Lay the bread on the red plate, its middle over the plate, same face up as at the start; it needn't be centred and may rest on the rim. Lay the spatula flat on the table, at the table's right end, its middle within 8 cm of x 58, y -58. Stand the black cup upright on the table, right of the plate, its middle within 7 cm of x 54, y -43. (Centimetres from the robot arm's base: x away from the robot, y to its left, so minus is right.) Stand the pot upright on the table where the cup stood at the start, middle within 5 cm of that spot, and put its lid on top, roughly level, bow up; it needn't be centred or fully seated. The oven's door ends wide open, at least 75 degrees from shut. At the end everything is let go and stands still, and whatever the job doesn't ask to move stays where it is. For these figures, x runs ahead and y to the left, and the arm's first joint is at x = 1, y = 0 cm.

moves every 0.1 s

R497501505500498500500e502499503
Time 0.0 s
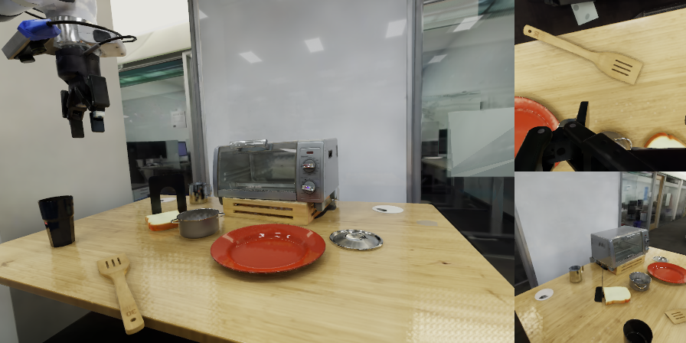C507 R414495381502600491417507555088e379398276

R488506517500493500500e509498512
R473513535501486500500e517497525
R455522554502478499500e523497542
R438532568501472499500e525498560
R421542575501467499500e520503575
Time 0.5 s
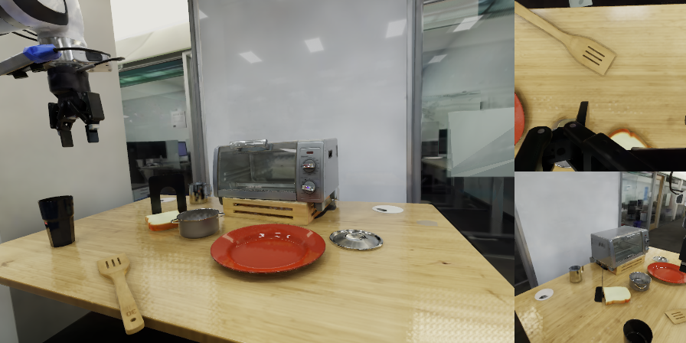C507 R398501395504600495407506536088e383398285

R408551575501465498500e509508585
R400557569501464497500e496515587
R398559558501465497500e484520583
R403556545501468497500e476523572
R419547533501473497500e473522557
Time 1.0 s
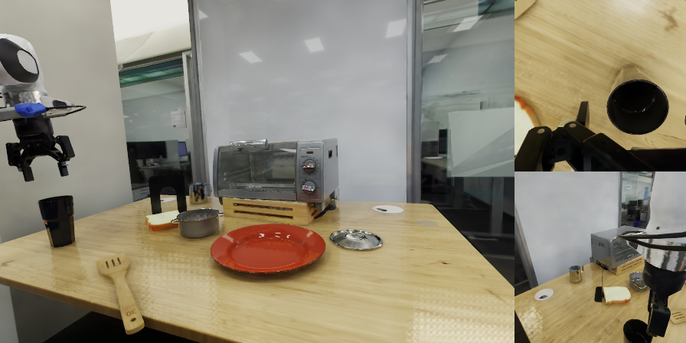C507 R358522414508600500401508493088e382402310

R447532524501481497500e477518539
R476516518501489498500e486511522
R497504514501494498500
R506497511501497499500
R507496507
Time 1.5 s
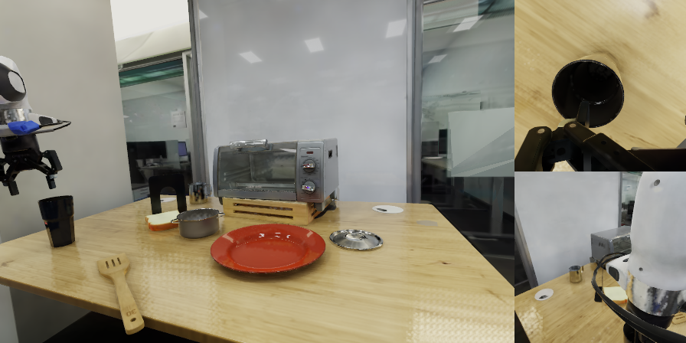C507 R348529419509600501402509481088e377406319

R505497504
R503498502
R502498501
hold
hold
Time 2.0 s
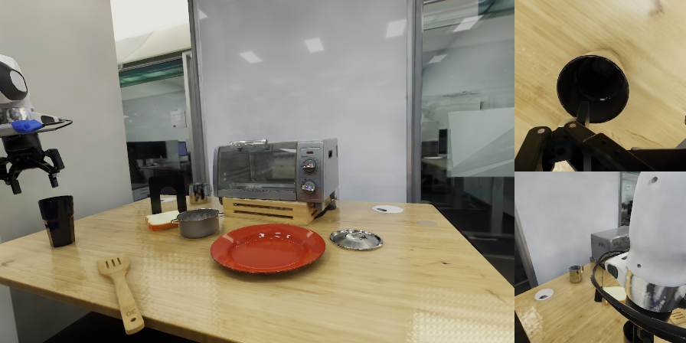C507 R349528420509600502402510480088e377406319

hold
hold
R505510498500500499460
R508520496500501499460
R508532496500501500460
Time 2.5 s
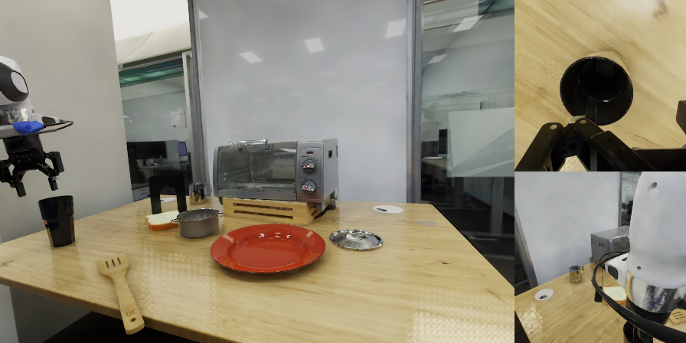C507 R350530420510599502403511480070e376406320

R507541497500501500465
R504537498500501500474
R503529499500501500483
R501517500501501501460
R500509500501502501461
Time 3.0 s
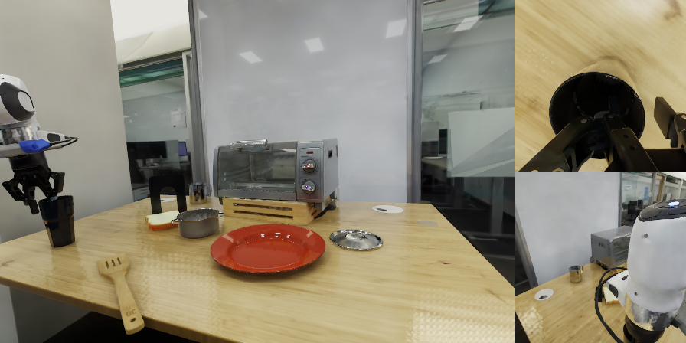C507 R351540419511599501403511479034e375409325

R500504500501502501462
R500502499501502501471
R500502499501502501480
R500502499501502501490
R500502498501502501495
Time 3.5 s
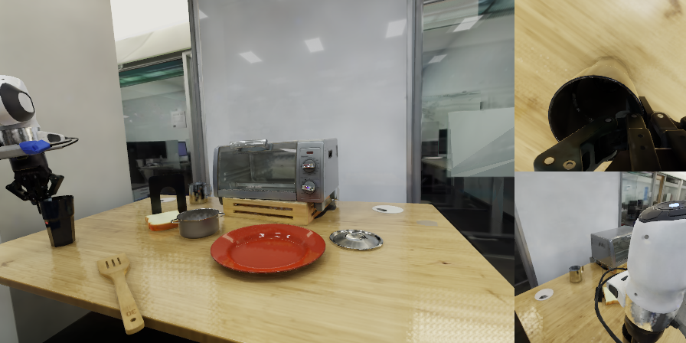C507 R351541419510599501403510479005e375409325

R500502498500501500495
R501492498500501500495
R501482498
R516470493
R532459487
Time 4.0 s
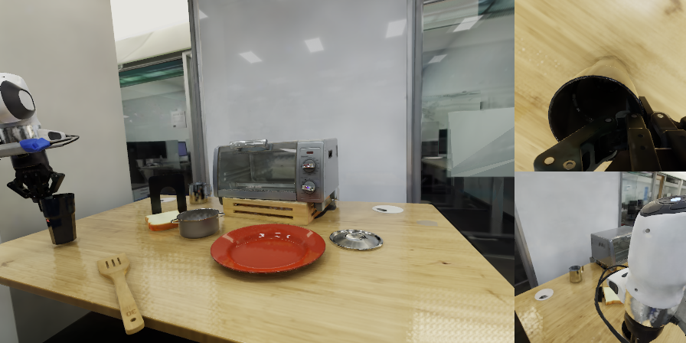C507 R353538420510599503402510481005e376408323

R546452480
R554450474
R555450470
R552451468
R534464473
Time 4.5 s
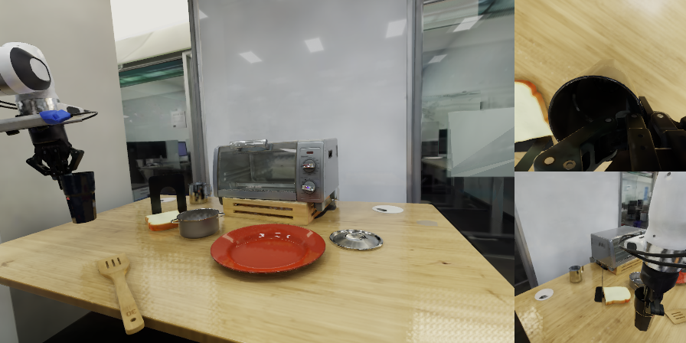C507 R373523415511599503402512483005e383402311

R517477479499498501495
R503488485498498502495
R497495489498498501495
R497496492498498501495
R497495493498498501495
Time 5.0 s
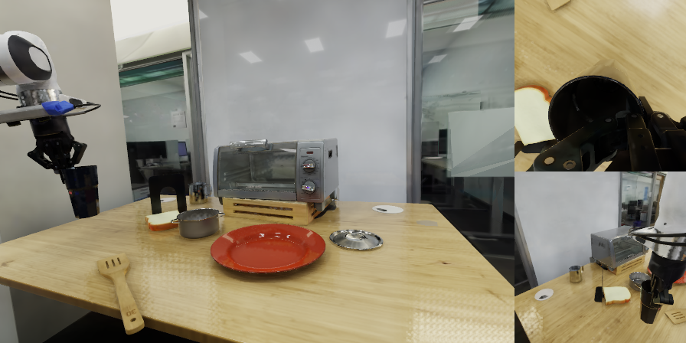C507 R376520412511599503402511482005e385400305

R497494494
R497494496
R497496497
R498498499
hold
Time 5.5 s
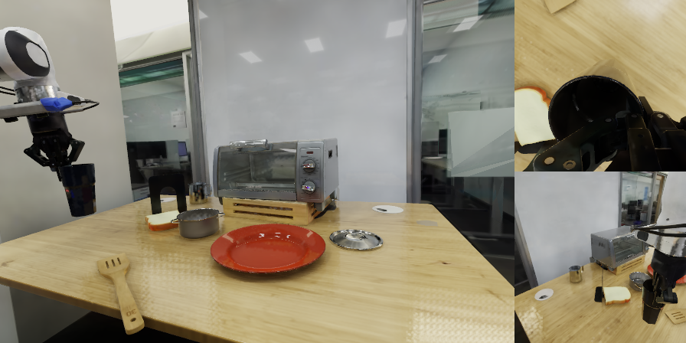C507 R375518411510599502402510481005e385399304

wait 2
R504501502500501500495e500501502
R516501507500505500495e501501506
R535501513500511500495e503503511
R560502521500519500495e506505518
R584503527500527499495e510508527
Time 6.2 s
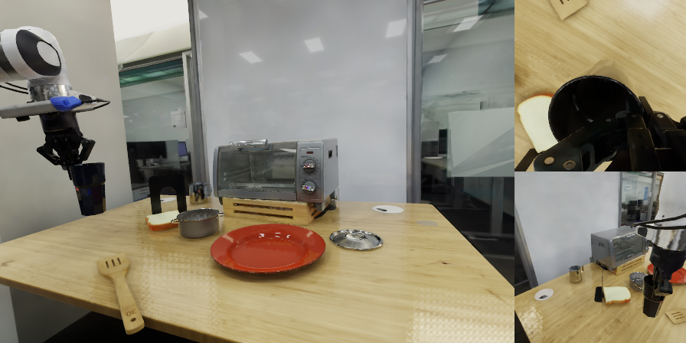C507 R382518412510600501401510488005e386399304

R605505530499533498495e515511535
R622508528499538498495e521514541
R636511521499542499495e529518545
R648514511499545499495e538521545
R605513508499533500495e530518536
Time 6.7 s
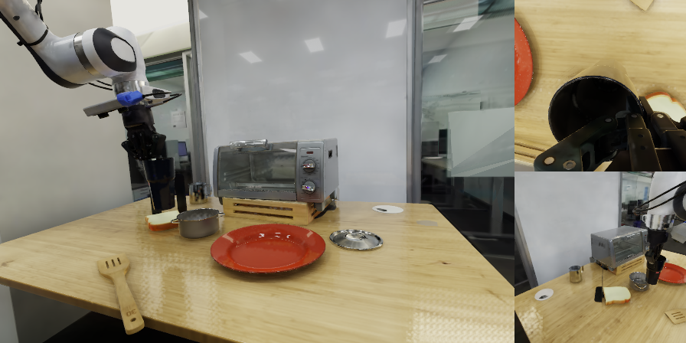C507 R434518415510599497408511537005e395403313

R609514498499535500495e536520533
R618515486499539500495e544522529
R642515468499545500495e555526524
R611514474499534500495e545522520
R615516462499535500495e550524515
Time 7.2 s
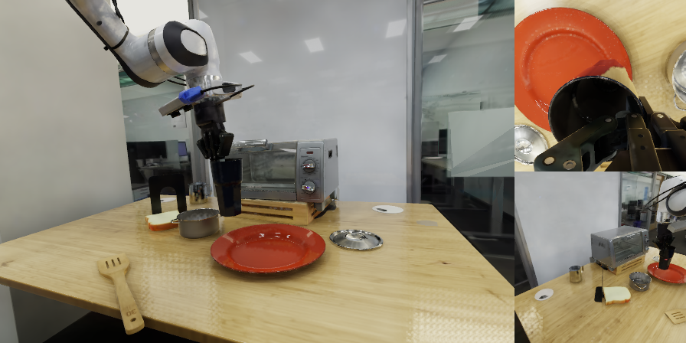C507 R476520405508599492432511572005e408408318

R613518451499538501495e554526509
R622519434500542501495e560529502
R592517449500531501495e548524501
R588518442500530501495e548525496
R580518440500531501495e546525493
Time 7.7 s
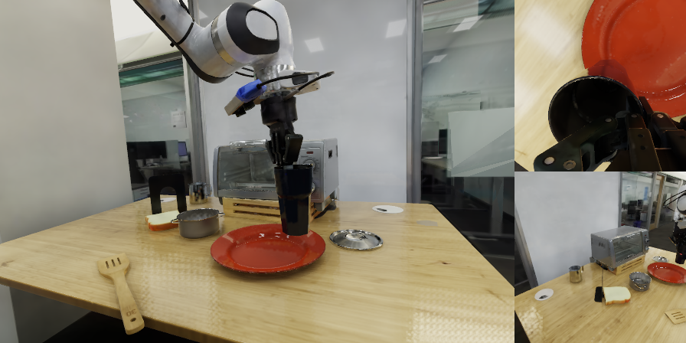C507 R517524378503599490470511595005e426414316

R578518434500532501495e546526489
R573518432500529501495e544525486
R559517443500524501495e537523487
R540515464500517500495e528519492
R522512486500511500495e518514498
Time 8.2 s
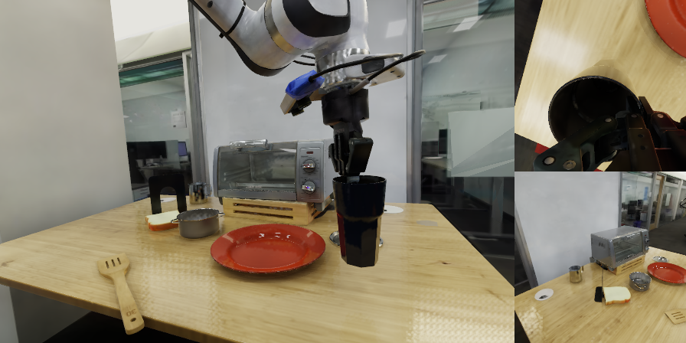C507 R538527354500599490498510599005e436419311

R510510501500506500495
R505508507500504501495
R505508505500503501495
R506508502499503500495
R507509500499503500495
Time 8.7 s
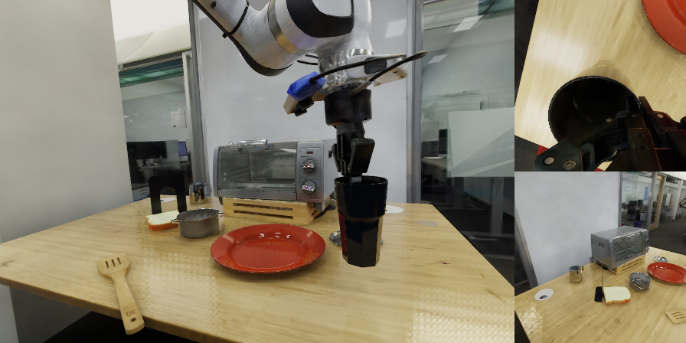C507 R539527354500600490502510600005e438420311

R506509500
R505506499
R504503499
R502500499
R501498499
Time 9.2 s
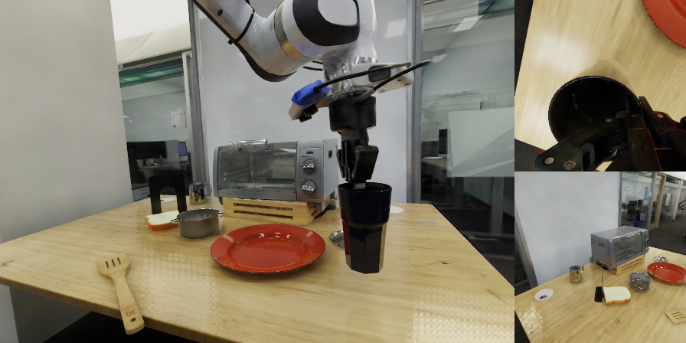C507 R541530354499600490504510599005e440422311

R499498499
R499498499
R498499498
R498499498
R498499498
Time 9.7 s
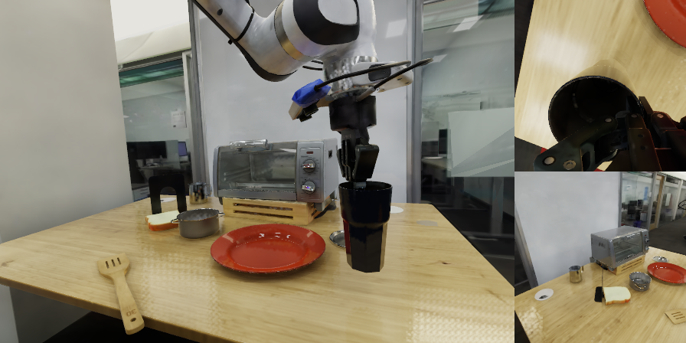C507 R541529354500599490503510599005e440422311

R498499499
R498499499
R498499499
R498499499
R498499499
R498499499
R498499499
R498499499
R498499499
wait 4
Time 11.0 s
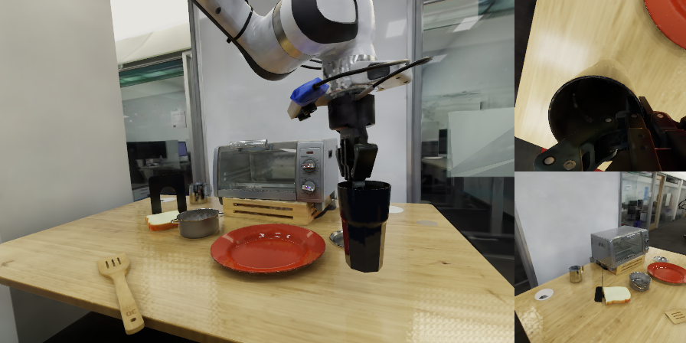C507 R540529354499599489503511599005e439422311

R501510500
R501519501
R502528501
R505534502
R507533503
R508530504
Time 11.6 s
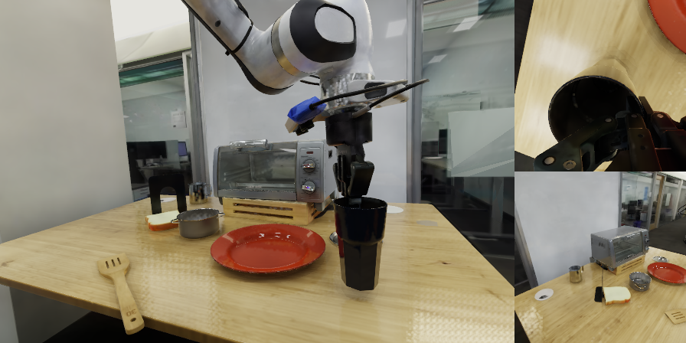C507 R538537353498599489503511599005e440423312

R509522504
R509516504
R509511504501500498535
R509509504501500498535
R509508504501500498532
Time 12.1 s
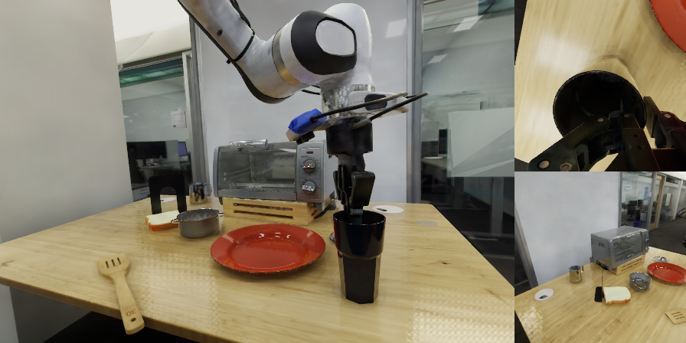C507 R538540353498599489503511599020e441424312

R508508504501500499524
R508490504501500499515
R508472504501500499506
R499460511
R486452517
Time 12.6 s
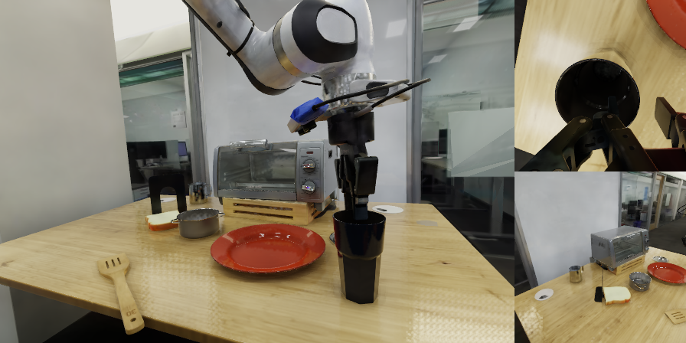C507 R540536354500599490503510599040e441423312

R484464515
R487478510
R492492503
R495501499
R496503498
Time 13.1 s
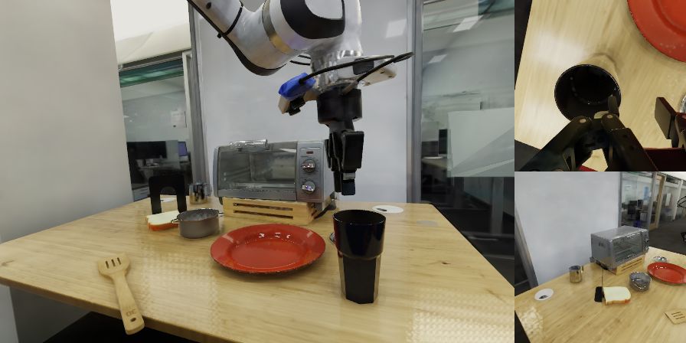C507 R536526358500600490503510599039e437419311

R498502499
hold
hold
hold
hold
hold
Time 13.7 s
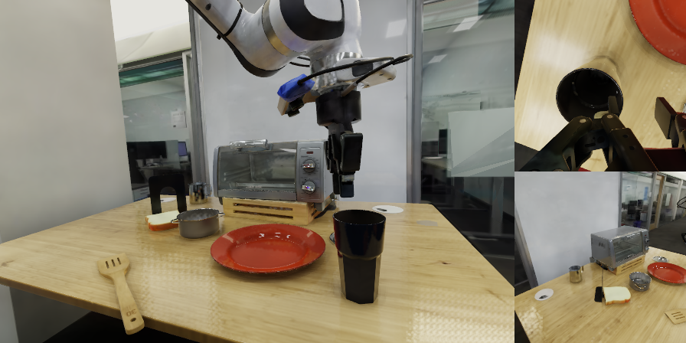C507 R536527357499599490503510599039e437419311

R501499501
R501499501
R501499501
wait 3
R493503513501497500500e498500504
R472511544502487501500e491500514
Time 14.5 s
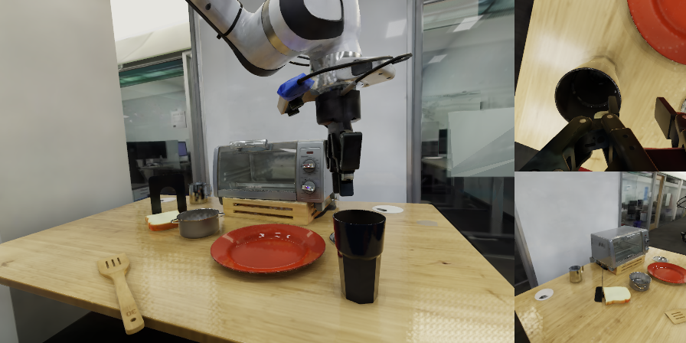C507 R535527359499600490502510599039e436419313

R440521584503474501500e481499527
R403533619505461501500e468498538
R420529593504468500500e473497530
R399532594505463500500e466496530
R385532587506458501500e461494527
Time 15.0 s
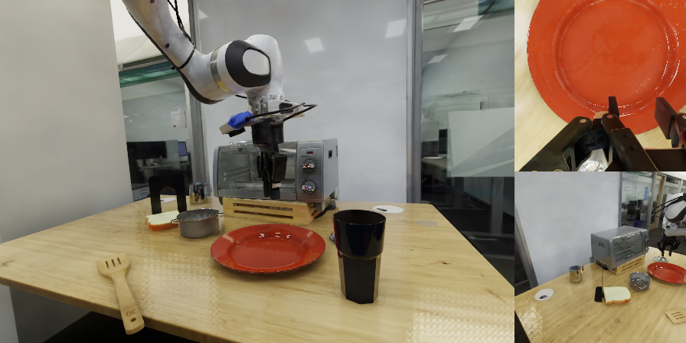C507 R507535395499600493467506594039e428420324

R414524559505468500500e470494518
R403523554505467500500e466493516
R409519542505468500500e467492512
R424514530504473500500e472492507
R453507514503482499500e481492501
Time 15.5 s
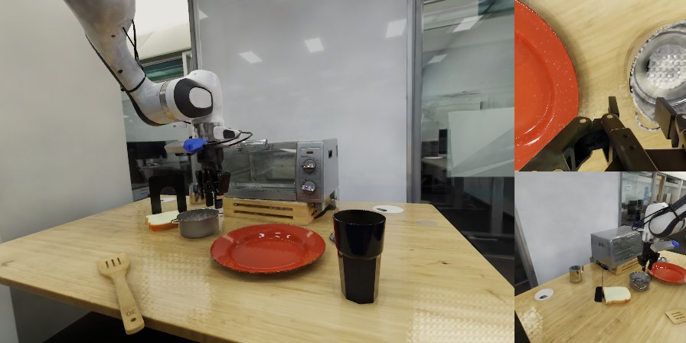C507 R468545420498600498432501573039e415420333

R482501501503490499500
R501497494503495499500
R507497492503497499500
R504497494503498499500
R501498496502497499500
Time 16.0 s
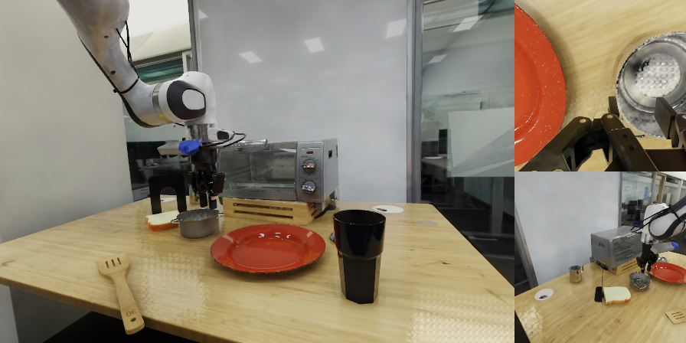C507 R463545421499600499427500568039e413419333

R499499497
R498499498
hold
hold
hold
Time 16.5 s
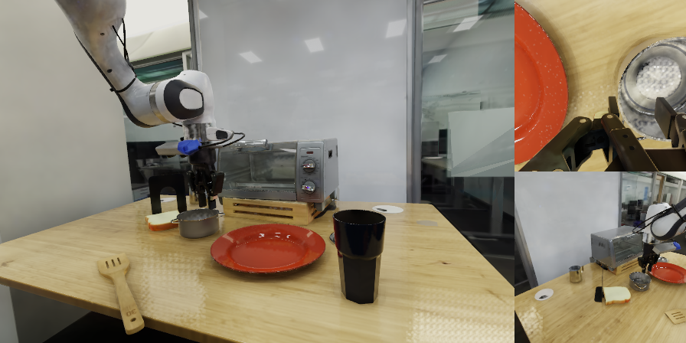C507 R463545420500600500426500567039e413418332

hold
hold
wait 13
R505512496
R509523490
R508534490
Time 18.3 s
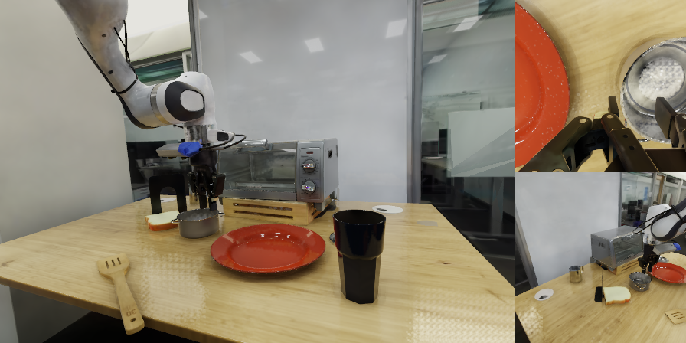C507 R464547419500600500426500567039e414418333

R506542492
R502537496
R500529499
R500517500501499500460
R500508501501499500460
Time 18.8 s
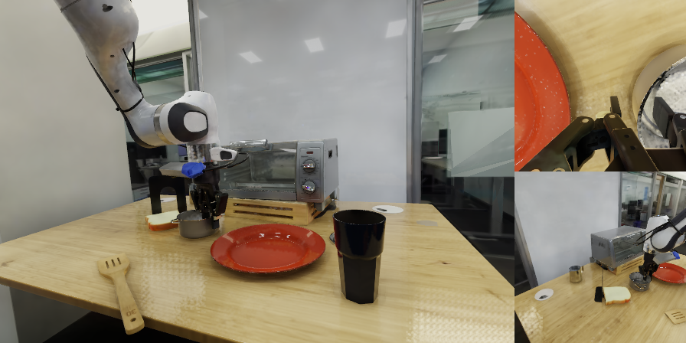C507 R465558418499600499426500567036e417423336

R500503501501499500464
R500501501501500500473
R500502500501500500482
R500502500501500500491
R500502499
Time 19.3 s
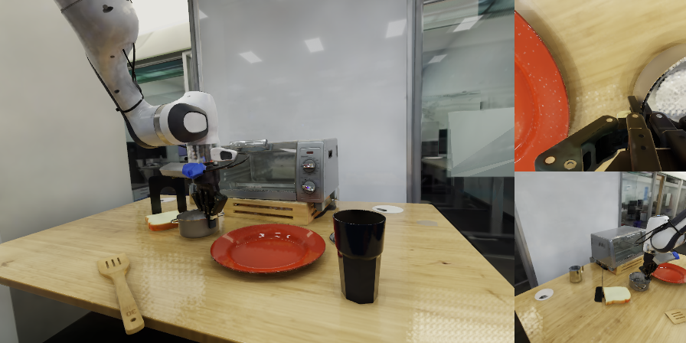C507 R465558418500600500426500567004e417423336

R500502499
R500492499
R499482498
R499467498
R499453498
R497457497
R495467495
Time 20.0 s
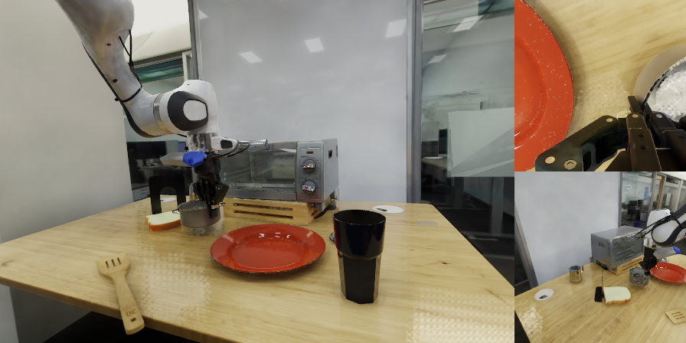C507 R466550419501600502426499567004e415420333

R495480494
R494489493
R494493493
R494492493
R495492495
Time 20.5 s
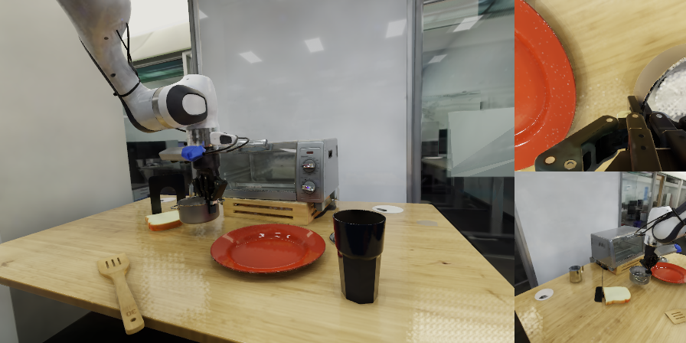C507 R466548418500600501426500567004e414418332

R496492497
R497494498
R498497499
hold
R500502501
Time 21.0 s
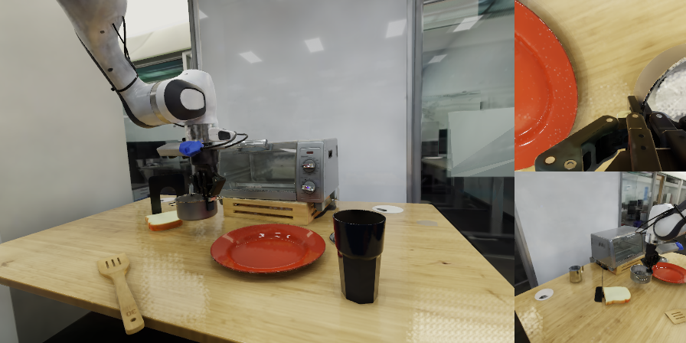C507 R465546417500600500426499567004e414417331

R500502501
R501502502
R501502502
R501502502
R502502502
R502502502
R502502502
R502502502
R502502502
R502502502
R502501502
R502501502
R502501502
R502500502
R487499503500496500497
R471498503500492500497
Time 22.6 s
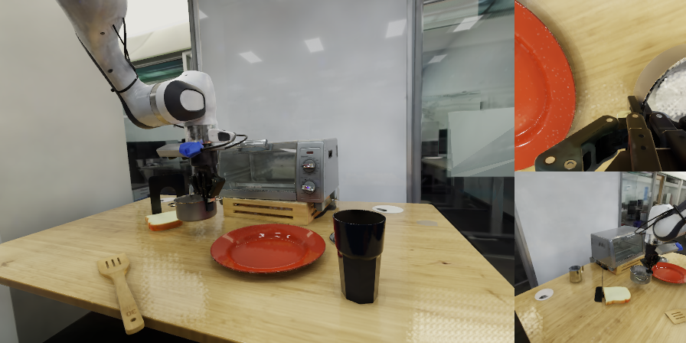C507 R464546418499600500425499566004e413417331

R458498503500490500497
R449497500500488500496
R446494497500488499497
R447491493500487499497
R449489491500487498497
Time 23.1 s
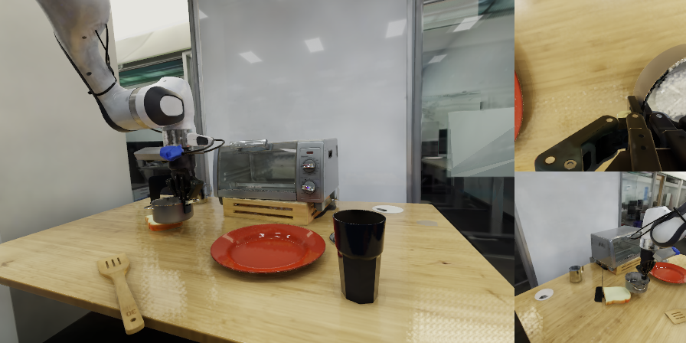C507 R448548422498600500417499556004e409416332

R450489490500487498497
R451490489500487498497
R451490489501487498497
R451491490501487498497
R452491490501487498497
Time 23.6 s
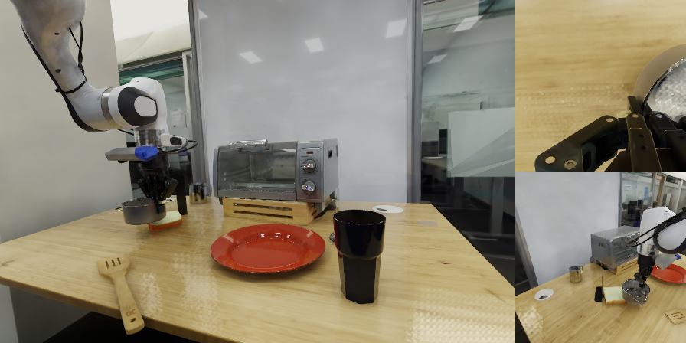C507 R427547423498600500409498541004e403413330

R452491490500486498497
R452492491500486498497
R453492491500487498497
R453493492501487498497
R454493492501487497497
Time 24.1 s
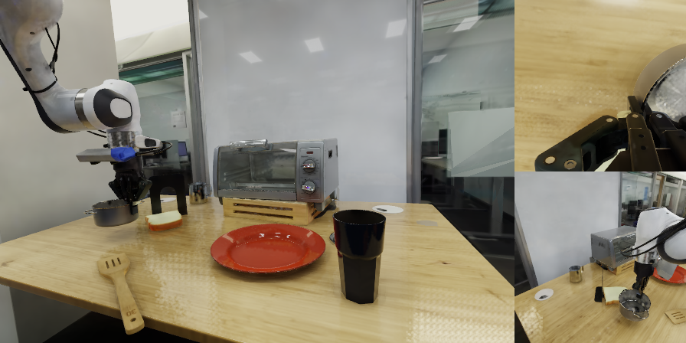C507 R410547423497600499404498528004e398411329

R455493492501486497497
R454494492501487497497
R454495492501487498497
R455496493501487498497
R456500493501487498497
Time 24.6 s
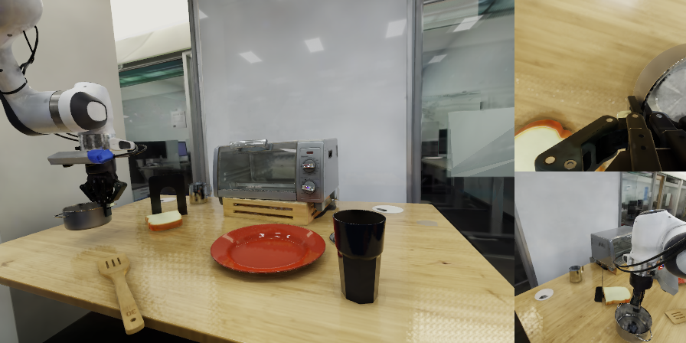C507 R389547424498600499401498511004e393411330

R457504494501487498497
R458508495501487498497
R466518496501489498497
R474527497501491498497
R486529498501495498497
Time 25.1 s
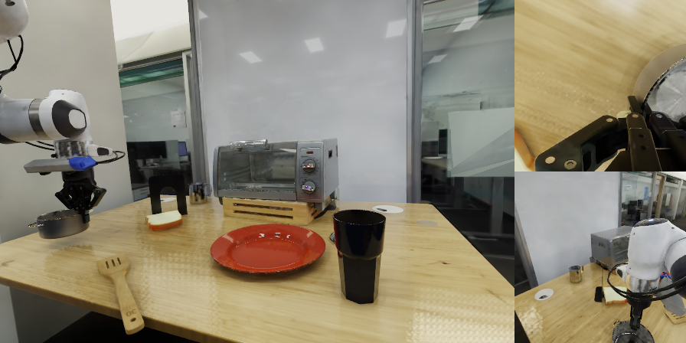C507 R375552423499600499400498496004e390413332

R494527499
R499520500
R501513501
R501506502
R501505501
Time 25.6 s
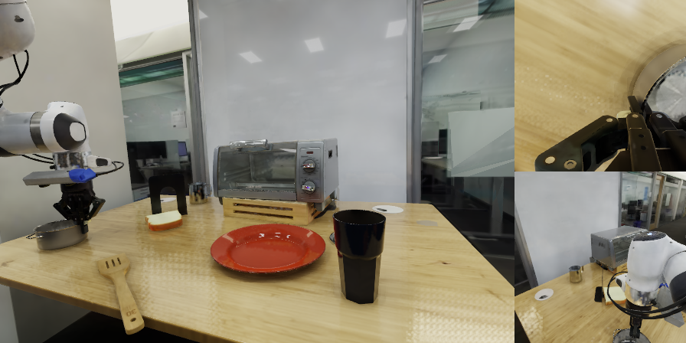C507 R373558423498600499400498494004e390416336

R501505501501501498536
R501505501501501499536
R501505500501501499534
R501503500501501498525
R501486500501501498517
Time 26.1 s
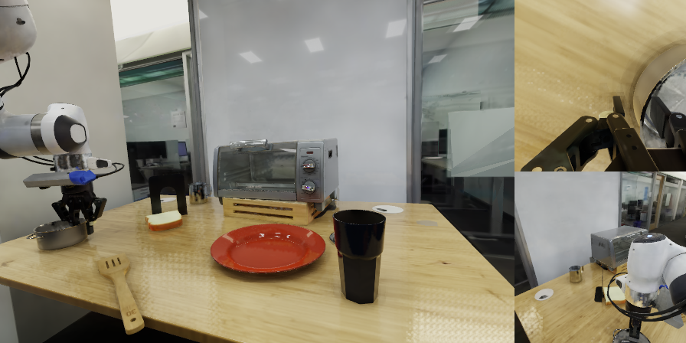C507 R373559423499600499400499495035e390416336

R501468500501500499508
R508457492
R514450480
R513460477
R509473476
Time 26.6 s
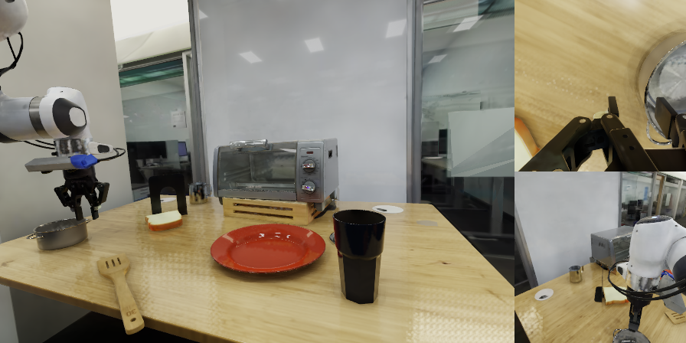C507 R376549424500600502400500496040e390412331

R503485478
R499493481497499500500
R498495484497499501500
R499494488
R501494493
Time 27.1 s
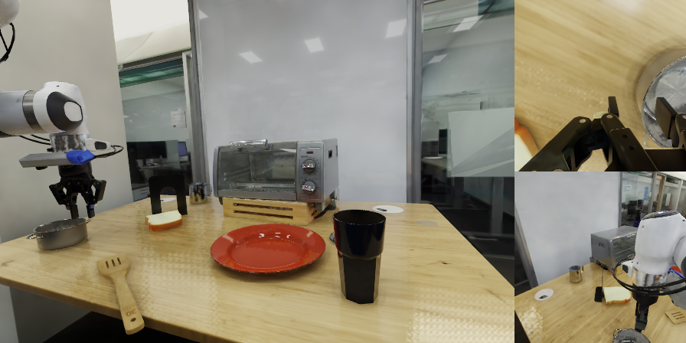C507 R377547420499600500400499495040e390409327

R502495497
R501498499
hold
R499501501
R499501502
R499501502
R499501502
R499501502
R499501502
R499501502
R499501502
R499501502
R499501502
R499501502
R500501502
R500501502
R500501502
R500502501
R500502501
hold
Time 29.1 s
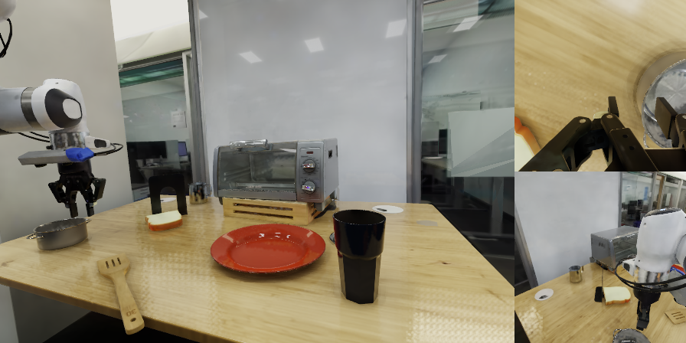C507 R377545419499600500400499495040e390408326

R502501499e500500500
R510501496500498499500e501498497
R521502490500496499500e503496493
R535503482500492499500e505494488
R549504472500490499500e506491483
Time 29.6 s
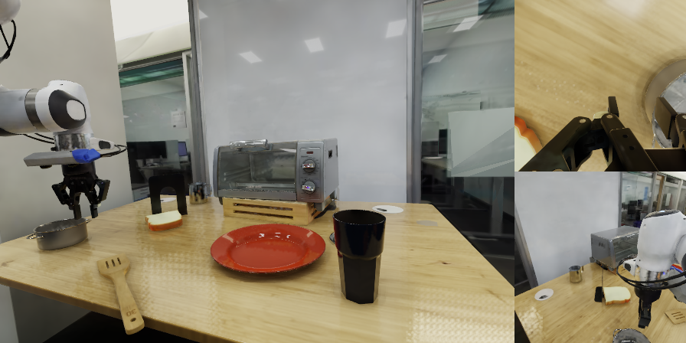C507 R380546418500600499400499492040e391409326

R558503463500488499500e506487476
R564500455501486499500e506484469
R565498447502484499500e504482463
R564497441503483499500e502481459
R561496435503483499500e500481456
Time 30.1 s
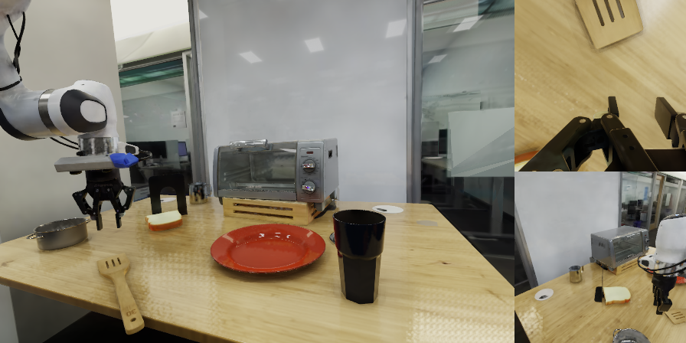C507 R406551403499600496404498473040e395406320

R557496431503483499500e499481455
R551496429503483499500e497482454
R545495429504483499500e494484455
R538495432504484499500e492485456
R531495436504485499500e490487458
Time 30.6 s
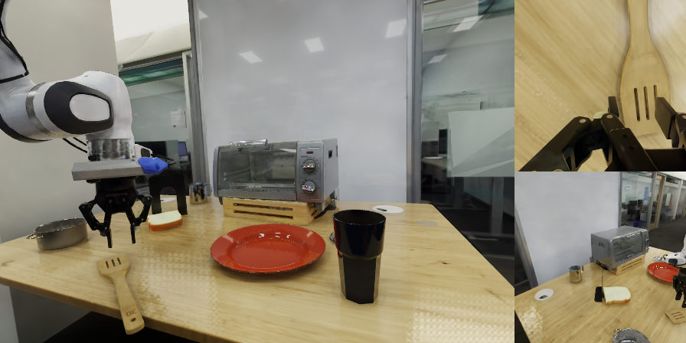C507 R425552379498600496411497454040e397402309

R524495442504487499500e490489461
R517495451504489498500e490490465
R511494461504491498500e490492469
R504493474504493498500e490494475
R500493485504495499500e491495480
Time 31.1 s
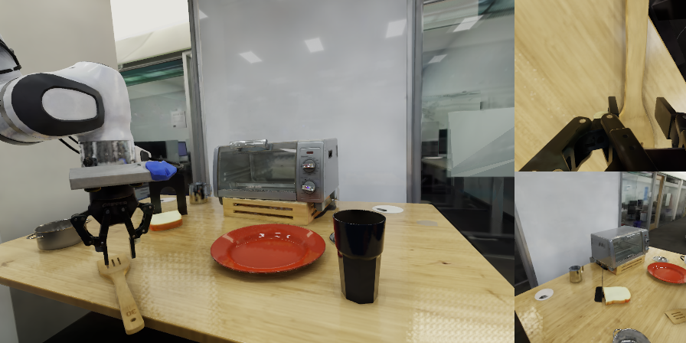C507 R431553364498600497417497445040e396400302

R499492491504497499500
R501493494503498498500
R502493495503499498500
R502494495503499498500
R502494495503499498500
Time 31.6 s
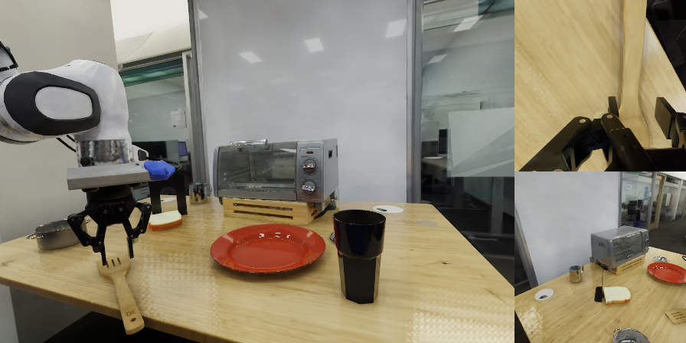C507 R431553364499600498418498443040e395399301

R501494495503499498500
R501495496
R501497498
R501498499
hold
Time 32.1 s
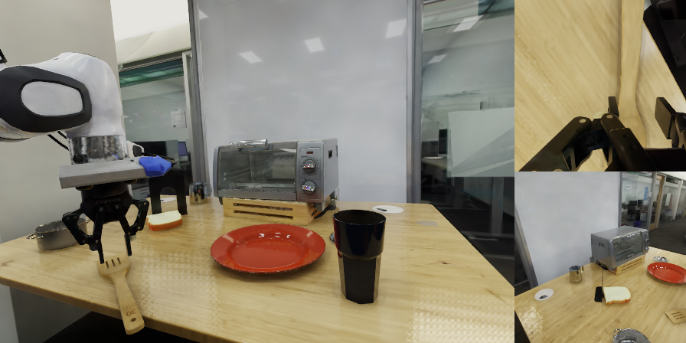C507 R431551362500600500418500443040e393398298

hold
R501502501
R501502501
R501502501
R501502501
R501502501
R501502501
R501502501
R501502501
R501502501
R501502501
R501501502
hold
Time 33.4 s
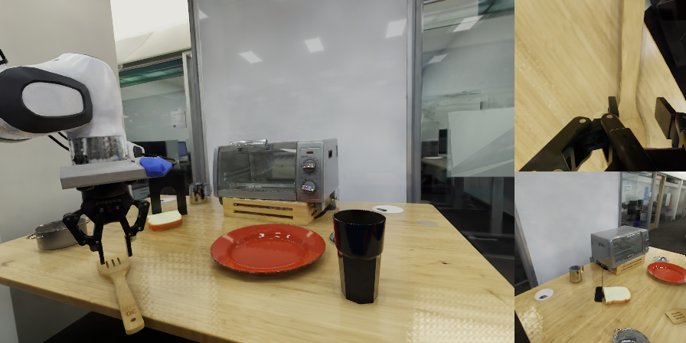C507 R431551362500600500418500443040e394398298

hold
hold
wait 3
R499503499
R500506499
R500508498
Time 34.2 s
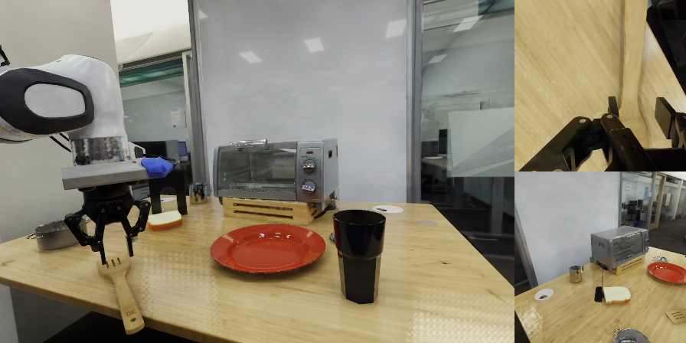C507 R431552363500600500418500443040e394399299

R500510498
R500511498
R500511498
R500511498
R500511498
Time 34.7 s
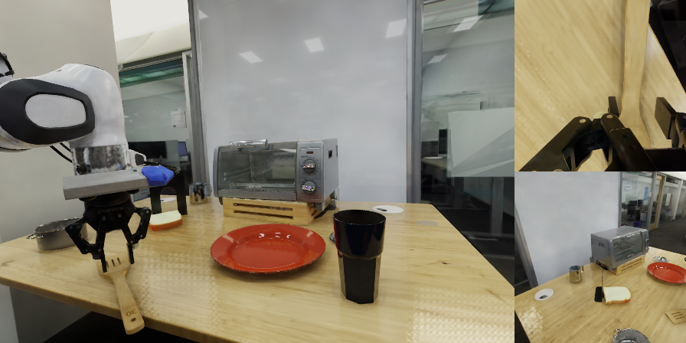C507 R431556362500600500418500443040e396400303

R500511498
R500511498
R500511498
R500510498
R500510499
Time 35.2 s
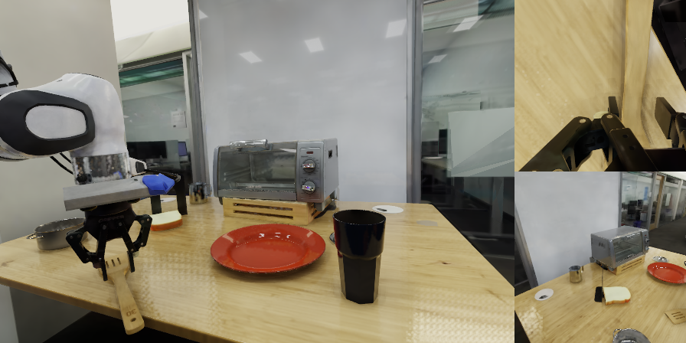C507 R431559362501600500418500443040e398401307

R500510500
R500510500
R500508501
R500508501
R500507501
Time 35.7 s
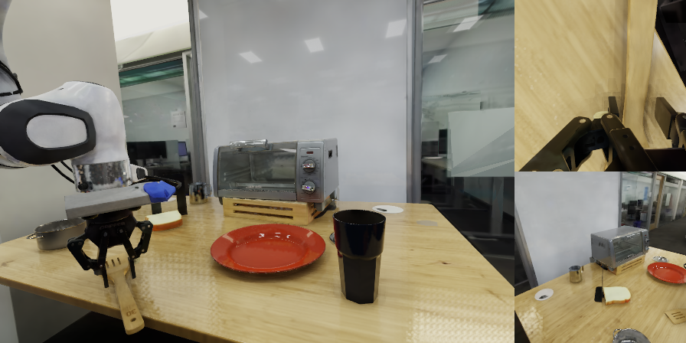C507 R432562361501600500418500442040e400402310

R499506501
R499505501
R499503501
R499502501
R499501501
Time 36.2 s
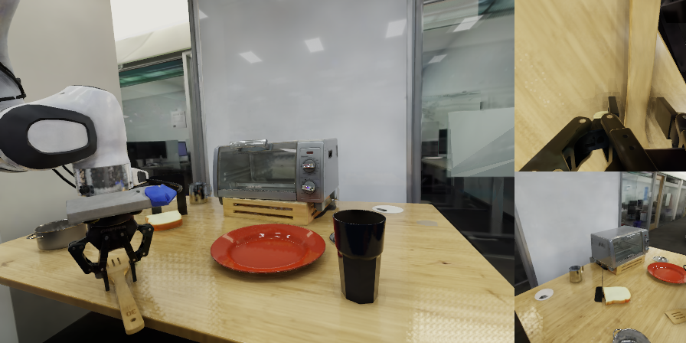C507 R432564361501600500418500442040e401403311

hold
R498500501
R498500501
R497500501
R498500501
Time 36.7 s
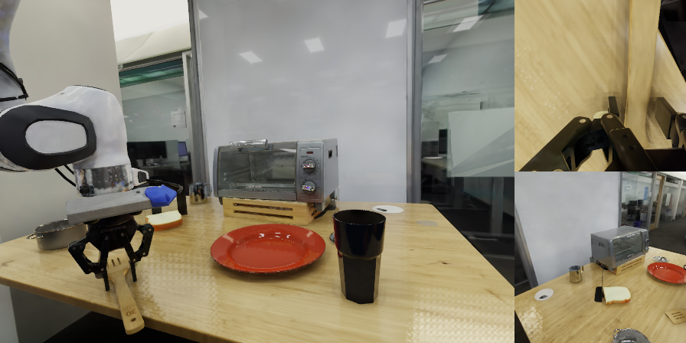C507 R432564361500600500418500443040e401403312

hold
hold
R500500500500501500460
R500500500500501500460
R500500500499501500463
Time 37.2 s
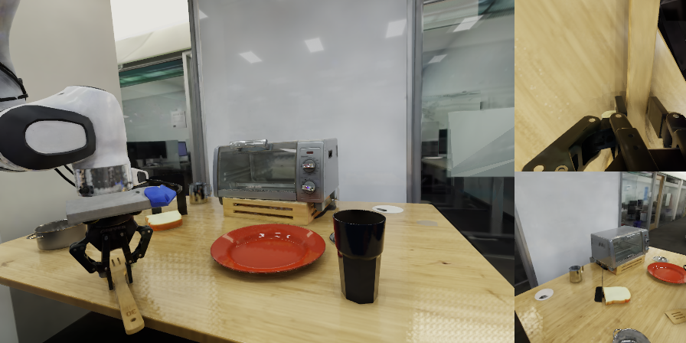C507 R431564362500600500418500443024e401403312

R500500500499501500473
R500500500499501500480
R500500500499501500480
R500490499499500500480
R500480499
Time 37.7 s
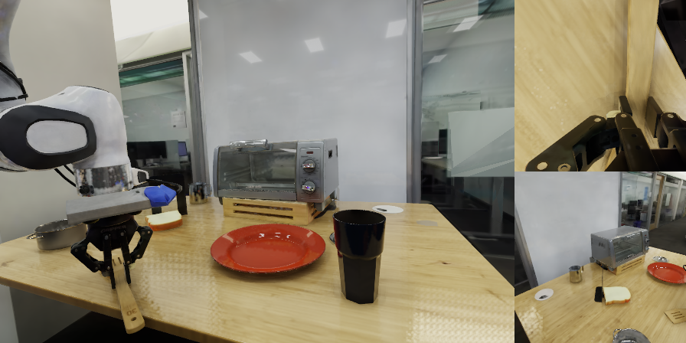C507 R431564362500600500418500443020e400403310

R499467488
R498455476
R495449462
R492447450
R490449443
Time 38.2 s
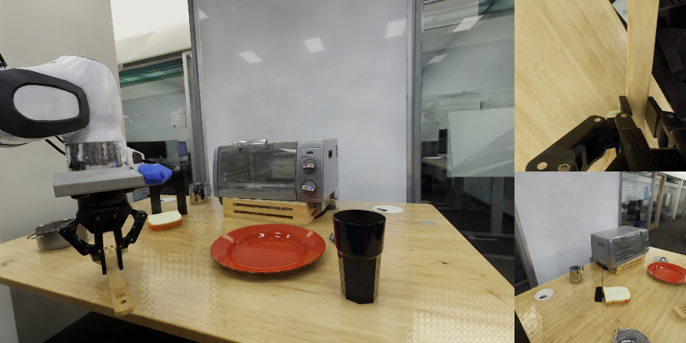C507 R432552355499600498418498443020e393398296

R489450441500500501490
R491463456
R493475472
R494486484502498499490
R495493489
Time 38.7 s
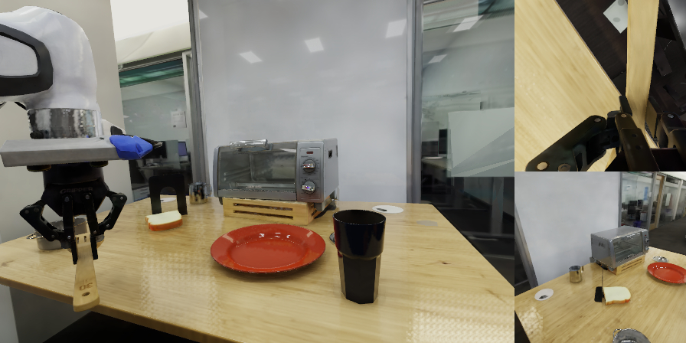C507 R430542343499600497417497445020e381398274

R497496492
R498496494
R499497496
R499499496
R498502496
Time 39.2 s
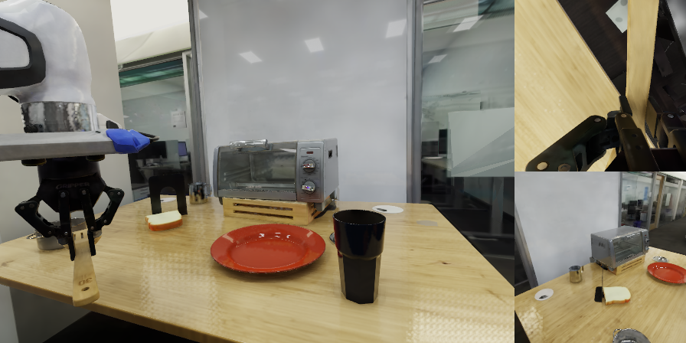C507 R430540343500600499418499443020e379399271

R497504495
R496505495
R496505495
R497505496
R497504497
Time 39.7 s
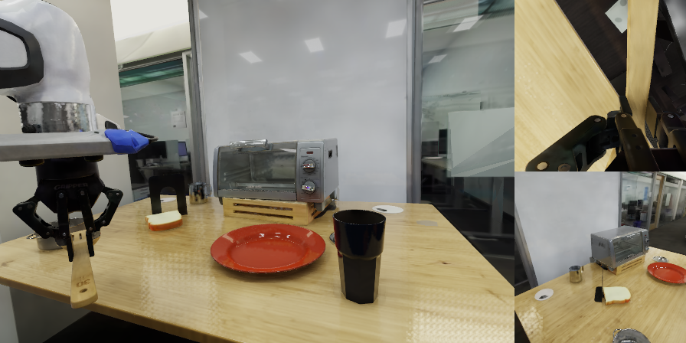C507 R430541342500600499418499443020e379399270

R498504497
R498503498
R499503499
R499502499
hold
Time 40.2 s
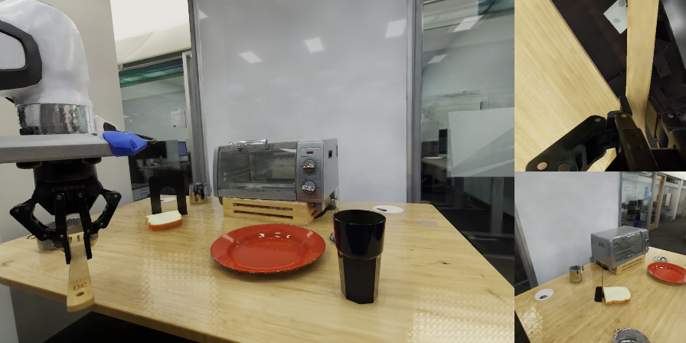C507 R429541342499600498418498443020e379399270

hold
hold
hold
R501500502
R501499503
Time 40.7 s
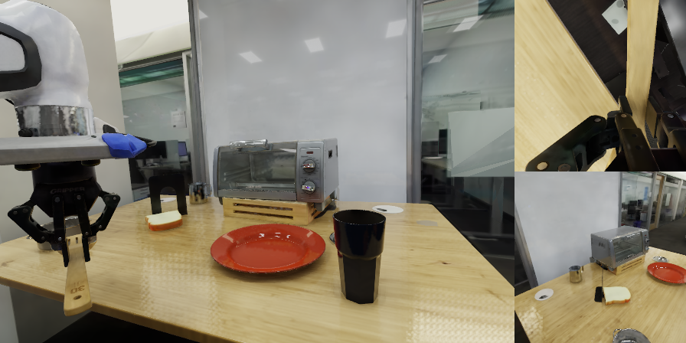C507 R429542341499600497418497443020e379399271

R501499503
R502498504
R502498504
R502498504
R504497505e501500500
R509494509501502500490e503499504
R518490514501504499490e506498510
R530484522501506499490e509497517
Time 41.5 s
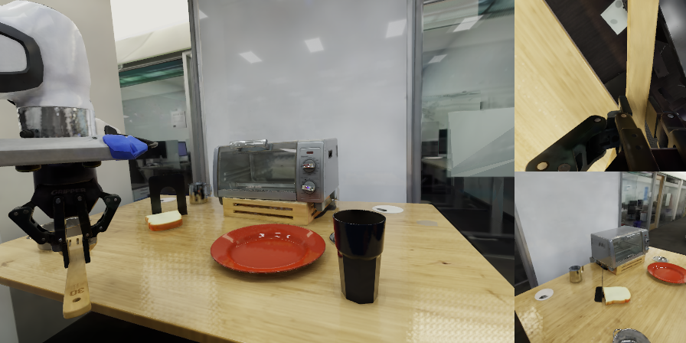C507 R430542341498600497417497444020e380398272

R543478529501509498490e513496525
R556475534500512498490e519495534
R566473536499514499490e525496541
R576472538498516499490e531497548
R584472539498517499490e538499552
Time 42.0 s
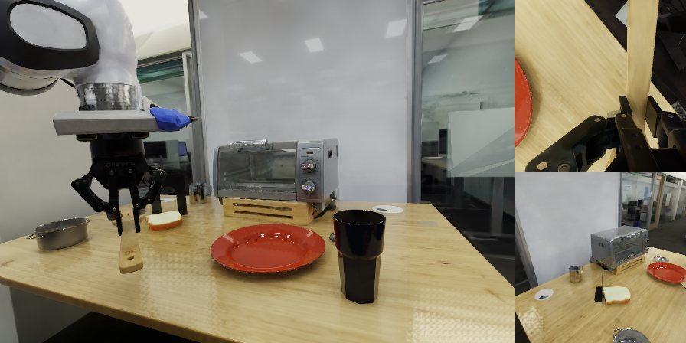C507 R449533350501600498410500457020e386397281

R592473540498518500490e544502555
R598475539498519500490e550506556
R603477537499520500490e556511555
R606480534499521500490e560516553
R608483530500522501490e564522549
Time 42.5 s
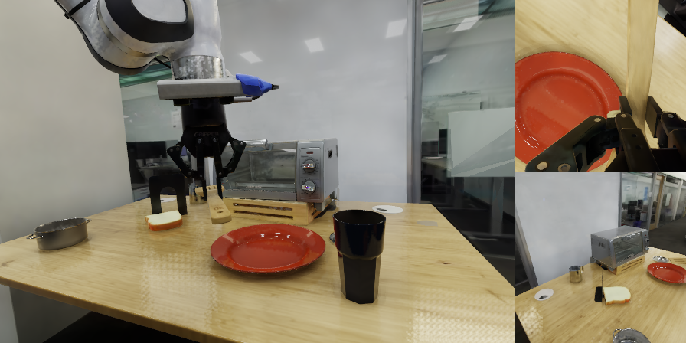C507 R483524359503600496402502480020e401399296

R610485525500522501490e567527545
R611488520501522502490e570532539
R608491515502522502490e572537533
R605494511503522502490e572542527
R601497505503521502490e570546521
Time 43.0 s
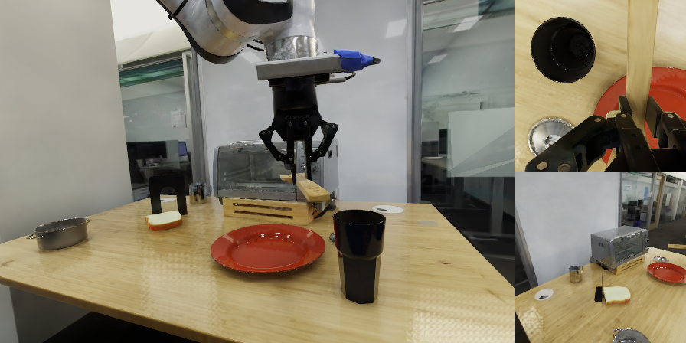C507 R522520357503600494400503508020e422409307

R596500500504521502490e568549514
R591501496505520502490e565551508
R584503492505519502490e561552503
R577504488506518502490e556553499
R569504487506517502490e551552495
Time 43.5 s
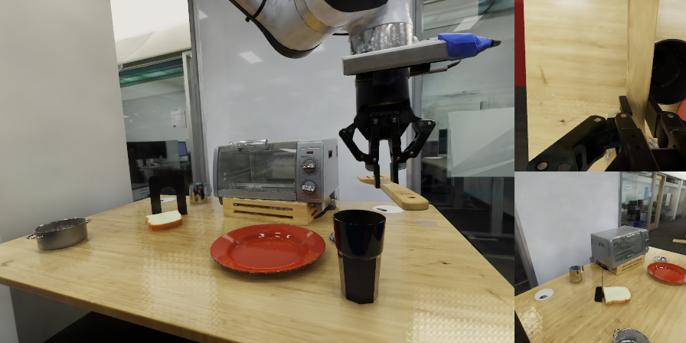C507 R550522347501600494404503529020e441422309

R561504487506516501490e545550493
R553504488507514501490e539546491
R544503490507512501490e533542491
R536501494507510501490e527537491
R528499498506508501490e522531492
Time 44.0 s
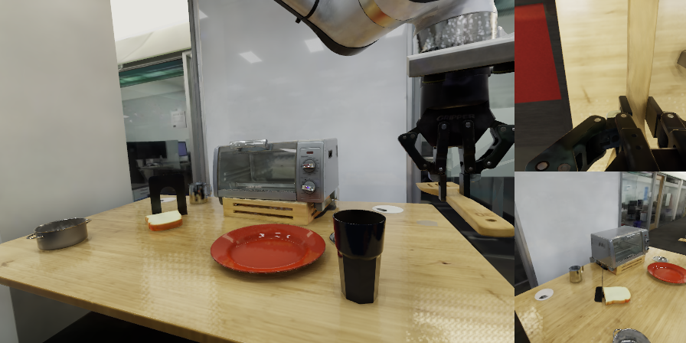C507 R568525335500600495411502546020e453436306

R520497505506506500490e516523494
R513496510506504500490e510516496
R507495513505502501490
R504494514505501501490
R503493514505501501490
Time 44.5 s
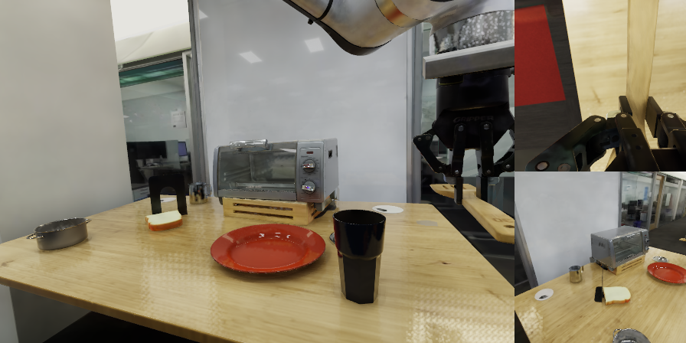C507 R571526334500600496412502548020e456440305

R503494513505501500490
R503495510505501500490
R502497505503501501490
R501499502
hold
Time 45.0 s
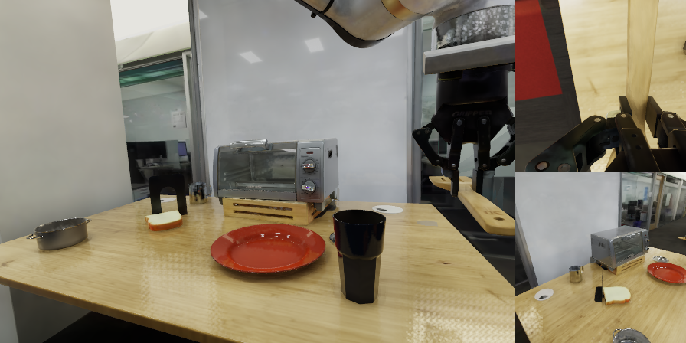C507 R572524336499600500413499549020e457442305

hold
hold
hold
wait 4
R504514501
R508528502
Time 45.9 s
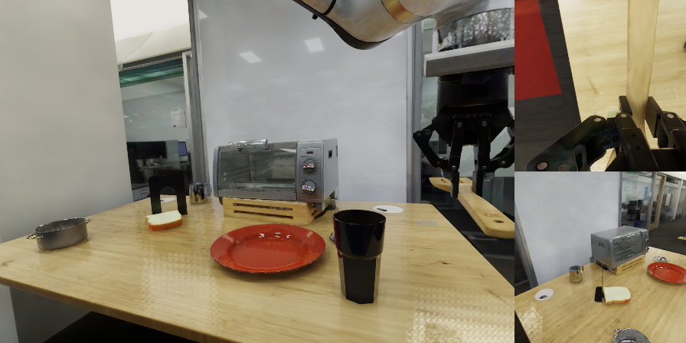C507 R572526337499600500413499549020e458443305

R512538503
R514547504
R515551505
R516549505501500497490
R514548505501500497490
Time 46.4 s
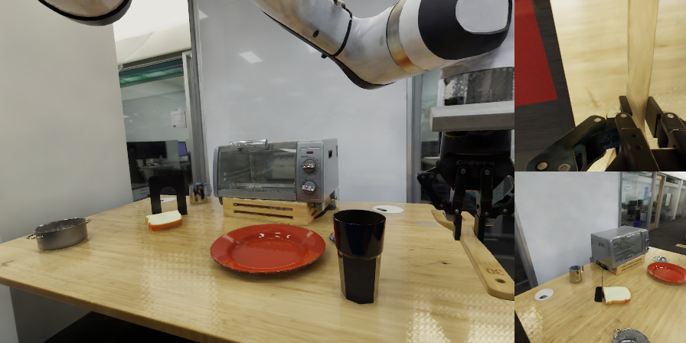C507 R574543337497600500413497550020e462453306

R513547504501500497490
R511545504501500497490
R510541504501500497490
R509538504500500497490
R509529504500500497490
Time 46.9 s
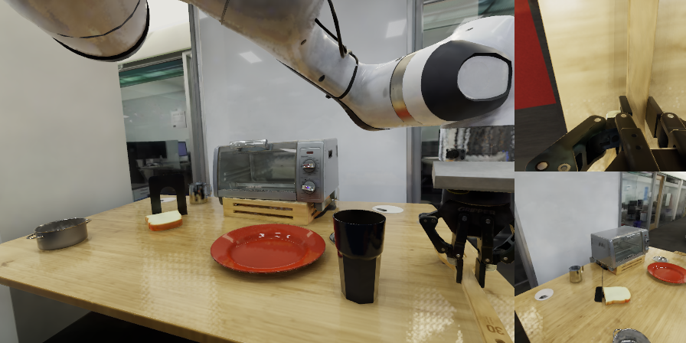C507 R575559337497600500413497550020e464463306

R508522504500499497490
R508515503500499497490
R508510502500499497490
R508507502500500497490
R507505502500500497490
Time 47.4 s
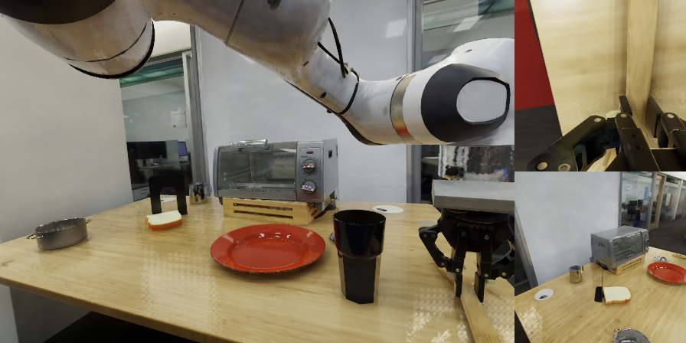C507 R576564338497600500413498550020e465467307

R507504502500499497520
R506503501500499497520
R506503501500499497520
R505503501500499497513
R501483509
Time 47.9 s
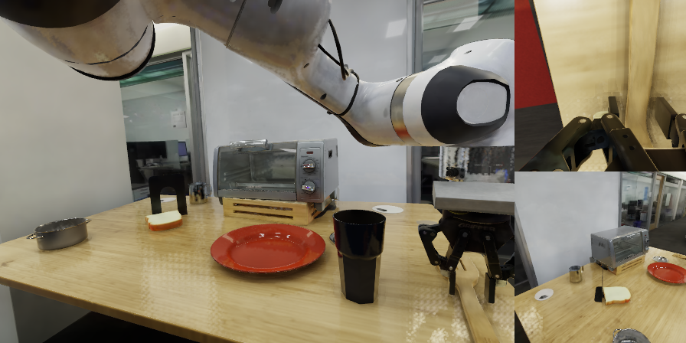C507 R576564338498600500413498550040e465468307

R496463517
R494463515500499500485
R493467509499500501485
R491480501499500502488
R491491496
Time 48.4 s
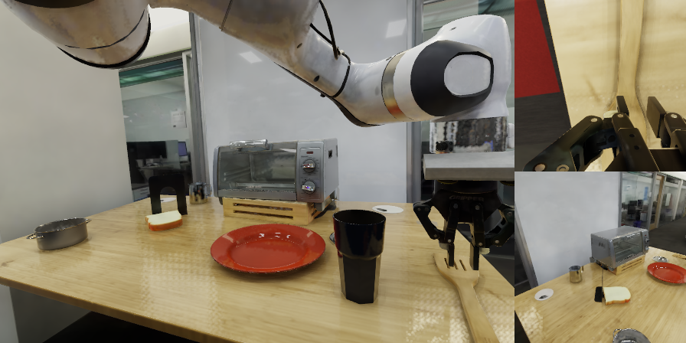C507 R578555344502600501413501549025e464464308

R491497494
R491498494
R491497494
R491496494
R492496495
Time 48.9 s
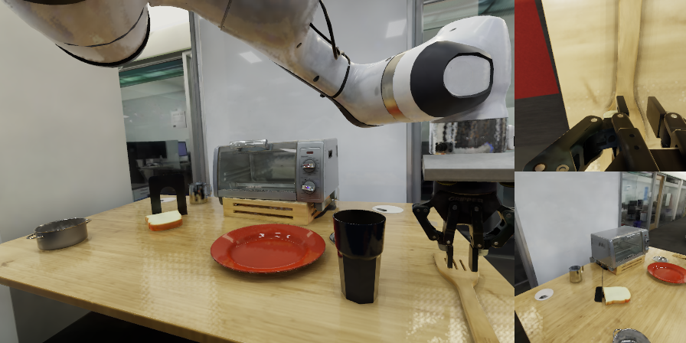C507 R577555343501600501413500549025e464463308

R494495495
R496496497
R497498498
hold
hold
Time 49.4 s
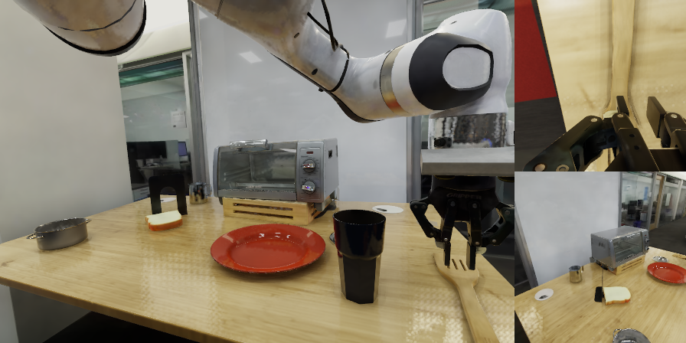C507 R575554342499600500413499549025e463460308

R502501500
R503501501
R503501501
R503501501
R503501501
R503501501
R503501501
R503501501
R503501501
R503501501
R503501501
R502501500
R502502500
R501502501e500503501
R501502506500496499500e500502503
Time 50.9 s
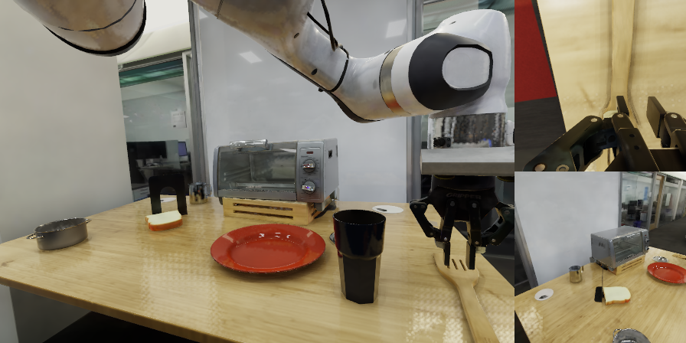C507 R575554343499600500413499549025e463460308

R499501512500490499500e498501505
R497500520499482498500e497500508
R494499527499476498500e496498511
R492498533499470498500e494497514
R489498539500465498500e493495515
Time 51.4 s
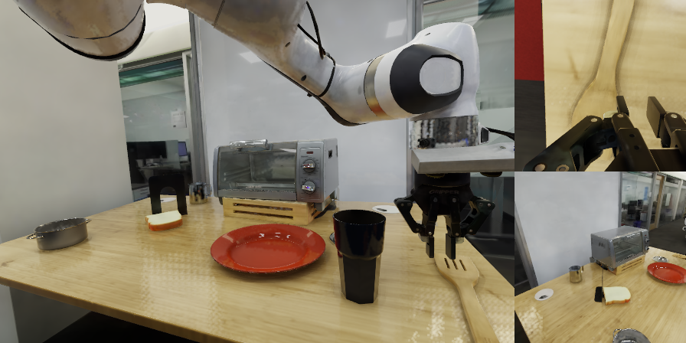C507 R573554352501600499403502526025e462460312

R488497542499461498500e492494516
R486496543499458497500e491492517
R484495545498456497500e490491518
R481495546498455497500e489489518
R479494545498454497500e488488518
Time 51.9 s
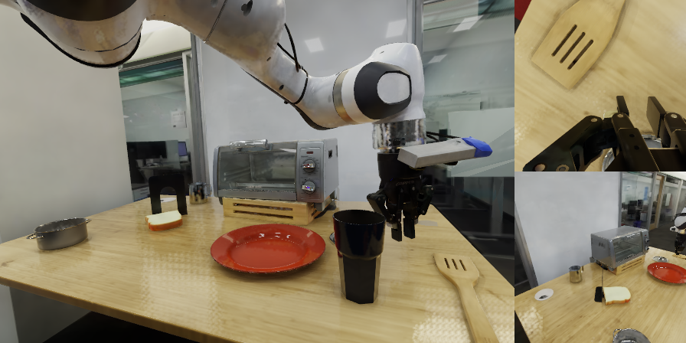C507 R568553371506600499404506473025e459461319

R477494544498454497500e487486517
R476493541497455498500e487485516
R475493538496457498500e487483514
R475492534496459498500e487482513
R476491531497462498500e487481511
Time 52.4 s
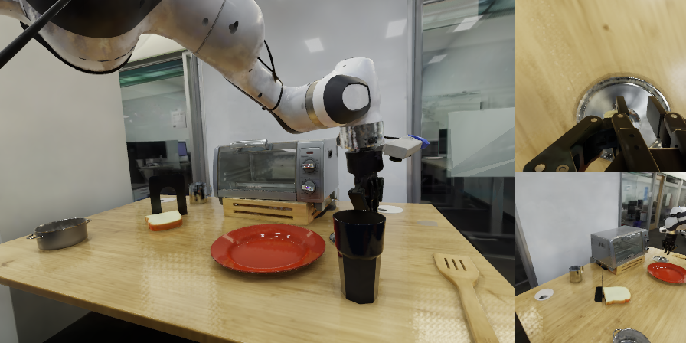C507 R562552388510599500429507430025e455461326

R477491526498467499500e488480509
R479492519498472499500e490480506
R483493512498478499500e491481504
R486494505498484500500e493482501
R490494498499491501500e495483499
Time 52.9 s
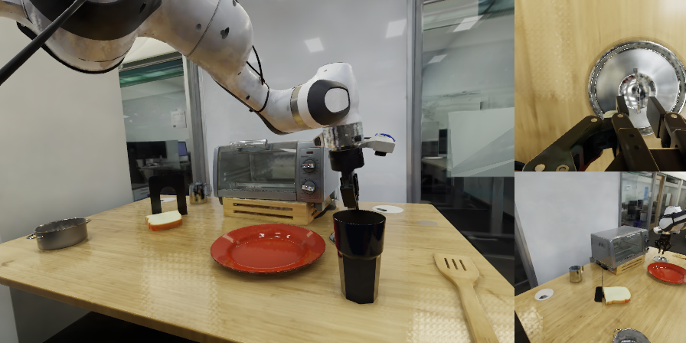C507 R556552399513599502458507410025e452459330

R492494495499495501500
R493494493499497501500
R493495494
R492495495
R492495495
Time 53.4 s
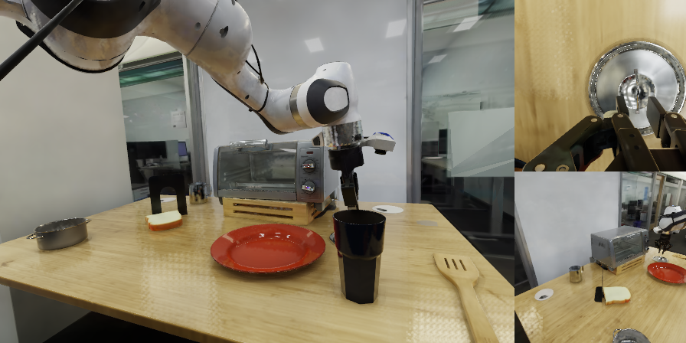C507 R557550399514599501461507408025e452459330

R492497495
R492500495
R492505496
R494507497
R497506499
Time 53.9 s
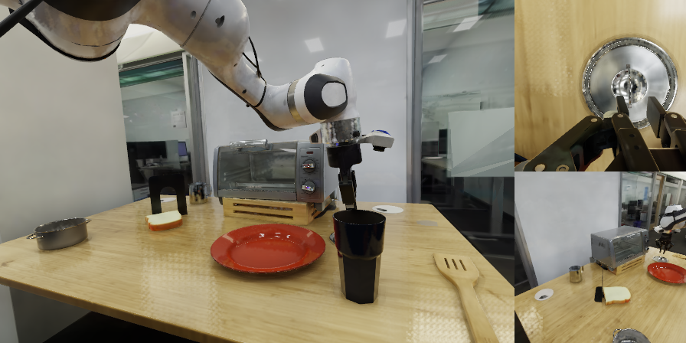C507 R555549397513599501461506408025e451455330

R499503501
hold
R502499502
R502499502
R502499502
R502499501
R502500501
R502500501
hold
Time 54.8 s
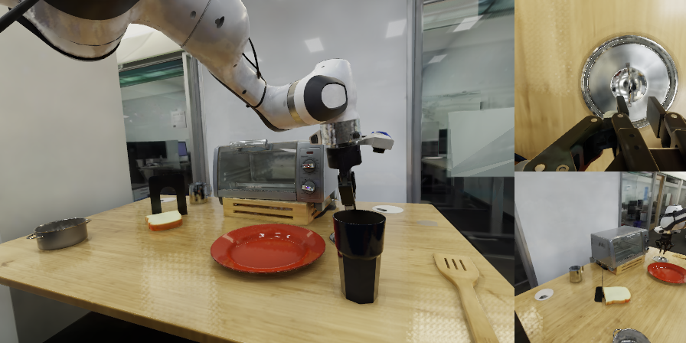C507 R554550397512599501461506408025e451455330

hold
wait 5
Re501502500
R500502500500502500500e501502500
R500501500501504500500e501502500
R500500500501507500500e501501500
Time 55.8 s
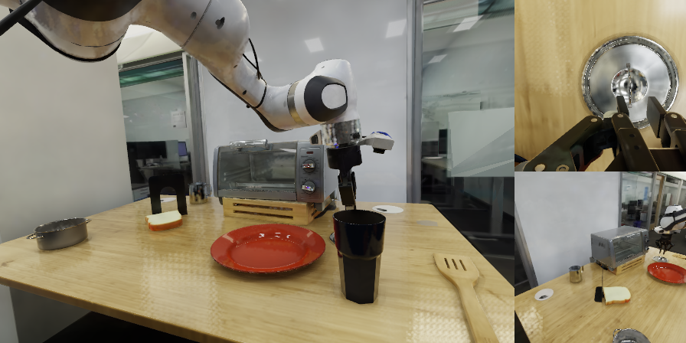C507 R554550397512599501460506408025e451455330

R500500500502511500500e501501500
R501500500502514500500e501501500
R501500500502517500500e501501500
R501500500502520500500e501501500
R501500500503522500500e501501500
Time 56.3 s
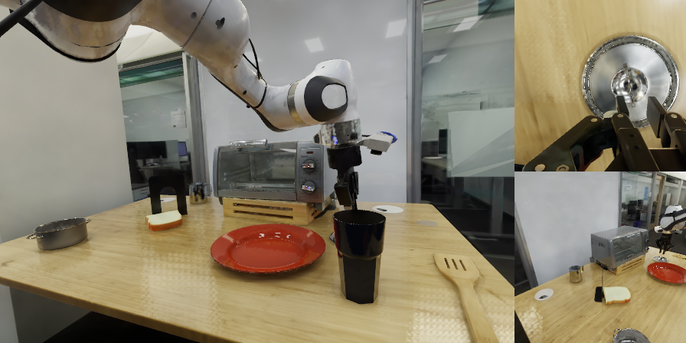C507 R554550397512599501447507415025e451455330

R500500499503524501500e500500499
R500500499503526501500e500500499
R500500499503528500500e500500499
R500500499503530500500e500500499
R500499499503531500500e500500499
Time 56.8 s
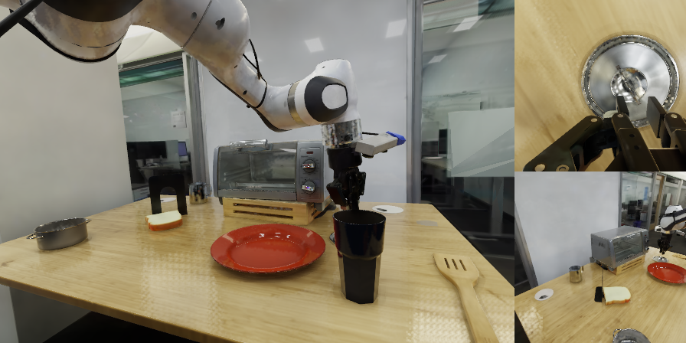C507 R554550397511599501424510436025e451455330

R501499499503532500500e500499499
R501499499504534500500e500499499
R501500499504535500500e500499499
R501500498504536500500e500499499
R501500498504537500500e500499499
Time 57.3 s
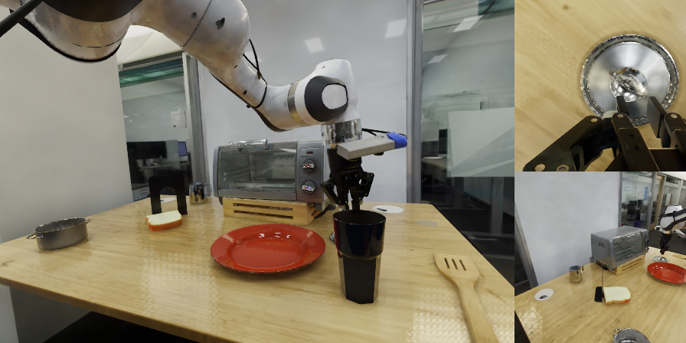C507 R554550397511599501403511477025e451455330

R501500498504538500500e500499499
R501500498504538500500e500499499
R501500498504539500500e500499499
R501500498504539500500e500499499
R501500498504539500500e500498499
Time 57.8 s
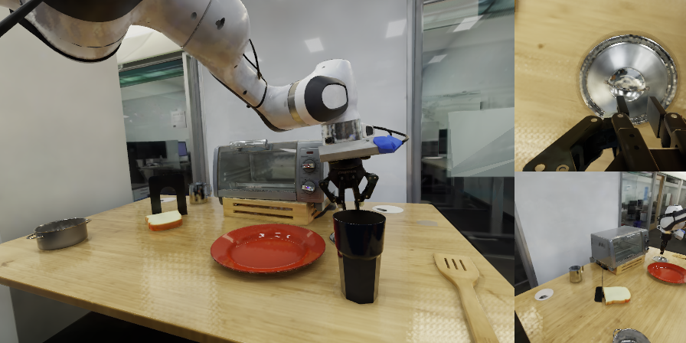C507 R554550397511599502404510525025e451455330

R501500498504539500500e500498499
R501500498504540500500e500498499
R501500497504539500500e500498498
R502500497504539500500e500498498
R502500497504538500500e500498498
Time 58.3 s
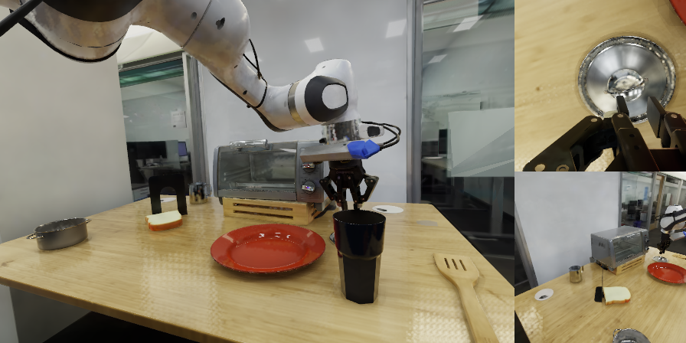C507 R554550397510599502427506568025e451455330

R502500497504538500500e500498498
R501500498504537500500e500498498
R501500498503536500500e500498499
R501500498503534500500e500498499
R501500498503533500500e500498499
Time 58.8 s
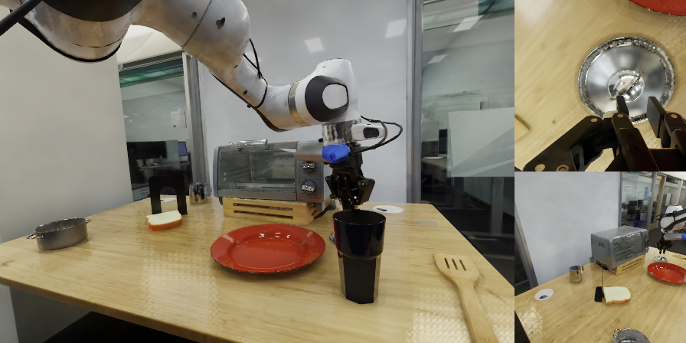C507 R554550397510599503463501593025e451455330

R501500498503532499500e500497498
R501500497503531499500e500497498
R502500497503529499500e500497498
R501500497502527499500e500497498
R501500497502525499500e500497498
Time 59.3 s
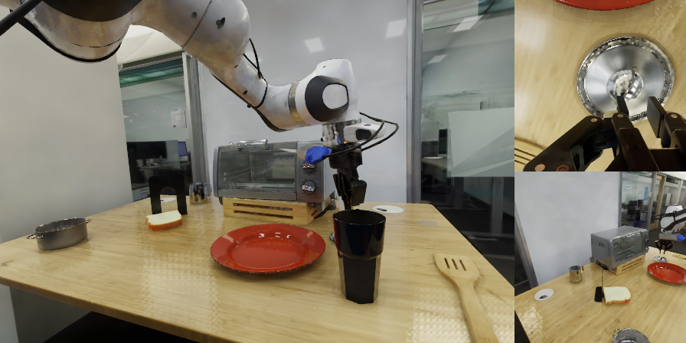C507 R554550397511599503499497600025e451455330

R501500497502523499500e500497498
R501500496501521499500e500497498
R501500496501518499500e500497498
R501500496501516499500e500497498
R501500496500513499500e500497498
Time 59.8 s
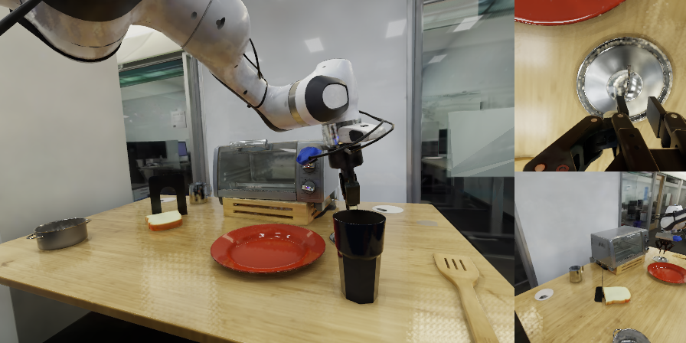C507 R555550397511599503521494598025e451455330

R501500496500510499500e500497498
R500500496500507499500e500497498
R500500496499505499500e500497498
R500500496499504499500
R500500496499503499500
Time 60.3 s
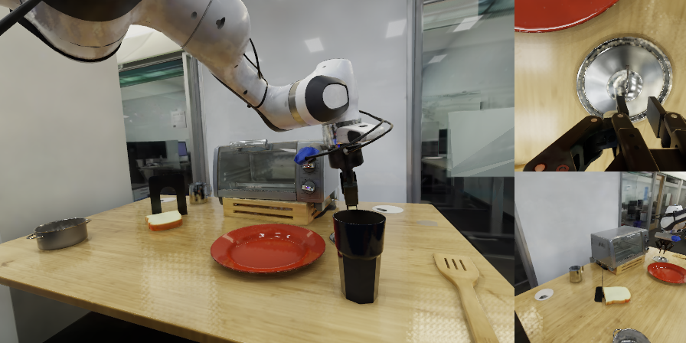C507 R555550397511599503528494596025e451455329

R500500496
R500500497
hold
R498500500
R497500500
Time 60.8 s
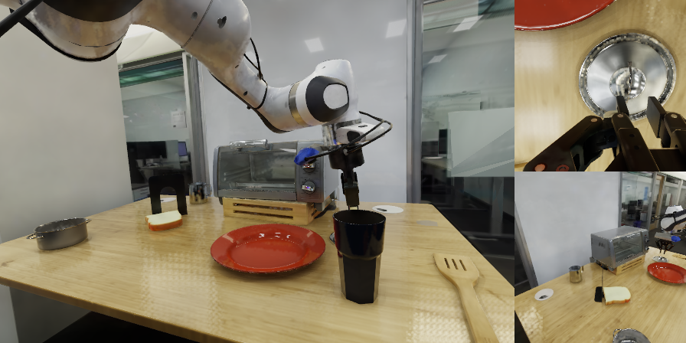C507 R555550397512599502529494595025e451455329

R498499500
R498499499
R499498499
R499498499
R499497499
R499498499
R499498499
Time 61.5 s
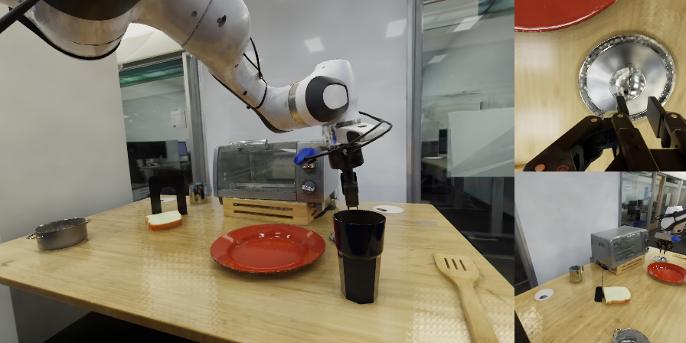C507 R555550397512599502529494595025e451455329

hold
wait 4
R500503501
R501506501
R501509501
R502511502500501500500
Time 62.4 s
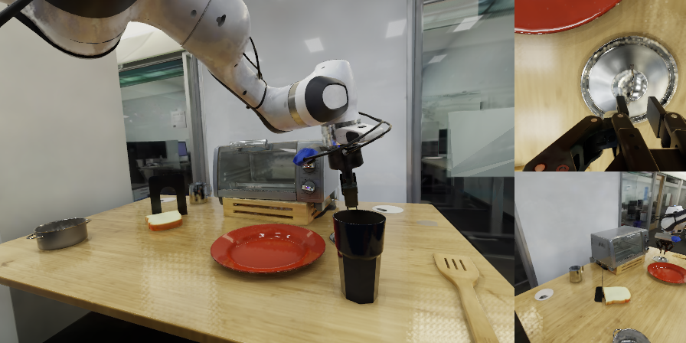C507 R554551396511599502529495595025e451455329

R503513503
R505515503501502500500
R505516504
R507517505
R508516506501502499500
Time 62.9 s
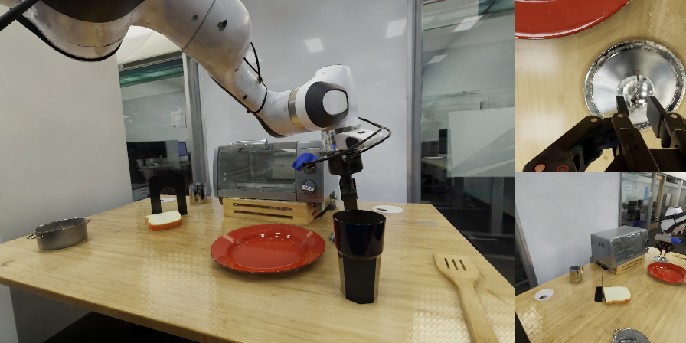C507 R554553395511599501530496595025e451456329

R508515507501503499500
R509515508501502498500
R510515508
R510516508
R510514507
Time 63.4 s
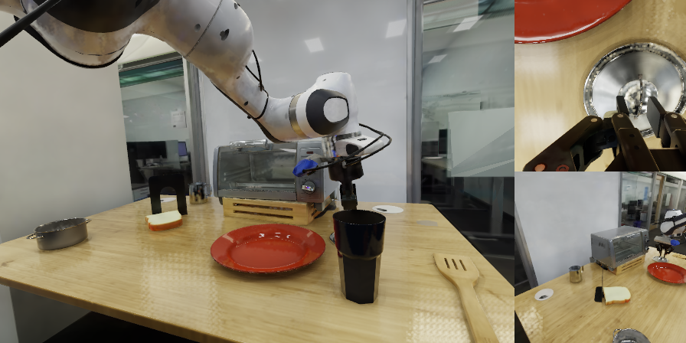C507 R554557395510599501532496595025e452458329

R509513507
R509512507
R509511507
R509510507
R509509507
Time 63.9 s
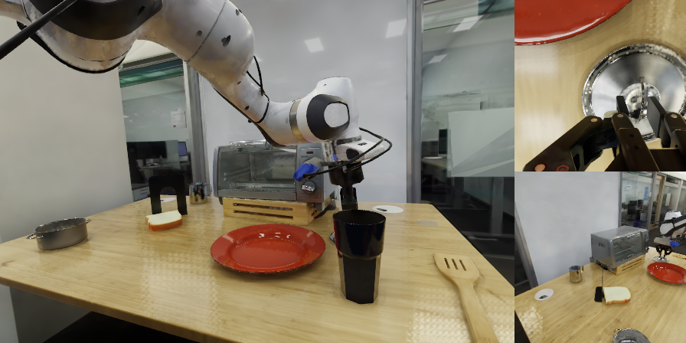C507 R554560395510599501532496595025e452460330

R509507507
R509507507
R509506507
R508506506
R508505506
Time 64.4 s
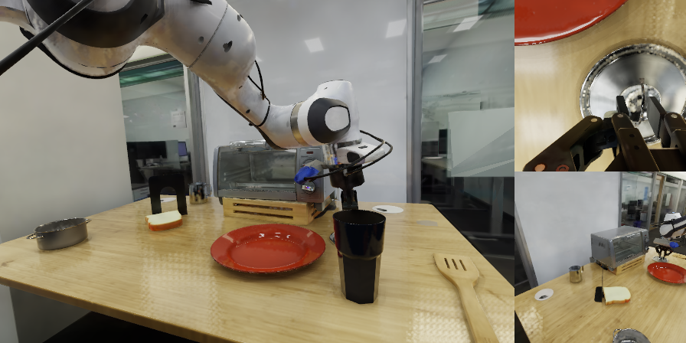C507 R554561396510599501532495595025e453461330

R507501506
R506496505
R504496503
R502496501
R501497499
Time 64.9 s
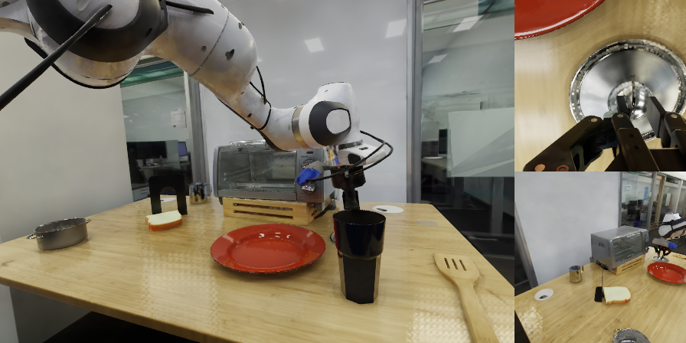C507 R557562398512599503532494595025e453465330

R499498497
R498499497
R497500497
R497500498
R497500498
R497499499
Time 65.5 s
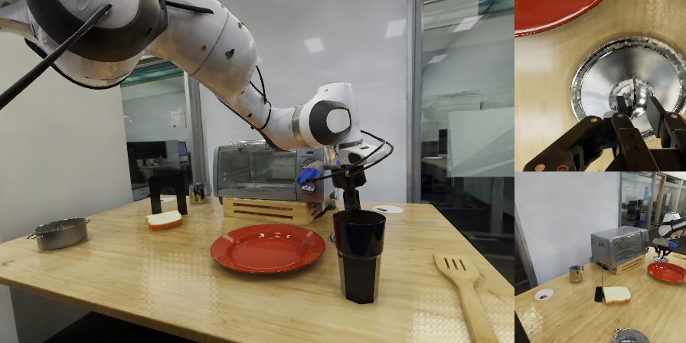C507 R557562397513599502532494595025e453465330

R498499499
R498499499
R498499499
R498499499
R498499499
R498499500
R499498500
R499498500
R499498500
R499499500501500501475
R499499500501500501475
R499500500501500500478
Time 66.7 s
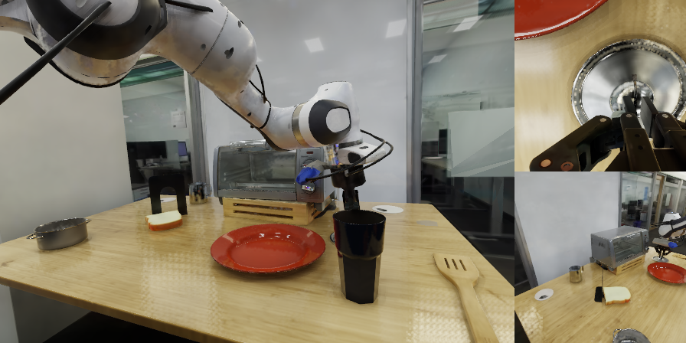C507 R556561397512599502532494594008e453464330

R500500499500500500487
hold
hold
R501490500
R501480500
R486466496
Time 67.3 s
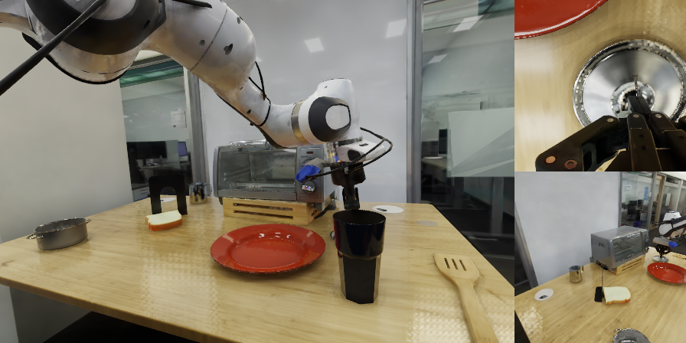C507 R556559397512599502532494594003e452461330

R470456490
R454452485
R443451482
R435453479
R430457476
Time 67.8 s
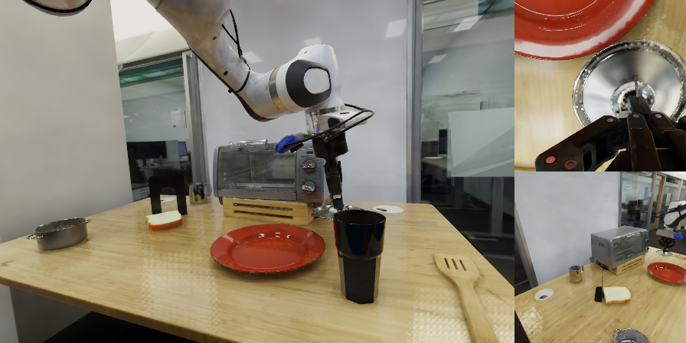C507 R546543395512599503532494594003e445440327

R446473480
R466485486
R484494493
R496499499
R502501503
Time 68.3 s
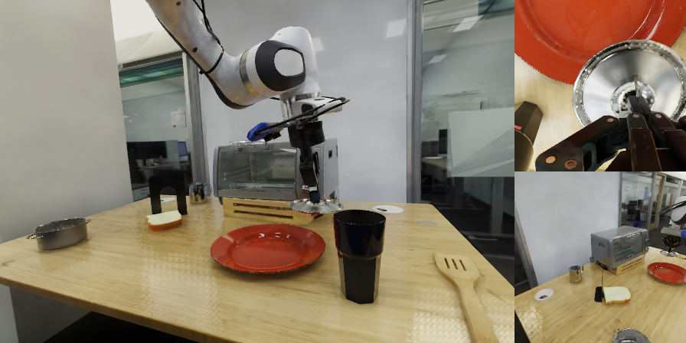C507 R531537388510599502533495594003e436425322

R506499505
R506498506
R506497505
R505498504
R505499504
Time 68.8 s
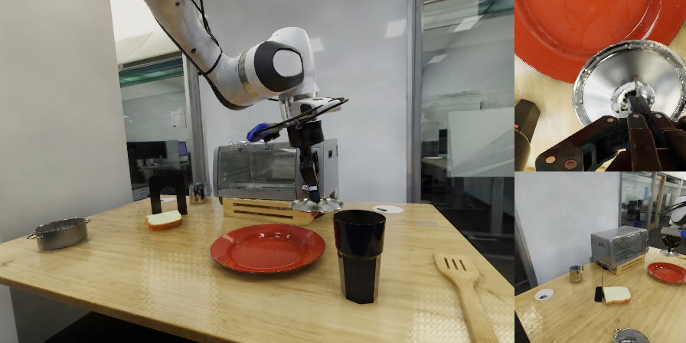C507 R531536389512599502532494594003e435425322

R504500502
R503502502
R502503501
R501504500
R500503500
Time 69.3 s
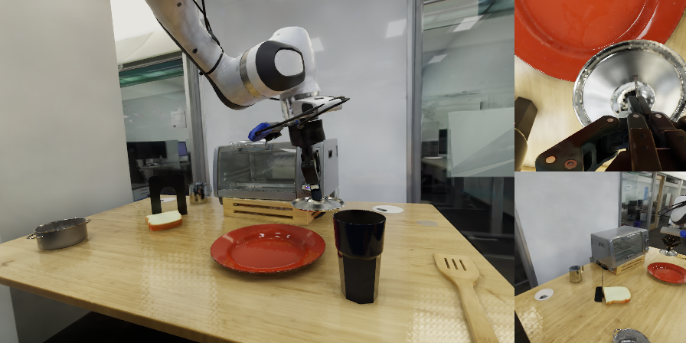C507 R532536390513599502532494594003e436425322

R500502500
hold
hold
hold
R493499506500498500497e497498501
R474499522500491500497e489495505
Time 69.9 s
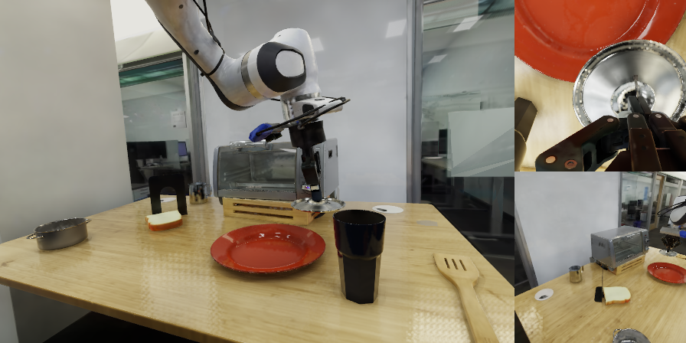C507 R532536391512599502532494595003e435425323

R444499546499481500497e478490512
R408498570499469500497e463484517
R370497584499459500497e448476518
R396494559500467500497e457477510
R376492554500462500497e449472504
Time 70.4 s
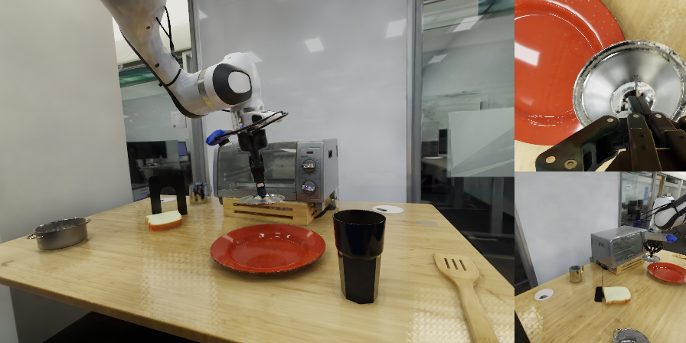C507 R497538419510599503495497600003e423423332

R356491546500454499497e443468497
R388492528501464499497e455472493
R360492525501458499497e446470489
R340492515501450499497e442468482
R378492504501460499497e455473481
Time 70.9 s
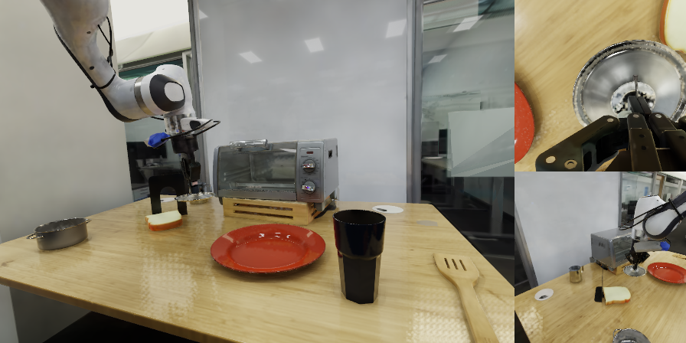C507 R445537437507600506445499583003e405416334

R360492493501457499497e452472475
R355492480502452499497e453472468
R394493477502463499497e466477471
R387493468502461499497e467477467
R392493460502460499497e471478464
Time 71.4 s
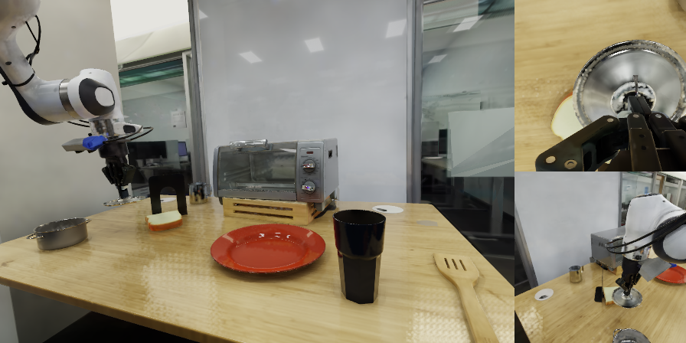C507 R394537434504600507411500545003e389410329

R394494454502459499497e473479462
R408494454503465500497e478481463
R439493462503474500497e487484468
R473493474503485500497e496488475
R497493485503492501497
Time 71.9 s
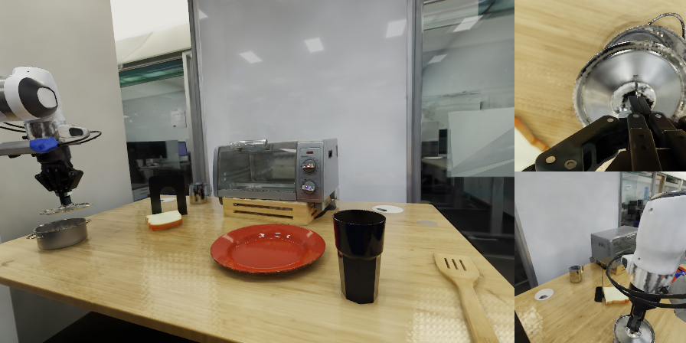C507 R364537423502600508401501513003e381406322

R507494492503495501497
R507494494503497501497
R505495494503497501497
R503495494503498501497
R502495494503498501497
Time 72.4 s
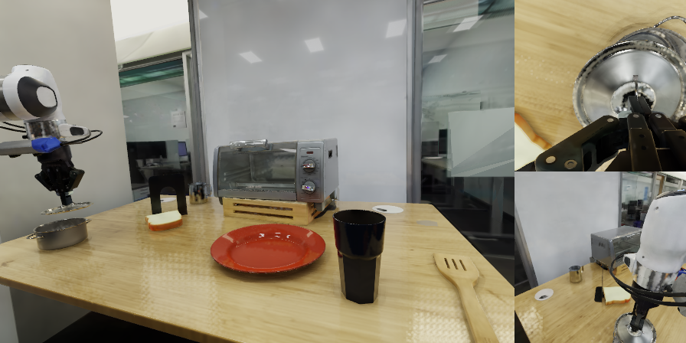C507 R365536422501600509400500510003e382406320

R502495495
R501497497
hold
hold
R499501502
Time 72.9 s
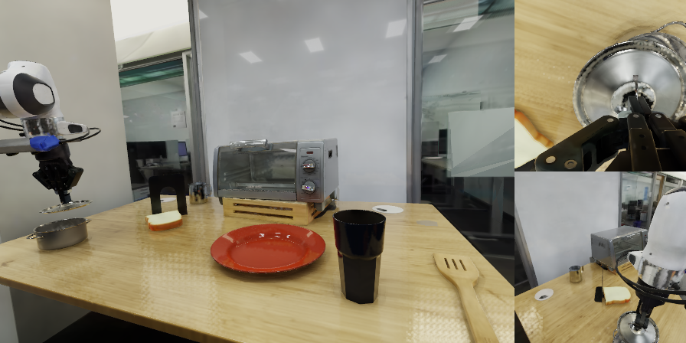C507 R366535421501599511400500508003e382404318

R499502502
R499502502
R499502502
R499502502
R499502502
R499502502
R499502502
R499502502
R499501502
R499501502
R499500502
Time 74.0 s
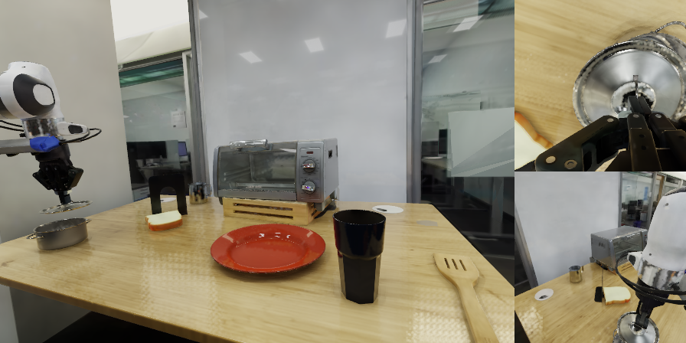C507 R366535421501599511400500509003e382404318

R499500502
hold
hold
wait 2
R492509500
R486517501
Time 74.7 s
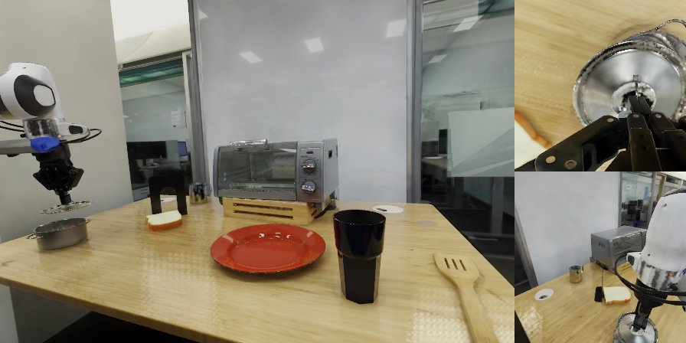C507 R365536421501599511400500508003e382405319

R481522502
R481522503
R484519503
R487515503
R492512503
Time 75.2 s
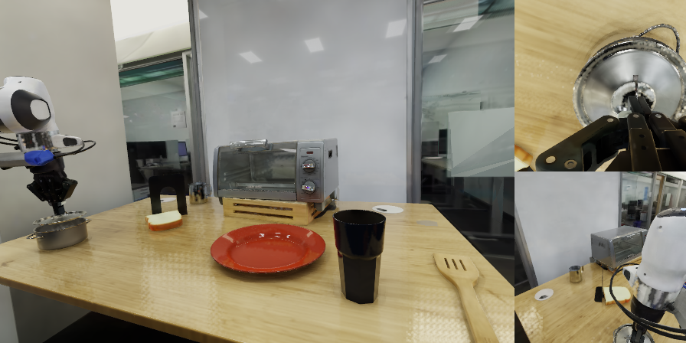C507 R359543422500599510400499507003e380408324

R495510503
R497509502
R498509501
R498508501
R498508501
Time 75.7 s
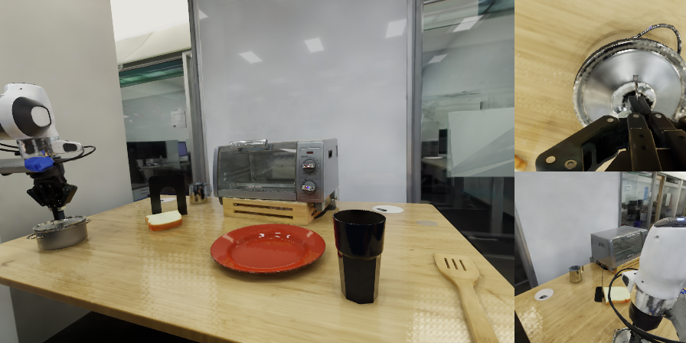C507 R359547422499599510400499508003e379409326

R499505501
R499503501
R499502500
R499502500
R499502500
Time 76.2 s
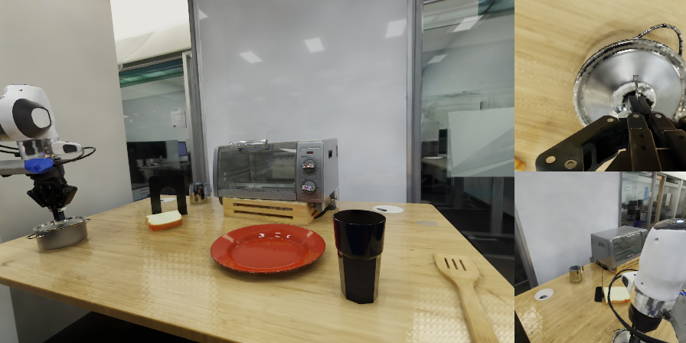C507 R358547422500599511400499508003e379410327

R500502500
R500502499
R500502499
R500502499
R500502499500500500540
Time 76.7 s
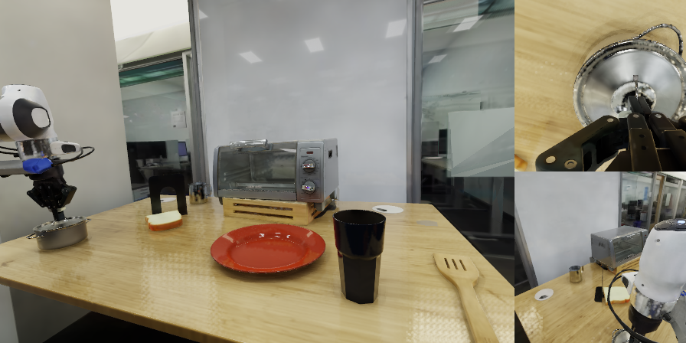C507 R358547422501599511400500509003e379410327

R500502499499500500540
R500502499499500500540
R500499500500500500540
R502480502500500500540
R505464502500500500540
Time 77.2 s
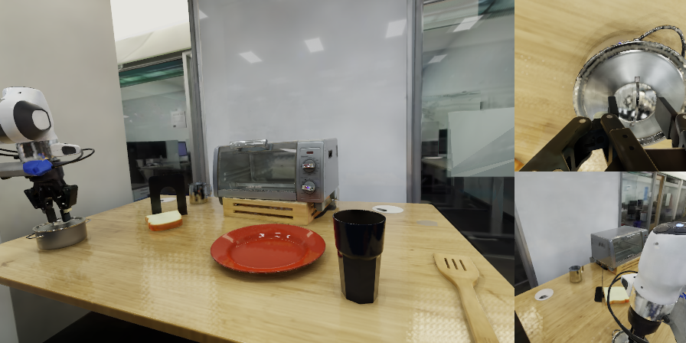C507 R358549422501599511400500509040e379410328

R516454503500500500540
R527448502499500500539
R524459497498500500530
R516473494498499500521
R506486491498499501513
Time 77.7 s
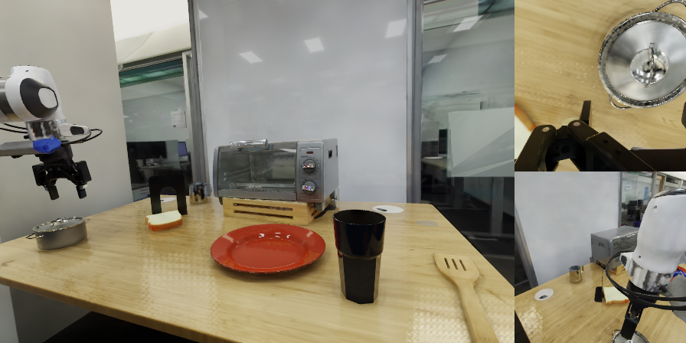C507 R364536426502599513401501511085e381406322

R501493490497498501500
R501495489497498501500
R501495489497498501500
R500494491
R500494493
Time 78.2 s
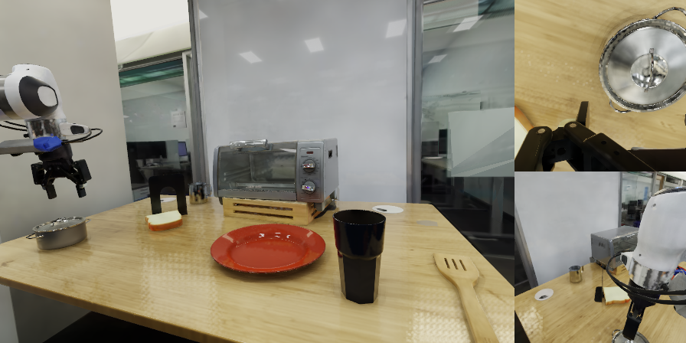C507 R364535425501599511400500509087e382406321

R501495495
R501497497
hold
hold
hold
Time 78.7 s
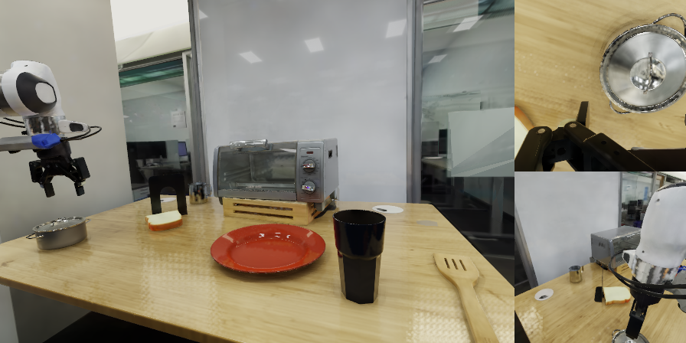C507 R365534424501599510400500509087e382405319

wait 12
R502502503e500501503
R509505507500497500500e501504507
R521509514499494499500e504507514
R535514522498490499500e507512523
R548520528497487498500e511517531
R559526532496485498500e514521537
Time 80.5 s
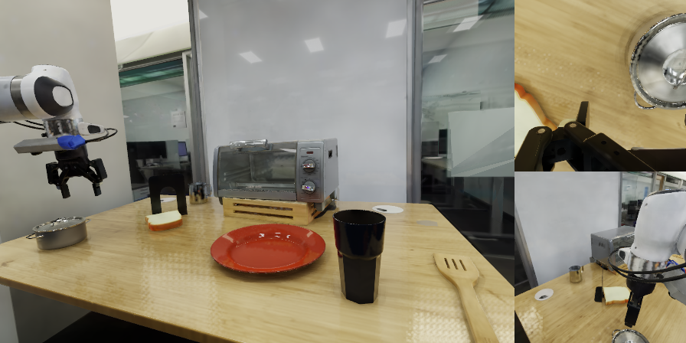C507 R374536427501600510400501501087e384407323

R566530532495483499500e518526541
R571533530494481499500e522529542
R574535528494480500500e525531542
R574535524494480500500e527533539
R570535520495481501500e528533535
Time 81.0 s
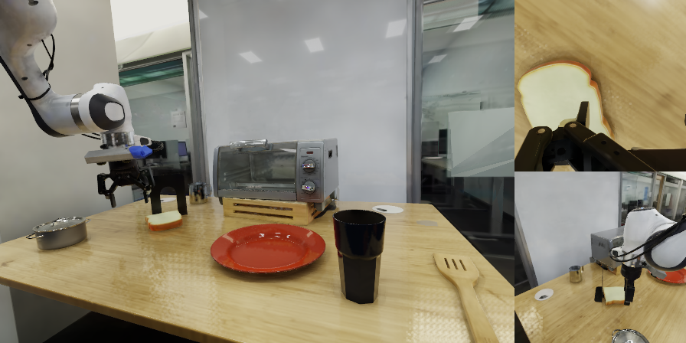C507 R405547436502600504403503476087e393416336

R564533516495482501500e527532531
R554529513496484502500e525529526
R542524510497487502500e520525520
R527517508497491501500e514518515
R512510506498495501500e507512510
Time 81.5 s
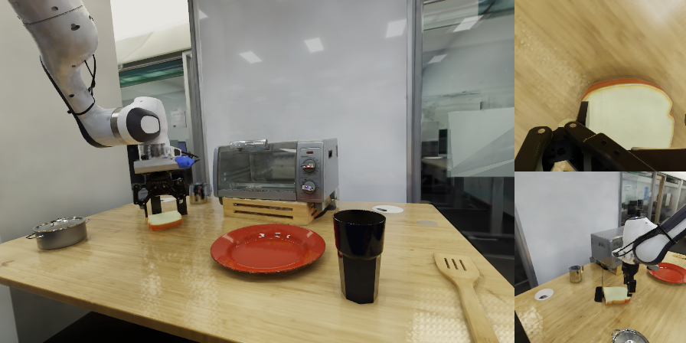C507 R425556439500600501408501460087e401424343

R502505505498497501500
R497502504
R497501503
R497502502
R496503501
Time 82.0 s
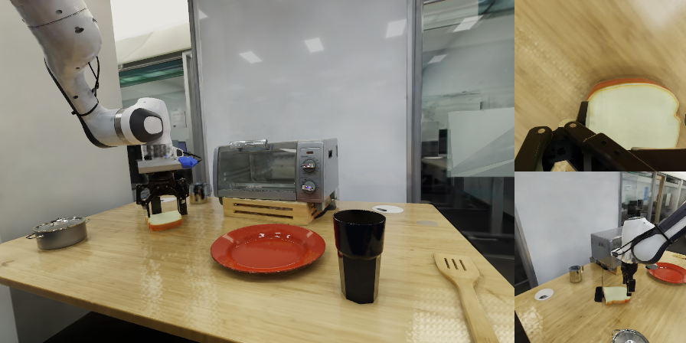C507 R426556440500600500409500458087e401425344

R497503501
R497502501
R499501501
hold
hold
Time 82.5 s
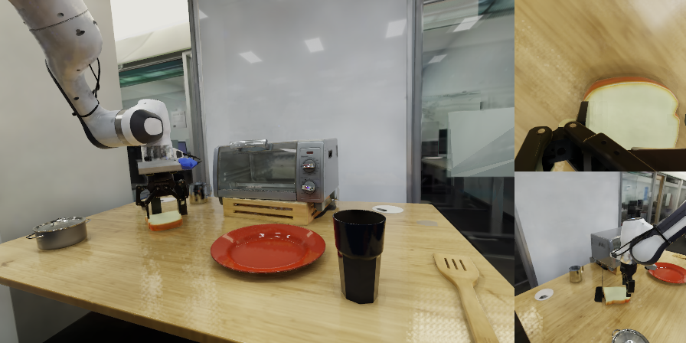C507 R425557440500600499409499458087e401426345

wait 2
R500504499
R500507499
R501510499501501500500
R501511499
R502511500
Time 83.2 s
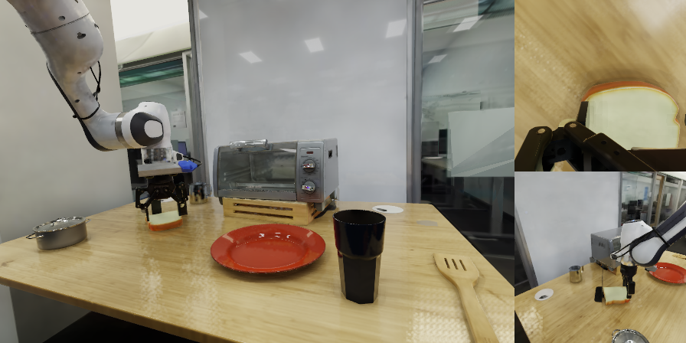C507 R425559439499600498409499458087e402427345

R503511501
R503509502
R503506502
R503503502
R503501503
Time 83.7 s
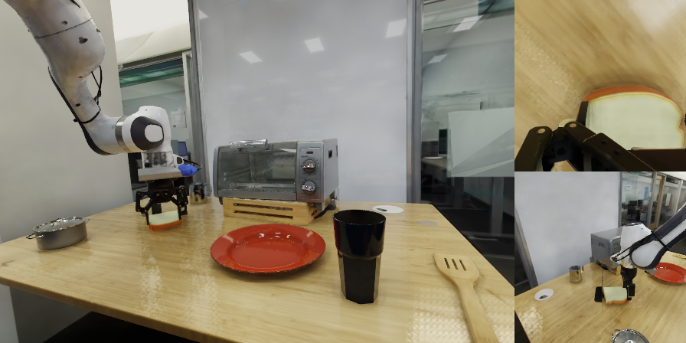C507 R425562439499600498409498458087e402428346

R503501503
R503501503
R503501501
hold
hold
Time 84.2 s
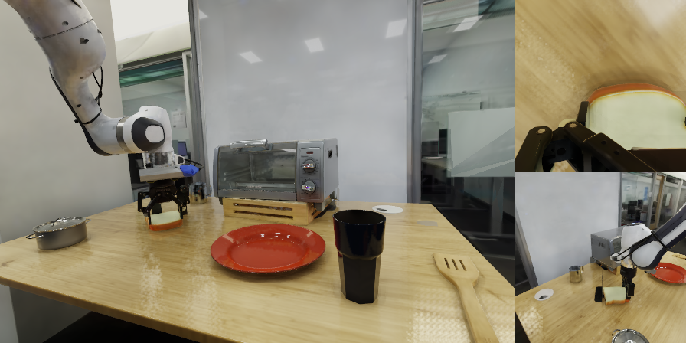C507 R426562440500600500409500459087e402428346

R499501498
R498500498
R498500498
R499499499
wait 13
R500500501
R500502503
R500505503
R500508504
R500510504
R500512502
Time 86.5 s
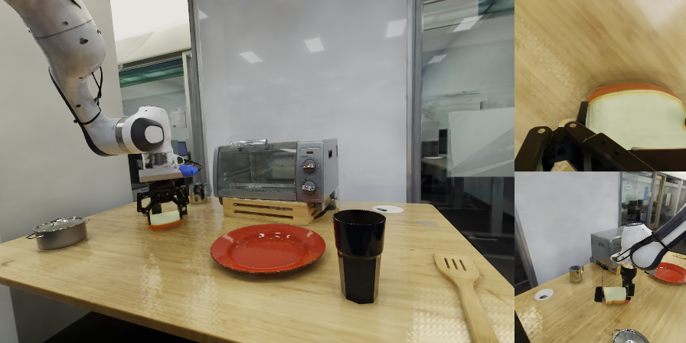C507 R425562440500600500409500459087e402428346

R499515501
R499515501
R500513502
R500511503
R500510504
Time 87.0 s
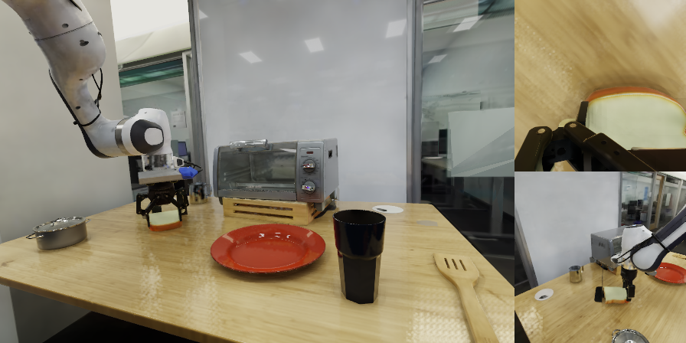C507 R425564439499600500409499459087e402428347

R501510504
R501509504
R500507503
R500505503
R500504503
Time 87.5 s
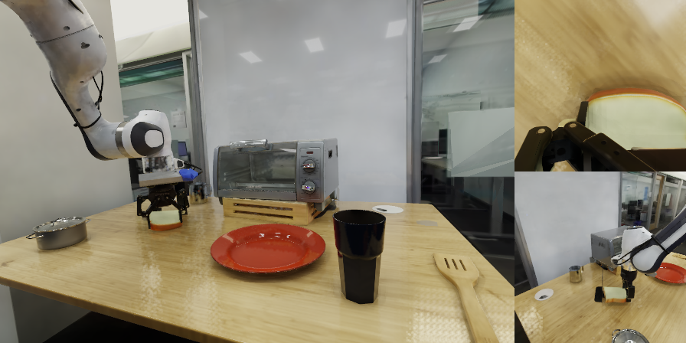C507 R425565439500600500409500459088e402429347

R500504503
R500486502
R501468500
R501469499
R500472496
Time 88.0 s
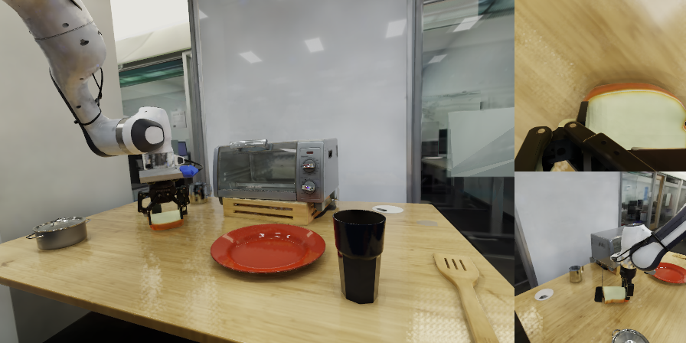C507 R426562441500600501409500459088e402428347

R500479494
R499485493
R500489493
R500493494
R500497495
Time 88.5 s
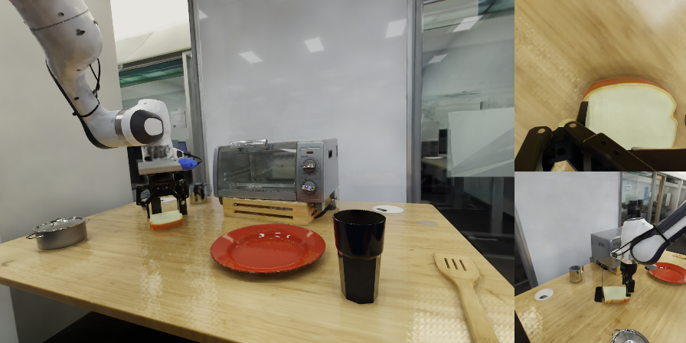C507 R425557440499600500409500459088e402426345

R501500496
R501501498
hold
hold
R502500502
R502500502
R501500502
R501500502
R501500502
R501500502
R501500502
R500500502
R500500502
R500500502
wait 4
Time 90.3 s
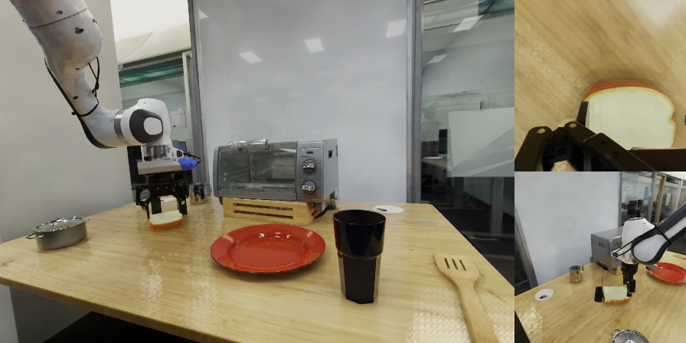C507 R426557439500600500409500459087e402425344

R500505502500501500500
R501508502
R502511503500502500500
R502514503
R503516504
R503517504499502500500
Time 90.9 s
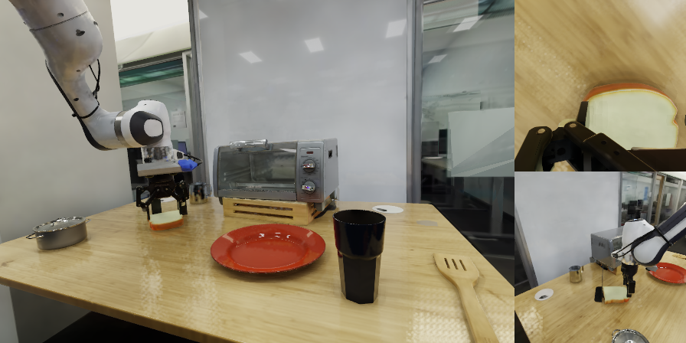C507 R426558439500600500408500461087e402426345

R503516505
R502513505
R501510505
R501508505
R501507504
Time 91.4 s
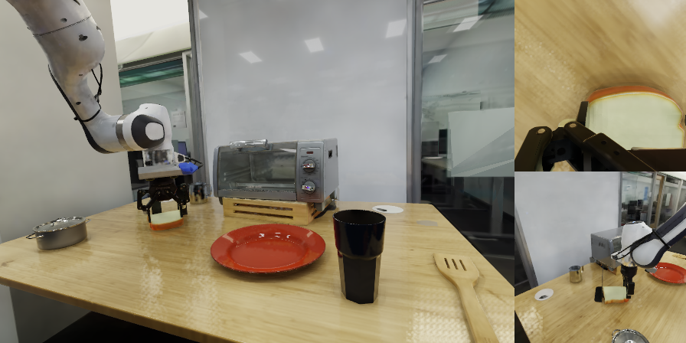C507 R426560440500600500408500462087e402427346

R501507504
R501506503
R501505502
R500503502
hold
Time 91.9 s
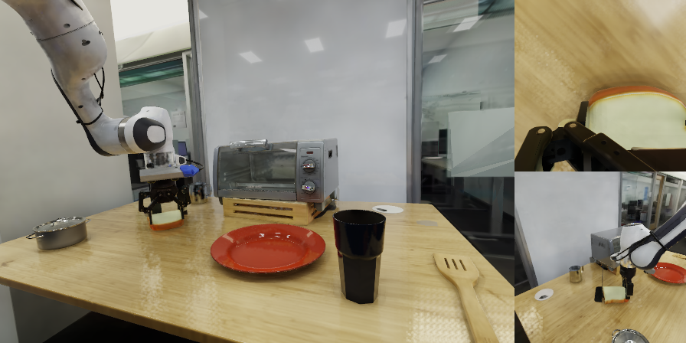C507 R427562441500600499408500462087e402429347

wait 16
R501500501
R501501503
R501504503
R501507504
R501509504
R500511503
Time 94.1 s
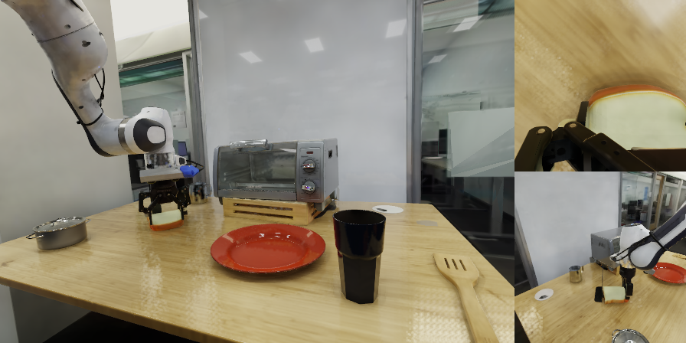C507 R426563441500600499408499462087e402429347

R499512502
R499511502
R500509503
R500508503
R500506504
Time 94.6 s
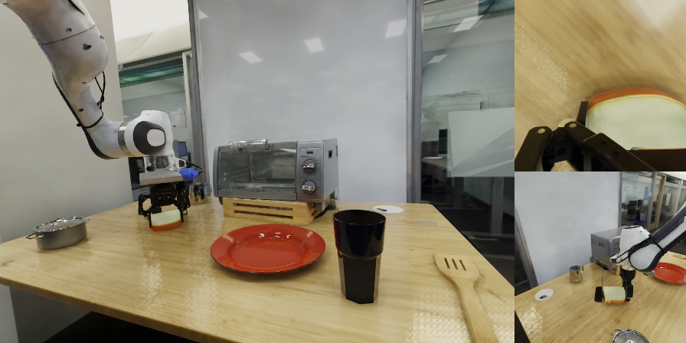C507 R426565440500600498408499462087e402430348

R501505504
R501504504
R501504504
R501503503
R501502503
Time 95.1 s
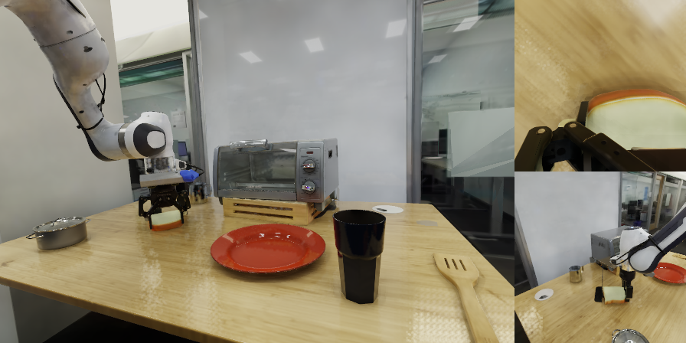C507 R426566441500600499408499462087e402431349

R501501502
R500500502
hold
hold
hold
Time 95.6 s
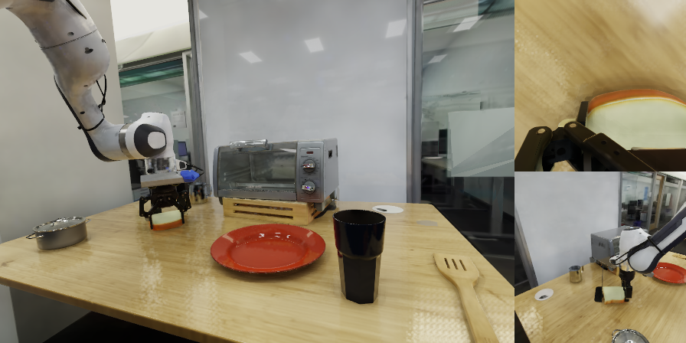C507 R426566441500600499408500462087e402431349

R500499499500500500482
R500500499500500500482
R500500499500500500485
R500500499500500500487
R500500499500500500487
R500500499500500500487
R501494497
R501488495
R504477489
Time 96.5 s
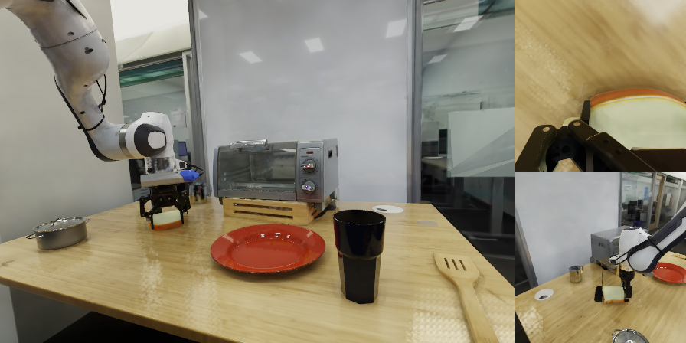C507 R426566442500600500408500462083e402430348

R506467484
R508456475
R510450466
R506459468
R502471473
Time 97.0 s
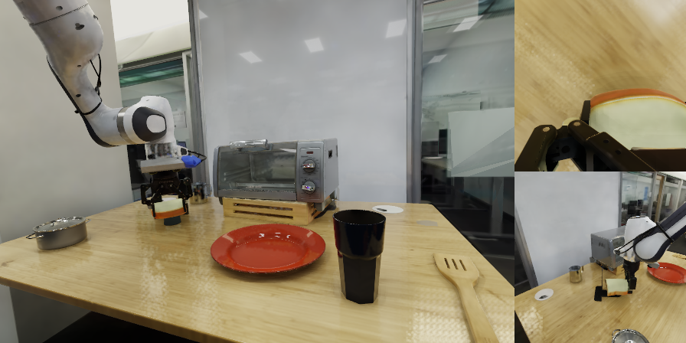C507 R430555439501600501407501463083e402424343

R498484479
R496492483498498501490
R496494486498498501490
R497494488
R498492491
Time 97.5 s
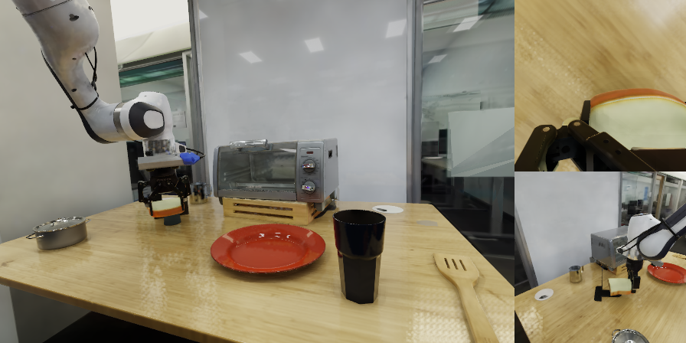C507 R430553435500600500407500462083e402421340

R499493494
R499495496
R500498498
hold
R500502501
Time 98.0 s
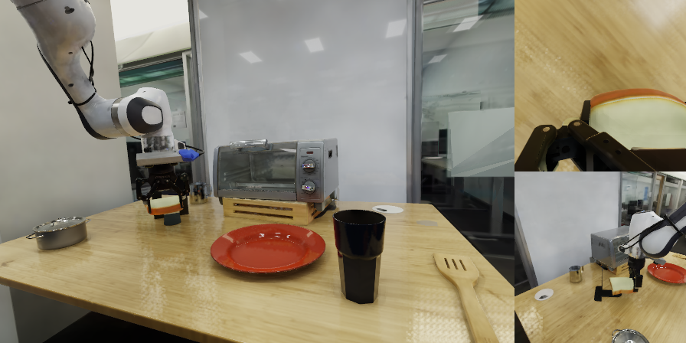C507 R430551433500600500408500462083e401419338

R499502502
R499502503
R499501503
R500501503
R500501502
R501501502
R501501502
R501501502
R501501502
R500501502
R500501502
R500501502
R501501502
R501502502
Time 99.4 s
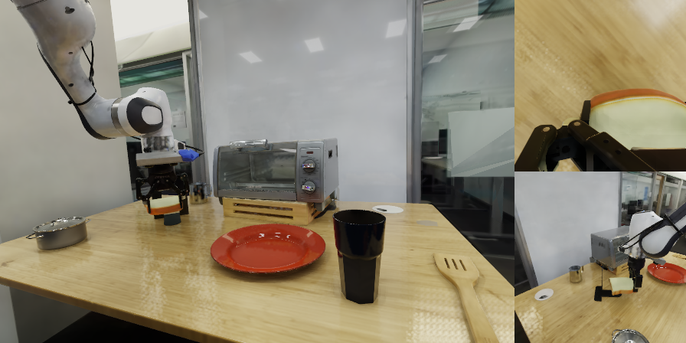C507 R429551433500600500408500462083e402419338

R512501494500508500490
R523500485500516500490
R533499478500522500490
R539498472500525499490
R538496468500527499490
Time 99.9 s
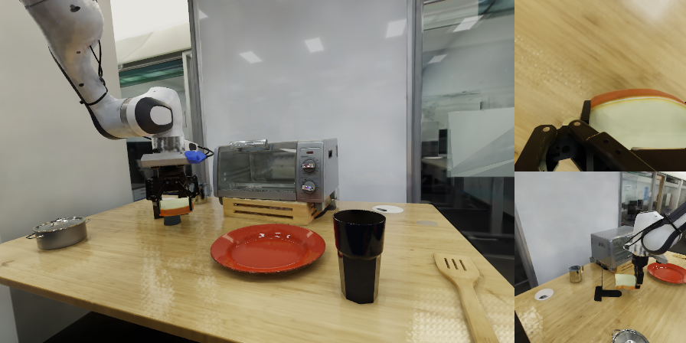C507 R437552430499600499402499478083e404420338

R536494467500527499490
R534492467501527499490
R533491467501527499490
R533491467501528498490
R533491466501528498490
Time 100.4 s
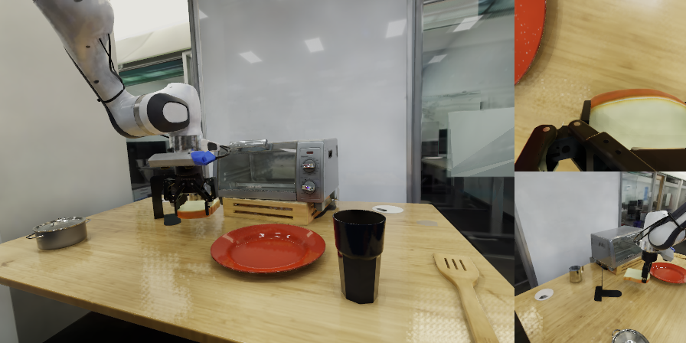C507 R454552419498600498401499515083e407418335

R532491467501528498490
R532492467502527498490
R532492467502527498490
R532493467501528499490
R532493467501528499490
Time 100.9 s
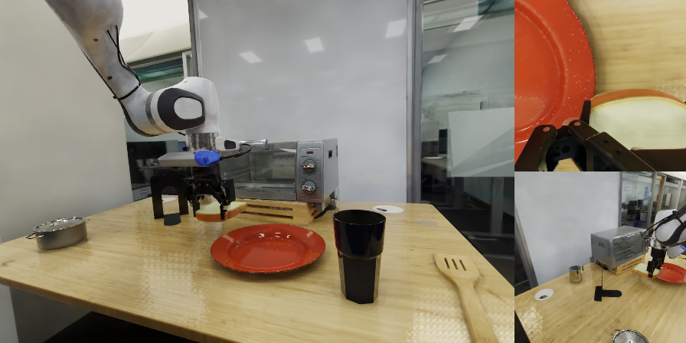C507 R468551409499600499412499547083e410417333

R533493468501528499490
R532494468501527499490
R532495468501527499490
R532497468501527499490
R532499469500528499490
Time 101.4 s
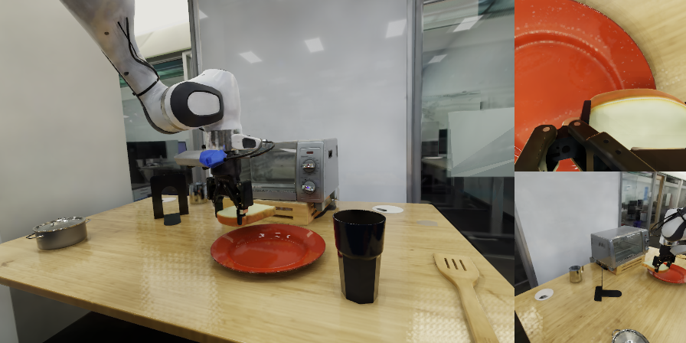C507 R482551398499600500432499574083e413417331

R533503469500528499490
R533507470500528499490
R530514474499527499490
R527518478499524499490
R523517485499520498490
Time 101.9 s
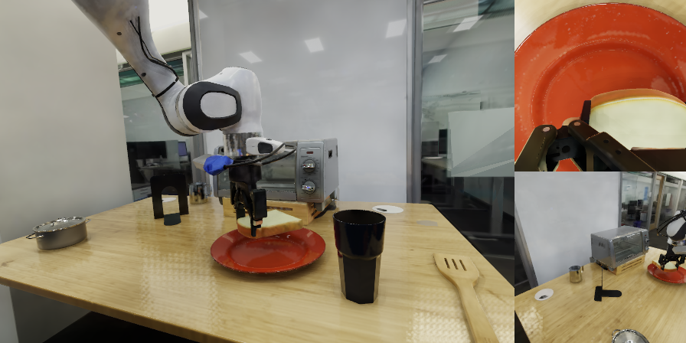C507 R493554388497600500459499591083e417419331

R517519492500514498490
R513518496500509497490
R510516498500506497490
R508514499500504498490
R506509500500503498490
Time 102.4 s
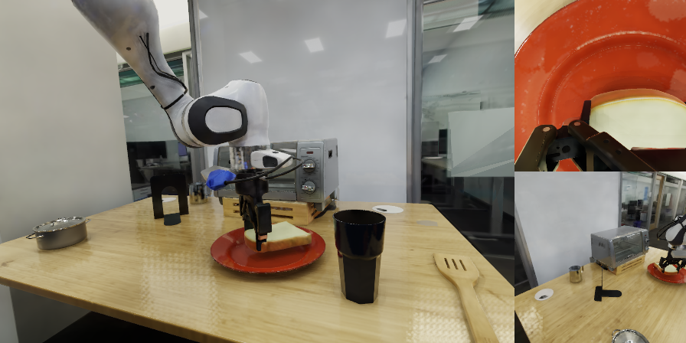C507 R495560386498600500467499594082e419422334

R506507500500502498490
R505507501
R504508501
R504507501
R504507500
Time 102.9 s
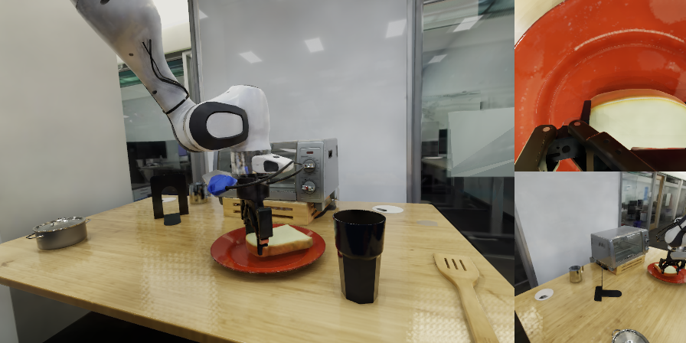C507 R496563386498600500468500595082e420424336

R504508500
R504507500
R504506500
R504504500
R504503500
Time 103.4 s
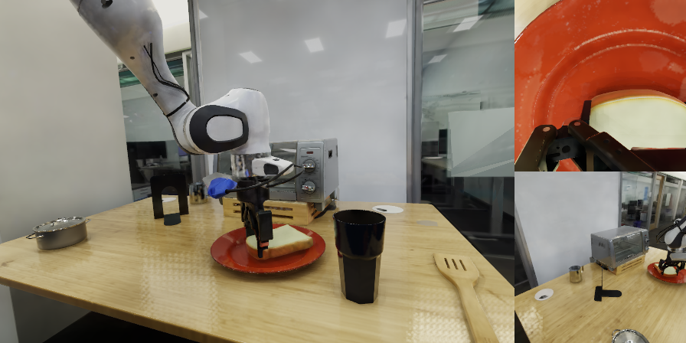C507 R496564386499600500468500595082e420425336

R503502500
R502501500
hold
hold
hold
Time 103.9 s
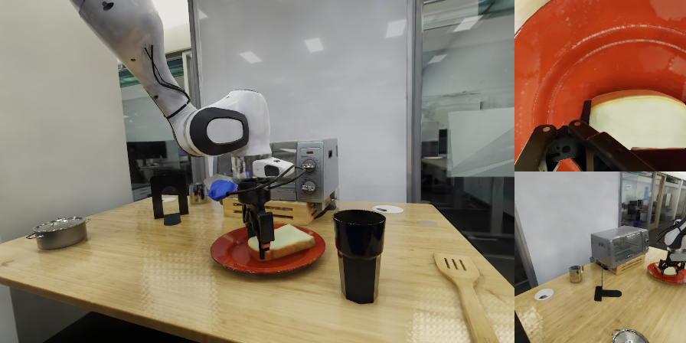C507 R497565386500600500469500595082e421425336

R499499500500501500514
R499499500500500500505
R499499500500500500505
hold
R498500499
R498502499
R496504499
R495506498
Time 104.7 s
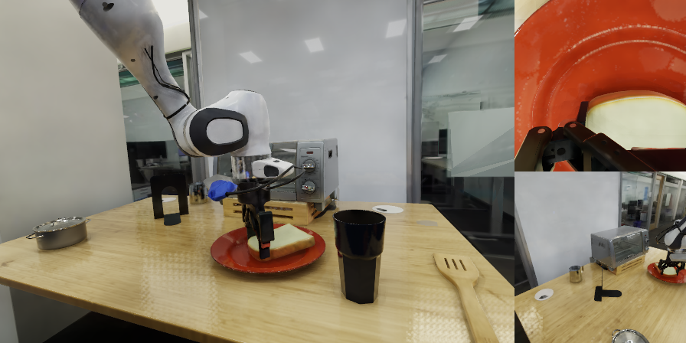C507 R497565386500600500469500595087e421426337

R493507497
R492507496
R490504495
R488501494
R486494493
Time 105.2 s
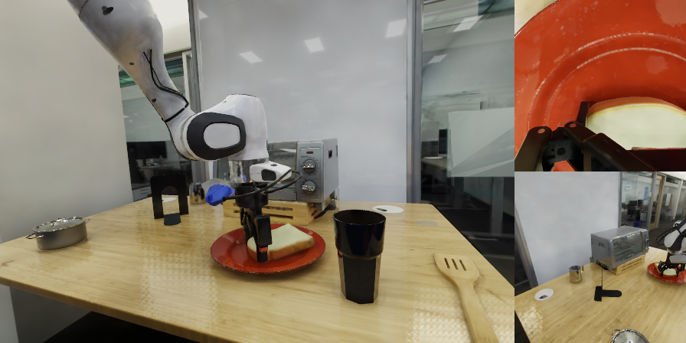C507 R495567386500600500469500595087e420426337

R484488493
R479478491
R474470489
R471467487
R469466484
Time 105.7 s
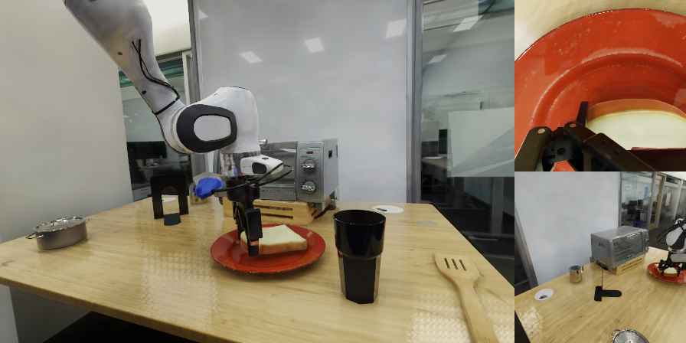C507 R490562386500600501470499595087e417421334

R473462483
R478459483
R484467485
R487476486
R488486486
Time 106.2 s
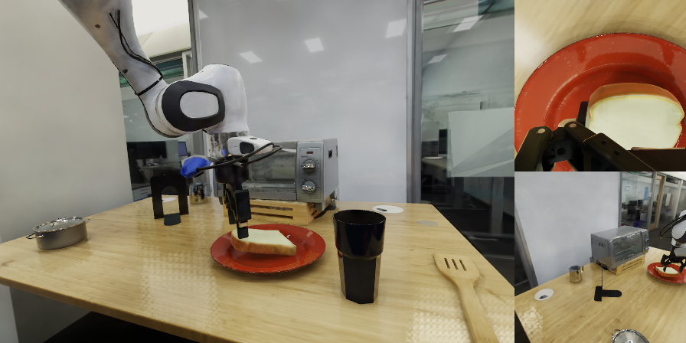C507 R486552385501600502470498595087e412414328

R490492487
R491495488497499501500
R492495489
R493494492
R494494495
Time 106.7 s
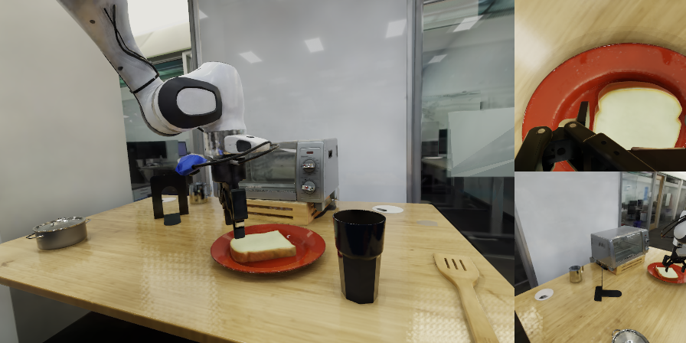C507 R485552383500600500469500595087e411413327

R497495497
R499498498
hold
hold
R501502501
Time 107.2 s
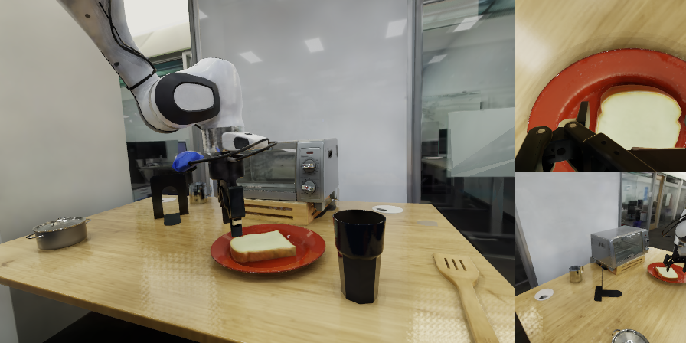C507 R484550382500600500469500595087e410412326

R502502502
R502501502
R502501502
R502501502
R502501502
R502501502
R502501502
R502501502
R502502502
R501502501
R501502501
R501502501
R501502501
hold
R500479506502506500460
R500457511504511500460
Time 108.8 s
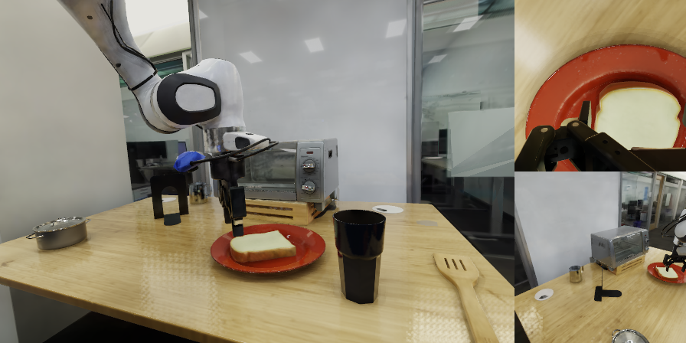C507 R485549383501600500471500596080e410412325

R498440521506516500460
R495429527507518501470
R493428534508518501479
R493432538507518501488
R494439542507519501500
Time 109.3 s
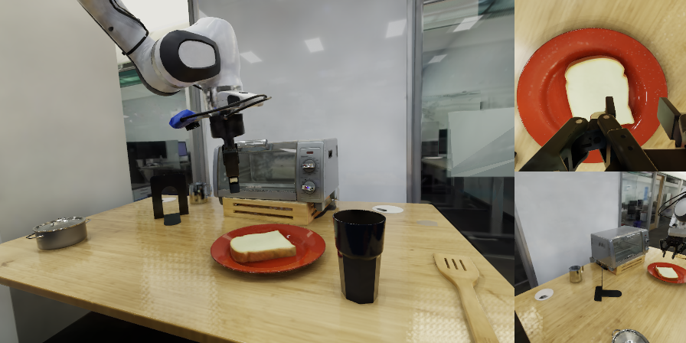C507 R485529395503600508490492599044e406407319

R495444545506519501500
R498449548506519501500
R500452550505519501500
R502455553505519501500
R505459556505519501500
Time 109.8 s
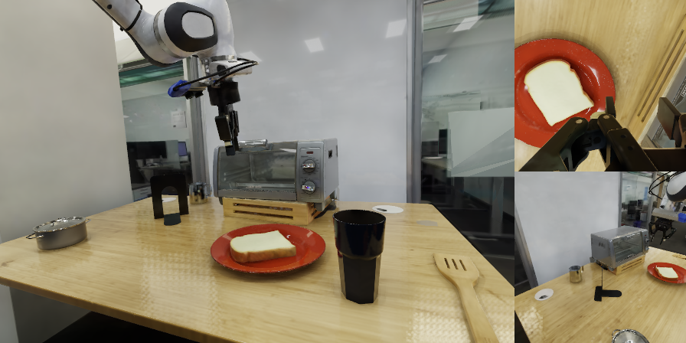C507 R484507416506598517516482597044e404407320

R507468554505517501500
R508476551504515501500
R507482546504514502500
R506489534503510502500
R506492530502508502500
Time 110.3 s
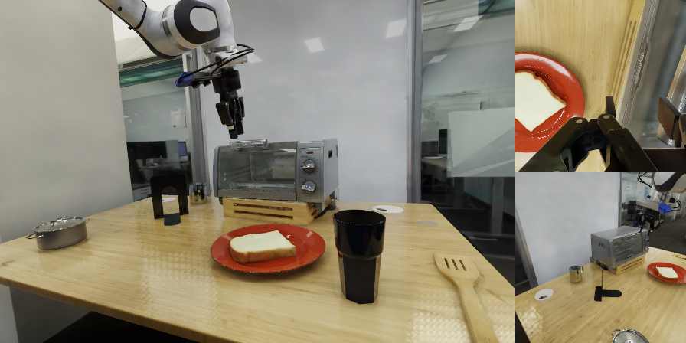C507 R487498432510597521531477592044e405412327

R506494526502507502500
R506495524502507502500
R506495521502506502500
R506496517502505502500
R505497514502505502500
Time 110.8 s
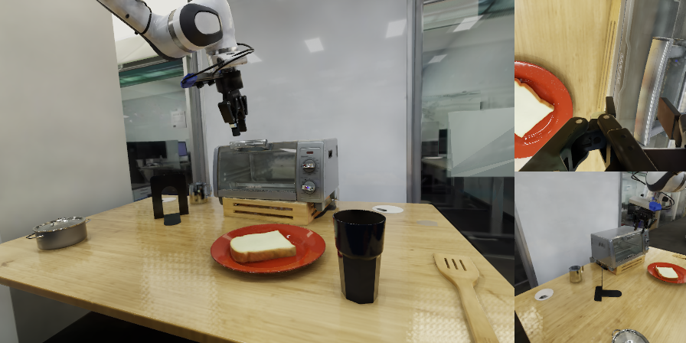C507 R488496440512597522537475589044e406416333

R504497511502504502500
R503497510502504503500
R503497510502504503500
R503497510501504503500
R502498507501503502500
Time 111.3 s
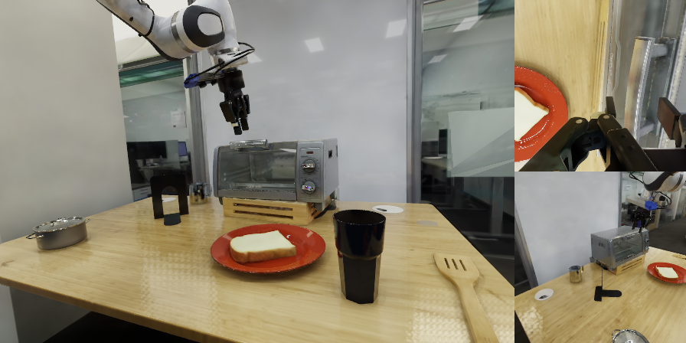C507 R490495444513597523541474587044e407418335

R501499505
R500499503
hold
hold
hold
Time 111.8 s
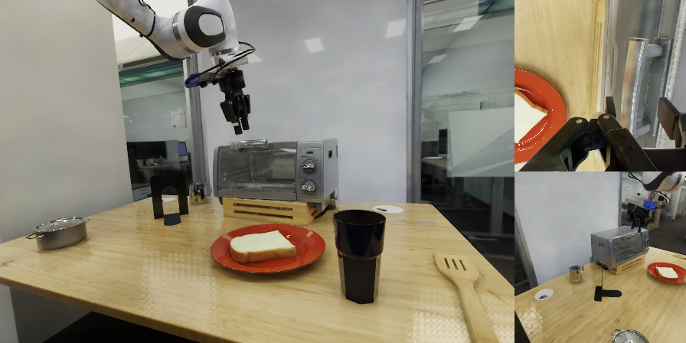C507 R490495445513596523542474587044e407419336

hold
hold
R504515502500501501500
R509529504500503500500
R509528504
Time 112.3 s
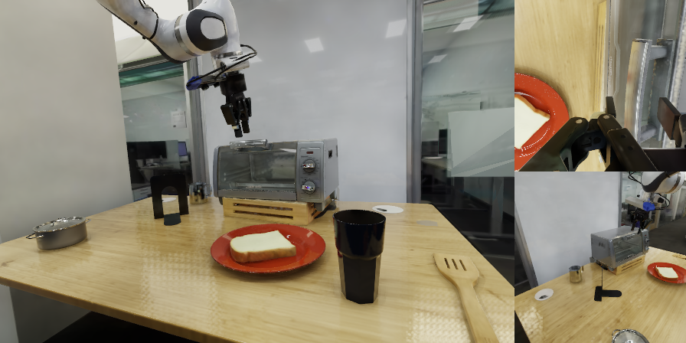C507 R490498445511597522544475586044e408420338

R510528507
R508525509
R507519509
R506515508
R505508507
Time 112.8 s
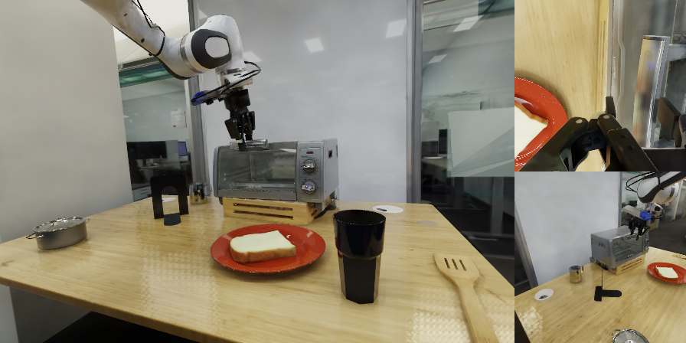C507 R492507446511597521546476586044e409424341

R503503506
R497501495503499499500
R491501484504499499500
R484506472505499498500
R476508461506499498500
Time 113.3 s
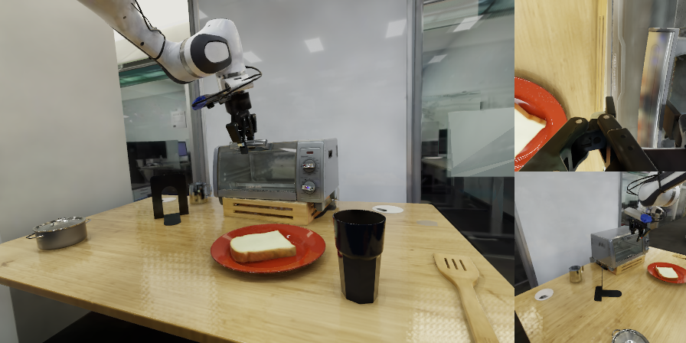C507 R493510445514596524546473584045e408423340

R469510454507498497500
R465514446507498498500
R463519443506497498500
R462523442506497498500
R463526446506497498500
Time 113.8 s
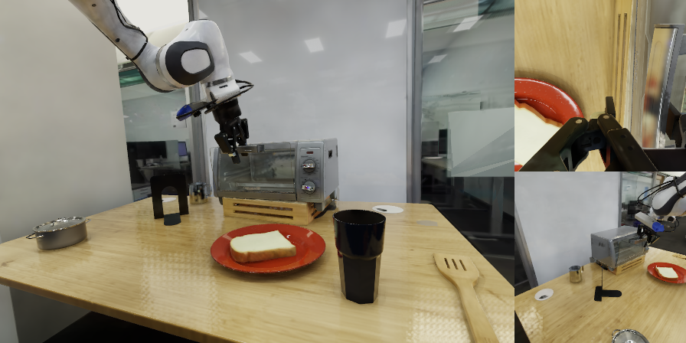C507 R487516432518593531546464581045e403413330

R464527449507497497500
R466528455507497497500
R467528460508496497500
R470529465508496496492
R474529468507496496492
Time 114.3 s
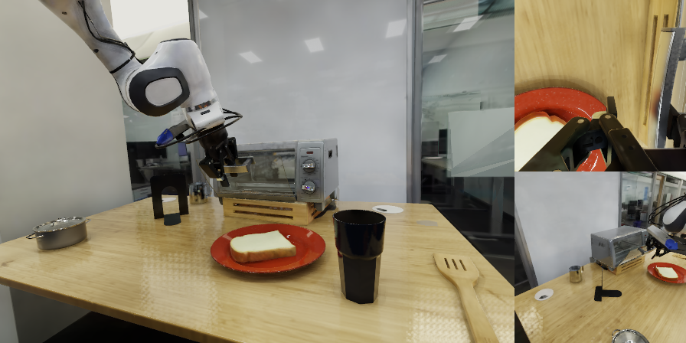C507 R480529419520590539545456578039e402410325

R478530472506497495490
R482530475505497495500
R487534480503497495493
R492539483501497495500
R492524478500497496500
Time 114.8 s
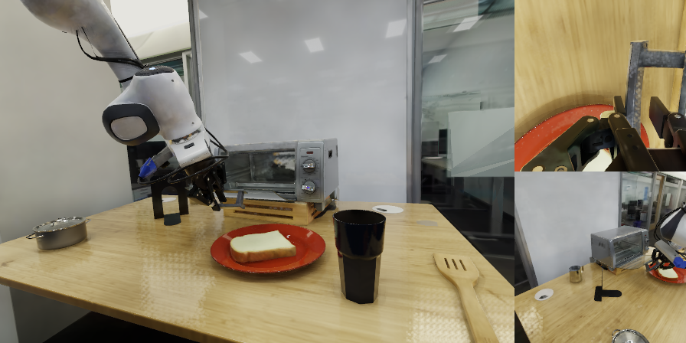C507 R473542412521587544544451575029e408412326

R490507473499498496500
R489480468499498496500
R485460465499498495500
R484444467499497495540
R482445470499497496540
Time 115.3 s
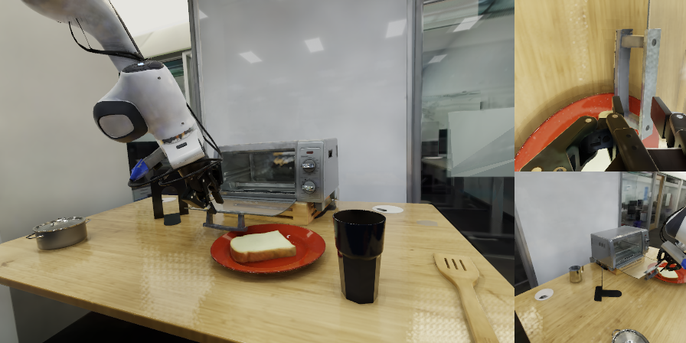C507 R472541405522587544543450575032e410409321

R480442471499498498540
R479453473499499499540
R481448476499499500538
R483459479499499500529
R485448482500499499520
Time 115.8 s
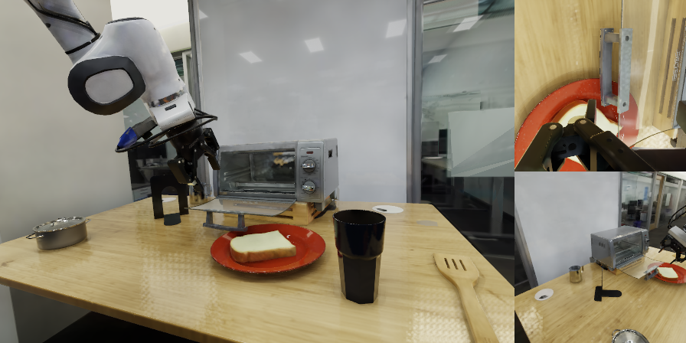C507 R470524402523587544541450576076e400401307

R486460484500499499512
R488472486
R489485486
R491494487
R492497489
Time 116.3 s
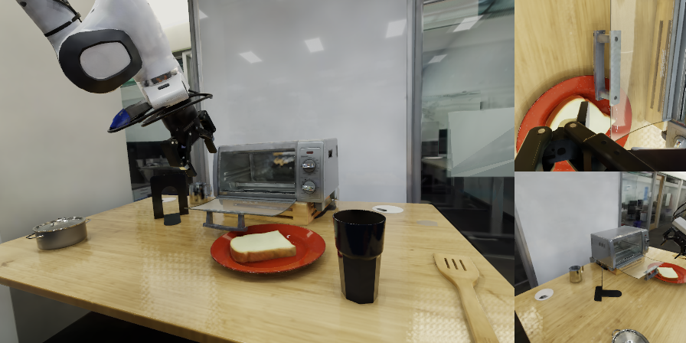C507 R469515400523586545542450575087e395399299

R492497490
R493495492
R495495494
R497496497
R499498499
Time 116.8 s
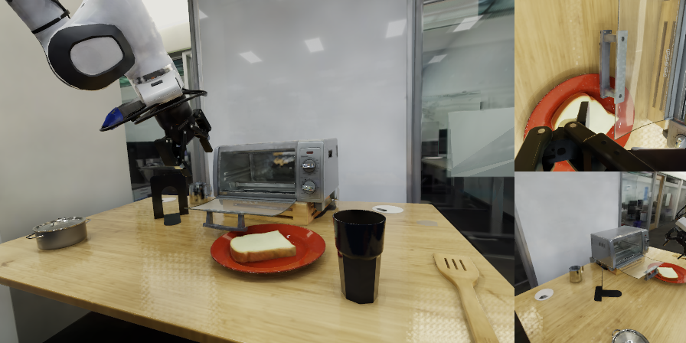C507 R467514398523586545540450576087e393398296

hold
R501501502
R501501502
R501501502
R501501503
R501501502
R501501502
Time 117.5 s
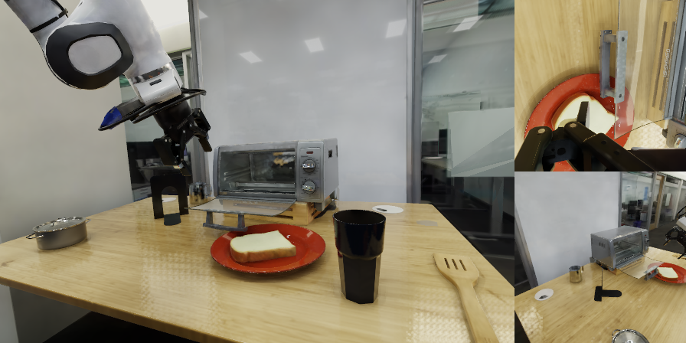C507 R466514398523586545540450576087e393398295

R501501502
R501501502
R501501502
R501501502
R502501502
R502501502
R502501502
R501501501
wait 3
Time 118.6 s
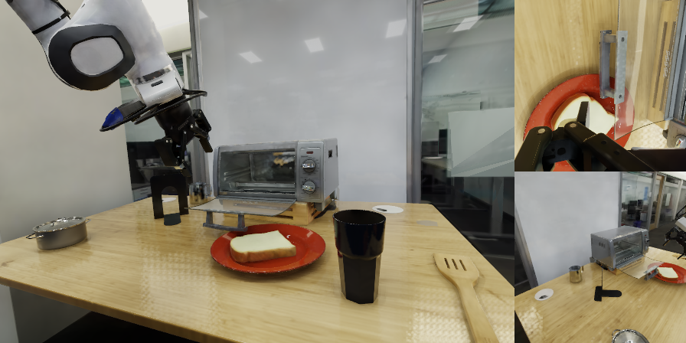C507 R467514398523587544540450576087e393398296

hold
hold
hold
hold
hold
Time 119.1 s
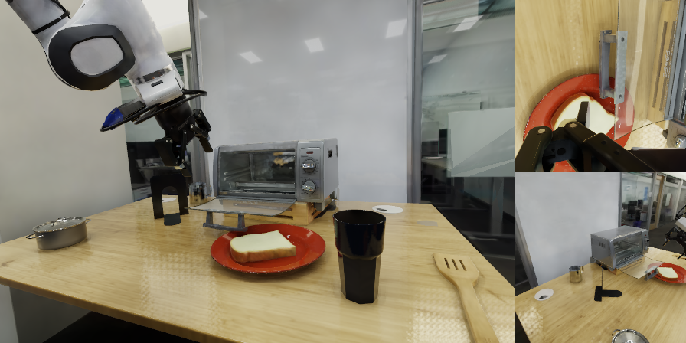C507 R467514398523586544540450576087e393398296

hold
hold
hold
hold
hold
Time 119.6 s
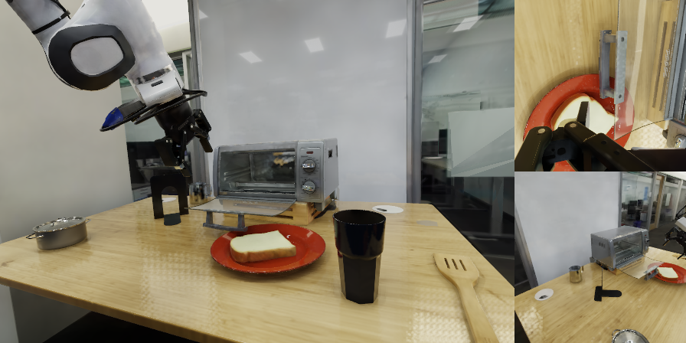C507 R467514398523586544540450576087e393398296

done
